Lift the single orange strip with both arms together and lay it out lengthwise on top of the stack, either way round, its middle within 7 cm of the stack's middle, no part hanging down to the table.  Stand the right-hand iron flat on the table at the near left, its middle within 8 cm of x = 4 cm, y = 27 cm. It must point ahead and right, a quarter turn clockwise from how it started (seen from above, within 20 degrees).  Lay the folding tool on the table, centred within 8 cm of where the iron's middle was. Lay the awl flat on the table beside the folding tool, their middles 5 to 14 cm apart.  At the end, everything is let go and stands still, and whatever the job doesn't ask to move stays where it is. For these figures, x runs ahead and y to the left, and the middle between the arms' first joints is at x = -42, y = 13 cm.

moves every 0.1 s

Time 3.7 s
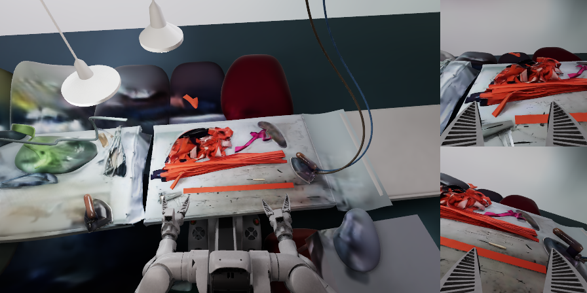C557 R568798365500538592595470512119e606745213 L437799365499540592600501501119e397741215

R503503505497500498495 L501504504498501502493
R505505509494500497495 L502507508495502503492
R506504513493499496500 L504506511494503504495
R506503514493499496500 L504505512495503504500
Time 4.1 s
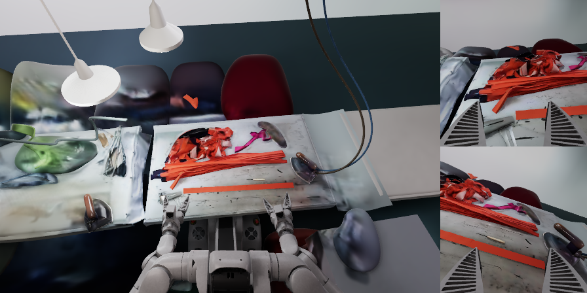C557 R570801367501547588594469515114e608751219 L438803367499546589600505499111e395746220

R504501512495499497500e505528525 L504503511496502503500
R505499513496499497493 L503503511496503503492
R506502513494499496493 L504504512496503504492e487516528
R507502515493499495500 L503506513495503504495e485517533
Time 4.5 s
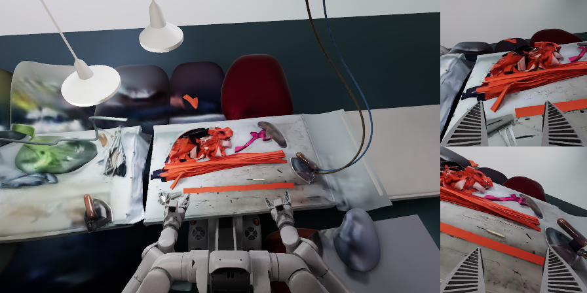C557 R572804371502555583592467520107e611762231 L439806371500553585600509495102e391753229

R508501517494499495500 L503507514495504505500
R509498517495500495500e518508549 L501505514495503505500
R509499516495500496493e523495549 L502505513495503504491
R509500517494499495493 L502505514496504504491
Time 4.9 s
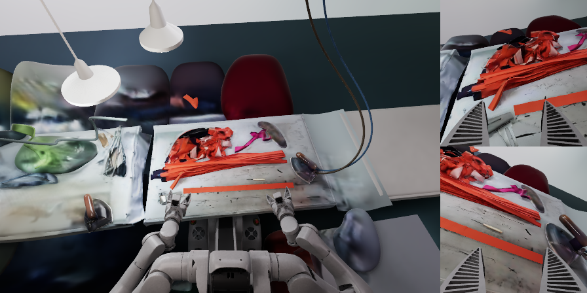C557 R574806376505563577591465523102e618765250 L440809375500560580599513490094e388760242

R509502516494498495500 L501506514495504504500
R509502517494498495500e522471541 L501507513494504504500
R508504513493499496500e520466536 L500504514496503504500
R508503514494499496494 L501503513496504504494
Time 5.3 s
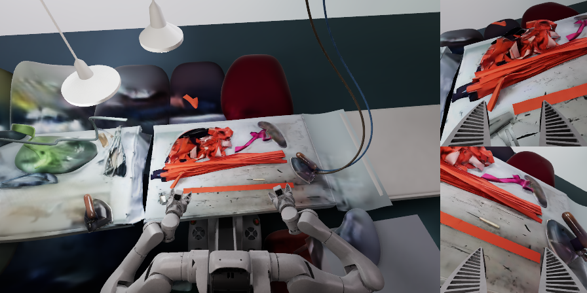C557 R577808380507570571588463529098e626755266 L441813378502566575597516483091e385762255

R508503514494499496494 L501504511495504504494e482479537
R507503514493499496500 L500504512496504505500e479469538
R508502515493499496500 L499505512496505505500
R508501515494499497500 L500504510496504504500
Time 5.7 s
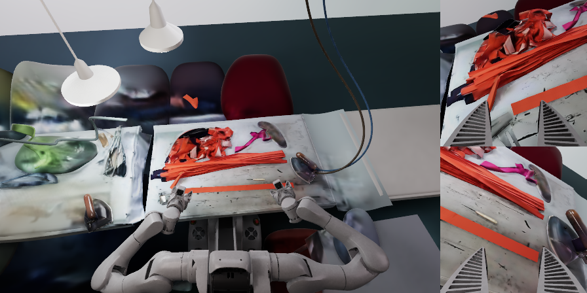C557 R580812384509578562586463534093e629744279 L443816381503571570595520476085e379753269

R508502514494499497493 L500504509496504504495e489467530
R508495520495498496493 L500503509496505504495e489462530
R509487527496498496500e492517542 L499504508495505504500
R508486531495498496500e489516546 L499503508495505504500
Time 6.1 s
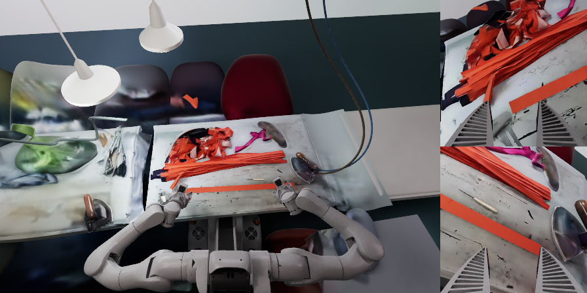C557 R584818385512584553585464539086e629744288 L443819383504577564592522468080e376742280

R504486531495497497500e490506546 L499500510497505504500
R503485532495497497493e490496545 L499500510497505504496
R506485531495497497493e490491542 L500502508496505504500
R507485531496498497500 L499499510497506504500
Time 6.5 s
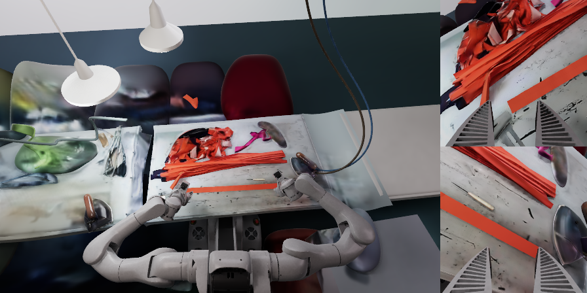C557 R586819391514589543582465546079e625745302 L444822385504581558588525460076e376737288

R505488526496498497500 L500497511498506503500
R503494518496498498500 L500499508497505503500
R504496516495496498495 L500499507497506503500
R508499517493495497495 L501498509497507503500
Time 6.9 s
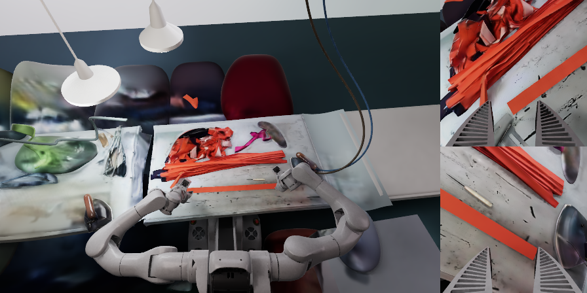C557 R588823394515593533578469554076e622740312 L444823386506584553583526451076e377736294

R510489525495495497500 L501502508496507504500e503494520
R508482529498496498500 L501500509497507503500e503491520
R507489523496493498495 L498494513498508504493
R508497516493490498495 L499501508495510505493
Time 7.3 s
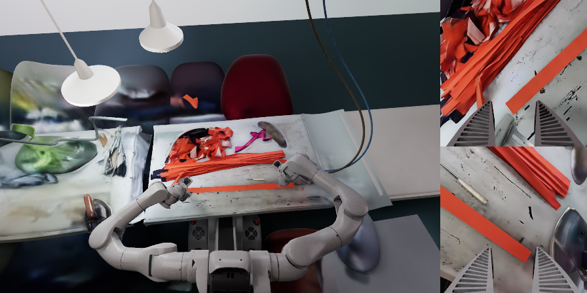C557 R592823400515596525572472563071e620728320 L445825387507588546576526440070e378735301

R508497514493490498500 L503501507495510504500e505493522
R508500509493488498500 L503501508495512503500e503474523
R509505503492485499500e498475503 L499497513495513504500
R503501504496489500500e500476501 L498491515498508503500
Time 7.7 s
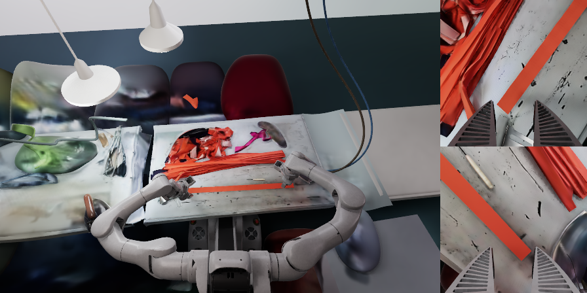C557 R596827399514598515560480577069e619721323 L446830387509593535563522425068e380729310

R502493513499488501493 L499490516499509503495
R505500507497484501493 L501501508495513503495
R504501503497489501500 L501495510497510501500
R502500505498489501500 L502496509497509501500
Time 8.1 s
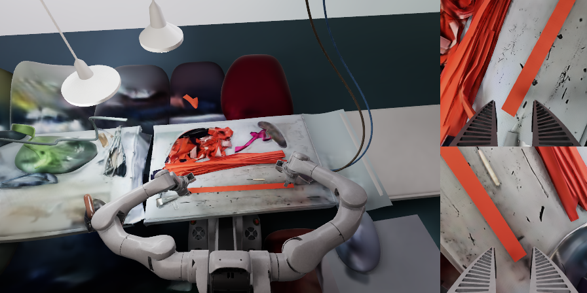C557 R598828400510599513546484587062e619716322 L446831388511596528550519416063e382724316

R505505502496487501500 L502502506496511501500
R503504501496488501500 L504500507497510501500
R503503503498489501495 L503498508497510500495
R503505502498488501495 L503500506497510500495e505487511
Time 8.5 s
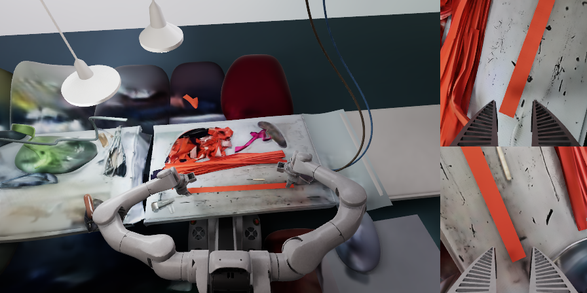C557 R599830400507599509533489594060e620715321 L446833388512597520539514409061e384721319

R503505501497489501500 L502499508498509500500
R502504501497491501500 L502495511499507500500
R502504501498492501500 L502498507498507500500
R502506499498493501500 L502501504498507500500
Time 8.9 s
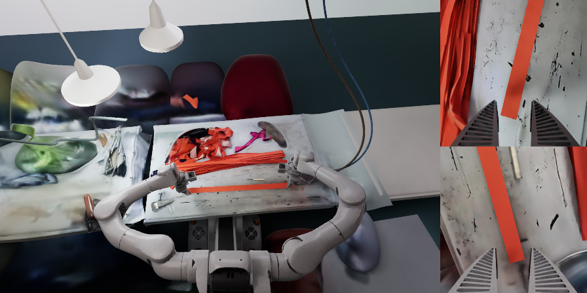C557 R600832400504600506520493598057e620715321 L447834389514598513527509404058e386718323

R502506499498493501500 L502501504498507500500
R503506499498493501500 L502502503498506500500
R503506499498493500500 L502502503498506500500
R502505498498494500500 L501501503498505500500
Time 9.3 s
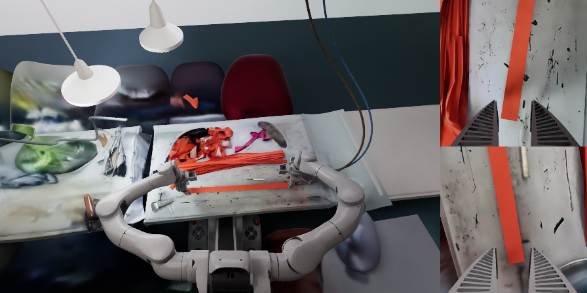C557 R600834400502600504511496599057e620716321 L447835390515599508519505402058e387717325

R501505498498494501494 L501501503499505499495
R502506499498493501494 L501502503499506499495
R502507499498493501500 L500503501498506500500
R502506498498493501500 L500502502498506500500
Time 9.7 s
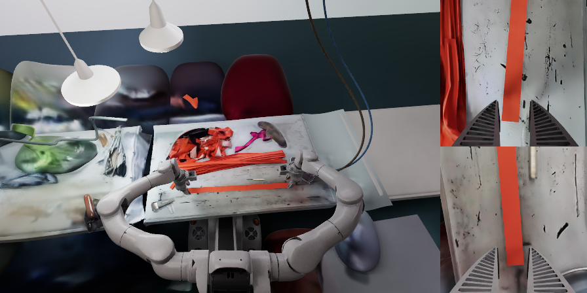C557 R601835400500600502502498600051e619717322 L447836390516599505512503401052e388717326

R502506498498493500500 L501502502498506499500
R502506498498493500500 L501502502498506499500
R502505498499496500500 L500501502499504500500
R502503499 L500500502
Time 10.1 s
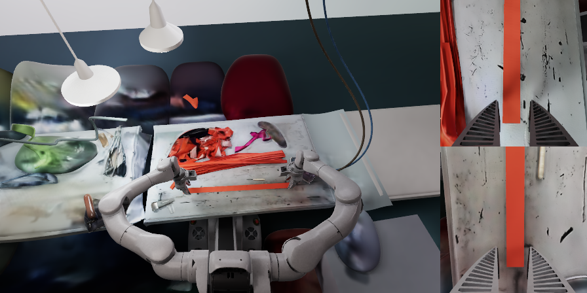C557 R601837399499600500495500600051e619718323 L447837390517599501506500400052e389717328

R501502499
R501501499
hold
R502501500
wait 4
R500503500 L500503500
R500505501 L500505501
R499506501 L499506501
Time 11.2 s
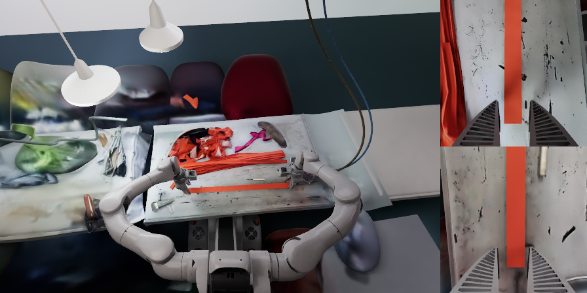C557 R602839399500600500495500600051e619718323 L447838391517599501505501400052e389718328

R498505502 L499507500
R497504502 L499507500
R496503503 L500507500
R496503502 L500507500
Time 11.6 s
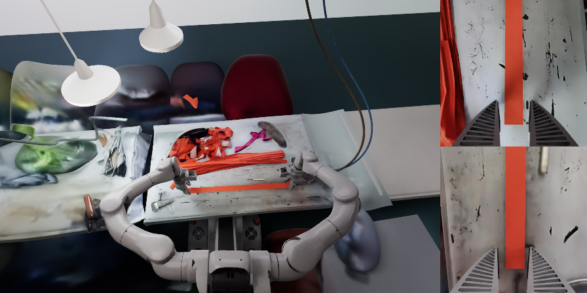C557 R602841400501600500495500600051e618719324 L447840391517599501505501400052e390718328

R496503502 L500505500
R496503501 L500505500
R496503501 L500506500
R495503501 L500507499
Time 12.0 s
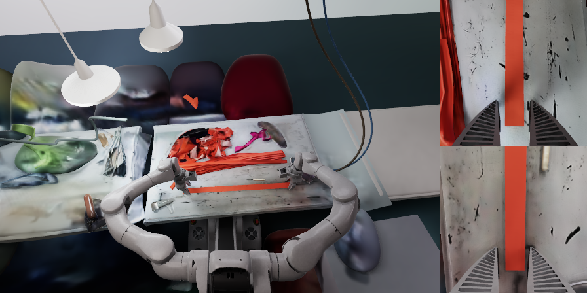C557 R602842400501600500495500600051e618720324 L447841391517599501505501400052e390719329

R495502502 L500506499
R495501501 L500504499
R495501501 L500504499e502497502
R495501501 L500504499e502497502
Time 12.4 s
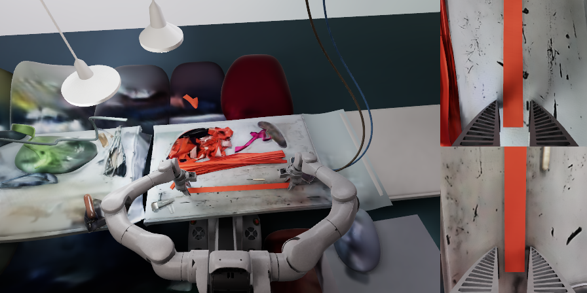C557 R602843400501600500495500600051e618720324 L447842391516599501505500400052e390719329

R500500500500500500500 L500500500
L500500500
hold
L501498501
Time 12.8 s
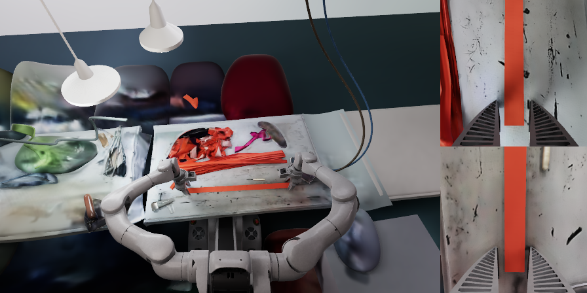C557 R602843400501600500495500600051e618720324 L446842391516599501505500400052e390719329

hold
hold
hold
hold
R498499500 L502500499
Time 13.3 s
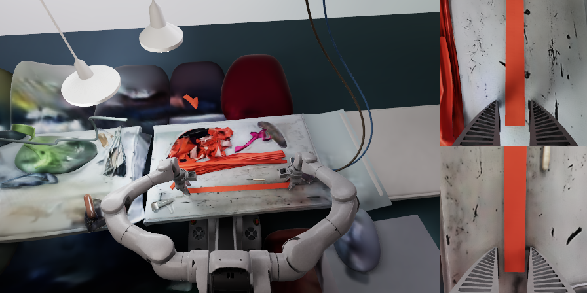C557 R602843400501600500495500600051e618720324 L446842392517599501505501400052e390719329

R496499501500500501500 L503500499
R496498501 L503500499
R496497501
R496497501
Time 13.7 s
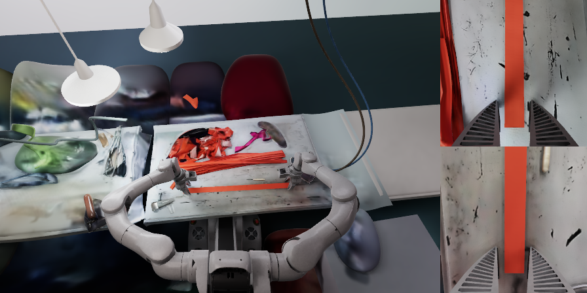C557 R601843400501600500494500600051e618720324 L447842391517599501505500400052e390719329

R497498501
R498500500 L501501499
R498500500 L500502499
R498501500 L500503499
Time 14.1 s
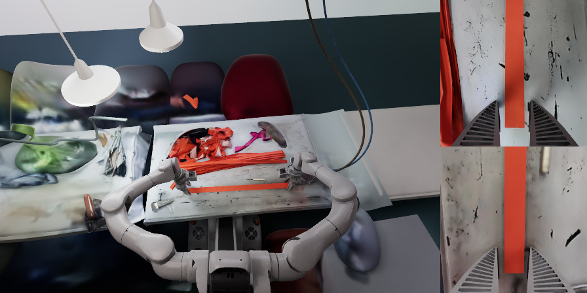C557 R601843400501600500494500600051e618720324 L447842392517599502505501400052e390719329

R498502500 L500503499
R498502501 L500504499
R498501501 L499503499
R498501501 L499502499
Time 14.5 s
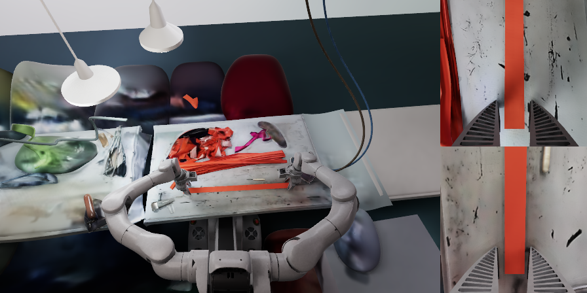C557 R601843400500600500494500600051e617720325 L447843391517599501505501400052e391720329

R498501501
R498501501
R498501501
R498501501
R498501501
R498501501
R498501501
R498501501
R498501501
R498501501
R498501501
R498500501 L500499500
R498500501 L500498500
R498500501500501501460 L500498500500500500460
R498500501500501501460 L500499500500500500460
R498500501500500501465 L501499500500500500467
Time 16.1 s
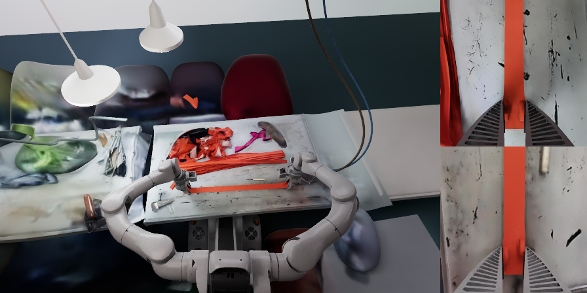C557 R601843400500600500495500600035e617720325 L447843391517599501505501400035e390720329

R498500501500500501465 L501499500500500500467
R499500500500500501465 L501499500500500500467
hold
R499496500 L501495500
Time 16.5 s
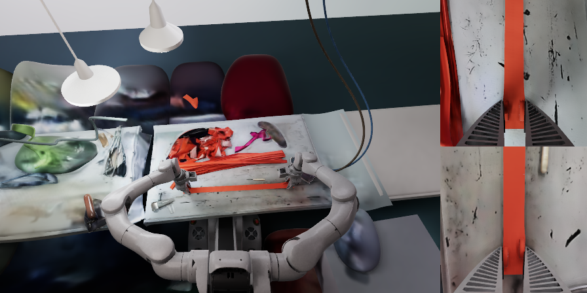C557 R601843400500600500495500600035e618720324 L447843391517599501506500400035e390719329

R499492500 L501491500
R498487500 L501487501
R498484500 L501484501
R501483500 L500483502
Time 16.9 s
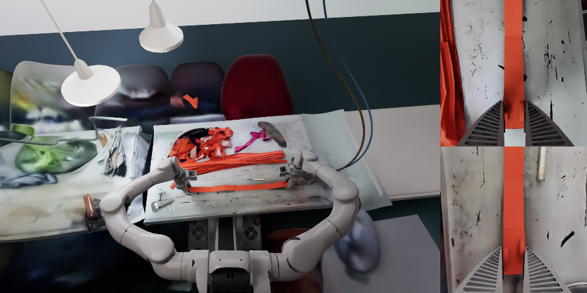C557 R599838400498600500494500600035e618719324 L448838391517599501505500400035e390718329

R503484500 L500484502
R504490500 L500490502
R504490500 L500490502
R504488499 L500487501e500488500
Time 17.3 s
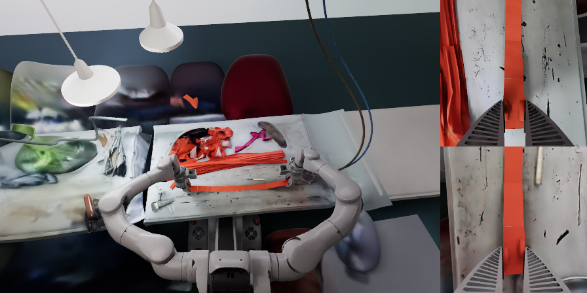C557 R599834400498600500494500600035e619716323 L448834390517599500505500400035e389715328

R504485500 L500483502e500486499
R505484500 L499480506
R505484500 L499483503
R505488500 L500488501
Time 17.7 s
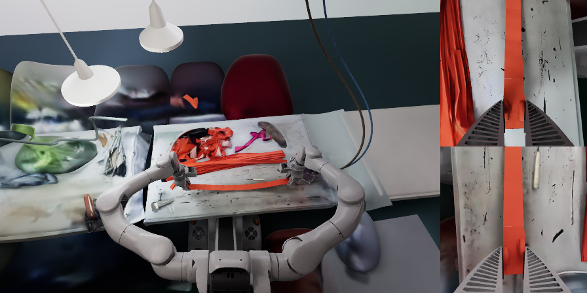C557 R599828400498600500495500600035e619714322 L448828391517599501505500400035e389711327

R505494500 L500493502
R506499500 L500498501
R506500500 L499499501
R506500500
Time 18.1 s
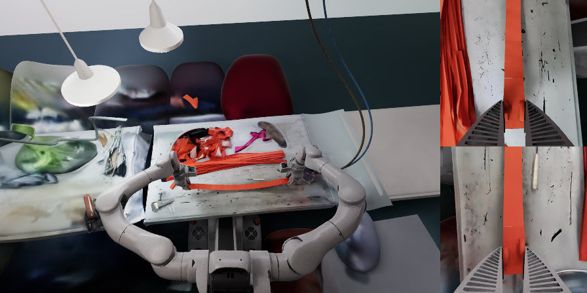C557 R599827400498600500495500600035e619714322 L448827391517599501505500400035e389711327

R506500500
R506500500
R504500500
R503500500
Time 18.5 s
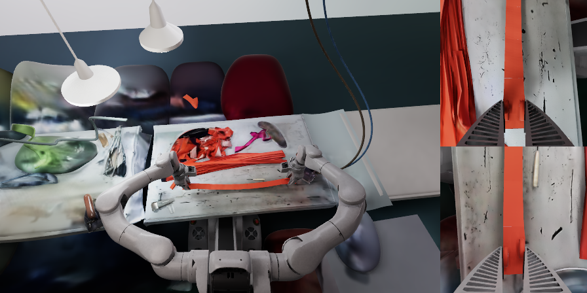C557 R600827400499600500495500600035e619714321 L448827391517599501505500400035e389711327

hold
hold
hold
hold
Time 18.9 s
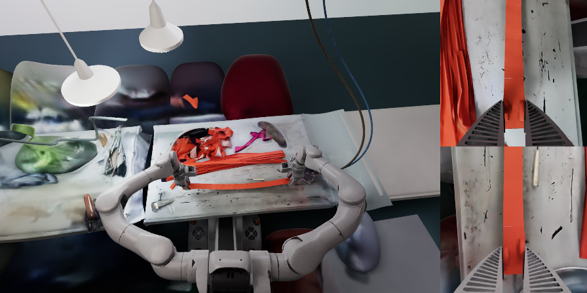C557 R600827400499600500495500600035e619714322 L448826391517599501505500400035e389711327

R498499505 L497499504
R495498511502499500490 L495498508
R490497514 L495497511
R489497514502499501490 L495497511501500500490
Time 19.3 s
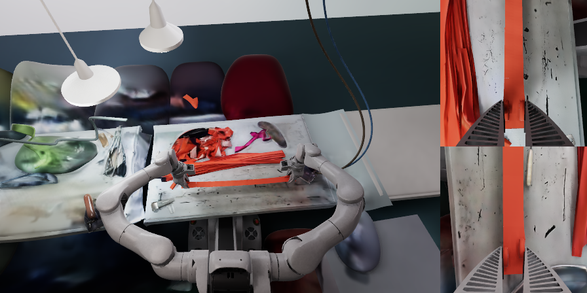C557 R600826404500600502494498600035e618713323 L446826394517599501506500400035e390710328

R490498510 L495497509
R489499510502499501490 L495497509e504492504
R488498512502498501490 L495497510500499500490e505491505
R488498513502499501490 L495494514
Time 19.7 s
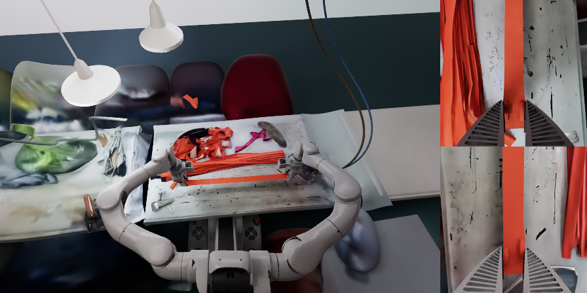C557 R598825409500600505493495600035e617713325 L444824397517599501508500400035e391708329

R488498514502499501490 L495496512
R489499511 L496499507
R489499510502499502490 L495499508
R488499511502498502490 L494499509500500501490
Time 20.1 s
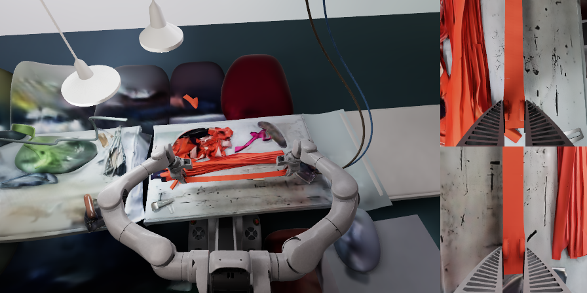C557 R596824413500600507493493599035e615714327 L442823400517598501508500400035e392708330

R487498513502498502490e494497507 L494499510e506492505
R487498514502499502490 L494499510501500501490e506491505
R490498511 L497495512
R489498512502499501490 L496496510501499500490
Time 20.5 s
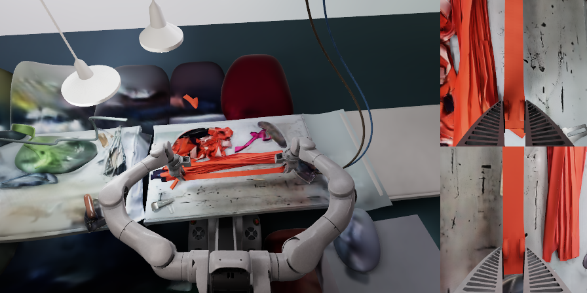C557 R593823418499599510492490599035e613713330 L440823404516599502509501400035e394705332

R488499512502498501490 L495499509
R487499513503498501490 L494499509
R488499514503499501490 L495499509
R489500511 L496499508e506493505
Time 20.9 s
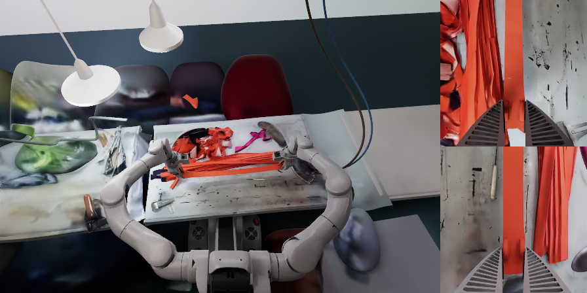C557 R591822423499599514490486599035e611713332 L438822407516599502510500401035e395705333

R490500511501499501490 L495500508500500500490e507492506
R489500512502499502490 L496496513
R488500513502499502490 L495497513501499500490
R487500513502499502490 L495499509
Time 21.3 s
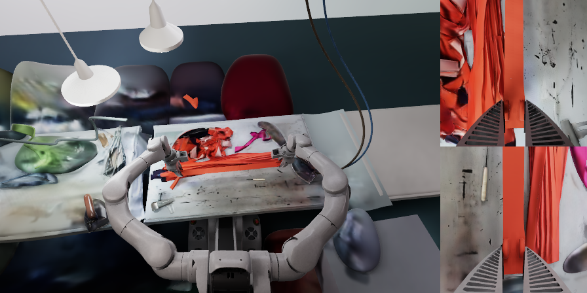C557 R589822428499599516490484598035e609714334 L435821411516599503511501401035e397703335

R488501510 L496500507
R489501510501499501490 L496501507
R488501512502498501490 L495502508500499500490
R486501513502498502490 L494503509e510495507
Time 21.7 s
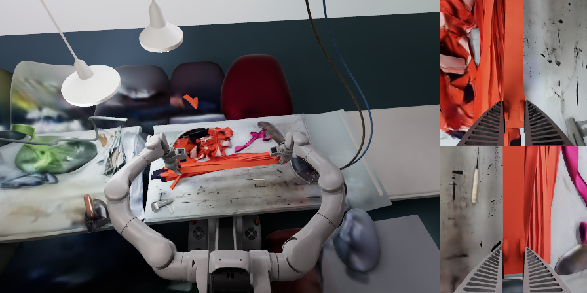C557 R587822433498598519488481598035e607716336 L433821414517599502513500401034e399703336

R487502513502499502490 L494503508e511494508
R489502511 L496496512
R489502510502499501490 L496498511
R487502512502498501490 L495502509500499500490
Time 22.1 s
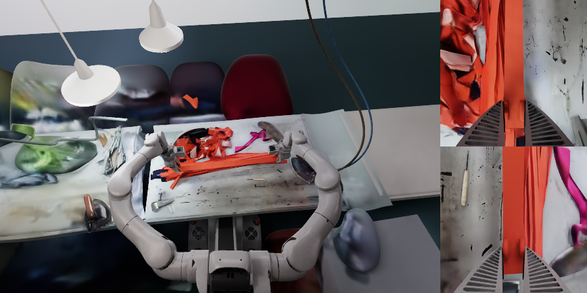C557 R584822438498598521488478597035e604717338 L431821418517599503513501401034e402702339

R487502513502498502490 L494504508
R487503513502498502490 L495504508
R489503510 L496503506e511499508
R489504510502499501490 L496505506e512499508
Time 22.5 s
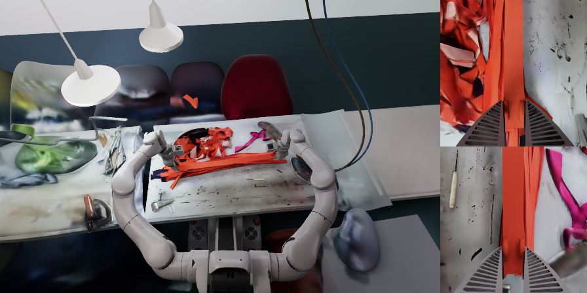C557 R582822443497597524486476596035e601720341 L429822420517599502514500401034e405703341

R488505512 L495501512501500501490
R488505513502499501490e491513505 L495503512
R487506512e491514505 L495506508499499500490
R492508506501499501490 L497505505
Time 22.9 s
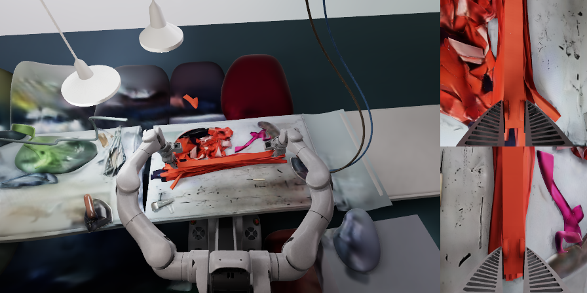C557 R579824448496596527487473595035e598723343 L427822425516599503515501401034e409704344

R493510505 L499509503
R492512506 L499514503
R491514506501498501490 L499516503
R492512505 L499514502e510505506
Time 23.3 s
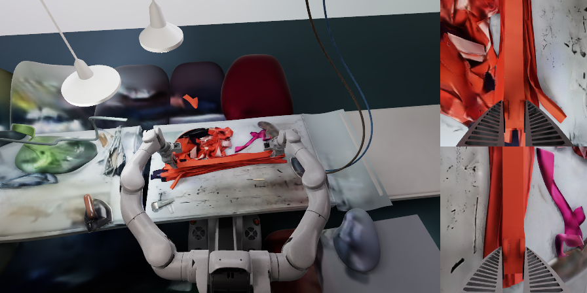C557 R578828450496596528486472595035e595727344 L426826426516599503516500401034e412707346

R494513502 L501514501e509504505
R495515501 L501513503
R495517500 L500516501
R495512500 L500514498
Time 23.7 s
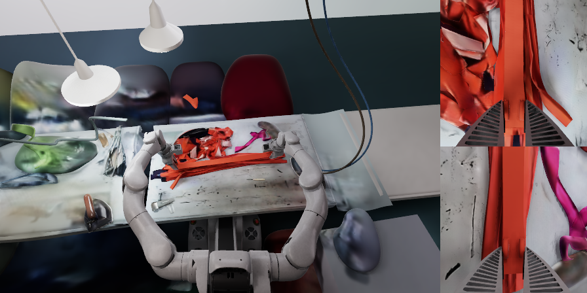C557 R578833451496596528486472595035e594730344 L425831427516599503516500401034e414709347

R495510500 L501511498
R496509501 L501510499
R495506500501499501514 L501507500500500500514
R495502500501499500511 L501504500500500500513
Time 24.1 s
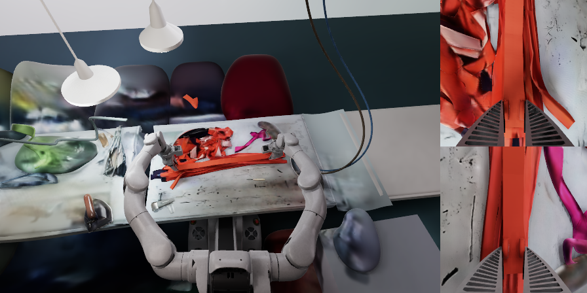C557 R577835451495596528485471595038e593732344 L425833427516599503516500401039e415711348

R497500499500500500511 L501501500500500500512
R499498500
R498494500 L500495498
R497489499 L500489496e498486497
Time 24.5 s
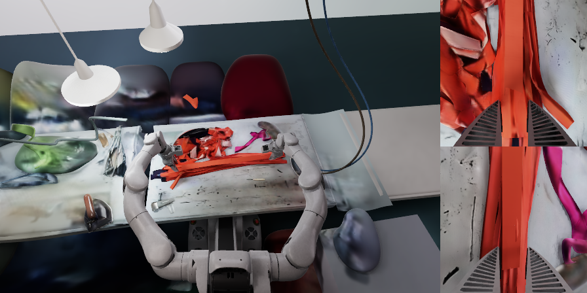C557 R577834451495596528485471595044e594731344 L425833426516599502516500401045e414709347

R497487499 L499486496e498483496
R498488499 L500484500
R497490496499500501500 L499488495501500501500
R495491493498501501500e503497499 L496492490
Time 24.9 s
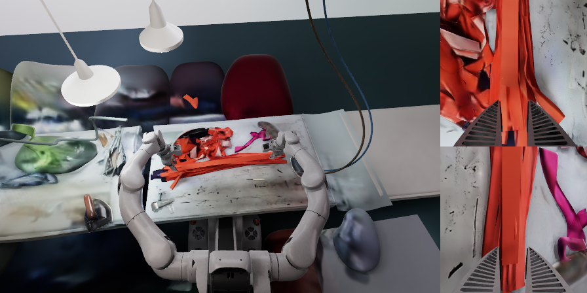C557 R577829450495596528485472595044e595728344 L425828424516599503516500401045e412704345

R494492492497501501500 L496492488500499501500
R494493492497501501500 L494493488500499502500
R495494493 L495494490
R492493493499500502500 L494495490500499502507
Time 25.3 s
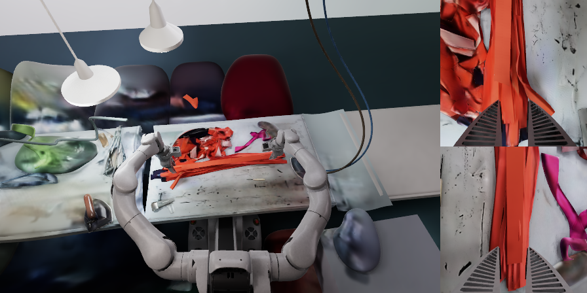C557 R576827447495597525486475596044e596726343 L424825419514599502517500401046e407700342

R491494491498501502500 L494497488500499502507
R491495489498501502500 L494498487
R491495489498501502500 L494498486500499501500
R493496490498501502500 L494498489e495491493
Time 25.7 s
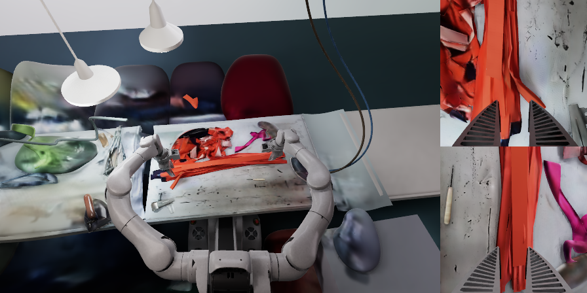C557 R574825443494597522488477597044e598724342 L422824413513599502519499402050e403697338

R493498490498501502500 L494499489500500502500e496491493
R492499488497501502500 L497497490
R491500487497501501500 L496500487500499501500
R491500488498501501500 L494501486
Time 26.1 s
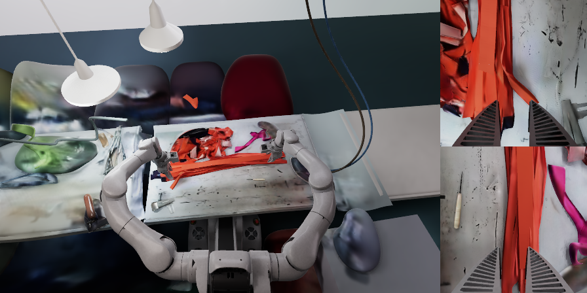C557 R572824439494598519489480597044e599722342 L420824409512599502520499402050e401694335

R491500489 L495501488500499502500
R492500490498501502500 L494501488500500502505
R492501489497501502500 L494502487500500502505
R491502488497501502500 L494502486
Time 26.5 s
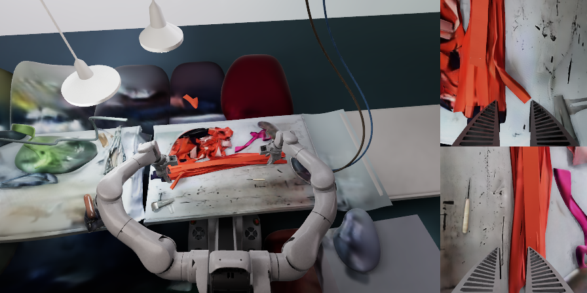C557 R570825435493598517490482598044e601721341 L419824403510600501520499402054e398693331

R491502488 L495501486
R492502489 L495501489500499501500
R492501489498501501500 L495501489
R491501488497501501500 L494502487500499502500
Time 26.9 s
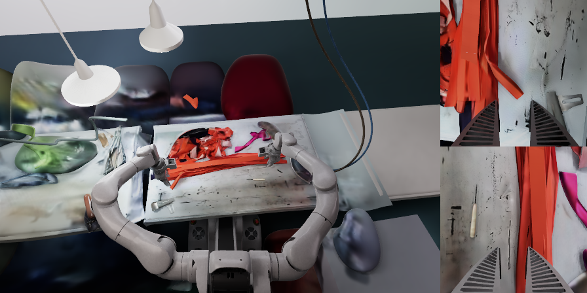C557 R569825432493599515491484598044e602720340 L417825399509600501522499402054e395693328

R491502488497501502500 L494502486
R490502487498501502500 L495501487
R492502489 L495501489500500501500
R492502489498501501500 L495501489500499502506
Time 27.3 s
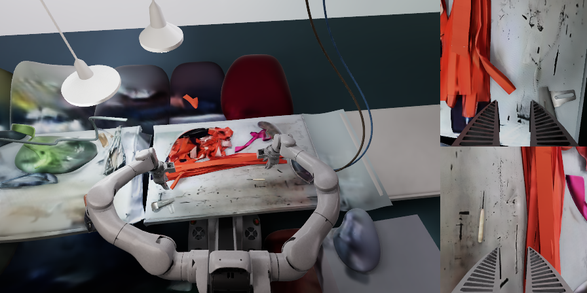C557 R566826427492599513492486599044e603720339 L415825394508600501522499403054e392692325

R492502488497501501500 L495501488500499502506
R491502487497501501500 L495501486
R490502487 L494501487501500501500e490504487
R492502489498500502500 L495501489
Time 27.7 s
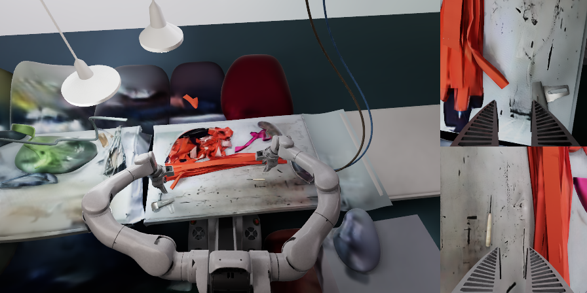C557 R564827423492599510493489599044e603719339 L413825388506600501523500403058e388692320

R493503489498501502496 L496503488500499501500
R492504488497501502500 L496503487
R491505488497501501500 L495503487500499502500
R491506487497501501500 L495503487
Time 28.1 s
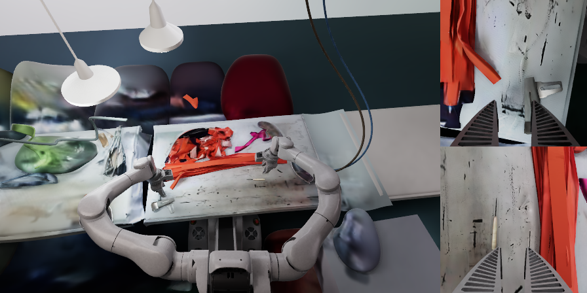C557 R563828420491599508495492600041e604719339 L412827382504600501525499403058e386693316

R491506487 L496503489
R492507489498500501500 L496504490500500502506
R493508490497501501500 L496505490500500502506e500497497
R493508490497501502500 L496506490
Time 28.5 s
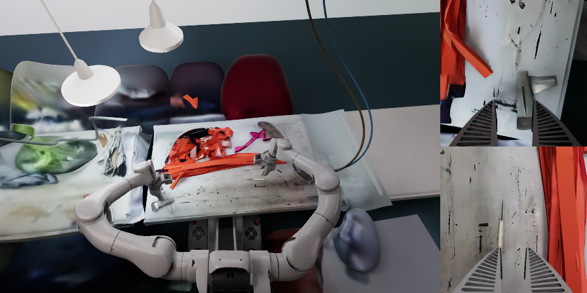C557 R561830416491599505496494600041e604720339 L410829377502600500526499403063e384694314

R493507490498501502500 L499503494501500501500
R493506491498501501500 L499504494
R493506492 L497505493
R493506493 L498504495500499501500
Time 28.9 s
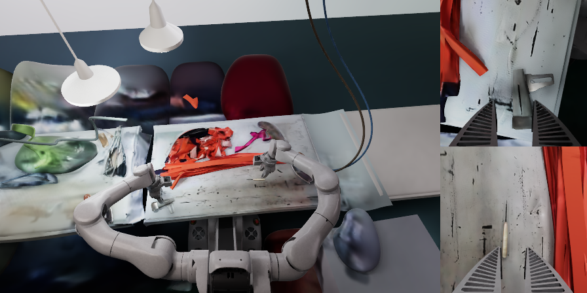C557 R560832414491600504497496600041e604720339 L409830375502600501526500403063e383694312

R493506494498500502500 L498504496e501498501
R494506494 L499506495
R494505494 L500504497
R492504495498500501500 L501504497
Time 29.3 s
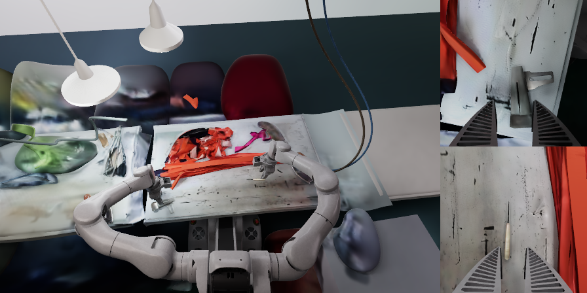C557 R560833413491600503497497600041e604721339 L408832373501600500527500404063e383694312

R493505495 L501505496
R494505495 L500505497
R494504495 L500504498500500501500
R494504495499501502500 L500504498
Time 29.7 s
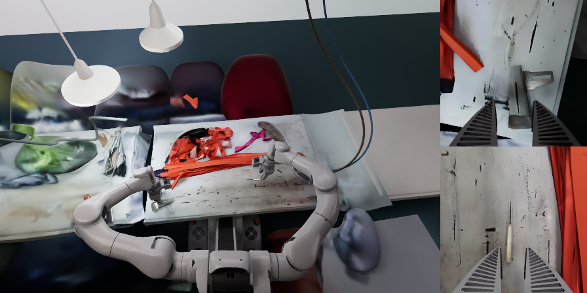C557 R559835412491600502497498600041e603722339 L408833373500600501528501404063e383695312

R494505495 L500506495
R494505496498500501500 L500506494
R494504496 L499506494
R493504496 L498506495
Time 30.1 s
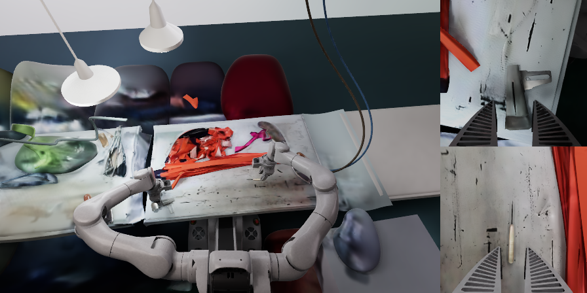C557 R559836411491600500498499600041e603723339 L408834371500600500528500404063e383695311

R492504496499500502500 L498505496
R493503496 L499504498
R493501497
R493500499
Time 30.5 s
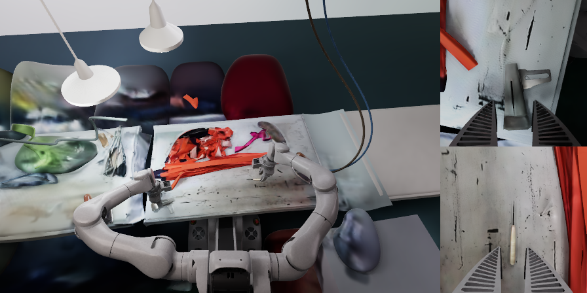C557 R559837410490600500498500600041e603723339 L408835370500600500528500404063e382696311

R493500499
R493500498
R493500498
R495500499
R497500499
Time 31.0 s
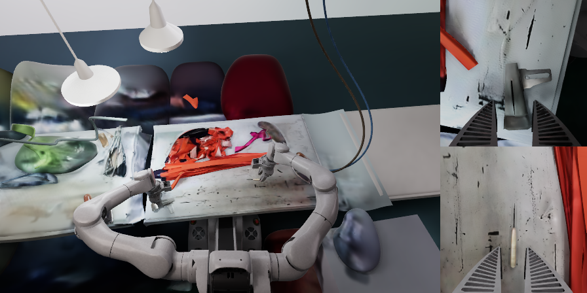C557 R558837410489599500498500600041e603723339 L407836370500600500528500404063e383696311

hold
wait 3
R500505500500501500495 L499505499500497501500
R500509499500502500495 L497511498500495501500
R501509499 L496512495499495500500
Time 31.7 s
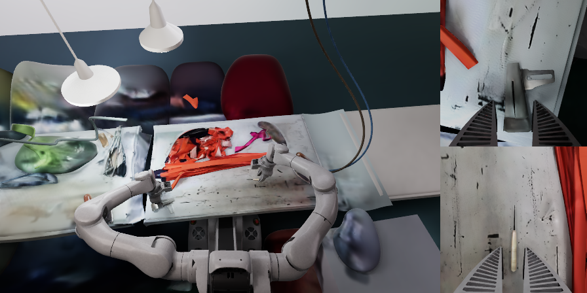C557 R557839410489599500499500600036e602724339 L407838370499600501530501405063e383697312

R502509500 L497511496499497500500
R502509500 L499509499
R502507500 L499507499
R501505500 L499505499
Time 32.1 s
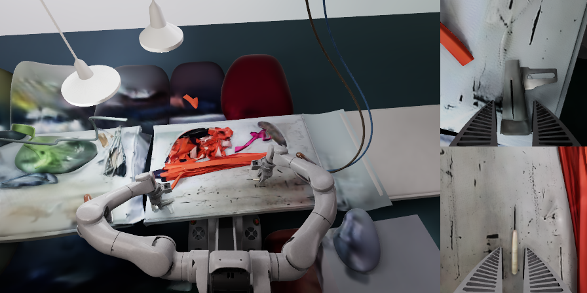C557 R557842410489599500500500600036e602726340 L406842370499600500532501405063e383699313

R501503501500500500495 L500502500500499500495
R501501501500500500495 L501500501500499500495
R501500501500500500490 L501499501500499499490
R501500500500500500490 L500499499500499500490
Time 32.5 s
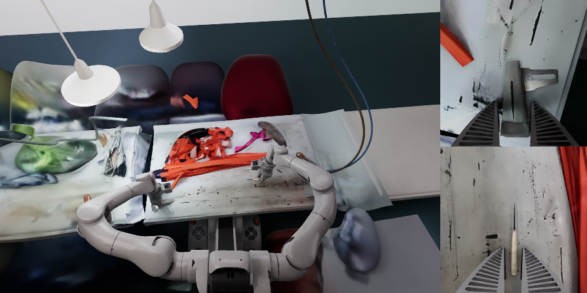C557 R557842410489599500499500600025e602726340 L407842370499600501532501405052e383699314

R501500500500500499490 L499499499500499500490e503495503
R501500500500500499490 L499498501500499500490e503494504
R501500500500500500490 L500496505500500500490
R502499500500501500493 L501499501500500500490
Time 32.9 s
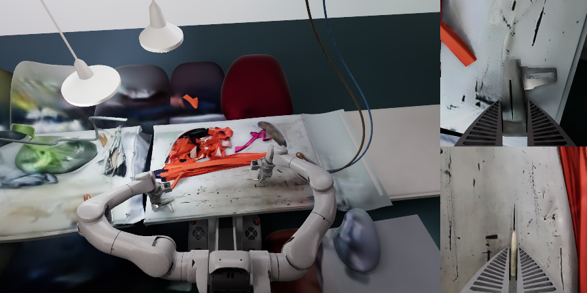C557 R557842410489599500499500600009e602726340 L406841371499600501533501405042e384697314

R502496500500501500495 L500498497499500500495
R500492500500500500495 L500494497499500500495
R500488501500500500495 L501487501500500500495
R501487501500500500505 L500485501500500500505
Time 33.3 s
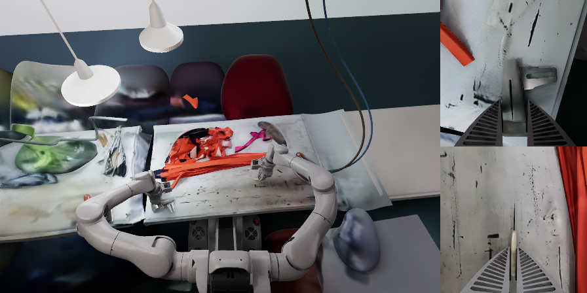C557 R557839410489599499499501600008e602724339 L407839369499600499533500405042e384696313

R501487501 L499484502
R501487501 L498484502
R501486501 L498484502
R501485500 L499483503
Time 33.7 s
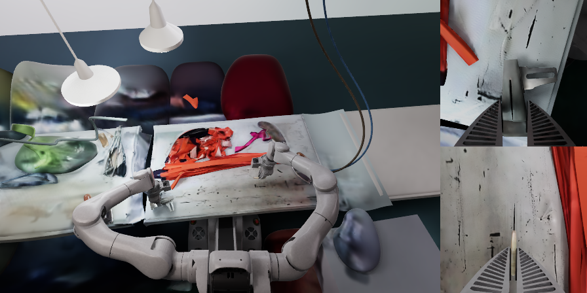C557 R557835410489599499499501600008e603722339 L407834369500600499533499405042e383694311

R501485500 L499483503
R501490500 L498488502e497498492
R501496500 L498494502e497501495
L500498501
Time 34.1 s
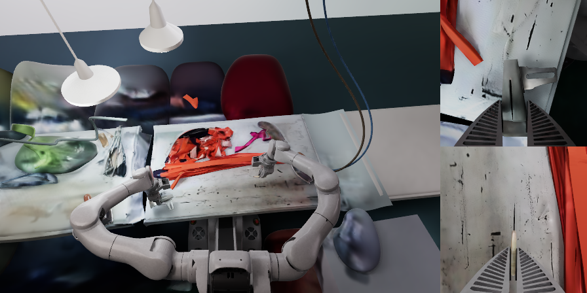C557 R557831410489599500499500600008e603720339 L407829370500600500533500405042e382694309

hold
hold
hold
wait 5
R505500500500505500500 L506500500
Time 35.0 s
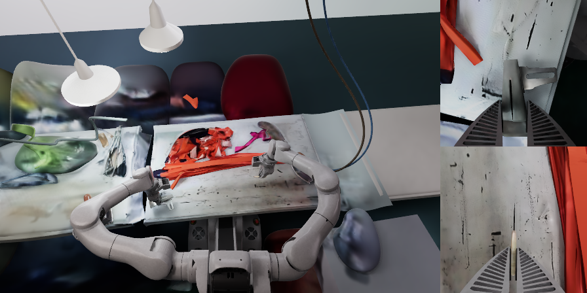C557 R558831410489599499501501600008e604720339 L407829370499600500533500405042e382693309

R511500500500509500500 L512500501501498500500
R514500502501510499500 L515501500
R511500503501509500500 L512503498
R509499502500509500500 L512503499499499500500
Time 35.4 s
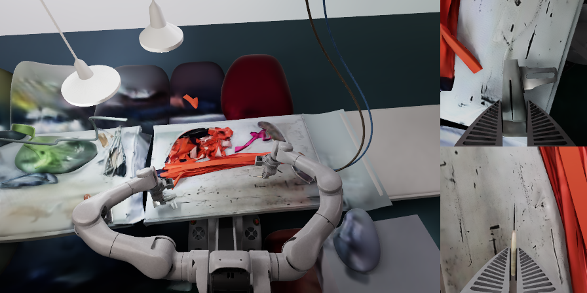C557 R563832409489599501514501599008e606720337 L412829371499600501535501406042e383693311

R511499502500509500500 L513502499
R512500502501510500500 L514502498499499500500
R512501502501510500500 L514502499499498500500
R511501501500509500500 L514502499
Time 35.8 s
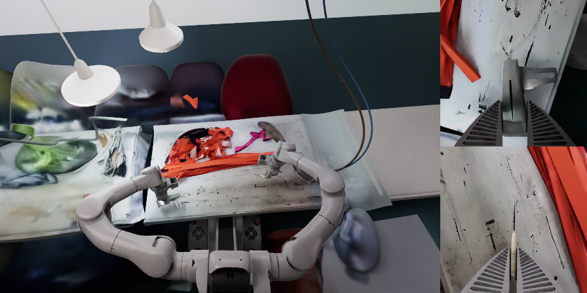C557 R567832409490599502527501596008e607721336 L418829371500600501537501407042e386693315

R511501501500509500500 L513503498500499500500
R513501502500510500500 L514503499e508494510
R513501501500510500500 L514502499499499500500e509493512
R512501502501510500500 L514499504500499500500
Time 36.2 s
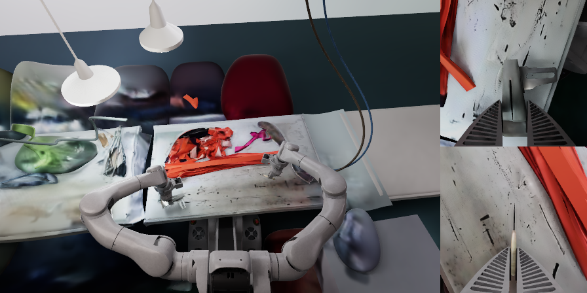C557 R571832409490599503538501593008e608721335 L423830370500600500538500407042e388691319

R512501502501510500500 L513501503
R512501500500509500500 L513503500500498500500
R512501500500509500500 L512502500
R513501502500510500500e504509496 L512502499500498500500e509496510
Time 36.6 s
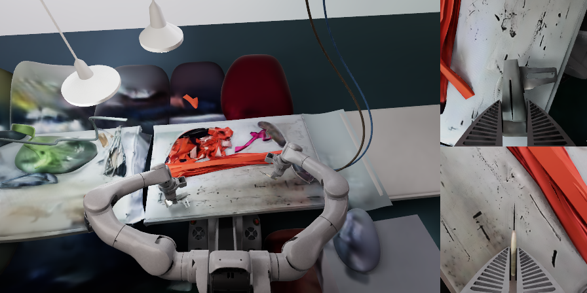C557 R576832409491599505550501587008e610722333 L429829372500600501540501408042e390692322

R514502501500510500500e504510496 L515502500e510495511
R517505499500510499500 L515500505500499500500
R514503500500510500500 L514500503
R513501501500510500500 L512502501500498500500
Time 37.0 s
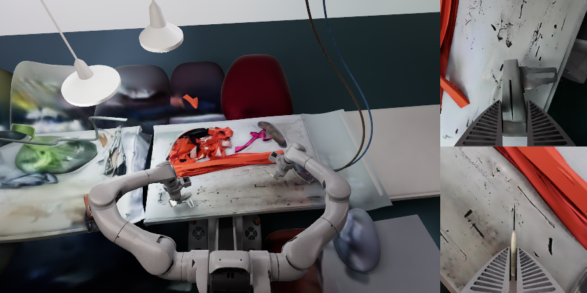C557 R581832410491599506562501578008e611725332 L436830372501600501542500409042e394690327

R514501501500510500500 L513502502
R514502501500510500500 L513502501e512495510
R513502501500509500500 L513502501500498500500e513493511
R513502500500510500500 L515499506
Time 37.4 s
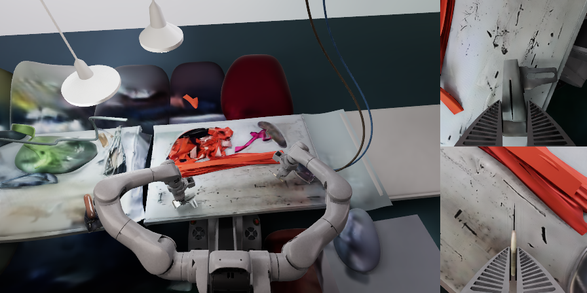C557 R586832410492599507572501569008e612726331 L441830371501600500544500410042e398689330

R514501500501510500500 L516498506
R515502500500510499500 L517500504500499499500
R514502500500510499500 L515501503500498499500
R513502501500510500500 L514502503
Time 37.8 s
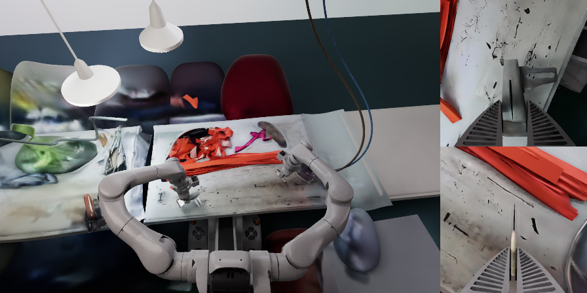C557 R591833410493599509581500559008e612728330 L447830372501600501546500411042e402689333

R514502499500510500500e501497499 L515502502500498500500e515495510
R515502500500510500500e501495499 L516501502e516493510
R514498506501509499500 L515499506501499500500
R512498506501509500500 L516499507502499499500
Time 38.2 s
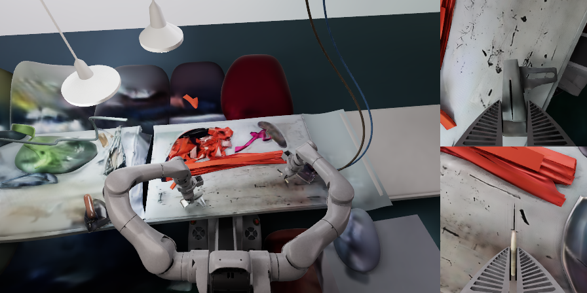C557 R597833409494599509588501547008e613727330 L452830372501600501548500412042e407687337

R512500502501509500500 L517500505501498499500
R514502500500510500500 L517501503
R514502500500510499500 L516501504501498500500
R514502500500510499500e500495500 L516501503
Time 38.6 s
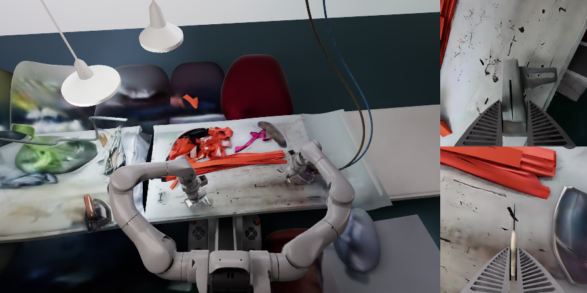C557 R601834409496599509594501534008e613728329 L458831372501600501550501413042e411687339

R513503500500509500500e501494500 L517501504500499499500
R514497509502509500500 L517501504500498499500
R512499507502509500500 L516501504
R510506503501507499500 L517501504
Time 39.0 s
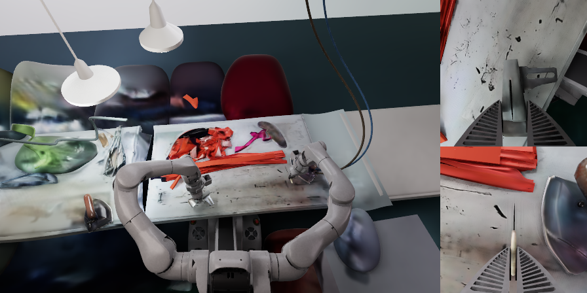C557 R605834410497599511597501524008e613727329 L463831373501600501552500414042e415687341

R509511500500506499500 L517500504501498499500
R507513501500505500500 L518501503
R505513503501504500500e498499502 L517501504
R502510504e499497502 L517501504500498499500
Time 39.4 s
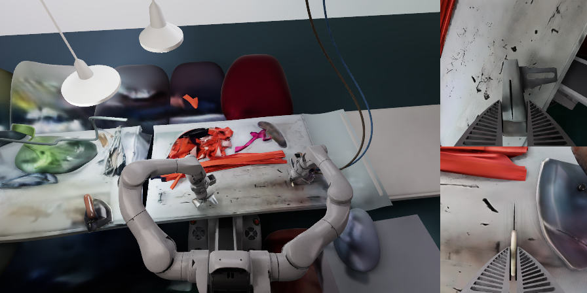C557 R609840407498600509599501516008e613729329 L469831373501600501553500415042e420687344

R501502509 L517500504
R499502507 L517500504
R500505503 L517501503501498499500
R500505502 L517501503
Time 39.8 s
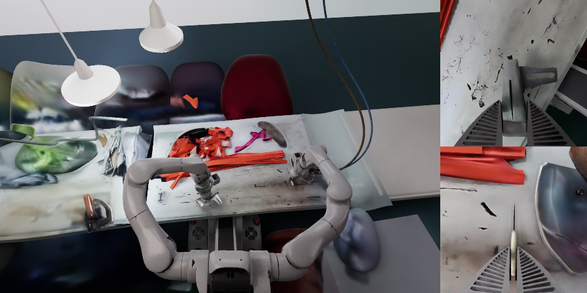C557 R609840409498599511599500516008e613729329 L474831374502600501555500416042e423688345

R500504502 L518501504
R500504502 L518500504501498499500
R500504502e498495503 L517500504
R501503502500500500519e498494503 L517500504
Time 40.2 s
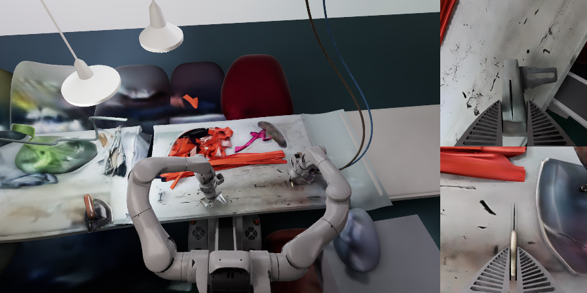C557 R609842408498599510599501516011e613729329 L481831374502600502557500418042e428688347

R500500500500500500519 L500500500
R500500500500500500513 L500500500
R500505502 L501500502
R500505503 L504499504
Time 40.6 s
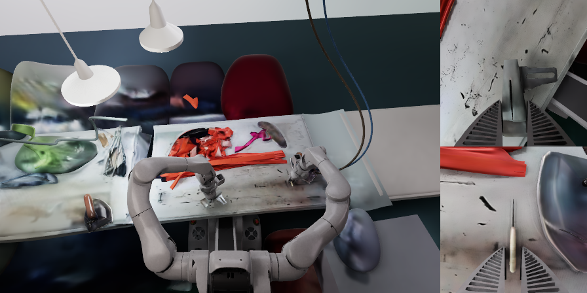C557 R609843407497600509599501516025e613728329 L481831373502600502557500417042e428688347

R500503503 L503499503
R501505505 L503499503
R501504504 L503499503
R501504504e498503501 L503499503
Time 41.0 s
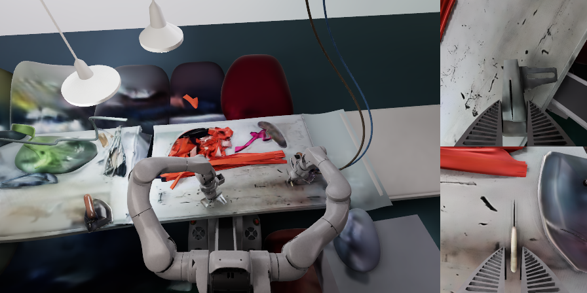C557 R608843407497600509599502515025e613728329 L481831374502600502557500418042e428688347

R502504504 L502499502
R503504505 L502499501
R503504504
R504504505
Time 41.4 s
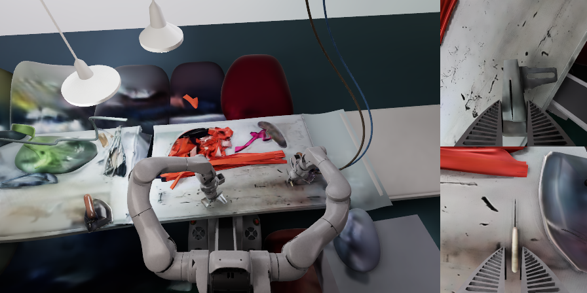C557 R608843407496600509599502515025e613728329 L482831374503600502557500418042e428688347

R503504504
R505504505
R504504504
R506504505
R505504504
R506504505e499504501
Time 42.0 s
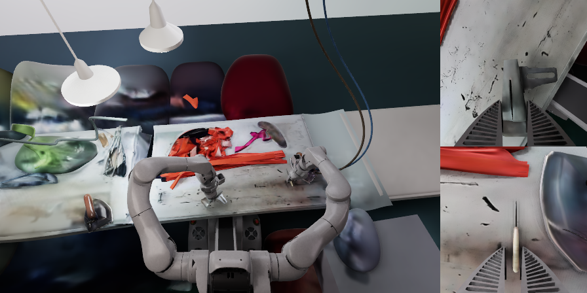C557 R607843406496600508599503515025e613728329 L482831374503600502557500418042e428688347

R505504504
R506504505e498504501
R505503505
R507505507e498505501
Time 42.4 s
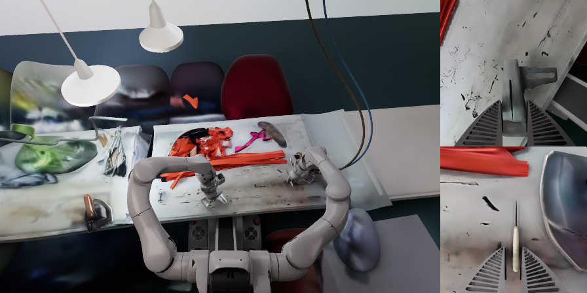C557 R607843406496600508599503515025e613728329 L482831374503600502557500418042e428688347

R505504505
R505504505e499505501
R504503505
R506504507e498506501
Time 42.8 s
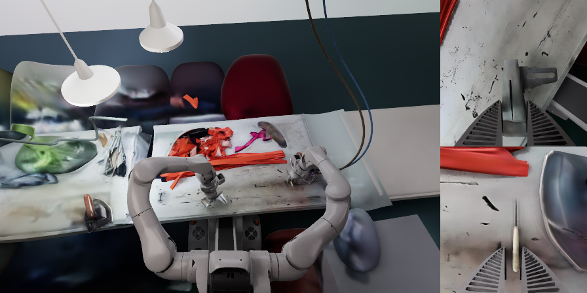C557 R607843406496600508599503515025e613728329 L482831374503600502557500418042e428688347

R505504505
R505504506e499506500
R504503507e499507500
R504504501
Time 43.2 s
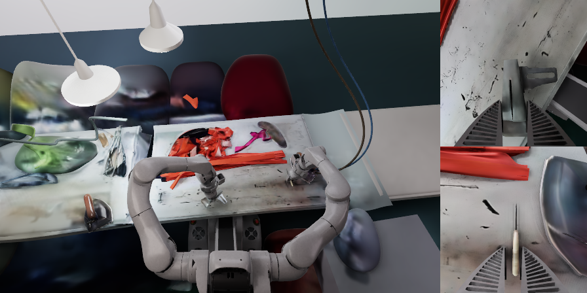C557 R607843408496599510599502516025e613729330 L482831374503600502557500418042e429688347

R505503499
R505503499
R505503499
R506498499 L506501501499500501500
R506492499500499498500 L512501501499499501500
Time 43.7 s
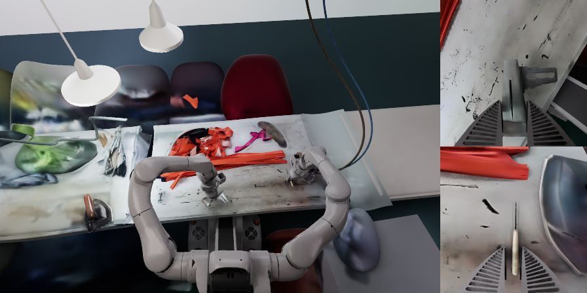C557 R607843408496599509599502516025e613729330 L483831375503600502557500418042e430688347

R506487500 L513502499
R505485503502498499500 L513502499499499501500
R505490503 L509502499
R504490504502498499509 L509502499
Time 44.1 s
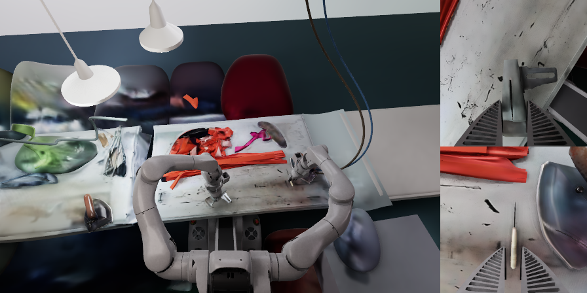C557 R608838407497599510598501518027e615726328 L488831375501600502559500419042e436688349

R505487504502496498509e503488497 L512502499500499500500
R505485504503495498506e505485496 L515502500500498500500
R504481510504495498500 L515503500
R504485510504497499500 L511503500
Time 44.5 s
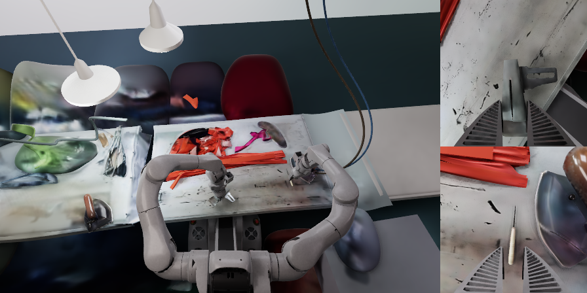C557 R609833408498599512597499523033e616722326 L493831376501600502560501420042e440688349

R505487507503497499507 L511503499499499500500
R506486505503496498507 L513502499
R505484506503495498500 L515502500500498500500
R505485505503495498500 L514502499e509509503
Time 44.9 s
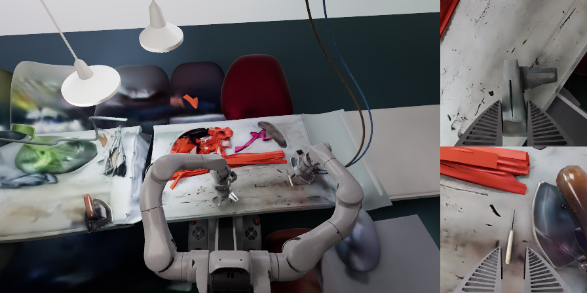C557 R610828409498599516596497528039e618719324 L499831376502600502562501422042e445689350

R505488503502497499500 L511502499e506509503
R505488503502497499507 L509504497499499501500
R507486504503496498507 L511504498
R506485505503495498505e504487494 L514503499499499500500
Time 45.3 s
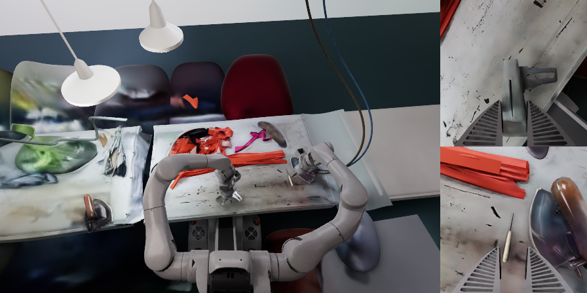C557 R611824409498598517594496533045e619717322 L504831377502600502563501423042e448691351

R506485505503496498500e503486494 L514502499500498499500
R503482511504496498500 L511502498
R504484511504495498508 L512502499
R507487510504495498508 L513502499499499500500
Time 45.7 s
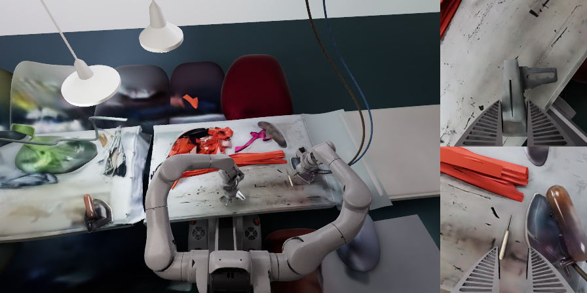C557 R613818411499598520592493538050e621713320 L509831377503600503565500424042e452692351

R508487511504495498505 L514503499
R508486510504495498500 L514503498500499500500
R506489508504496498500 L510503497
R507491510504495498509 L511502499500499500500e506508502
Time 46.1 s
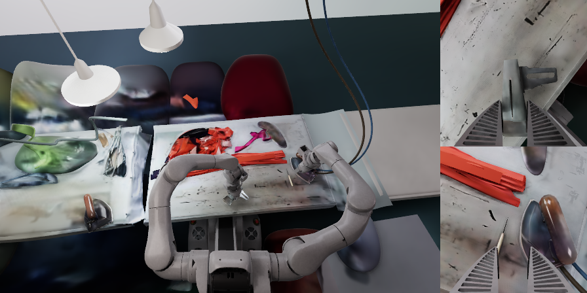C557 R615814413500597524590490543054e622712317 L515831378503600504566501425042e456693350

R510492512504494497509 L513502500e508509502
R511492513504494497505 L513504497499498500500
R511492513504495498500 L513504497
R509493511503496498500 L512502499
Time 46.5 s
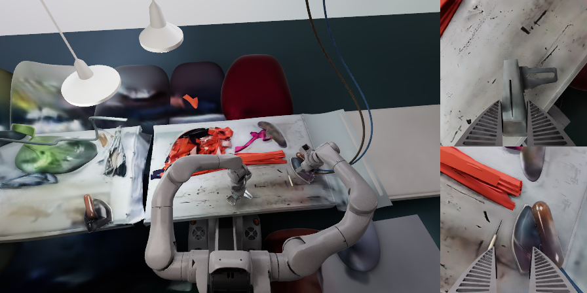C557 R618812416500596528586485549059e623711316 L520831378503600504568500427042e460696350

R510495512503496498507 L512502499500499500500
R512497513503495498507 L512502498
R513497514503495498505 L514503499500499500500
R512497514503496497500 L515503499
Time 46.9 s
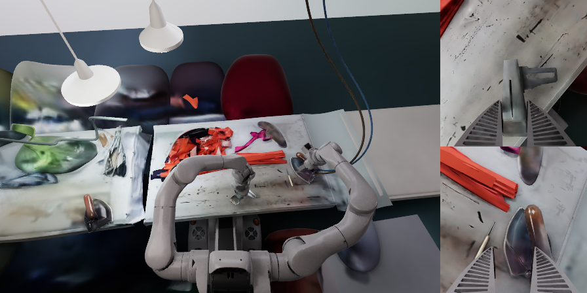C557 R622811420501595531583482553065e623711316 L525831379503600504570501428042e464697350

R510498512503496497500 L512503498500499500500
R510500510503496498507 L510502498e505509501
R510500510502496498507 L511502499499499500500e505509501
R511500510502497498505 L509504497499499500500
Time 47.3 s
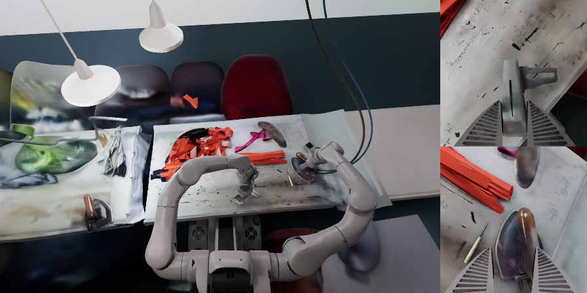C557 R625811423501594533580479556071e623711316 L530831379504600505571501429042e468699349

R510501510502497498500 L509504497
R509501509502497498500 L509502498500499500500
R508501508502497498500 L509502498
R507501506501497498500 L507502498
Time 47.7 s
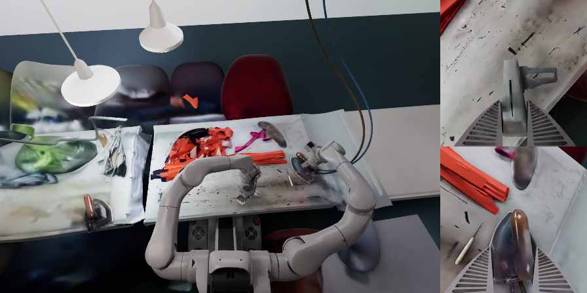C557 R628811426501594535578477558072e623712316 L534832380504600505572501430042e471700349

R507501505501497498507 L506502498499499500500
R506500506501498498507 L505502497
R506500506501498498500 L504503498
R506500506501498498500 L504503497e500506501
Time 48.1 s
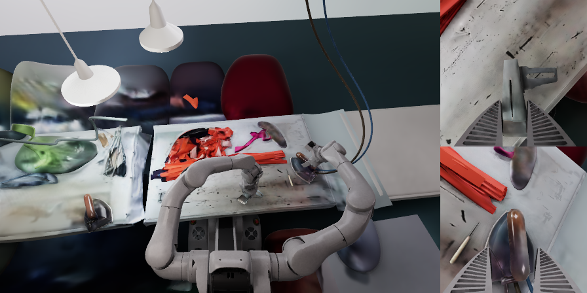C557 R630811427502593536576475560077e622712316 L536832380504600505573500431042e473702348

R505501505502498498500 L504502497e499506502
R505501505501498499500 L502504498500500500500
R506501505501498499500 L502503499
R507500506501498498500 L503502499
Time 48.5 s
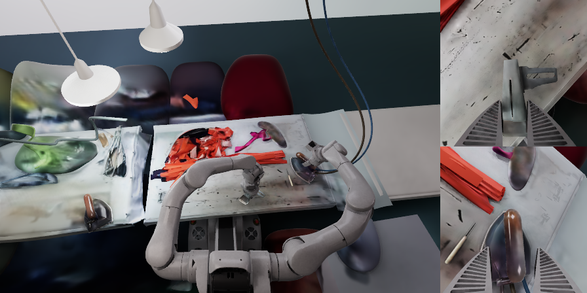C557 R631811428502593537575474560077e622713317 L538832380504600505573500432042e473703348

R505500505501497498500 L504502500
R505500505501497498500 L504502499
R505501505 L504503498500500500500
R506501505501498498500 L504503498
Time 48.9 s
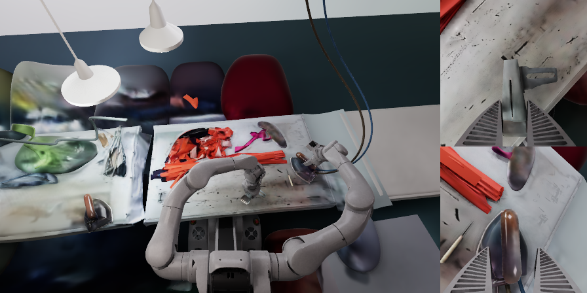C557 R633812430502592538574473562078e622713317 L540832380504600506573501432042e475704348

R506501505 L504502498
R504500503 L503502498
R502500502 L500502497
R501500502 L499502497
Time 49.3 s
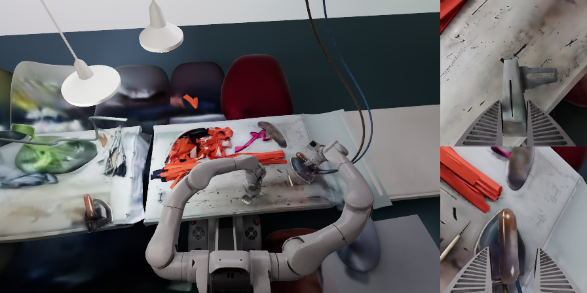C557 R634812430502592539573472562078e622713317 L541832380505600506573501432042e476704347

R501500502 L499502497
R501500502 L499502497
R501500502 L499501498
hold
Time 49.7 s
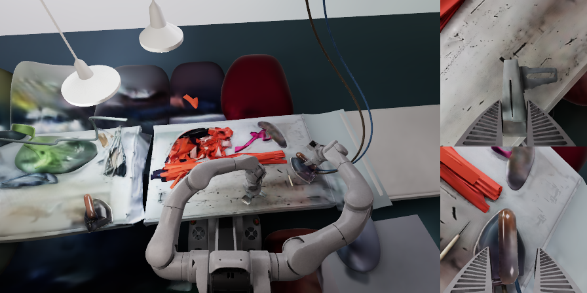C557 R634812431503592539573472563078e622713317 L541832380505600506573500432042e476705347

hold
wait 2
R500505500 L500504499500499500490
R500511500 L500508499
R499514499 L499510500
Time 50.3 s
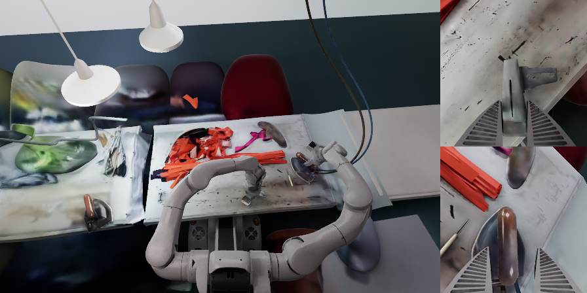C557 R634814431504592539572471563078e622714317 L541834379505600505574500432042e476705347

R499515499 L498510501
R497516499 L498511501
R497515499 L498511501
R497513499500500501496 L499510501
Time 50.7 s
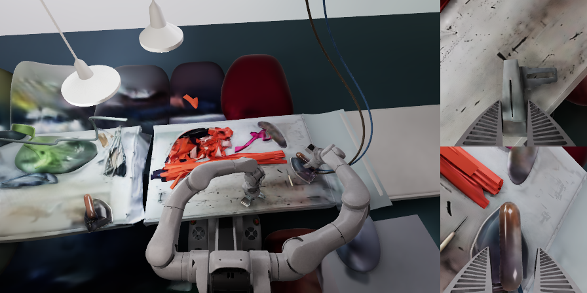C557 R635820430504592539572471563077e622717318 L540838378505600505574500432042e476708348

R497511500 L500510502
R497507500 L500509503
R497505500 L500507503
R497502500500501501495 L500504503500500500519
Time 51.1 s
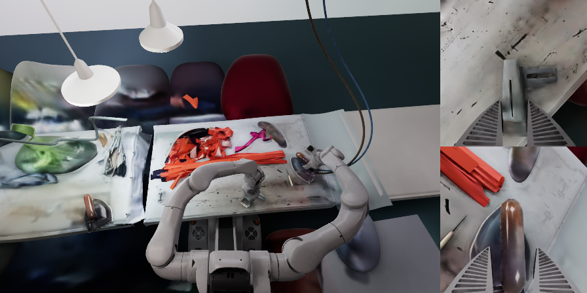C557 R635823430504592539572470563073e622718318 L541841378505600505574500432043e476709348

R497501500500501501495 L499501504501500500518e498505501
R497500500500500501481 L498500503501500501514e497504502
R497500499500500501481 L498500501
R497500499500500501481 L498494502
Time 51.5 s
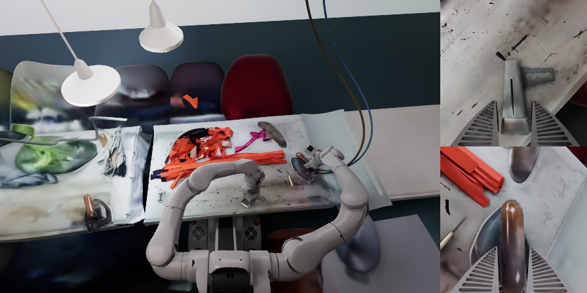C557 R634823430503592539572471563047e622718318 L540840379504600505574500432058e476710348

R498500500500500501481 L499488502
R499499500500501501481 L500485502
R499499500500500501481 L499485502
R499500500500500501490 L497484501
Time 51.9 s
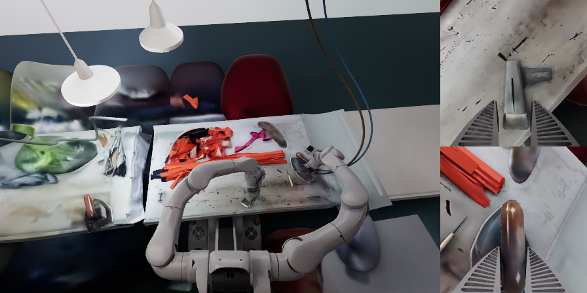C557 R634823430503592539572471563042e622718318 L540836379504600505574500432058e475708348

R499500500500500500490 L496483502
R500499501500500500490 L497487503
R500499500 L496488503
L494486501
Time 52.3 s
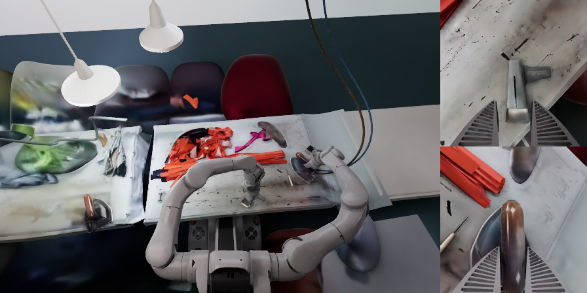C557 R634823430503592539572471563042e622718318 L538831379504600505573500432058e473704349

L492484502
L494489503
R500498501 L494489503e496486498
R500496501 L493487502e495484498
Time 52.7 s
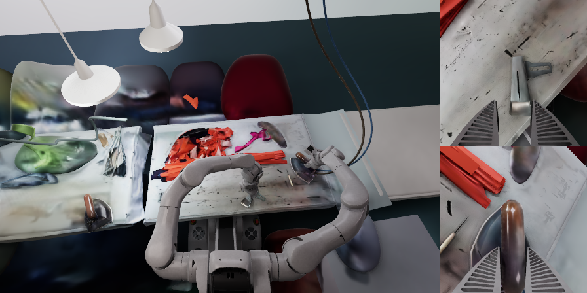C557 R634823430502592539572472563042e622718318 L535828378504600504573500432058e470700349

R500495501 L492484505
R501495502 L494489504
R502491502 L494491503
R503486501 L494489503
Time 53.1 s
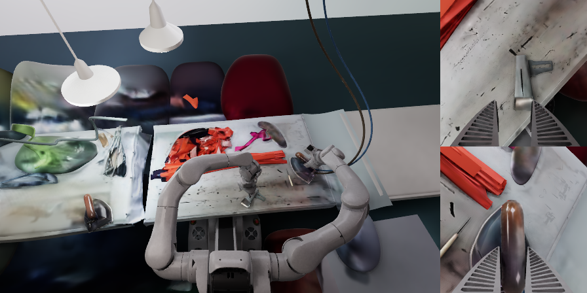C557 R633821430502592538572473563042e622717318 L533824379504600505573500432058e467696349

R503482502 L493487504e494485497
R505483503 L493488503e496485497
R505483503e502499497 L494489503
R505483502e502499496 L495490503
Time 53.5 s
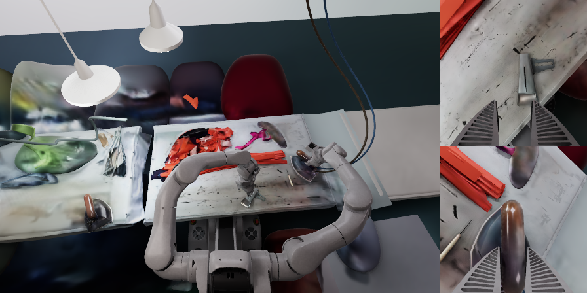C557 R633815430502592538572472563042e622715317 L530820379504600505573500432058e466692348

R504483502 L494490503
R504484501 L494490502
R505483504 L495491502
R505489502 L497494501
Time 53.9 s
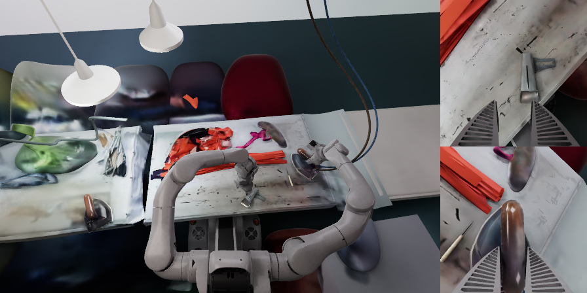C557 R633810430501592538573473563042e623714316 L528818380504600505574500432058e463690348

R505495502 L499496501
R505497502 L500497501
R505498502 L500498501
R505498502 L500498501
R505498502 L500498501
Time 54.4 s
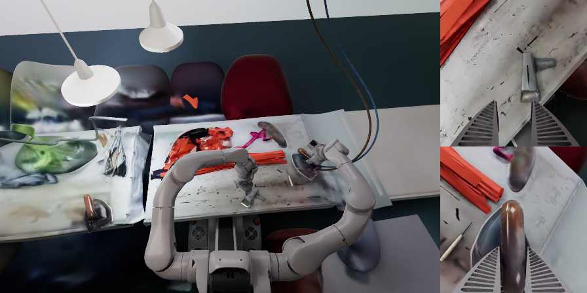C557 R633809430502592538572472563042e623714316 L528817380504600505574501432058e463690348

R504498502 L500498501
R503498501
R501498501
hold
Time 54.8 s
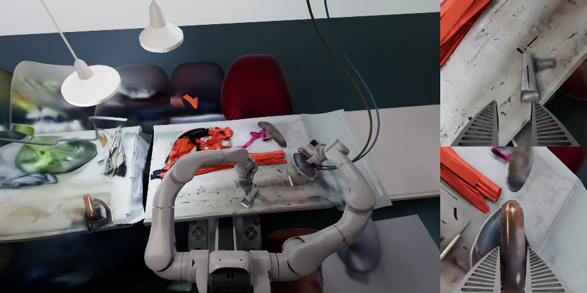C557 R634809430503592539572472563042e623714316 L528817380504600505574501432058e463689348

hold
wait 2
R495501498 L497499500
R489501497500499500490 L493499500500502500500
R484500496500498501490 L491499501
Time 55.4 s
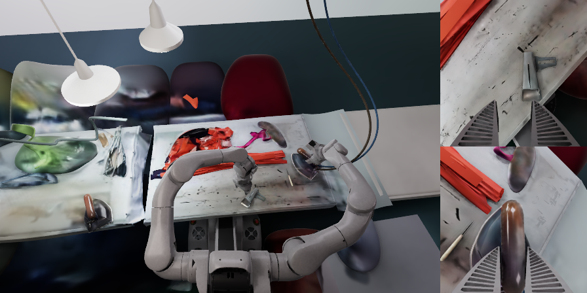C557 R631809430503592539571471564042e623713316 L526816380504600505573501431058e462689348

R483500496500498501490 L491499501500503500500
R487500497 L493499501
R486501496500498501490 L492499501500502501500
R484501496 L491498501500503501500e498496499
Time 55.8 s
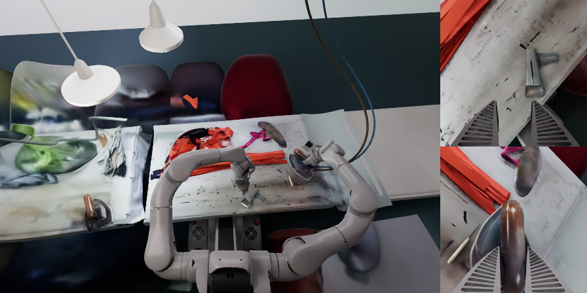C557 R626809428502592539570471566042e624713314 L523816380504600505571501429058e459688348

R483500496500498501490 L490498501500503500500
R484500496500498500490 L488499502500503501500
R482500496 L488499502500503501500
R483501495500498501490 L489499502500503501500
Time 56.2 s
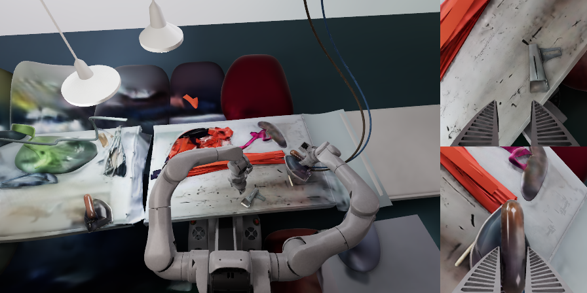C557 R621809427501592539568470567042e624712314 L519815381503600504568501426058e457687348

R482500495 L490499501499503500500
R488500497 L493499500
R488500497499499501490 L493500500500502500500
R485500497500498501490 L491501500
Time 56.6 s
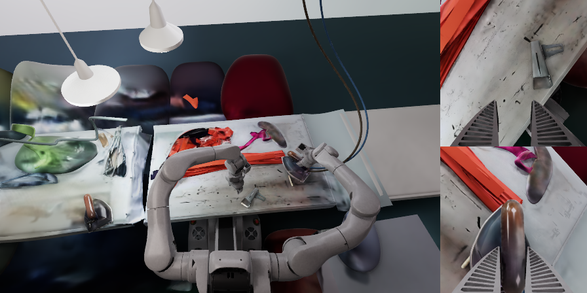C557 R616810426500592539566471569042e624712313 L516814381503600504566501425058e454687348

R481499497500497501490 L490500500500503501500
R481500496 L489499500499503501500e497496498
R483500496500498501490 L490499500499503500500
R482500496 L488499503500502501500
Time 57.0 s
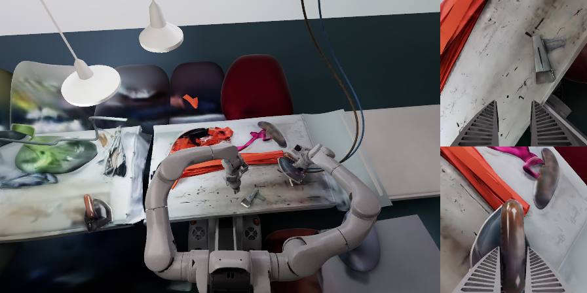C557 R610810424499592539564471571042e624712313 L512814381502600503563501422058e452686348

R482499497500498501490 L489499501500503501500
R487499498 L493500501
R486498498 L493500500500502500505
R484498498500498501490 L491500500500502500505e498493497
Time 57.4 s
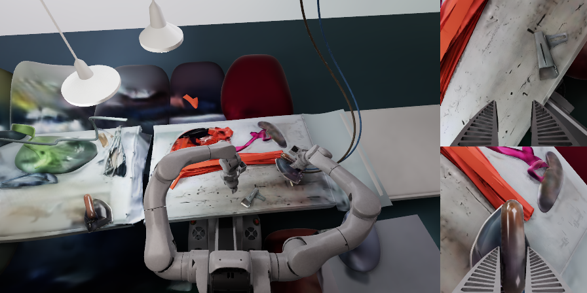C557 R606810423498592539563471572042e624712313 L508813382502600503560501420060e450685348

R480498497500497501490 L489500500499503500500e498492497
R480499497 L491498504501503501500
R481499497500498501490 L489499502500503501500
R481499496500497501490 L488500501
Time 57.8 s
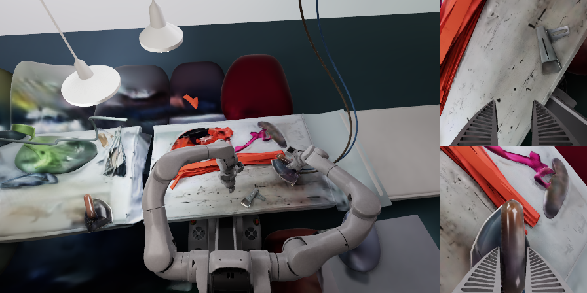C557 R600810422497592539561471574042e624711313 L505813383501600503557501418061e449683347

R481499496 L489500500499503500500
R486499498 L493501499e501493497
R487499498500498501490 L492502498e503491496
R485500496 L493498503501502501500
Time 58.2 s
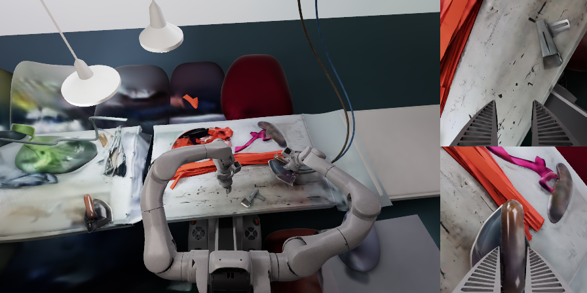C557 R595810421496592539559471575042e624711313 L501813382501600501555500417061e447681346

R481500496499497501490 L491498503501503501500
R481499497 L489500501500503501500
R481500496500498500490 L489500500500503500500
R481501494500497500490 L489500500500503500500e498492496
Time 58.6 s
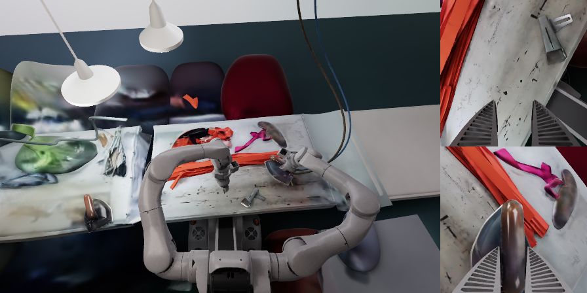C557 R590810420495592539557471577042e623710314 L497812383500600502552501415061e445681346

R482502494 L489501499499503500500e501490495
R486501496 L496498504
R486501497500498501490 L495499503500502500500
R484501496 L492500502500503501500
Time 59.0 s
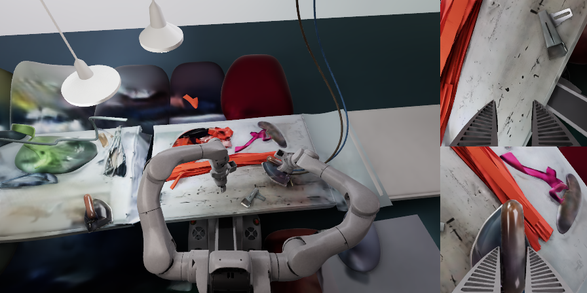C557 R585810418494592539555470578042e623710315 L494812384500600501549501413061e444678345

R481501495499498501490 L489500500e500492495
R481501495499497501490 L489501499500503500500e501490494
R482501494e499505504 L491498503501504500500
R481501495500498501490e498506504 L492498502500503500500
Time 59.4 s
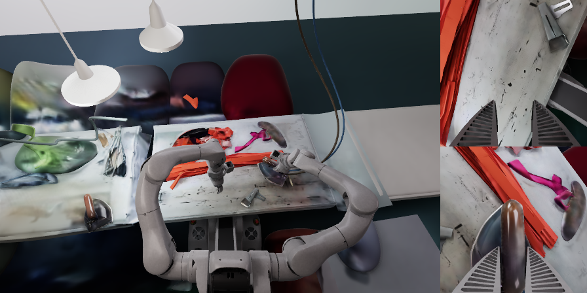C557 R578809418493592539553470580042e622710317 L490812383500600501546501411061e444675343

R483504494499498501490 L490499502500502500500
R489505492 L492500501
R486501496499498500490 L492500500500502501505e504493496
R484501495 L490500500499503501505e506491495
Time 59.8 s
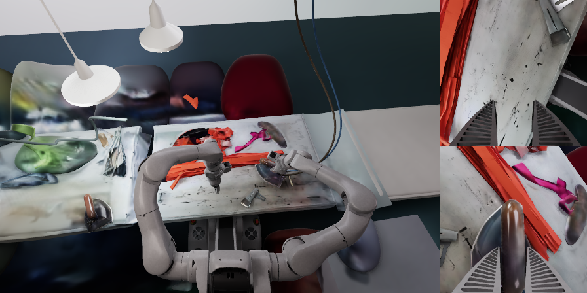C557 R574810416492592538551471581042e622711318 L486812383499600500544500410064e442674342

R481501494500497501490 L492498503500504500500
R482502494500497501490 L492499503500503500500
R482501495 L490500501500503500500
R480500496499498501490 L489501501
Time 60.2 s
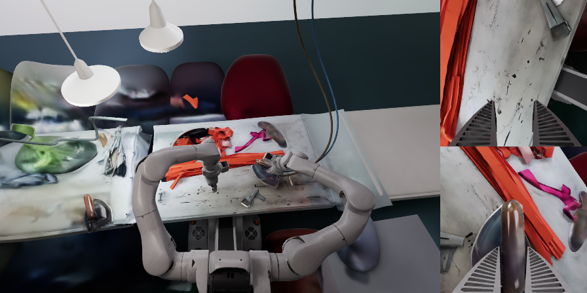C557 R569810415491592539549470582042e621711319 L483811384499600500540500408065e441673341

R481502494499497501490 L490500501500503500500e499495496
R487502495e498505503 L494500501e504494496
R486501495 L496499502500503500500
R486502494499498500490 L493500502
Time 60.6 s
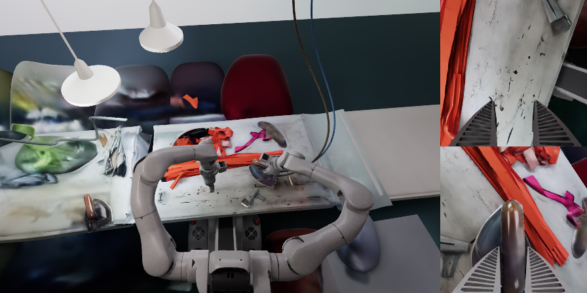C557 R564810414490592539547470583042e620711321 L480811384499600499537500407065e441671340

R484504492 L490500501500503501500
R481502493499497501490 L489500501500503501500
R481502494 L490500501500503500500
R481501494499498501490 L490501501500503500500
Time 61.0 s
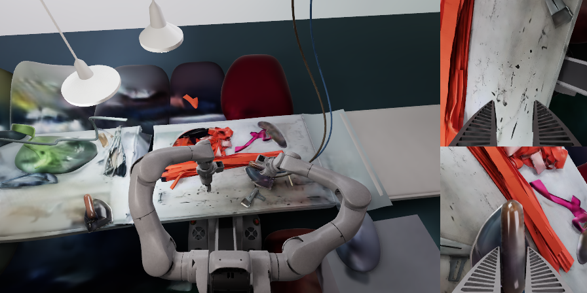C557 R558810412489592538545471585042e618711323 L475811385497600499534500406065e439671340

R481501494499497501490 L490500501500503500500
R488502495 L494500501
R487501495 L494500501499502500500
R483500495500498500490 L492501501499503500500
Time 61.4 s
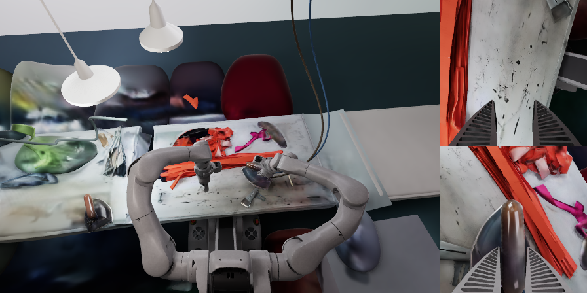C557 R554810411488592537543471586042e617710325 L472810385497600499531500405065e437670339

R481501494 L490500502
R482502493499497501490 L490500501500503500500
R482502493499497501490 L490500501500503500500
R481502494 L491500500500503500500
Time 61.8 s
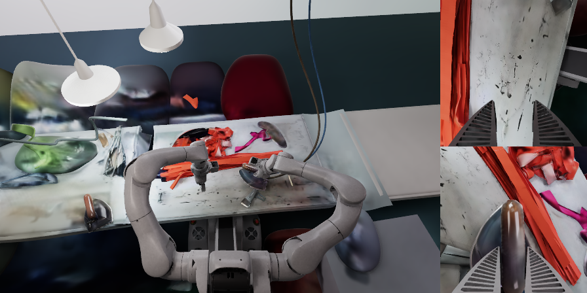C557 R548811410487592537540471587042e615710327 L468810386497600499528500404065e434670338

R480501495500497501490 L490500500500503500500
R486502495 L494500500
R486501495 L494500501499502500505
R483500495500498501490 L491501501499503500505
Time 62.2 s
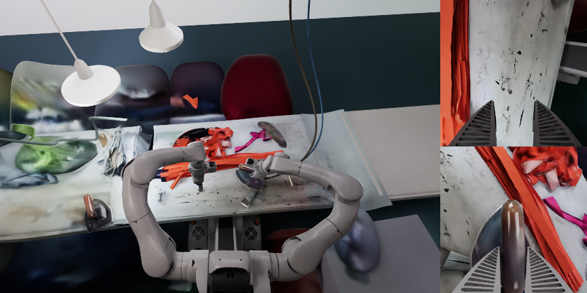C557 R543811409486592537538470588042e613710330 L465810386496600498525499403067e433669338

R481501494 L490500502500503500500
R481502493499498500490 L491500501500503500500
R482502493499497500490 L491500500500503500500
R484502494 L490500500499503500500
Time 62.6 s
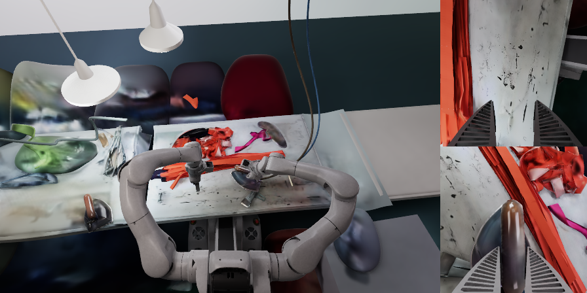C557 R537811407485592537535470589042e610709332 L461810386496600498522499402069e431669337

R483501494499498501490 L490500500499504500500
R487501495 L494500501
R487502495499498501490 L494500501
R483501495 L491500501500503500500
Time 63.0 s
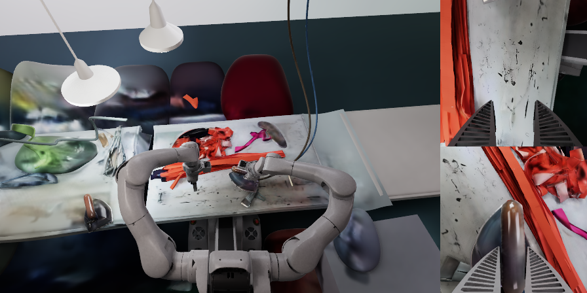C557 R533811406484592536533471590042e608709334 L458810387496600498519498402069e429669336

R481501494499498501490 L490500500499503500500
R481501494499497501490 L491500500499503500500
R482501494 L490500501500503500500e491502499
R481501494500498501490 L490499502500503500500e490502498
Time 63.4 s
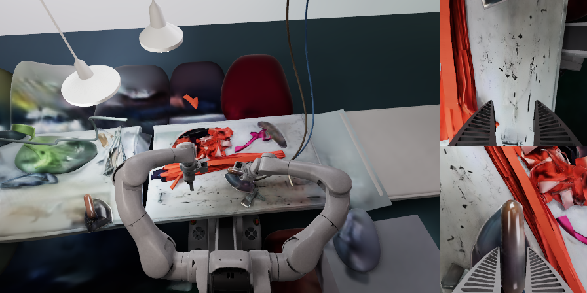C557 R527811404483592535531471591042e605709337 L454810387495600497515498401069e427669335

R481501495 L491500499499503500500
R486501495 L494501499
R486501494499498501490 L493500500500503500500
R485501495499498501490 L491500500499503500500
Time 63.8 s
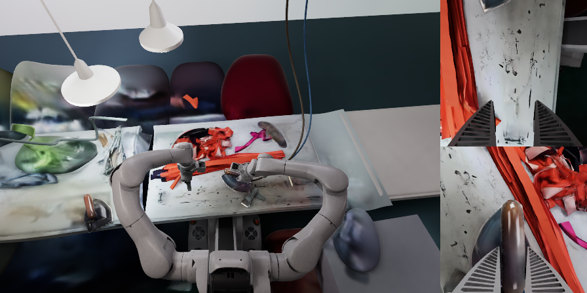C557 R522811403483592535529470591042e603709339 L450810387495600497512497401069e425669335

R482501495499497501490 L490500500499503500500
R481501494 L490500502500503500500
R481501494499498501490 L490499502500503500500
R481501494499498501490 L490500500499503500500
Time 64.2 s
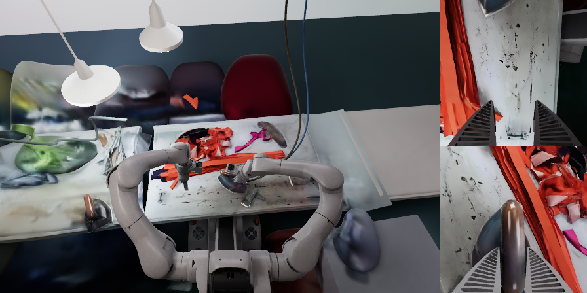C557 R516811402482592534526471592042e599709341 L446809388495600496508497400069e423669334

R481501494499498501490 L490500500499503501500
R486501495 L493500501
R486501495500498501490 L493499501500502500505
R484501495 L491500501500503500505
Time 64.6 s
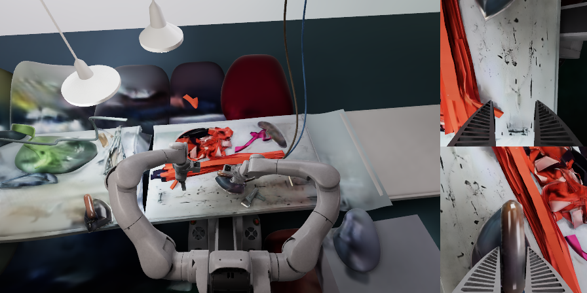C557 R513811401481592534524470592042e597709343 L444809388494600496506496400070e423668333

R480501493499498501490 L490500501500504500500
R480501493499498501490 L490500500499504500500
R481501494499498501490 L490499500499503500500
R481501493499498501490 L489499501499503500500
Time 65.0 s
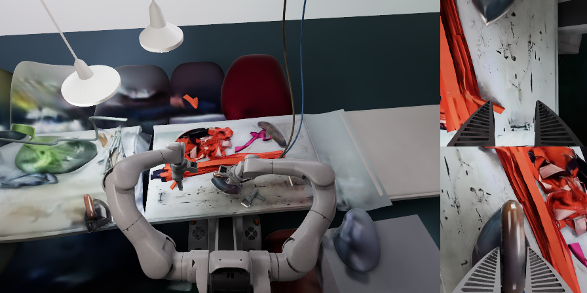C557 R506812400480592534521470593042e593709345 L439809388494600495501495400072e421668332

R481501493499497501490 L489499501
R486501495 L493500501
R486501495 L493500501500502500500e492503499
R483499497500498501490 L490500501500504501500e491504498
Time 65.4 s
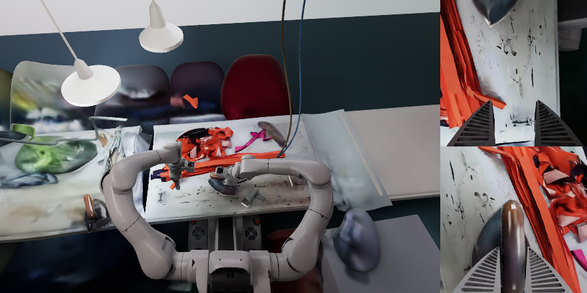C557 R501812398479592533519470594042e589709347 L436808389493600496499496400072e419669332

R480500494 L490501500499504500500
R481501493499498501490 L491502498499503500500
R483501493 L490501499499502500500
R483504493499498501490 L490500500499503500500
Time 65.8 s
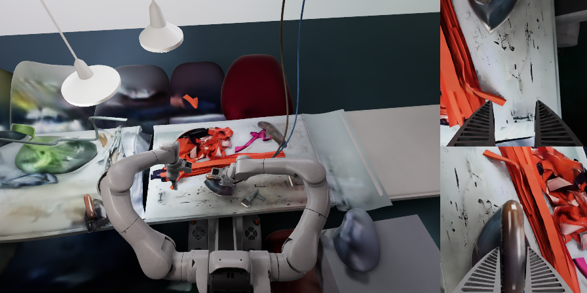C557 R496812397478592533517470594042e585709349 L432809389493600495495494400072e416670331

R483506494 L488499501499503500500
R482507494499498501490 L487499501499503500500
R481506495499498501490 L487499502500504501500
R485504495 L491500501
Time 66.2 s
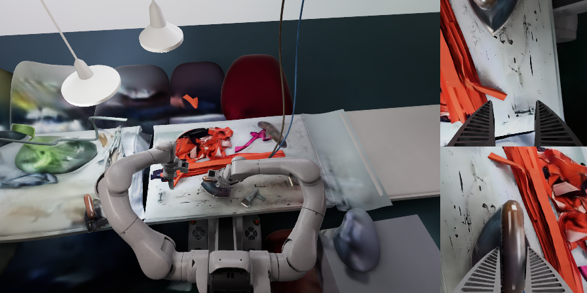C557 R491814396478592532514471595042e581711350 L428808389492600495491494401072e415670330

R490507496 L496500500e492505499
R493512497 Le492506499
R493516497500499501490 L499503496
R495515498 L499503497
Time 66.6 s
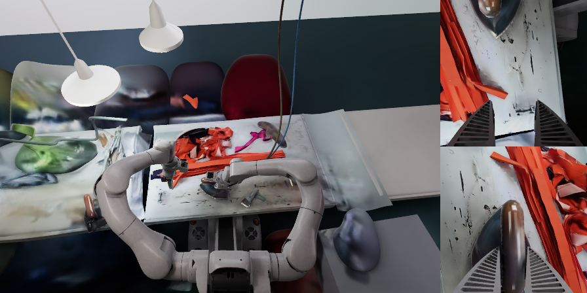C557 R489818395477592532514471595042e580713351 L428808390492600495491494401072e413671330

R495512498 L499502498
R496511499 L499502498
R497509500
R498507499
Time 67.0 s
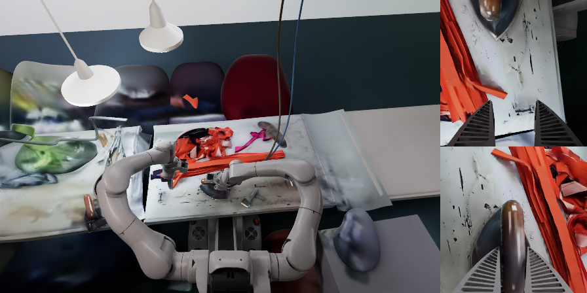C557 R489822395477592532513471595042e579715351 L427808389492600495490494401072e413671330

R497504499499500501528
R497502499499500501528
R498502498499500501520
R498502495
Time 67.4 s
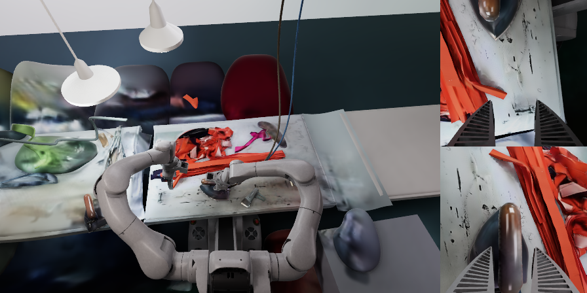C557 R488822396477592532514470594068e579715351 L427808389492600495490494401072e413671330

R500496494
R501490494499499499500
R503486495
R503486495e502494499
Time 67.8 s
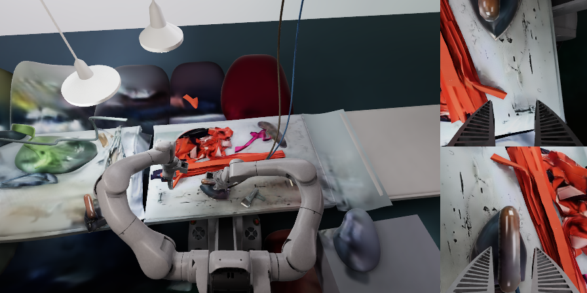C557 R488818396477592532513470595068e580713351 L427809389492600495490494401072e413671330

R504487495
R505489495499499499500
R504493495
R508495494499498497500 L505500501
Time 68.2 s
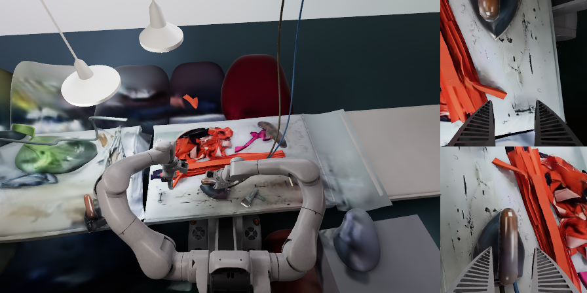C557 R489813394477592532511470595068e581710350 L428808389492600495490494401072e413671330

R513496492499496496500 L509500501
R515495493500495495500 L512501500
R517497492501495495500 L512501500
R516497492501495495500 L512501501
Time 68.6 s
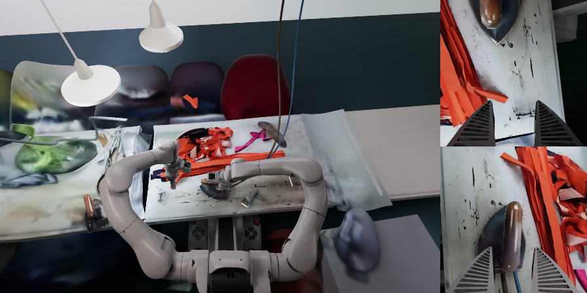C557 R493811391480593531503469595068e582706349 L432808390492599495490494401072e415671331

R515497492500496495500e501481496 L511501501
R516499493500496495500e500481496 L513501501
R512499492500495495500 L515501501
R513501492500494495500 L516501501
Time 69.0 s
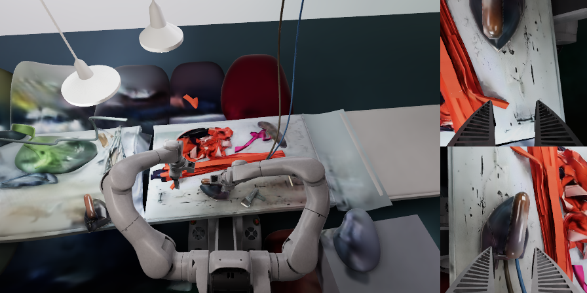C557 R498810389484594530495469595068e583701348 L437809390492600495490494401072e417671333

R515503492500494495500 L515501501
R515503492500496496500 L513501501
R515502492500496496500 L513501502
R516503492500495495500e501488496 L514501502
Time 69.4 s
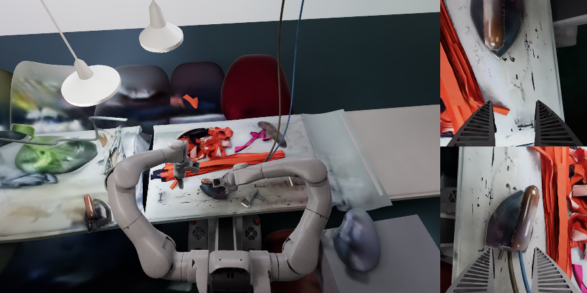C557 R502811386486595529487469594068e584699347 L441809390492599495490494401072e420671334

R517503492500495494500e500486496 L515501502
R513501492500495495500 L515501502e505505506
R511502493500495496500 L513501502e503505505
R512503493500495496500 L511502501
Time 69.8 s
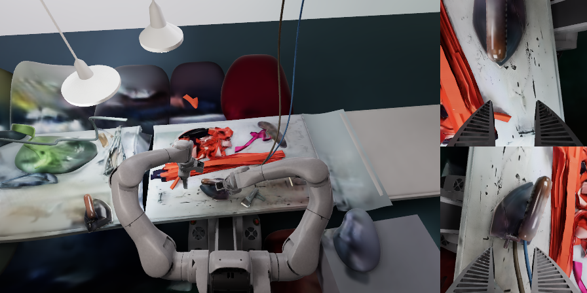C557 R508811384491595529478470593068e584694346 L448809391492600495490494401072e423672336

R514504492499495495500 L512502502
R515504492499494495500 L515501502
R514505492499494495500 L515501502
R512504492499495496500 L513501502
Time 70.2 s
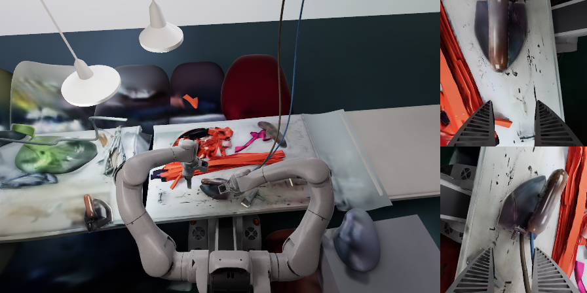C557 R513813381495596528469472591068e585692344 L453809391492599495490494401072e426673338

R512505494499495496500 L513501501
R513507494499494495500 L514501502
R514507493499494495500 L515501502
R514507493499494495500 L516501502
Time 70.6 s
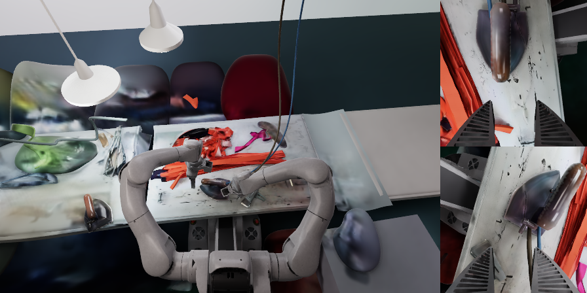C557 R518815380499596527460475588068e585690344 L459810391492599495490494401072e429674340

R512506494499495496500 L513501502
R511508495499495495500 L513501502
R513510496499494495500 L515501502
R514511496499494495500 L516501502
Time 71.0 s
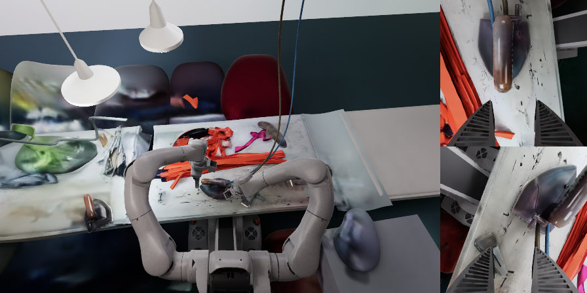C557 R523818379503596527452478585068e584688343 L464810392492599495490494401072e433674341

R513510496498494495500 L515502501
R511508496498495496500 L513501501e505506505
R510509498499495496500 L513501502e505506505
R511511499499495495500 L513502502
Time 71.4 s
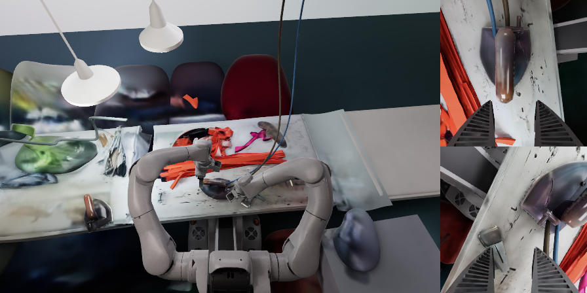C557 R527821378506596526444482581068e583687343 L470810392492600495490494401072e436676343

R512512498498494495500 L514502502
R512512499498494495500 L516501500
R510510499499496496500 L513501500
R509510499499496496500e498505503 L513501501
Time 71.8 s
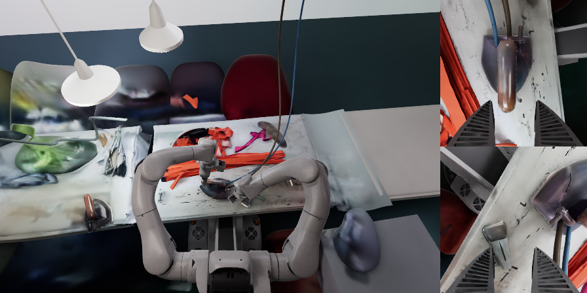C557 R531825379510596525438486577068e581687344 L475811393492600495490494401072e439677344

R510512499498496496500 L513501501
R511513498498496496500 L513501501
R509511498498496497500 L512501501
R509510497498497497500 L511500500
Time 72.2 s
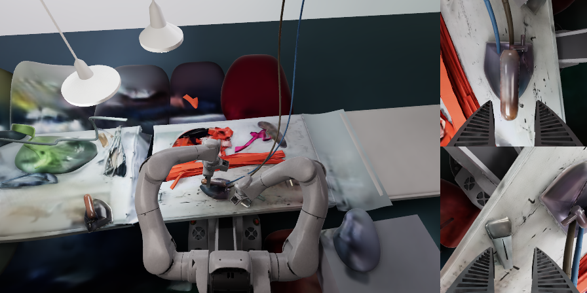C557 R534828379513596525433490573068e580688345 L479811393492600495490494401072e443678345

R508509498498497497500 L510500499
R506507498499497497500 L508501500
R506507498499498498500 L508501500
R507507498499498498500 L508500499
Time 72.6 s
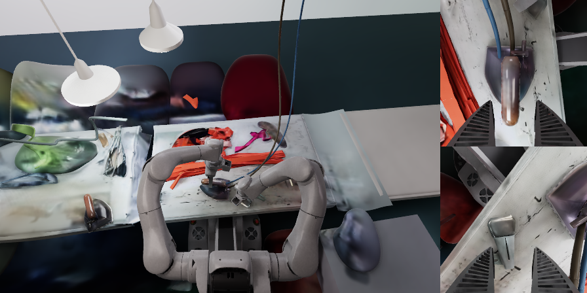C557 R536830379515596524430493571068e578688345 L482811393491600495490494401072e445679345

R507507498498498498500 L508500499
R506506498498498498500 L507500500
R506506499499499498500 L506500500
R506506498499499498500 L506500499
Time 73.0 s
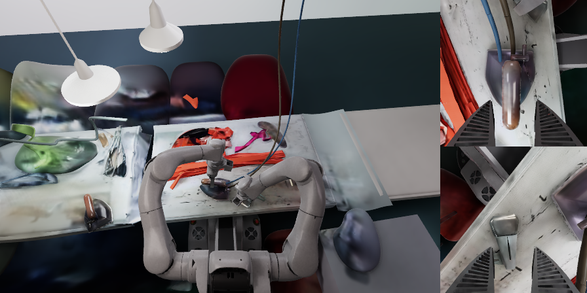C557 R537832379516596524428495569068e578689346 L484811394491600495490494401072e447679345

R506506498499498498500 L506500499
R506506498499498498500 L506500500
R506506498499498498500 L506500500
R506506498 L507500499
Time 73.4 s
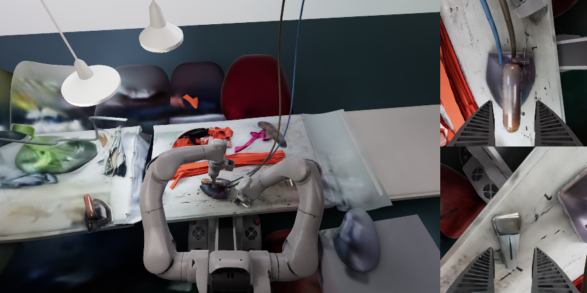C557 R539833379517596524426497567068e577689346 L486811394491600495490494401072e448680346

R506506498498499498500 L507500499
R505506498498498498500 L506501500e501505502
R505506498499498498500 L506501500e501505502
R505505498 L503501501
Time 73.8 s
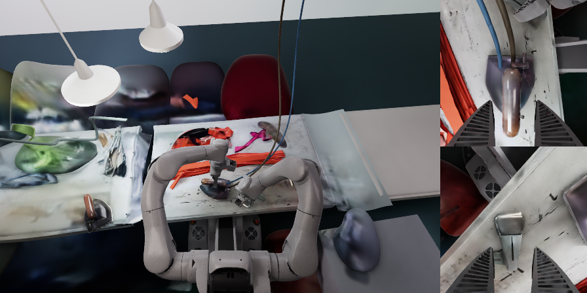C557 R540835379518596523424499565068e576689346 L488811393492600494490494401072e449681346

R504504498
R503503499
R503502499
R503502499
R503502499
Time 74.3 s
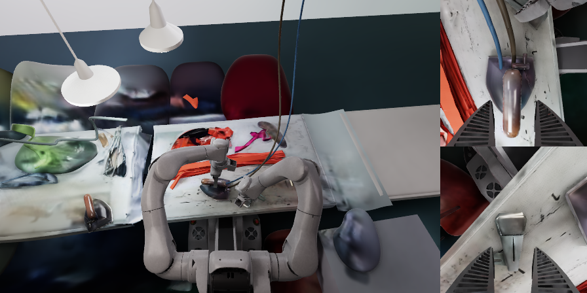C557 R540835379519596523424499565068e576690346 L489811394492600495490494401072e449681346

R502501499
hold
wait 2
R501503500500500499496 L501506500
R501505500 L502512499
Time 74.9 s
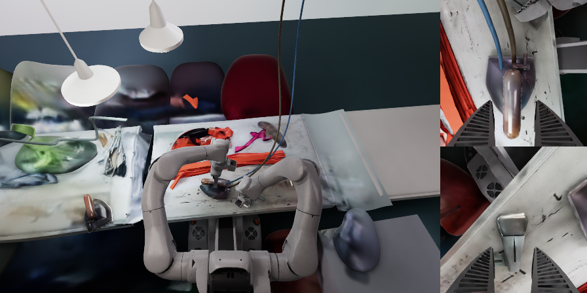C557 R541836379520595523424500565066e576690347 L489813394492600495490494401072e450682347

R501506500500501500500 L502515500500501500500
R500504501 L501510499
R500504501 L502511500
R501505500 L502514501
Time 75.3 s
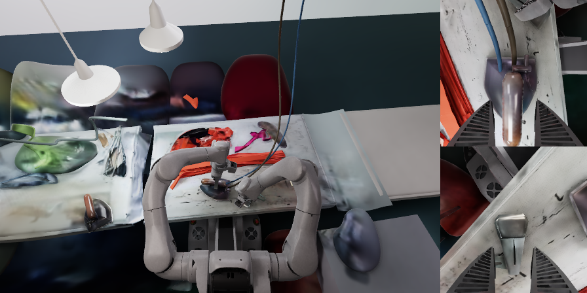C557 R541838379519595523425500566064e575692347 L490817393492600495490494401072e450685348

R501507500500501500500 L502516500500501500500
R501505500 L501510500
R500505500 L500508500
R500507500 L500509501
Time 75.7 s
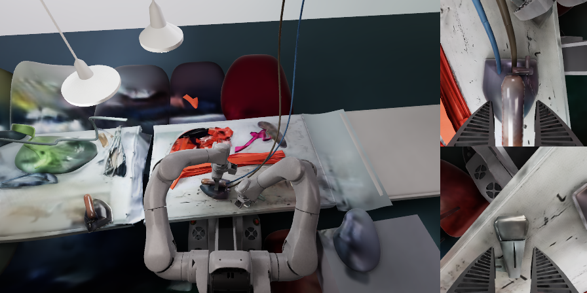C557 R541840379520595523425500566064e575694348 L490821393492599494489494401072e451687349

R501507500500501500495 L500508501500501500496
R501505500500501500495 L500506501
R500502500500500500494 L500503501500500499494
L499502500
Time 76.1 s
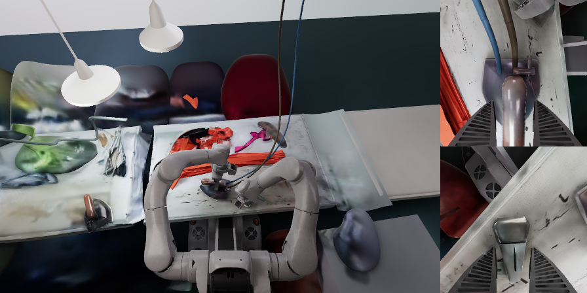C557 R541842379520595522425500567057e575695349 L490823394492600495489494401066e451688349

R500500500500500500481 L500501500500500500481
R500500500500500500481 L501501498499501500481
R500500500500500500481 L501501499499501500481
R500500500500500500481 L500501500500500500481
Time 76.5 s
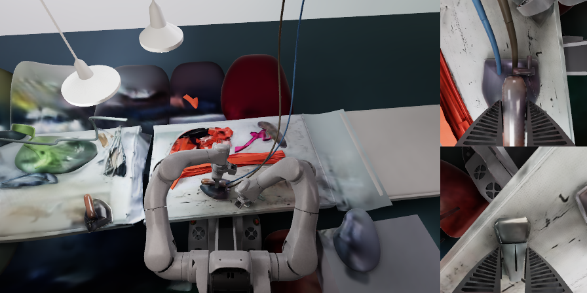C557 R541842379520595522425500566041e575695349 L490823394492600494489493401040e451688349

R500500500500500500490 L500500500500500500481
R500500500500500500490 L500500500500500500490
R500500500500500500490 L500500500500500500490
L500500500500500500490
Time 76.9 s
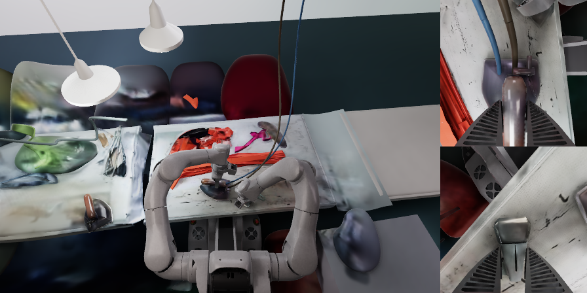C557 R541842379520595523425500566041e575695349 L490823394492599494489493401040e451688349

R500497500 L500498500
R500494500 L500495500
R500489500 L500489500
R499486499 L500484500
R498484499 L501481501
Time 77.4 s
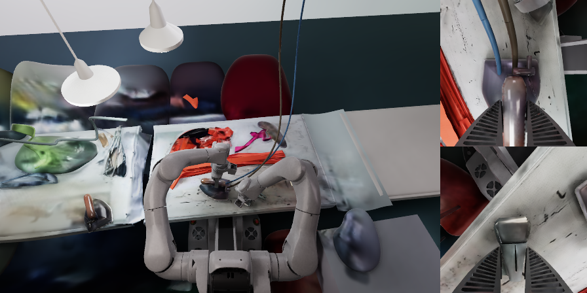C557 R541839380520595523425500566041e575693348 L490821393492599494489493401040e451687349

R498488498 L501485501
R498488498 L502485501e494494498
R498486497 L502483501
R498484497 L500482502
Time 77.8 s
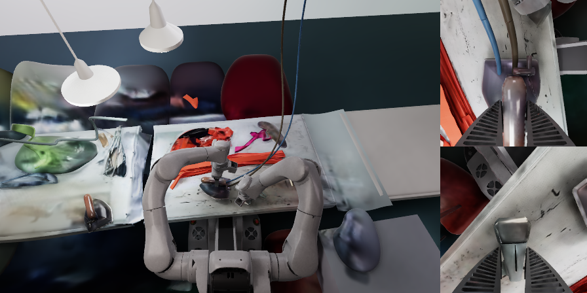C557 R541833380520595523425500566041e576688346 L490815393492599493489492401040e450684348

R498484497 L499481502
R498489497 L500484504
R498495498 L501490503
R498498497 L501495503
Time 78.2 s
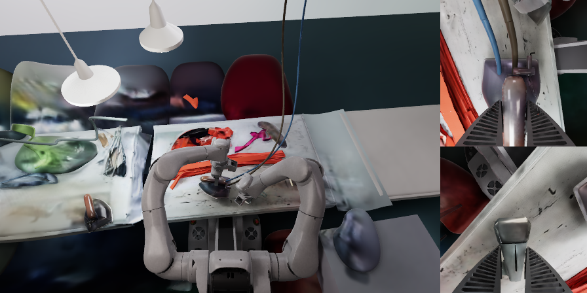C557 R541830380520595523425500566041e577686345 L490812393492599493489492401040e449682347

R498499497 L501496503
R498499497 L501495503
R498499497 L501495503
R499499498 L501496503
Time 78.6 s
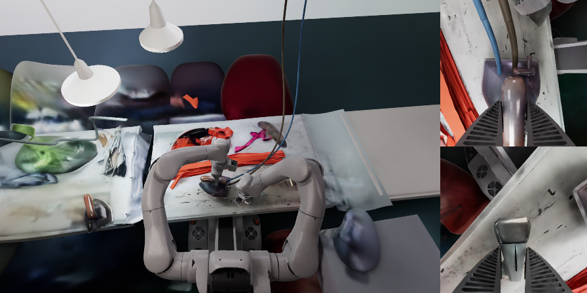C557 R541829380520595523425500566041e577686344 L490811393492599494489493401040e449682347

L500498502
Re503504501
Re503504501
hold
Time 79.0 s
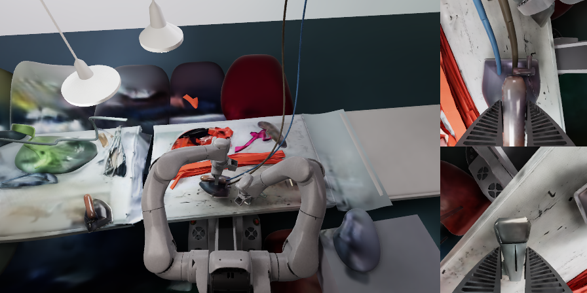C557 R541829379520596522426500567041e578686344 L490811393492599494489493401040e449682347

hold
hold
hold
hold
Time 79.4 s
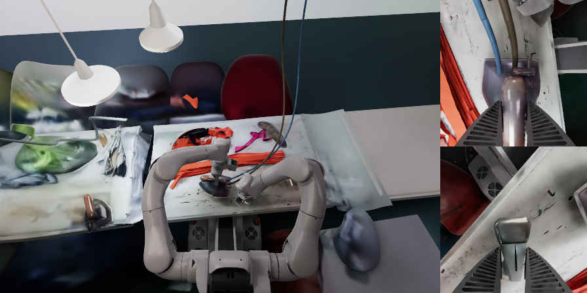C557 R541829379520595523425500566041e578686344 L490811393492599494489493401040e449682347

hold
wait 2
R505500501500499500490 L498500499
R512500502500497500490 L497500499
R515500502499497500490 L496500499
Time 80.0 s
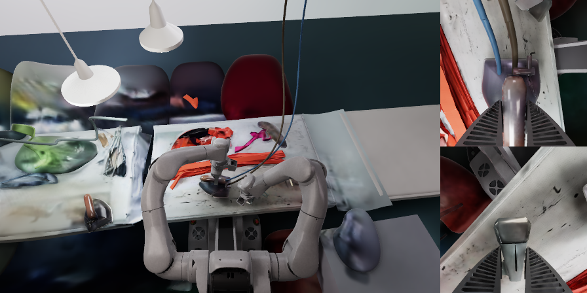C557 R544830380520595523424500565041e580685343 L489810393492599494489493401040e449682346

R513499503499497501490 L495501499
R511499502500497501490 L496501500
R511499502500497500490 L495501500500501500490
R513499502500497500490 L494501499
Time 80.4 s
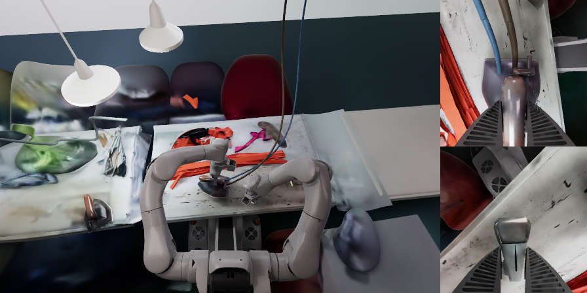C557 R549830380518595523421500561041e584683341 L488810393492599494489493401040e447681346

R514499503499496500490 L494501498500502500490
R514499503499496501490 L494501498500503500490
R513499503500497501490 L495501499
R513499503500497501490 L495501499500504499490
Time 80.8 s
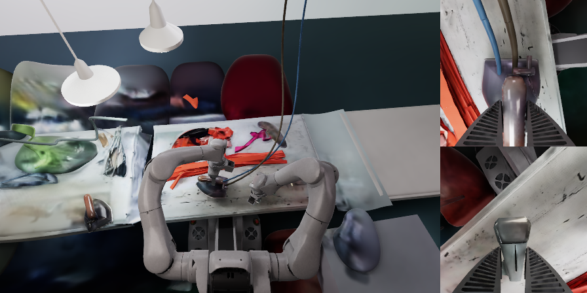C557 R555830382517596524418500557041e588681338 L486810392492599494485493401040e445680346

R513499502500497500490e516500492 L495501499500505499490
R514499503500497500490e517501492 L494501499499505500490
R515500501499497501490 L494501497499505500490
R514500501499497501490 L495501497499505499490
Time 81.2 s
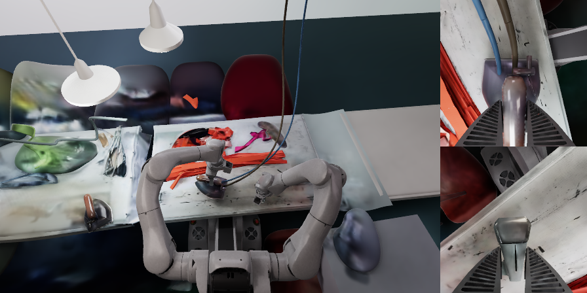C557 R560830382516596524416501554041e593681336 L484810392492599494480493402040e443680345

R513498504500497501490 L497501499500507499490
R514499504500497500490 L498501499500508500490
R514499504500497500490e518503490 L498501498500509500490
R514499504500496500490e521506489 L498502497500509500490
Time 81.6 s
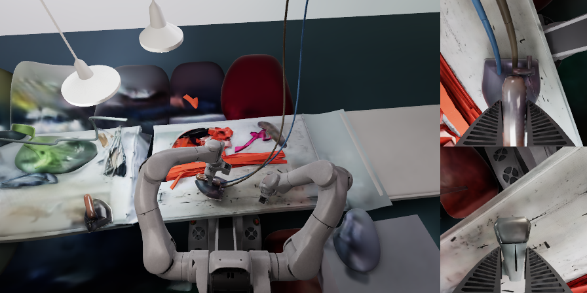C557 R566830384515596525412501548041e597680332 L482810392491600496468493405040e441679345

R514500502 L498502498500508500490
R514499502500498501490 L498502497499508500490
R515499503500496501490 L498501498499509500490e502494497
R515498504500496500490e519505487 L498501498500509499490e502494496
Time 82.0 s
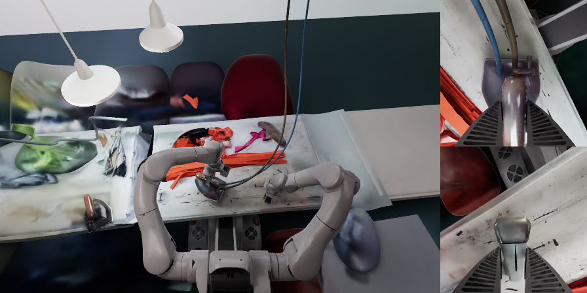C557 R572830384513596526410500544041e602681328 L481811392491599497458493410040e441677344

R514498504500497500490e521509486 L500500499500509499490
R513500502500498501490 L501501498500509499490
R515500502500497501490 L498502498500509500490
R514499504500497500490e517508486 L498502497500509500490
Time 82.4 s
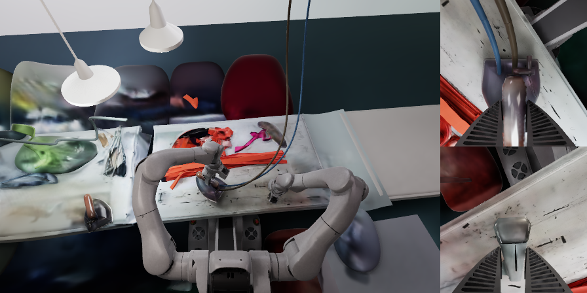C557 R577830385512596526408500540041e608683324 L481811392491600498447494415040e440676343

R515498504500497500490e520512484 L498501498500508500490
R514500502500497501490 L498501497499508500490
R515500501 L498502498499508500490
R514499503500497500490e516512485 L498502497500509500490
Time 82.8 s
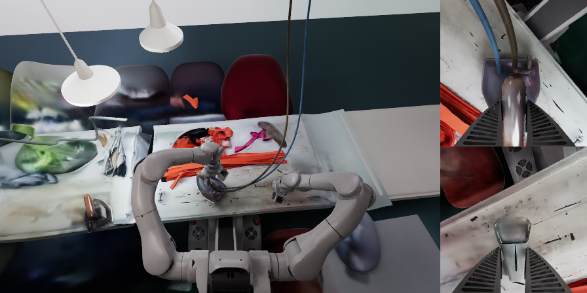C557 R583830386511596527407501536041e614686319 L480811392490600500438494422040e440676343

R514499504500496500490e520517482 L498502498500509500490
R513500503499497501490 L499502497499509500490e503496498
R514499504499497501490 L498502498499509500490e504496498
R515499503500497501490e513514485 L499500500500508500490
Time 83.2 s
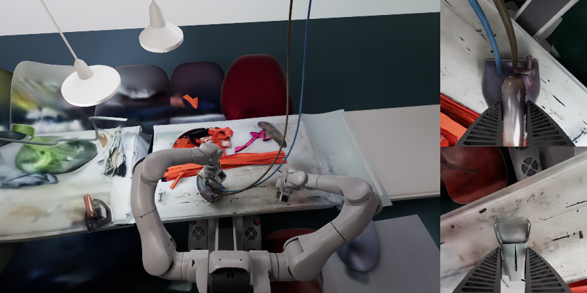C557 R589830388509596527405500530041e619690314 L479812391490599500429493430040e440675342

R515499503500497501490e515517483 L500500501501508499490
R514500503500497501490 L499501499500508500490
R514499505500497500490 L499502497499509500490
R515500504500497500490 L498502497499509500490
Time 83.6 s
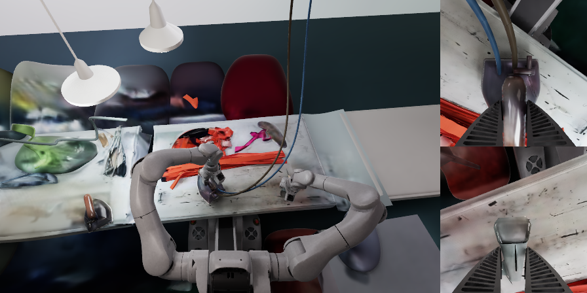C557 R594830390507596528403500526041e623695309 L478812391490599502421493439040e439674342

R514500503500497500490e510519487 L497502498499508500490
R514501503499497500490e510521487 L498502498500508500490
R513501504499497501490 L498502497500508499490
R515503502499497500490 L498501497499509499490
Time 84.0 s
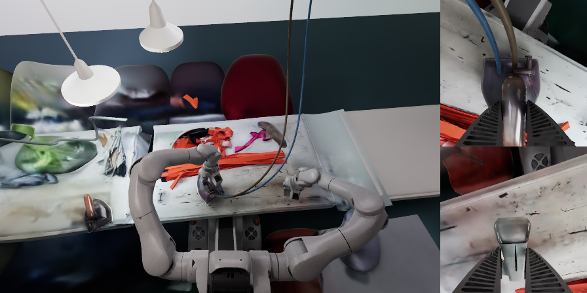C557 R599829392506596529402500521041e626701306 L478812391491599503415494448040e438674342

R515502503499496500490e505516492 L498501497499509500490e501498499
R514501503499496500490e506520491 L498502498499508500490e503498499
R514504501499497501490 L498501500500508500490
R513504502499497501490 L499501499500508500490
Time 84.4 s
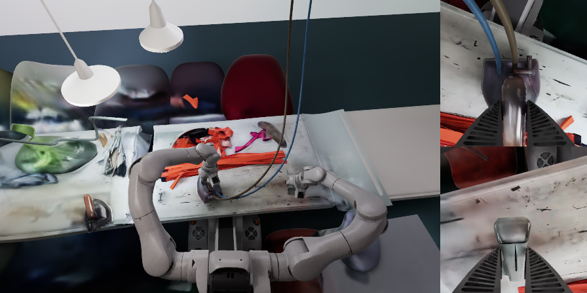C557 R605830394504596529401500515041e627706304 L477812391491599504409493458040e438673341

R513502506500497500490 L498501498500509500490
R513501506500496500490e502517498 L499502497499509499490
R512501506499496500490e502520498 L499502497499508499490
R513507500498498500490 L498502498499508500490
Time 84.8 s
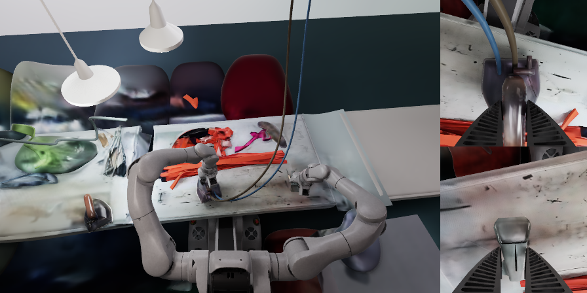C557 R609829399503595531401500510041e628710304 L476813391491599505405493469040e437673341

R512507501498497500490 L497502498499508500490
R511503506499496500490 L498502497499508500490
R512501509499496500490 L498502497499508499490
R511502507499496500490e498505507 L498502498500508499490
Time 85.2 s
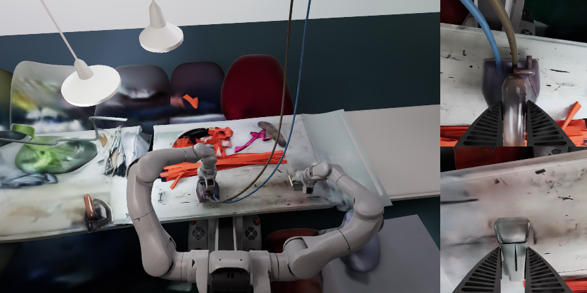C557 R613830402501595530400500505041e627710306 L475813391492599506402494481040e436673341

R510502508499496499490e497506508 L498502498500508500490
R509505506498497500490 L498502497499508500490
R509505508499497500490 L498502495498509500490
R509503510499496500490 L498502497499509500490
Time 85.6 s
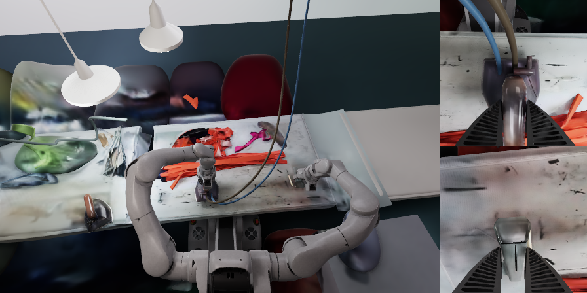C557 R617831406499595530400500500041e625712310 L474813391493599507401493492040e435673341

R507502509499496500490 L498503497499508500490
R507502510499497499490 L498503496499507499490e492504501
R507502511499497499490 L498503496499508499490e492505501
R507502512499496500490 L499504495499508500490
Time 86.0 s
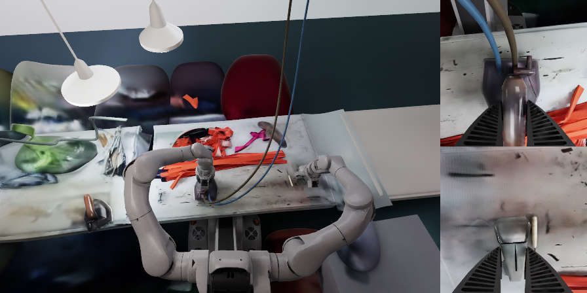C557 R619831412498595530400500495041e623711315 L473813392493599509400493503040e433674341

R507502511499496500490 L500504493498509500490
R507503510499497499490 L500503495498508500490
R506503510500497499490 L499503495499508499490
R506504511500497500490 L498503497499509499490
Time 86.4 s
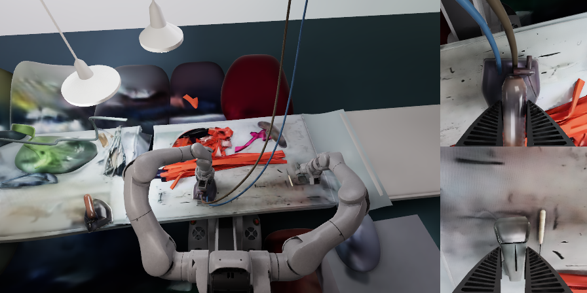C557 R622832416497595530400500490041e620712320 L473814391494599509401493515040e432674341

R506504514500497500490 L499502495498509500490
R506504514500496500490 L499502495499509500490
R504504511500497500490 L499503496499508500490e494504501
R504508508 L499503494498508499490
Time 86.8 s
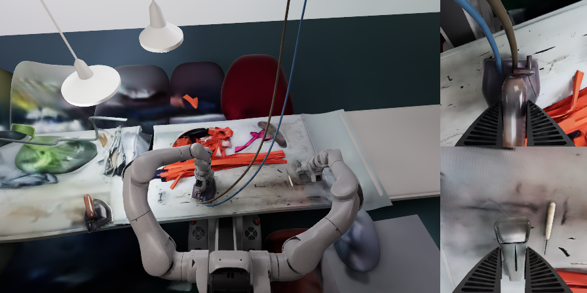C557 R624833420495595530401500486041e617715325 L472814391495599510404493527040e431675341

R502512506500498499490 L498504494498510499490
R502514505 L496504496499511500490
R501513505 L499503495499509500490
R501511503 L498503493498513500490
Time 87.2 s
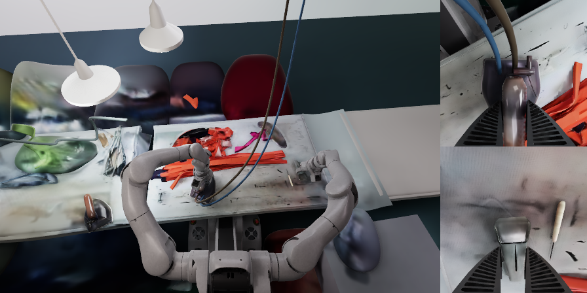C557 R625838422496595530401501485041e616718327 L471814391497599511409493541040e429676341

R500511501 L497504493498519500490
R499508501 L495505492498520500490
R498506501 L494506492498519500490
R498502501500500501517 L495512490498516500490
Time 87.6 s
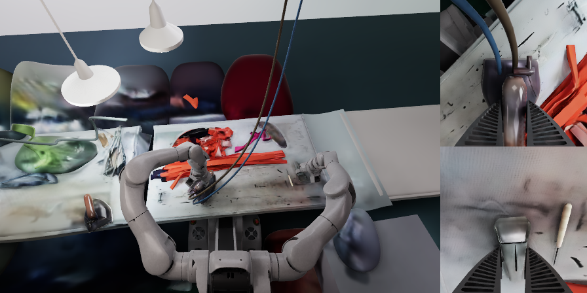C557 R626841422496596529401501484042e615720328 L469815391500599512424492564040e425678341

R498500501500500501517 L496517490498512500490
R498499501500500501513 L497518491498510500490
R498498501 L499515492498505500490
R499498501 L500514492
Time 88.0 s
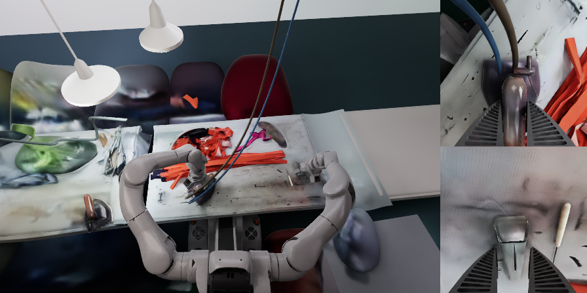C557 R625841422495595529401500484056e615720328 L469820390501599511431492572040e423681342

R499493501 L501511494e497510504
R500489500 L500509495e497509504
R500486498 L499506495498500500528
R502486496 L498504496498500500528
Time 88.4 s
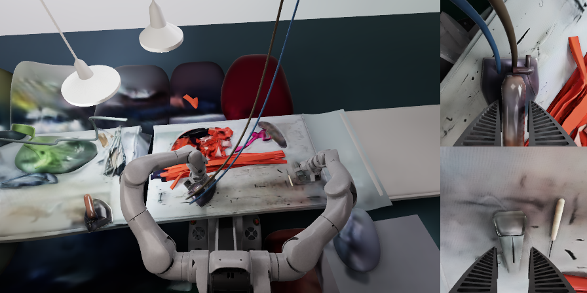C557 R624837423495595530401500484056e615718327 L469822391501599511431493572056e422683343

R502490496e504498495 L498504495498500500520
R503490495e505498494 L498504493
R502489492 L498503493
R502490494 L498503493
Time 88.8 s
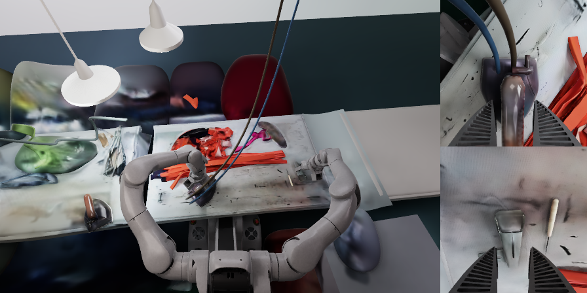C557 R624833422495595530401499484056e617717325 L469822390501599511431493572066e422683343

R503491495 L499496494
R503492494 L499490495
R503492494 L500485498
R503492494 L501484499
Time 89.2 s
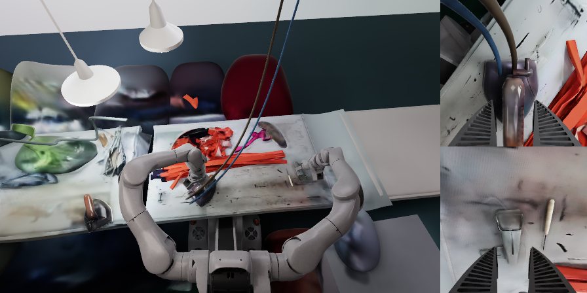C557 R624830421495595530401499484056e618714324 L468818389501600510431493572066e422681342

R503495495 L501489499
R503495495 L500488500
R503495494 L500486499
R503493493 L499484501
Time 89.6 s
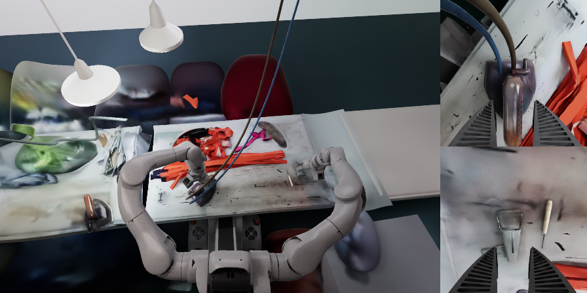C557 R624827420495595530401499484056e619713323 L468814389501600510431494572066e422679340

R503493493 L498483501
R503493494 L498483501
R503494494 L496484503e503487493
R503494494 L494486504e503487493
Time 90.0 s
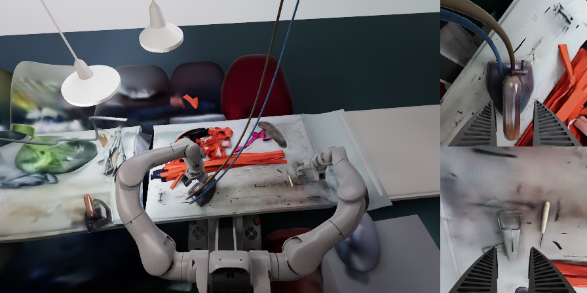C557 R624824419495595530401499484056e620711321 L467808389501600509431495572066e421675338

R502494494 L492486508
R502495495 L492487506
R503496495 L492489504
R503496495 L494490505
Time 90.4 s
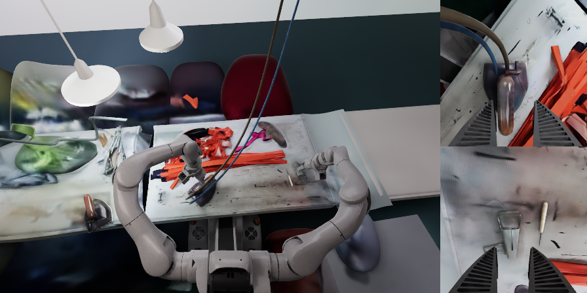C557 R624822418495595530401499484056e620710320 L464804391501600509431494572066e421673336

R503497495 L495492504e505489494
R503497495 L495492504e507488494
R503498495 L497490507
R502498495 L496492505
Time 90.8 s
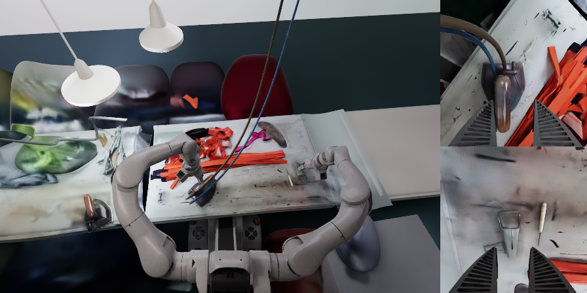C557 R624821417495595530401499484056e621709319 L463801392501600509431494572066e422670334

R503498495 L494494503
R503498495 L495494503e505491495
R502499496 L496494503e508490495
R502499496 L498493506
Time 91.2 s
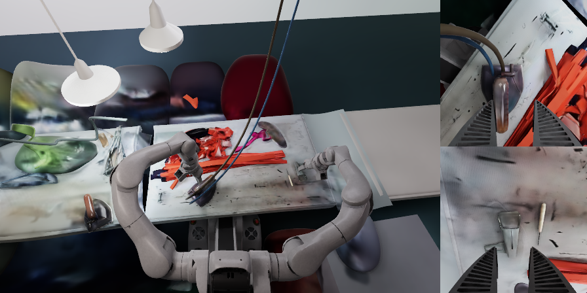C557 R624820417495595530401500484056e621709318 L461800392501600509431495572066e423668333

R502499496 L498494506
R503499495 L497495504
R503499495 L496495503
R503499495 L496495503e507491495
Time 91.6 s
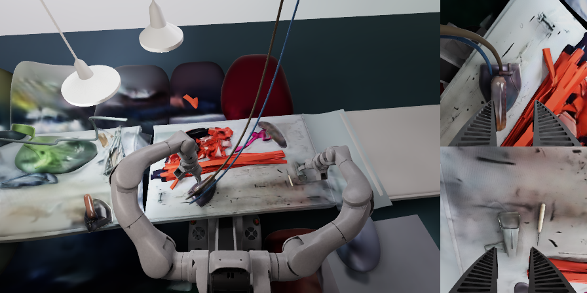C557 R624819416495595530401499484056e621709318 L460799393501600509431495572066e423667332

R502499496 L496495503e509490495
R503499496 L498492506
R503499496 L498493505
R502499495 L497495504
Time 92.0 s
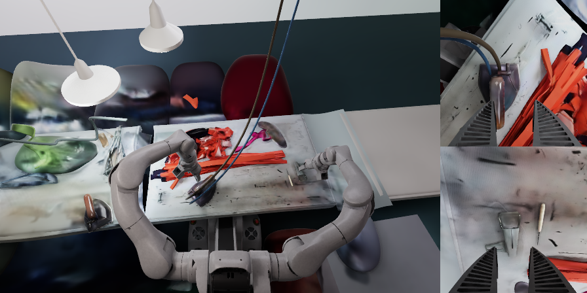C557 R624818416495595530401500484056e621708318 L459797394501600509431494572066e425664331

R502500496 L497497502
R502500496 L498498501e504496498
R502501496 L499499501e504496498
R503501497 L501498502
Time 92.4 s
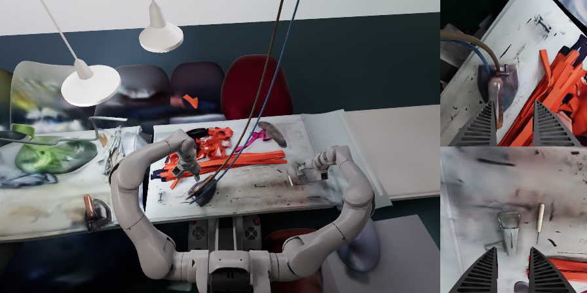C557 R624818416495595530401500484056e622708317 L458796394501600509431494572066e426664331

R503501497
R503501497
R501501497
hold
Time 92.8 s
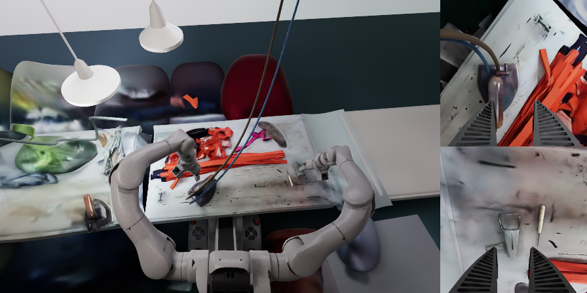C557 R625818415495595530401500484056e622708317 L458796394501600510431494572066e426664331

hold
hold
hold
hold
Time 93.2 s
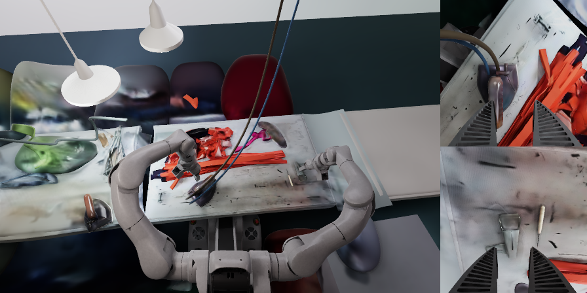C557 R625818415495595529401500484056e622708317 L458796394501600510431494572066e426663331

hold
hold
hold
hold
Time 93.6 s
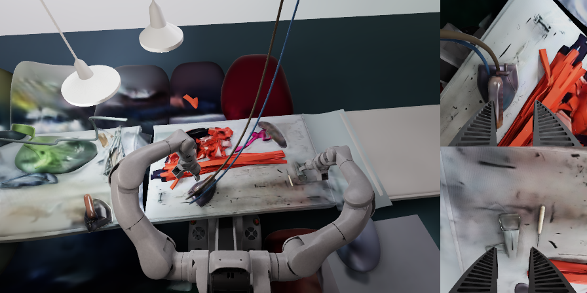C557 R625818415495595529401500484056e622708317 L458796394501600510431494572066e426663331

hold
hold
hold
hold
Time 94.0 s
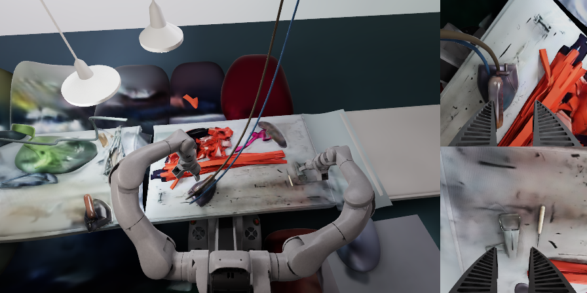C557 R625818415495595529401500484056e622708317 L458796394501600510431494572066e426663331

done
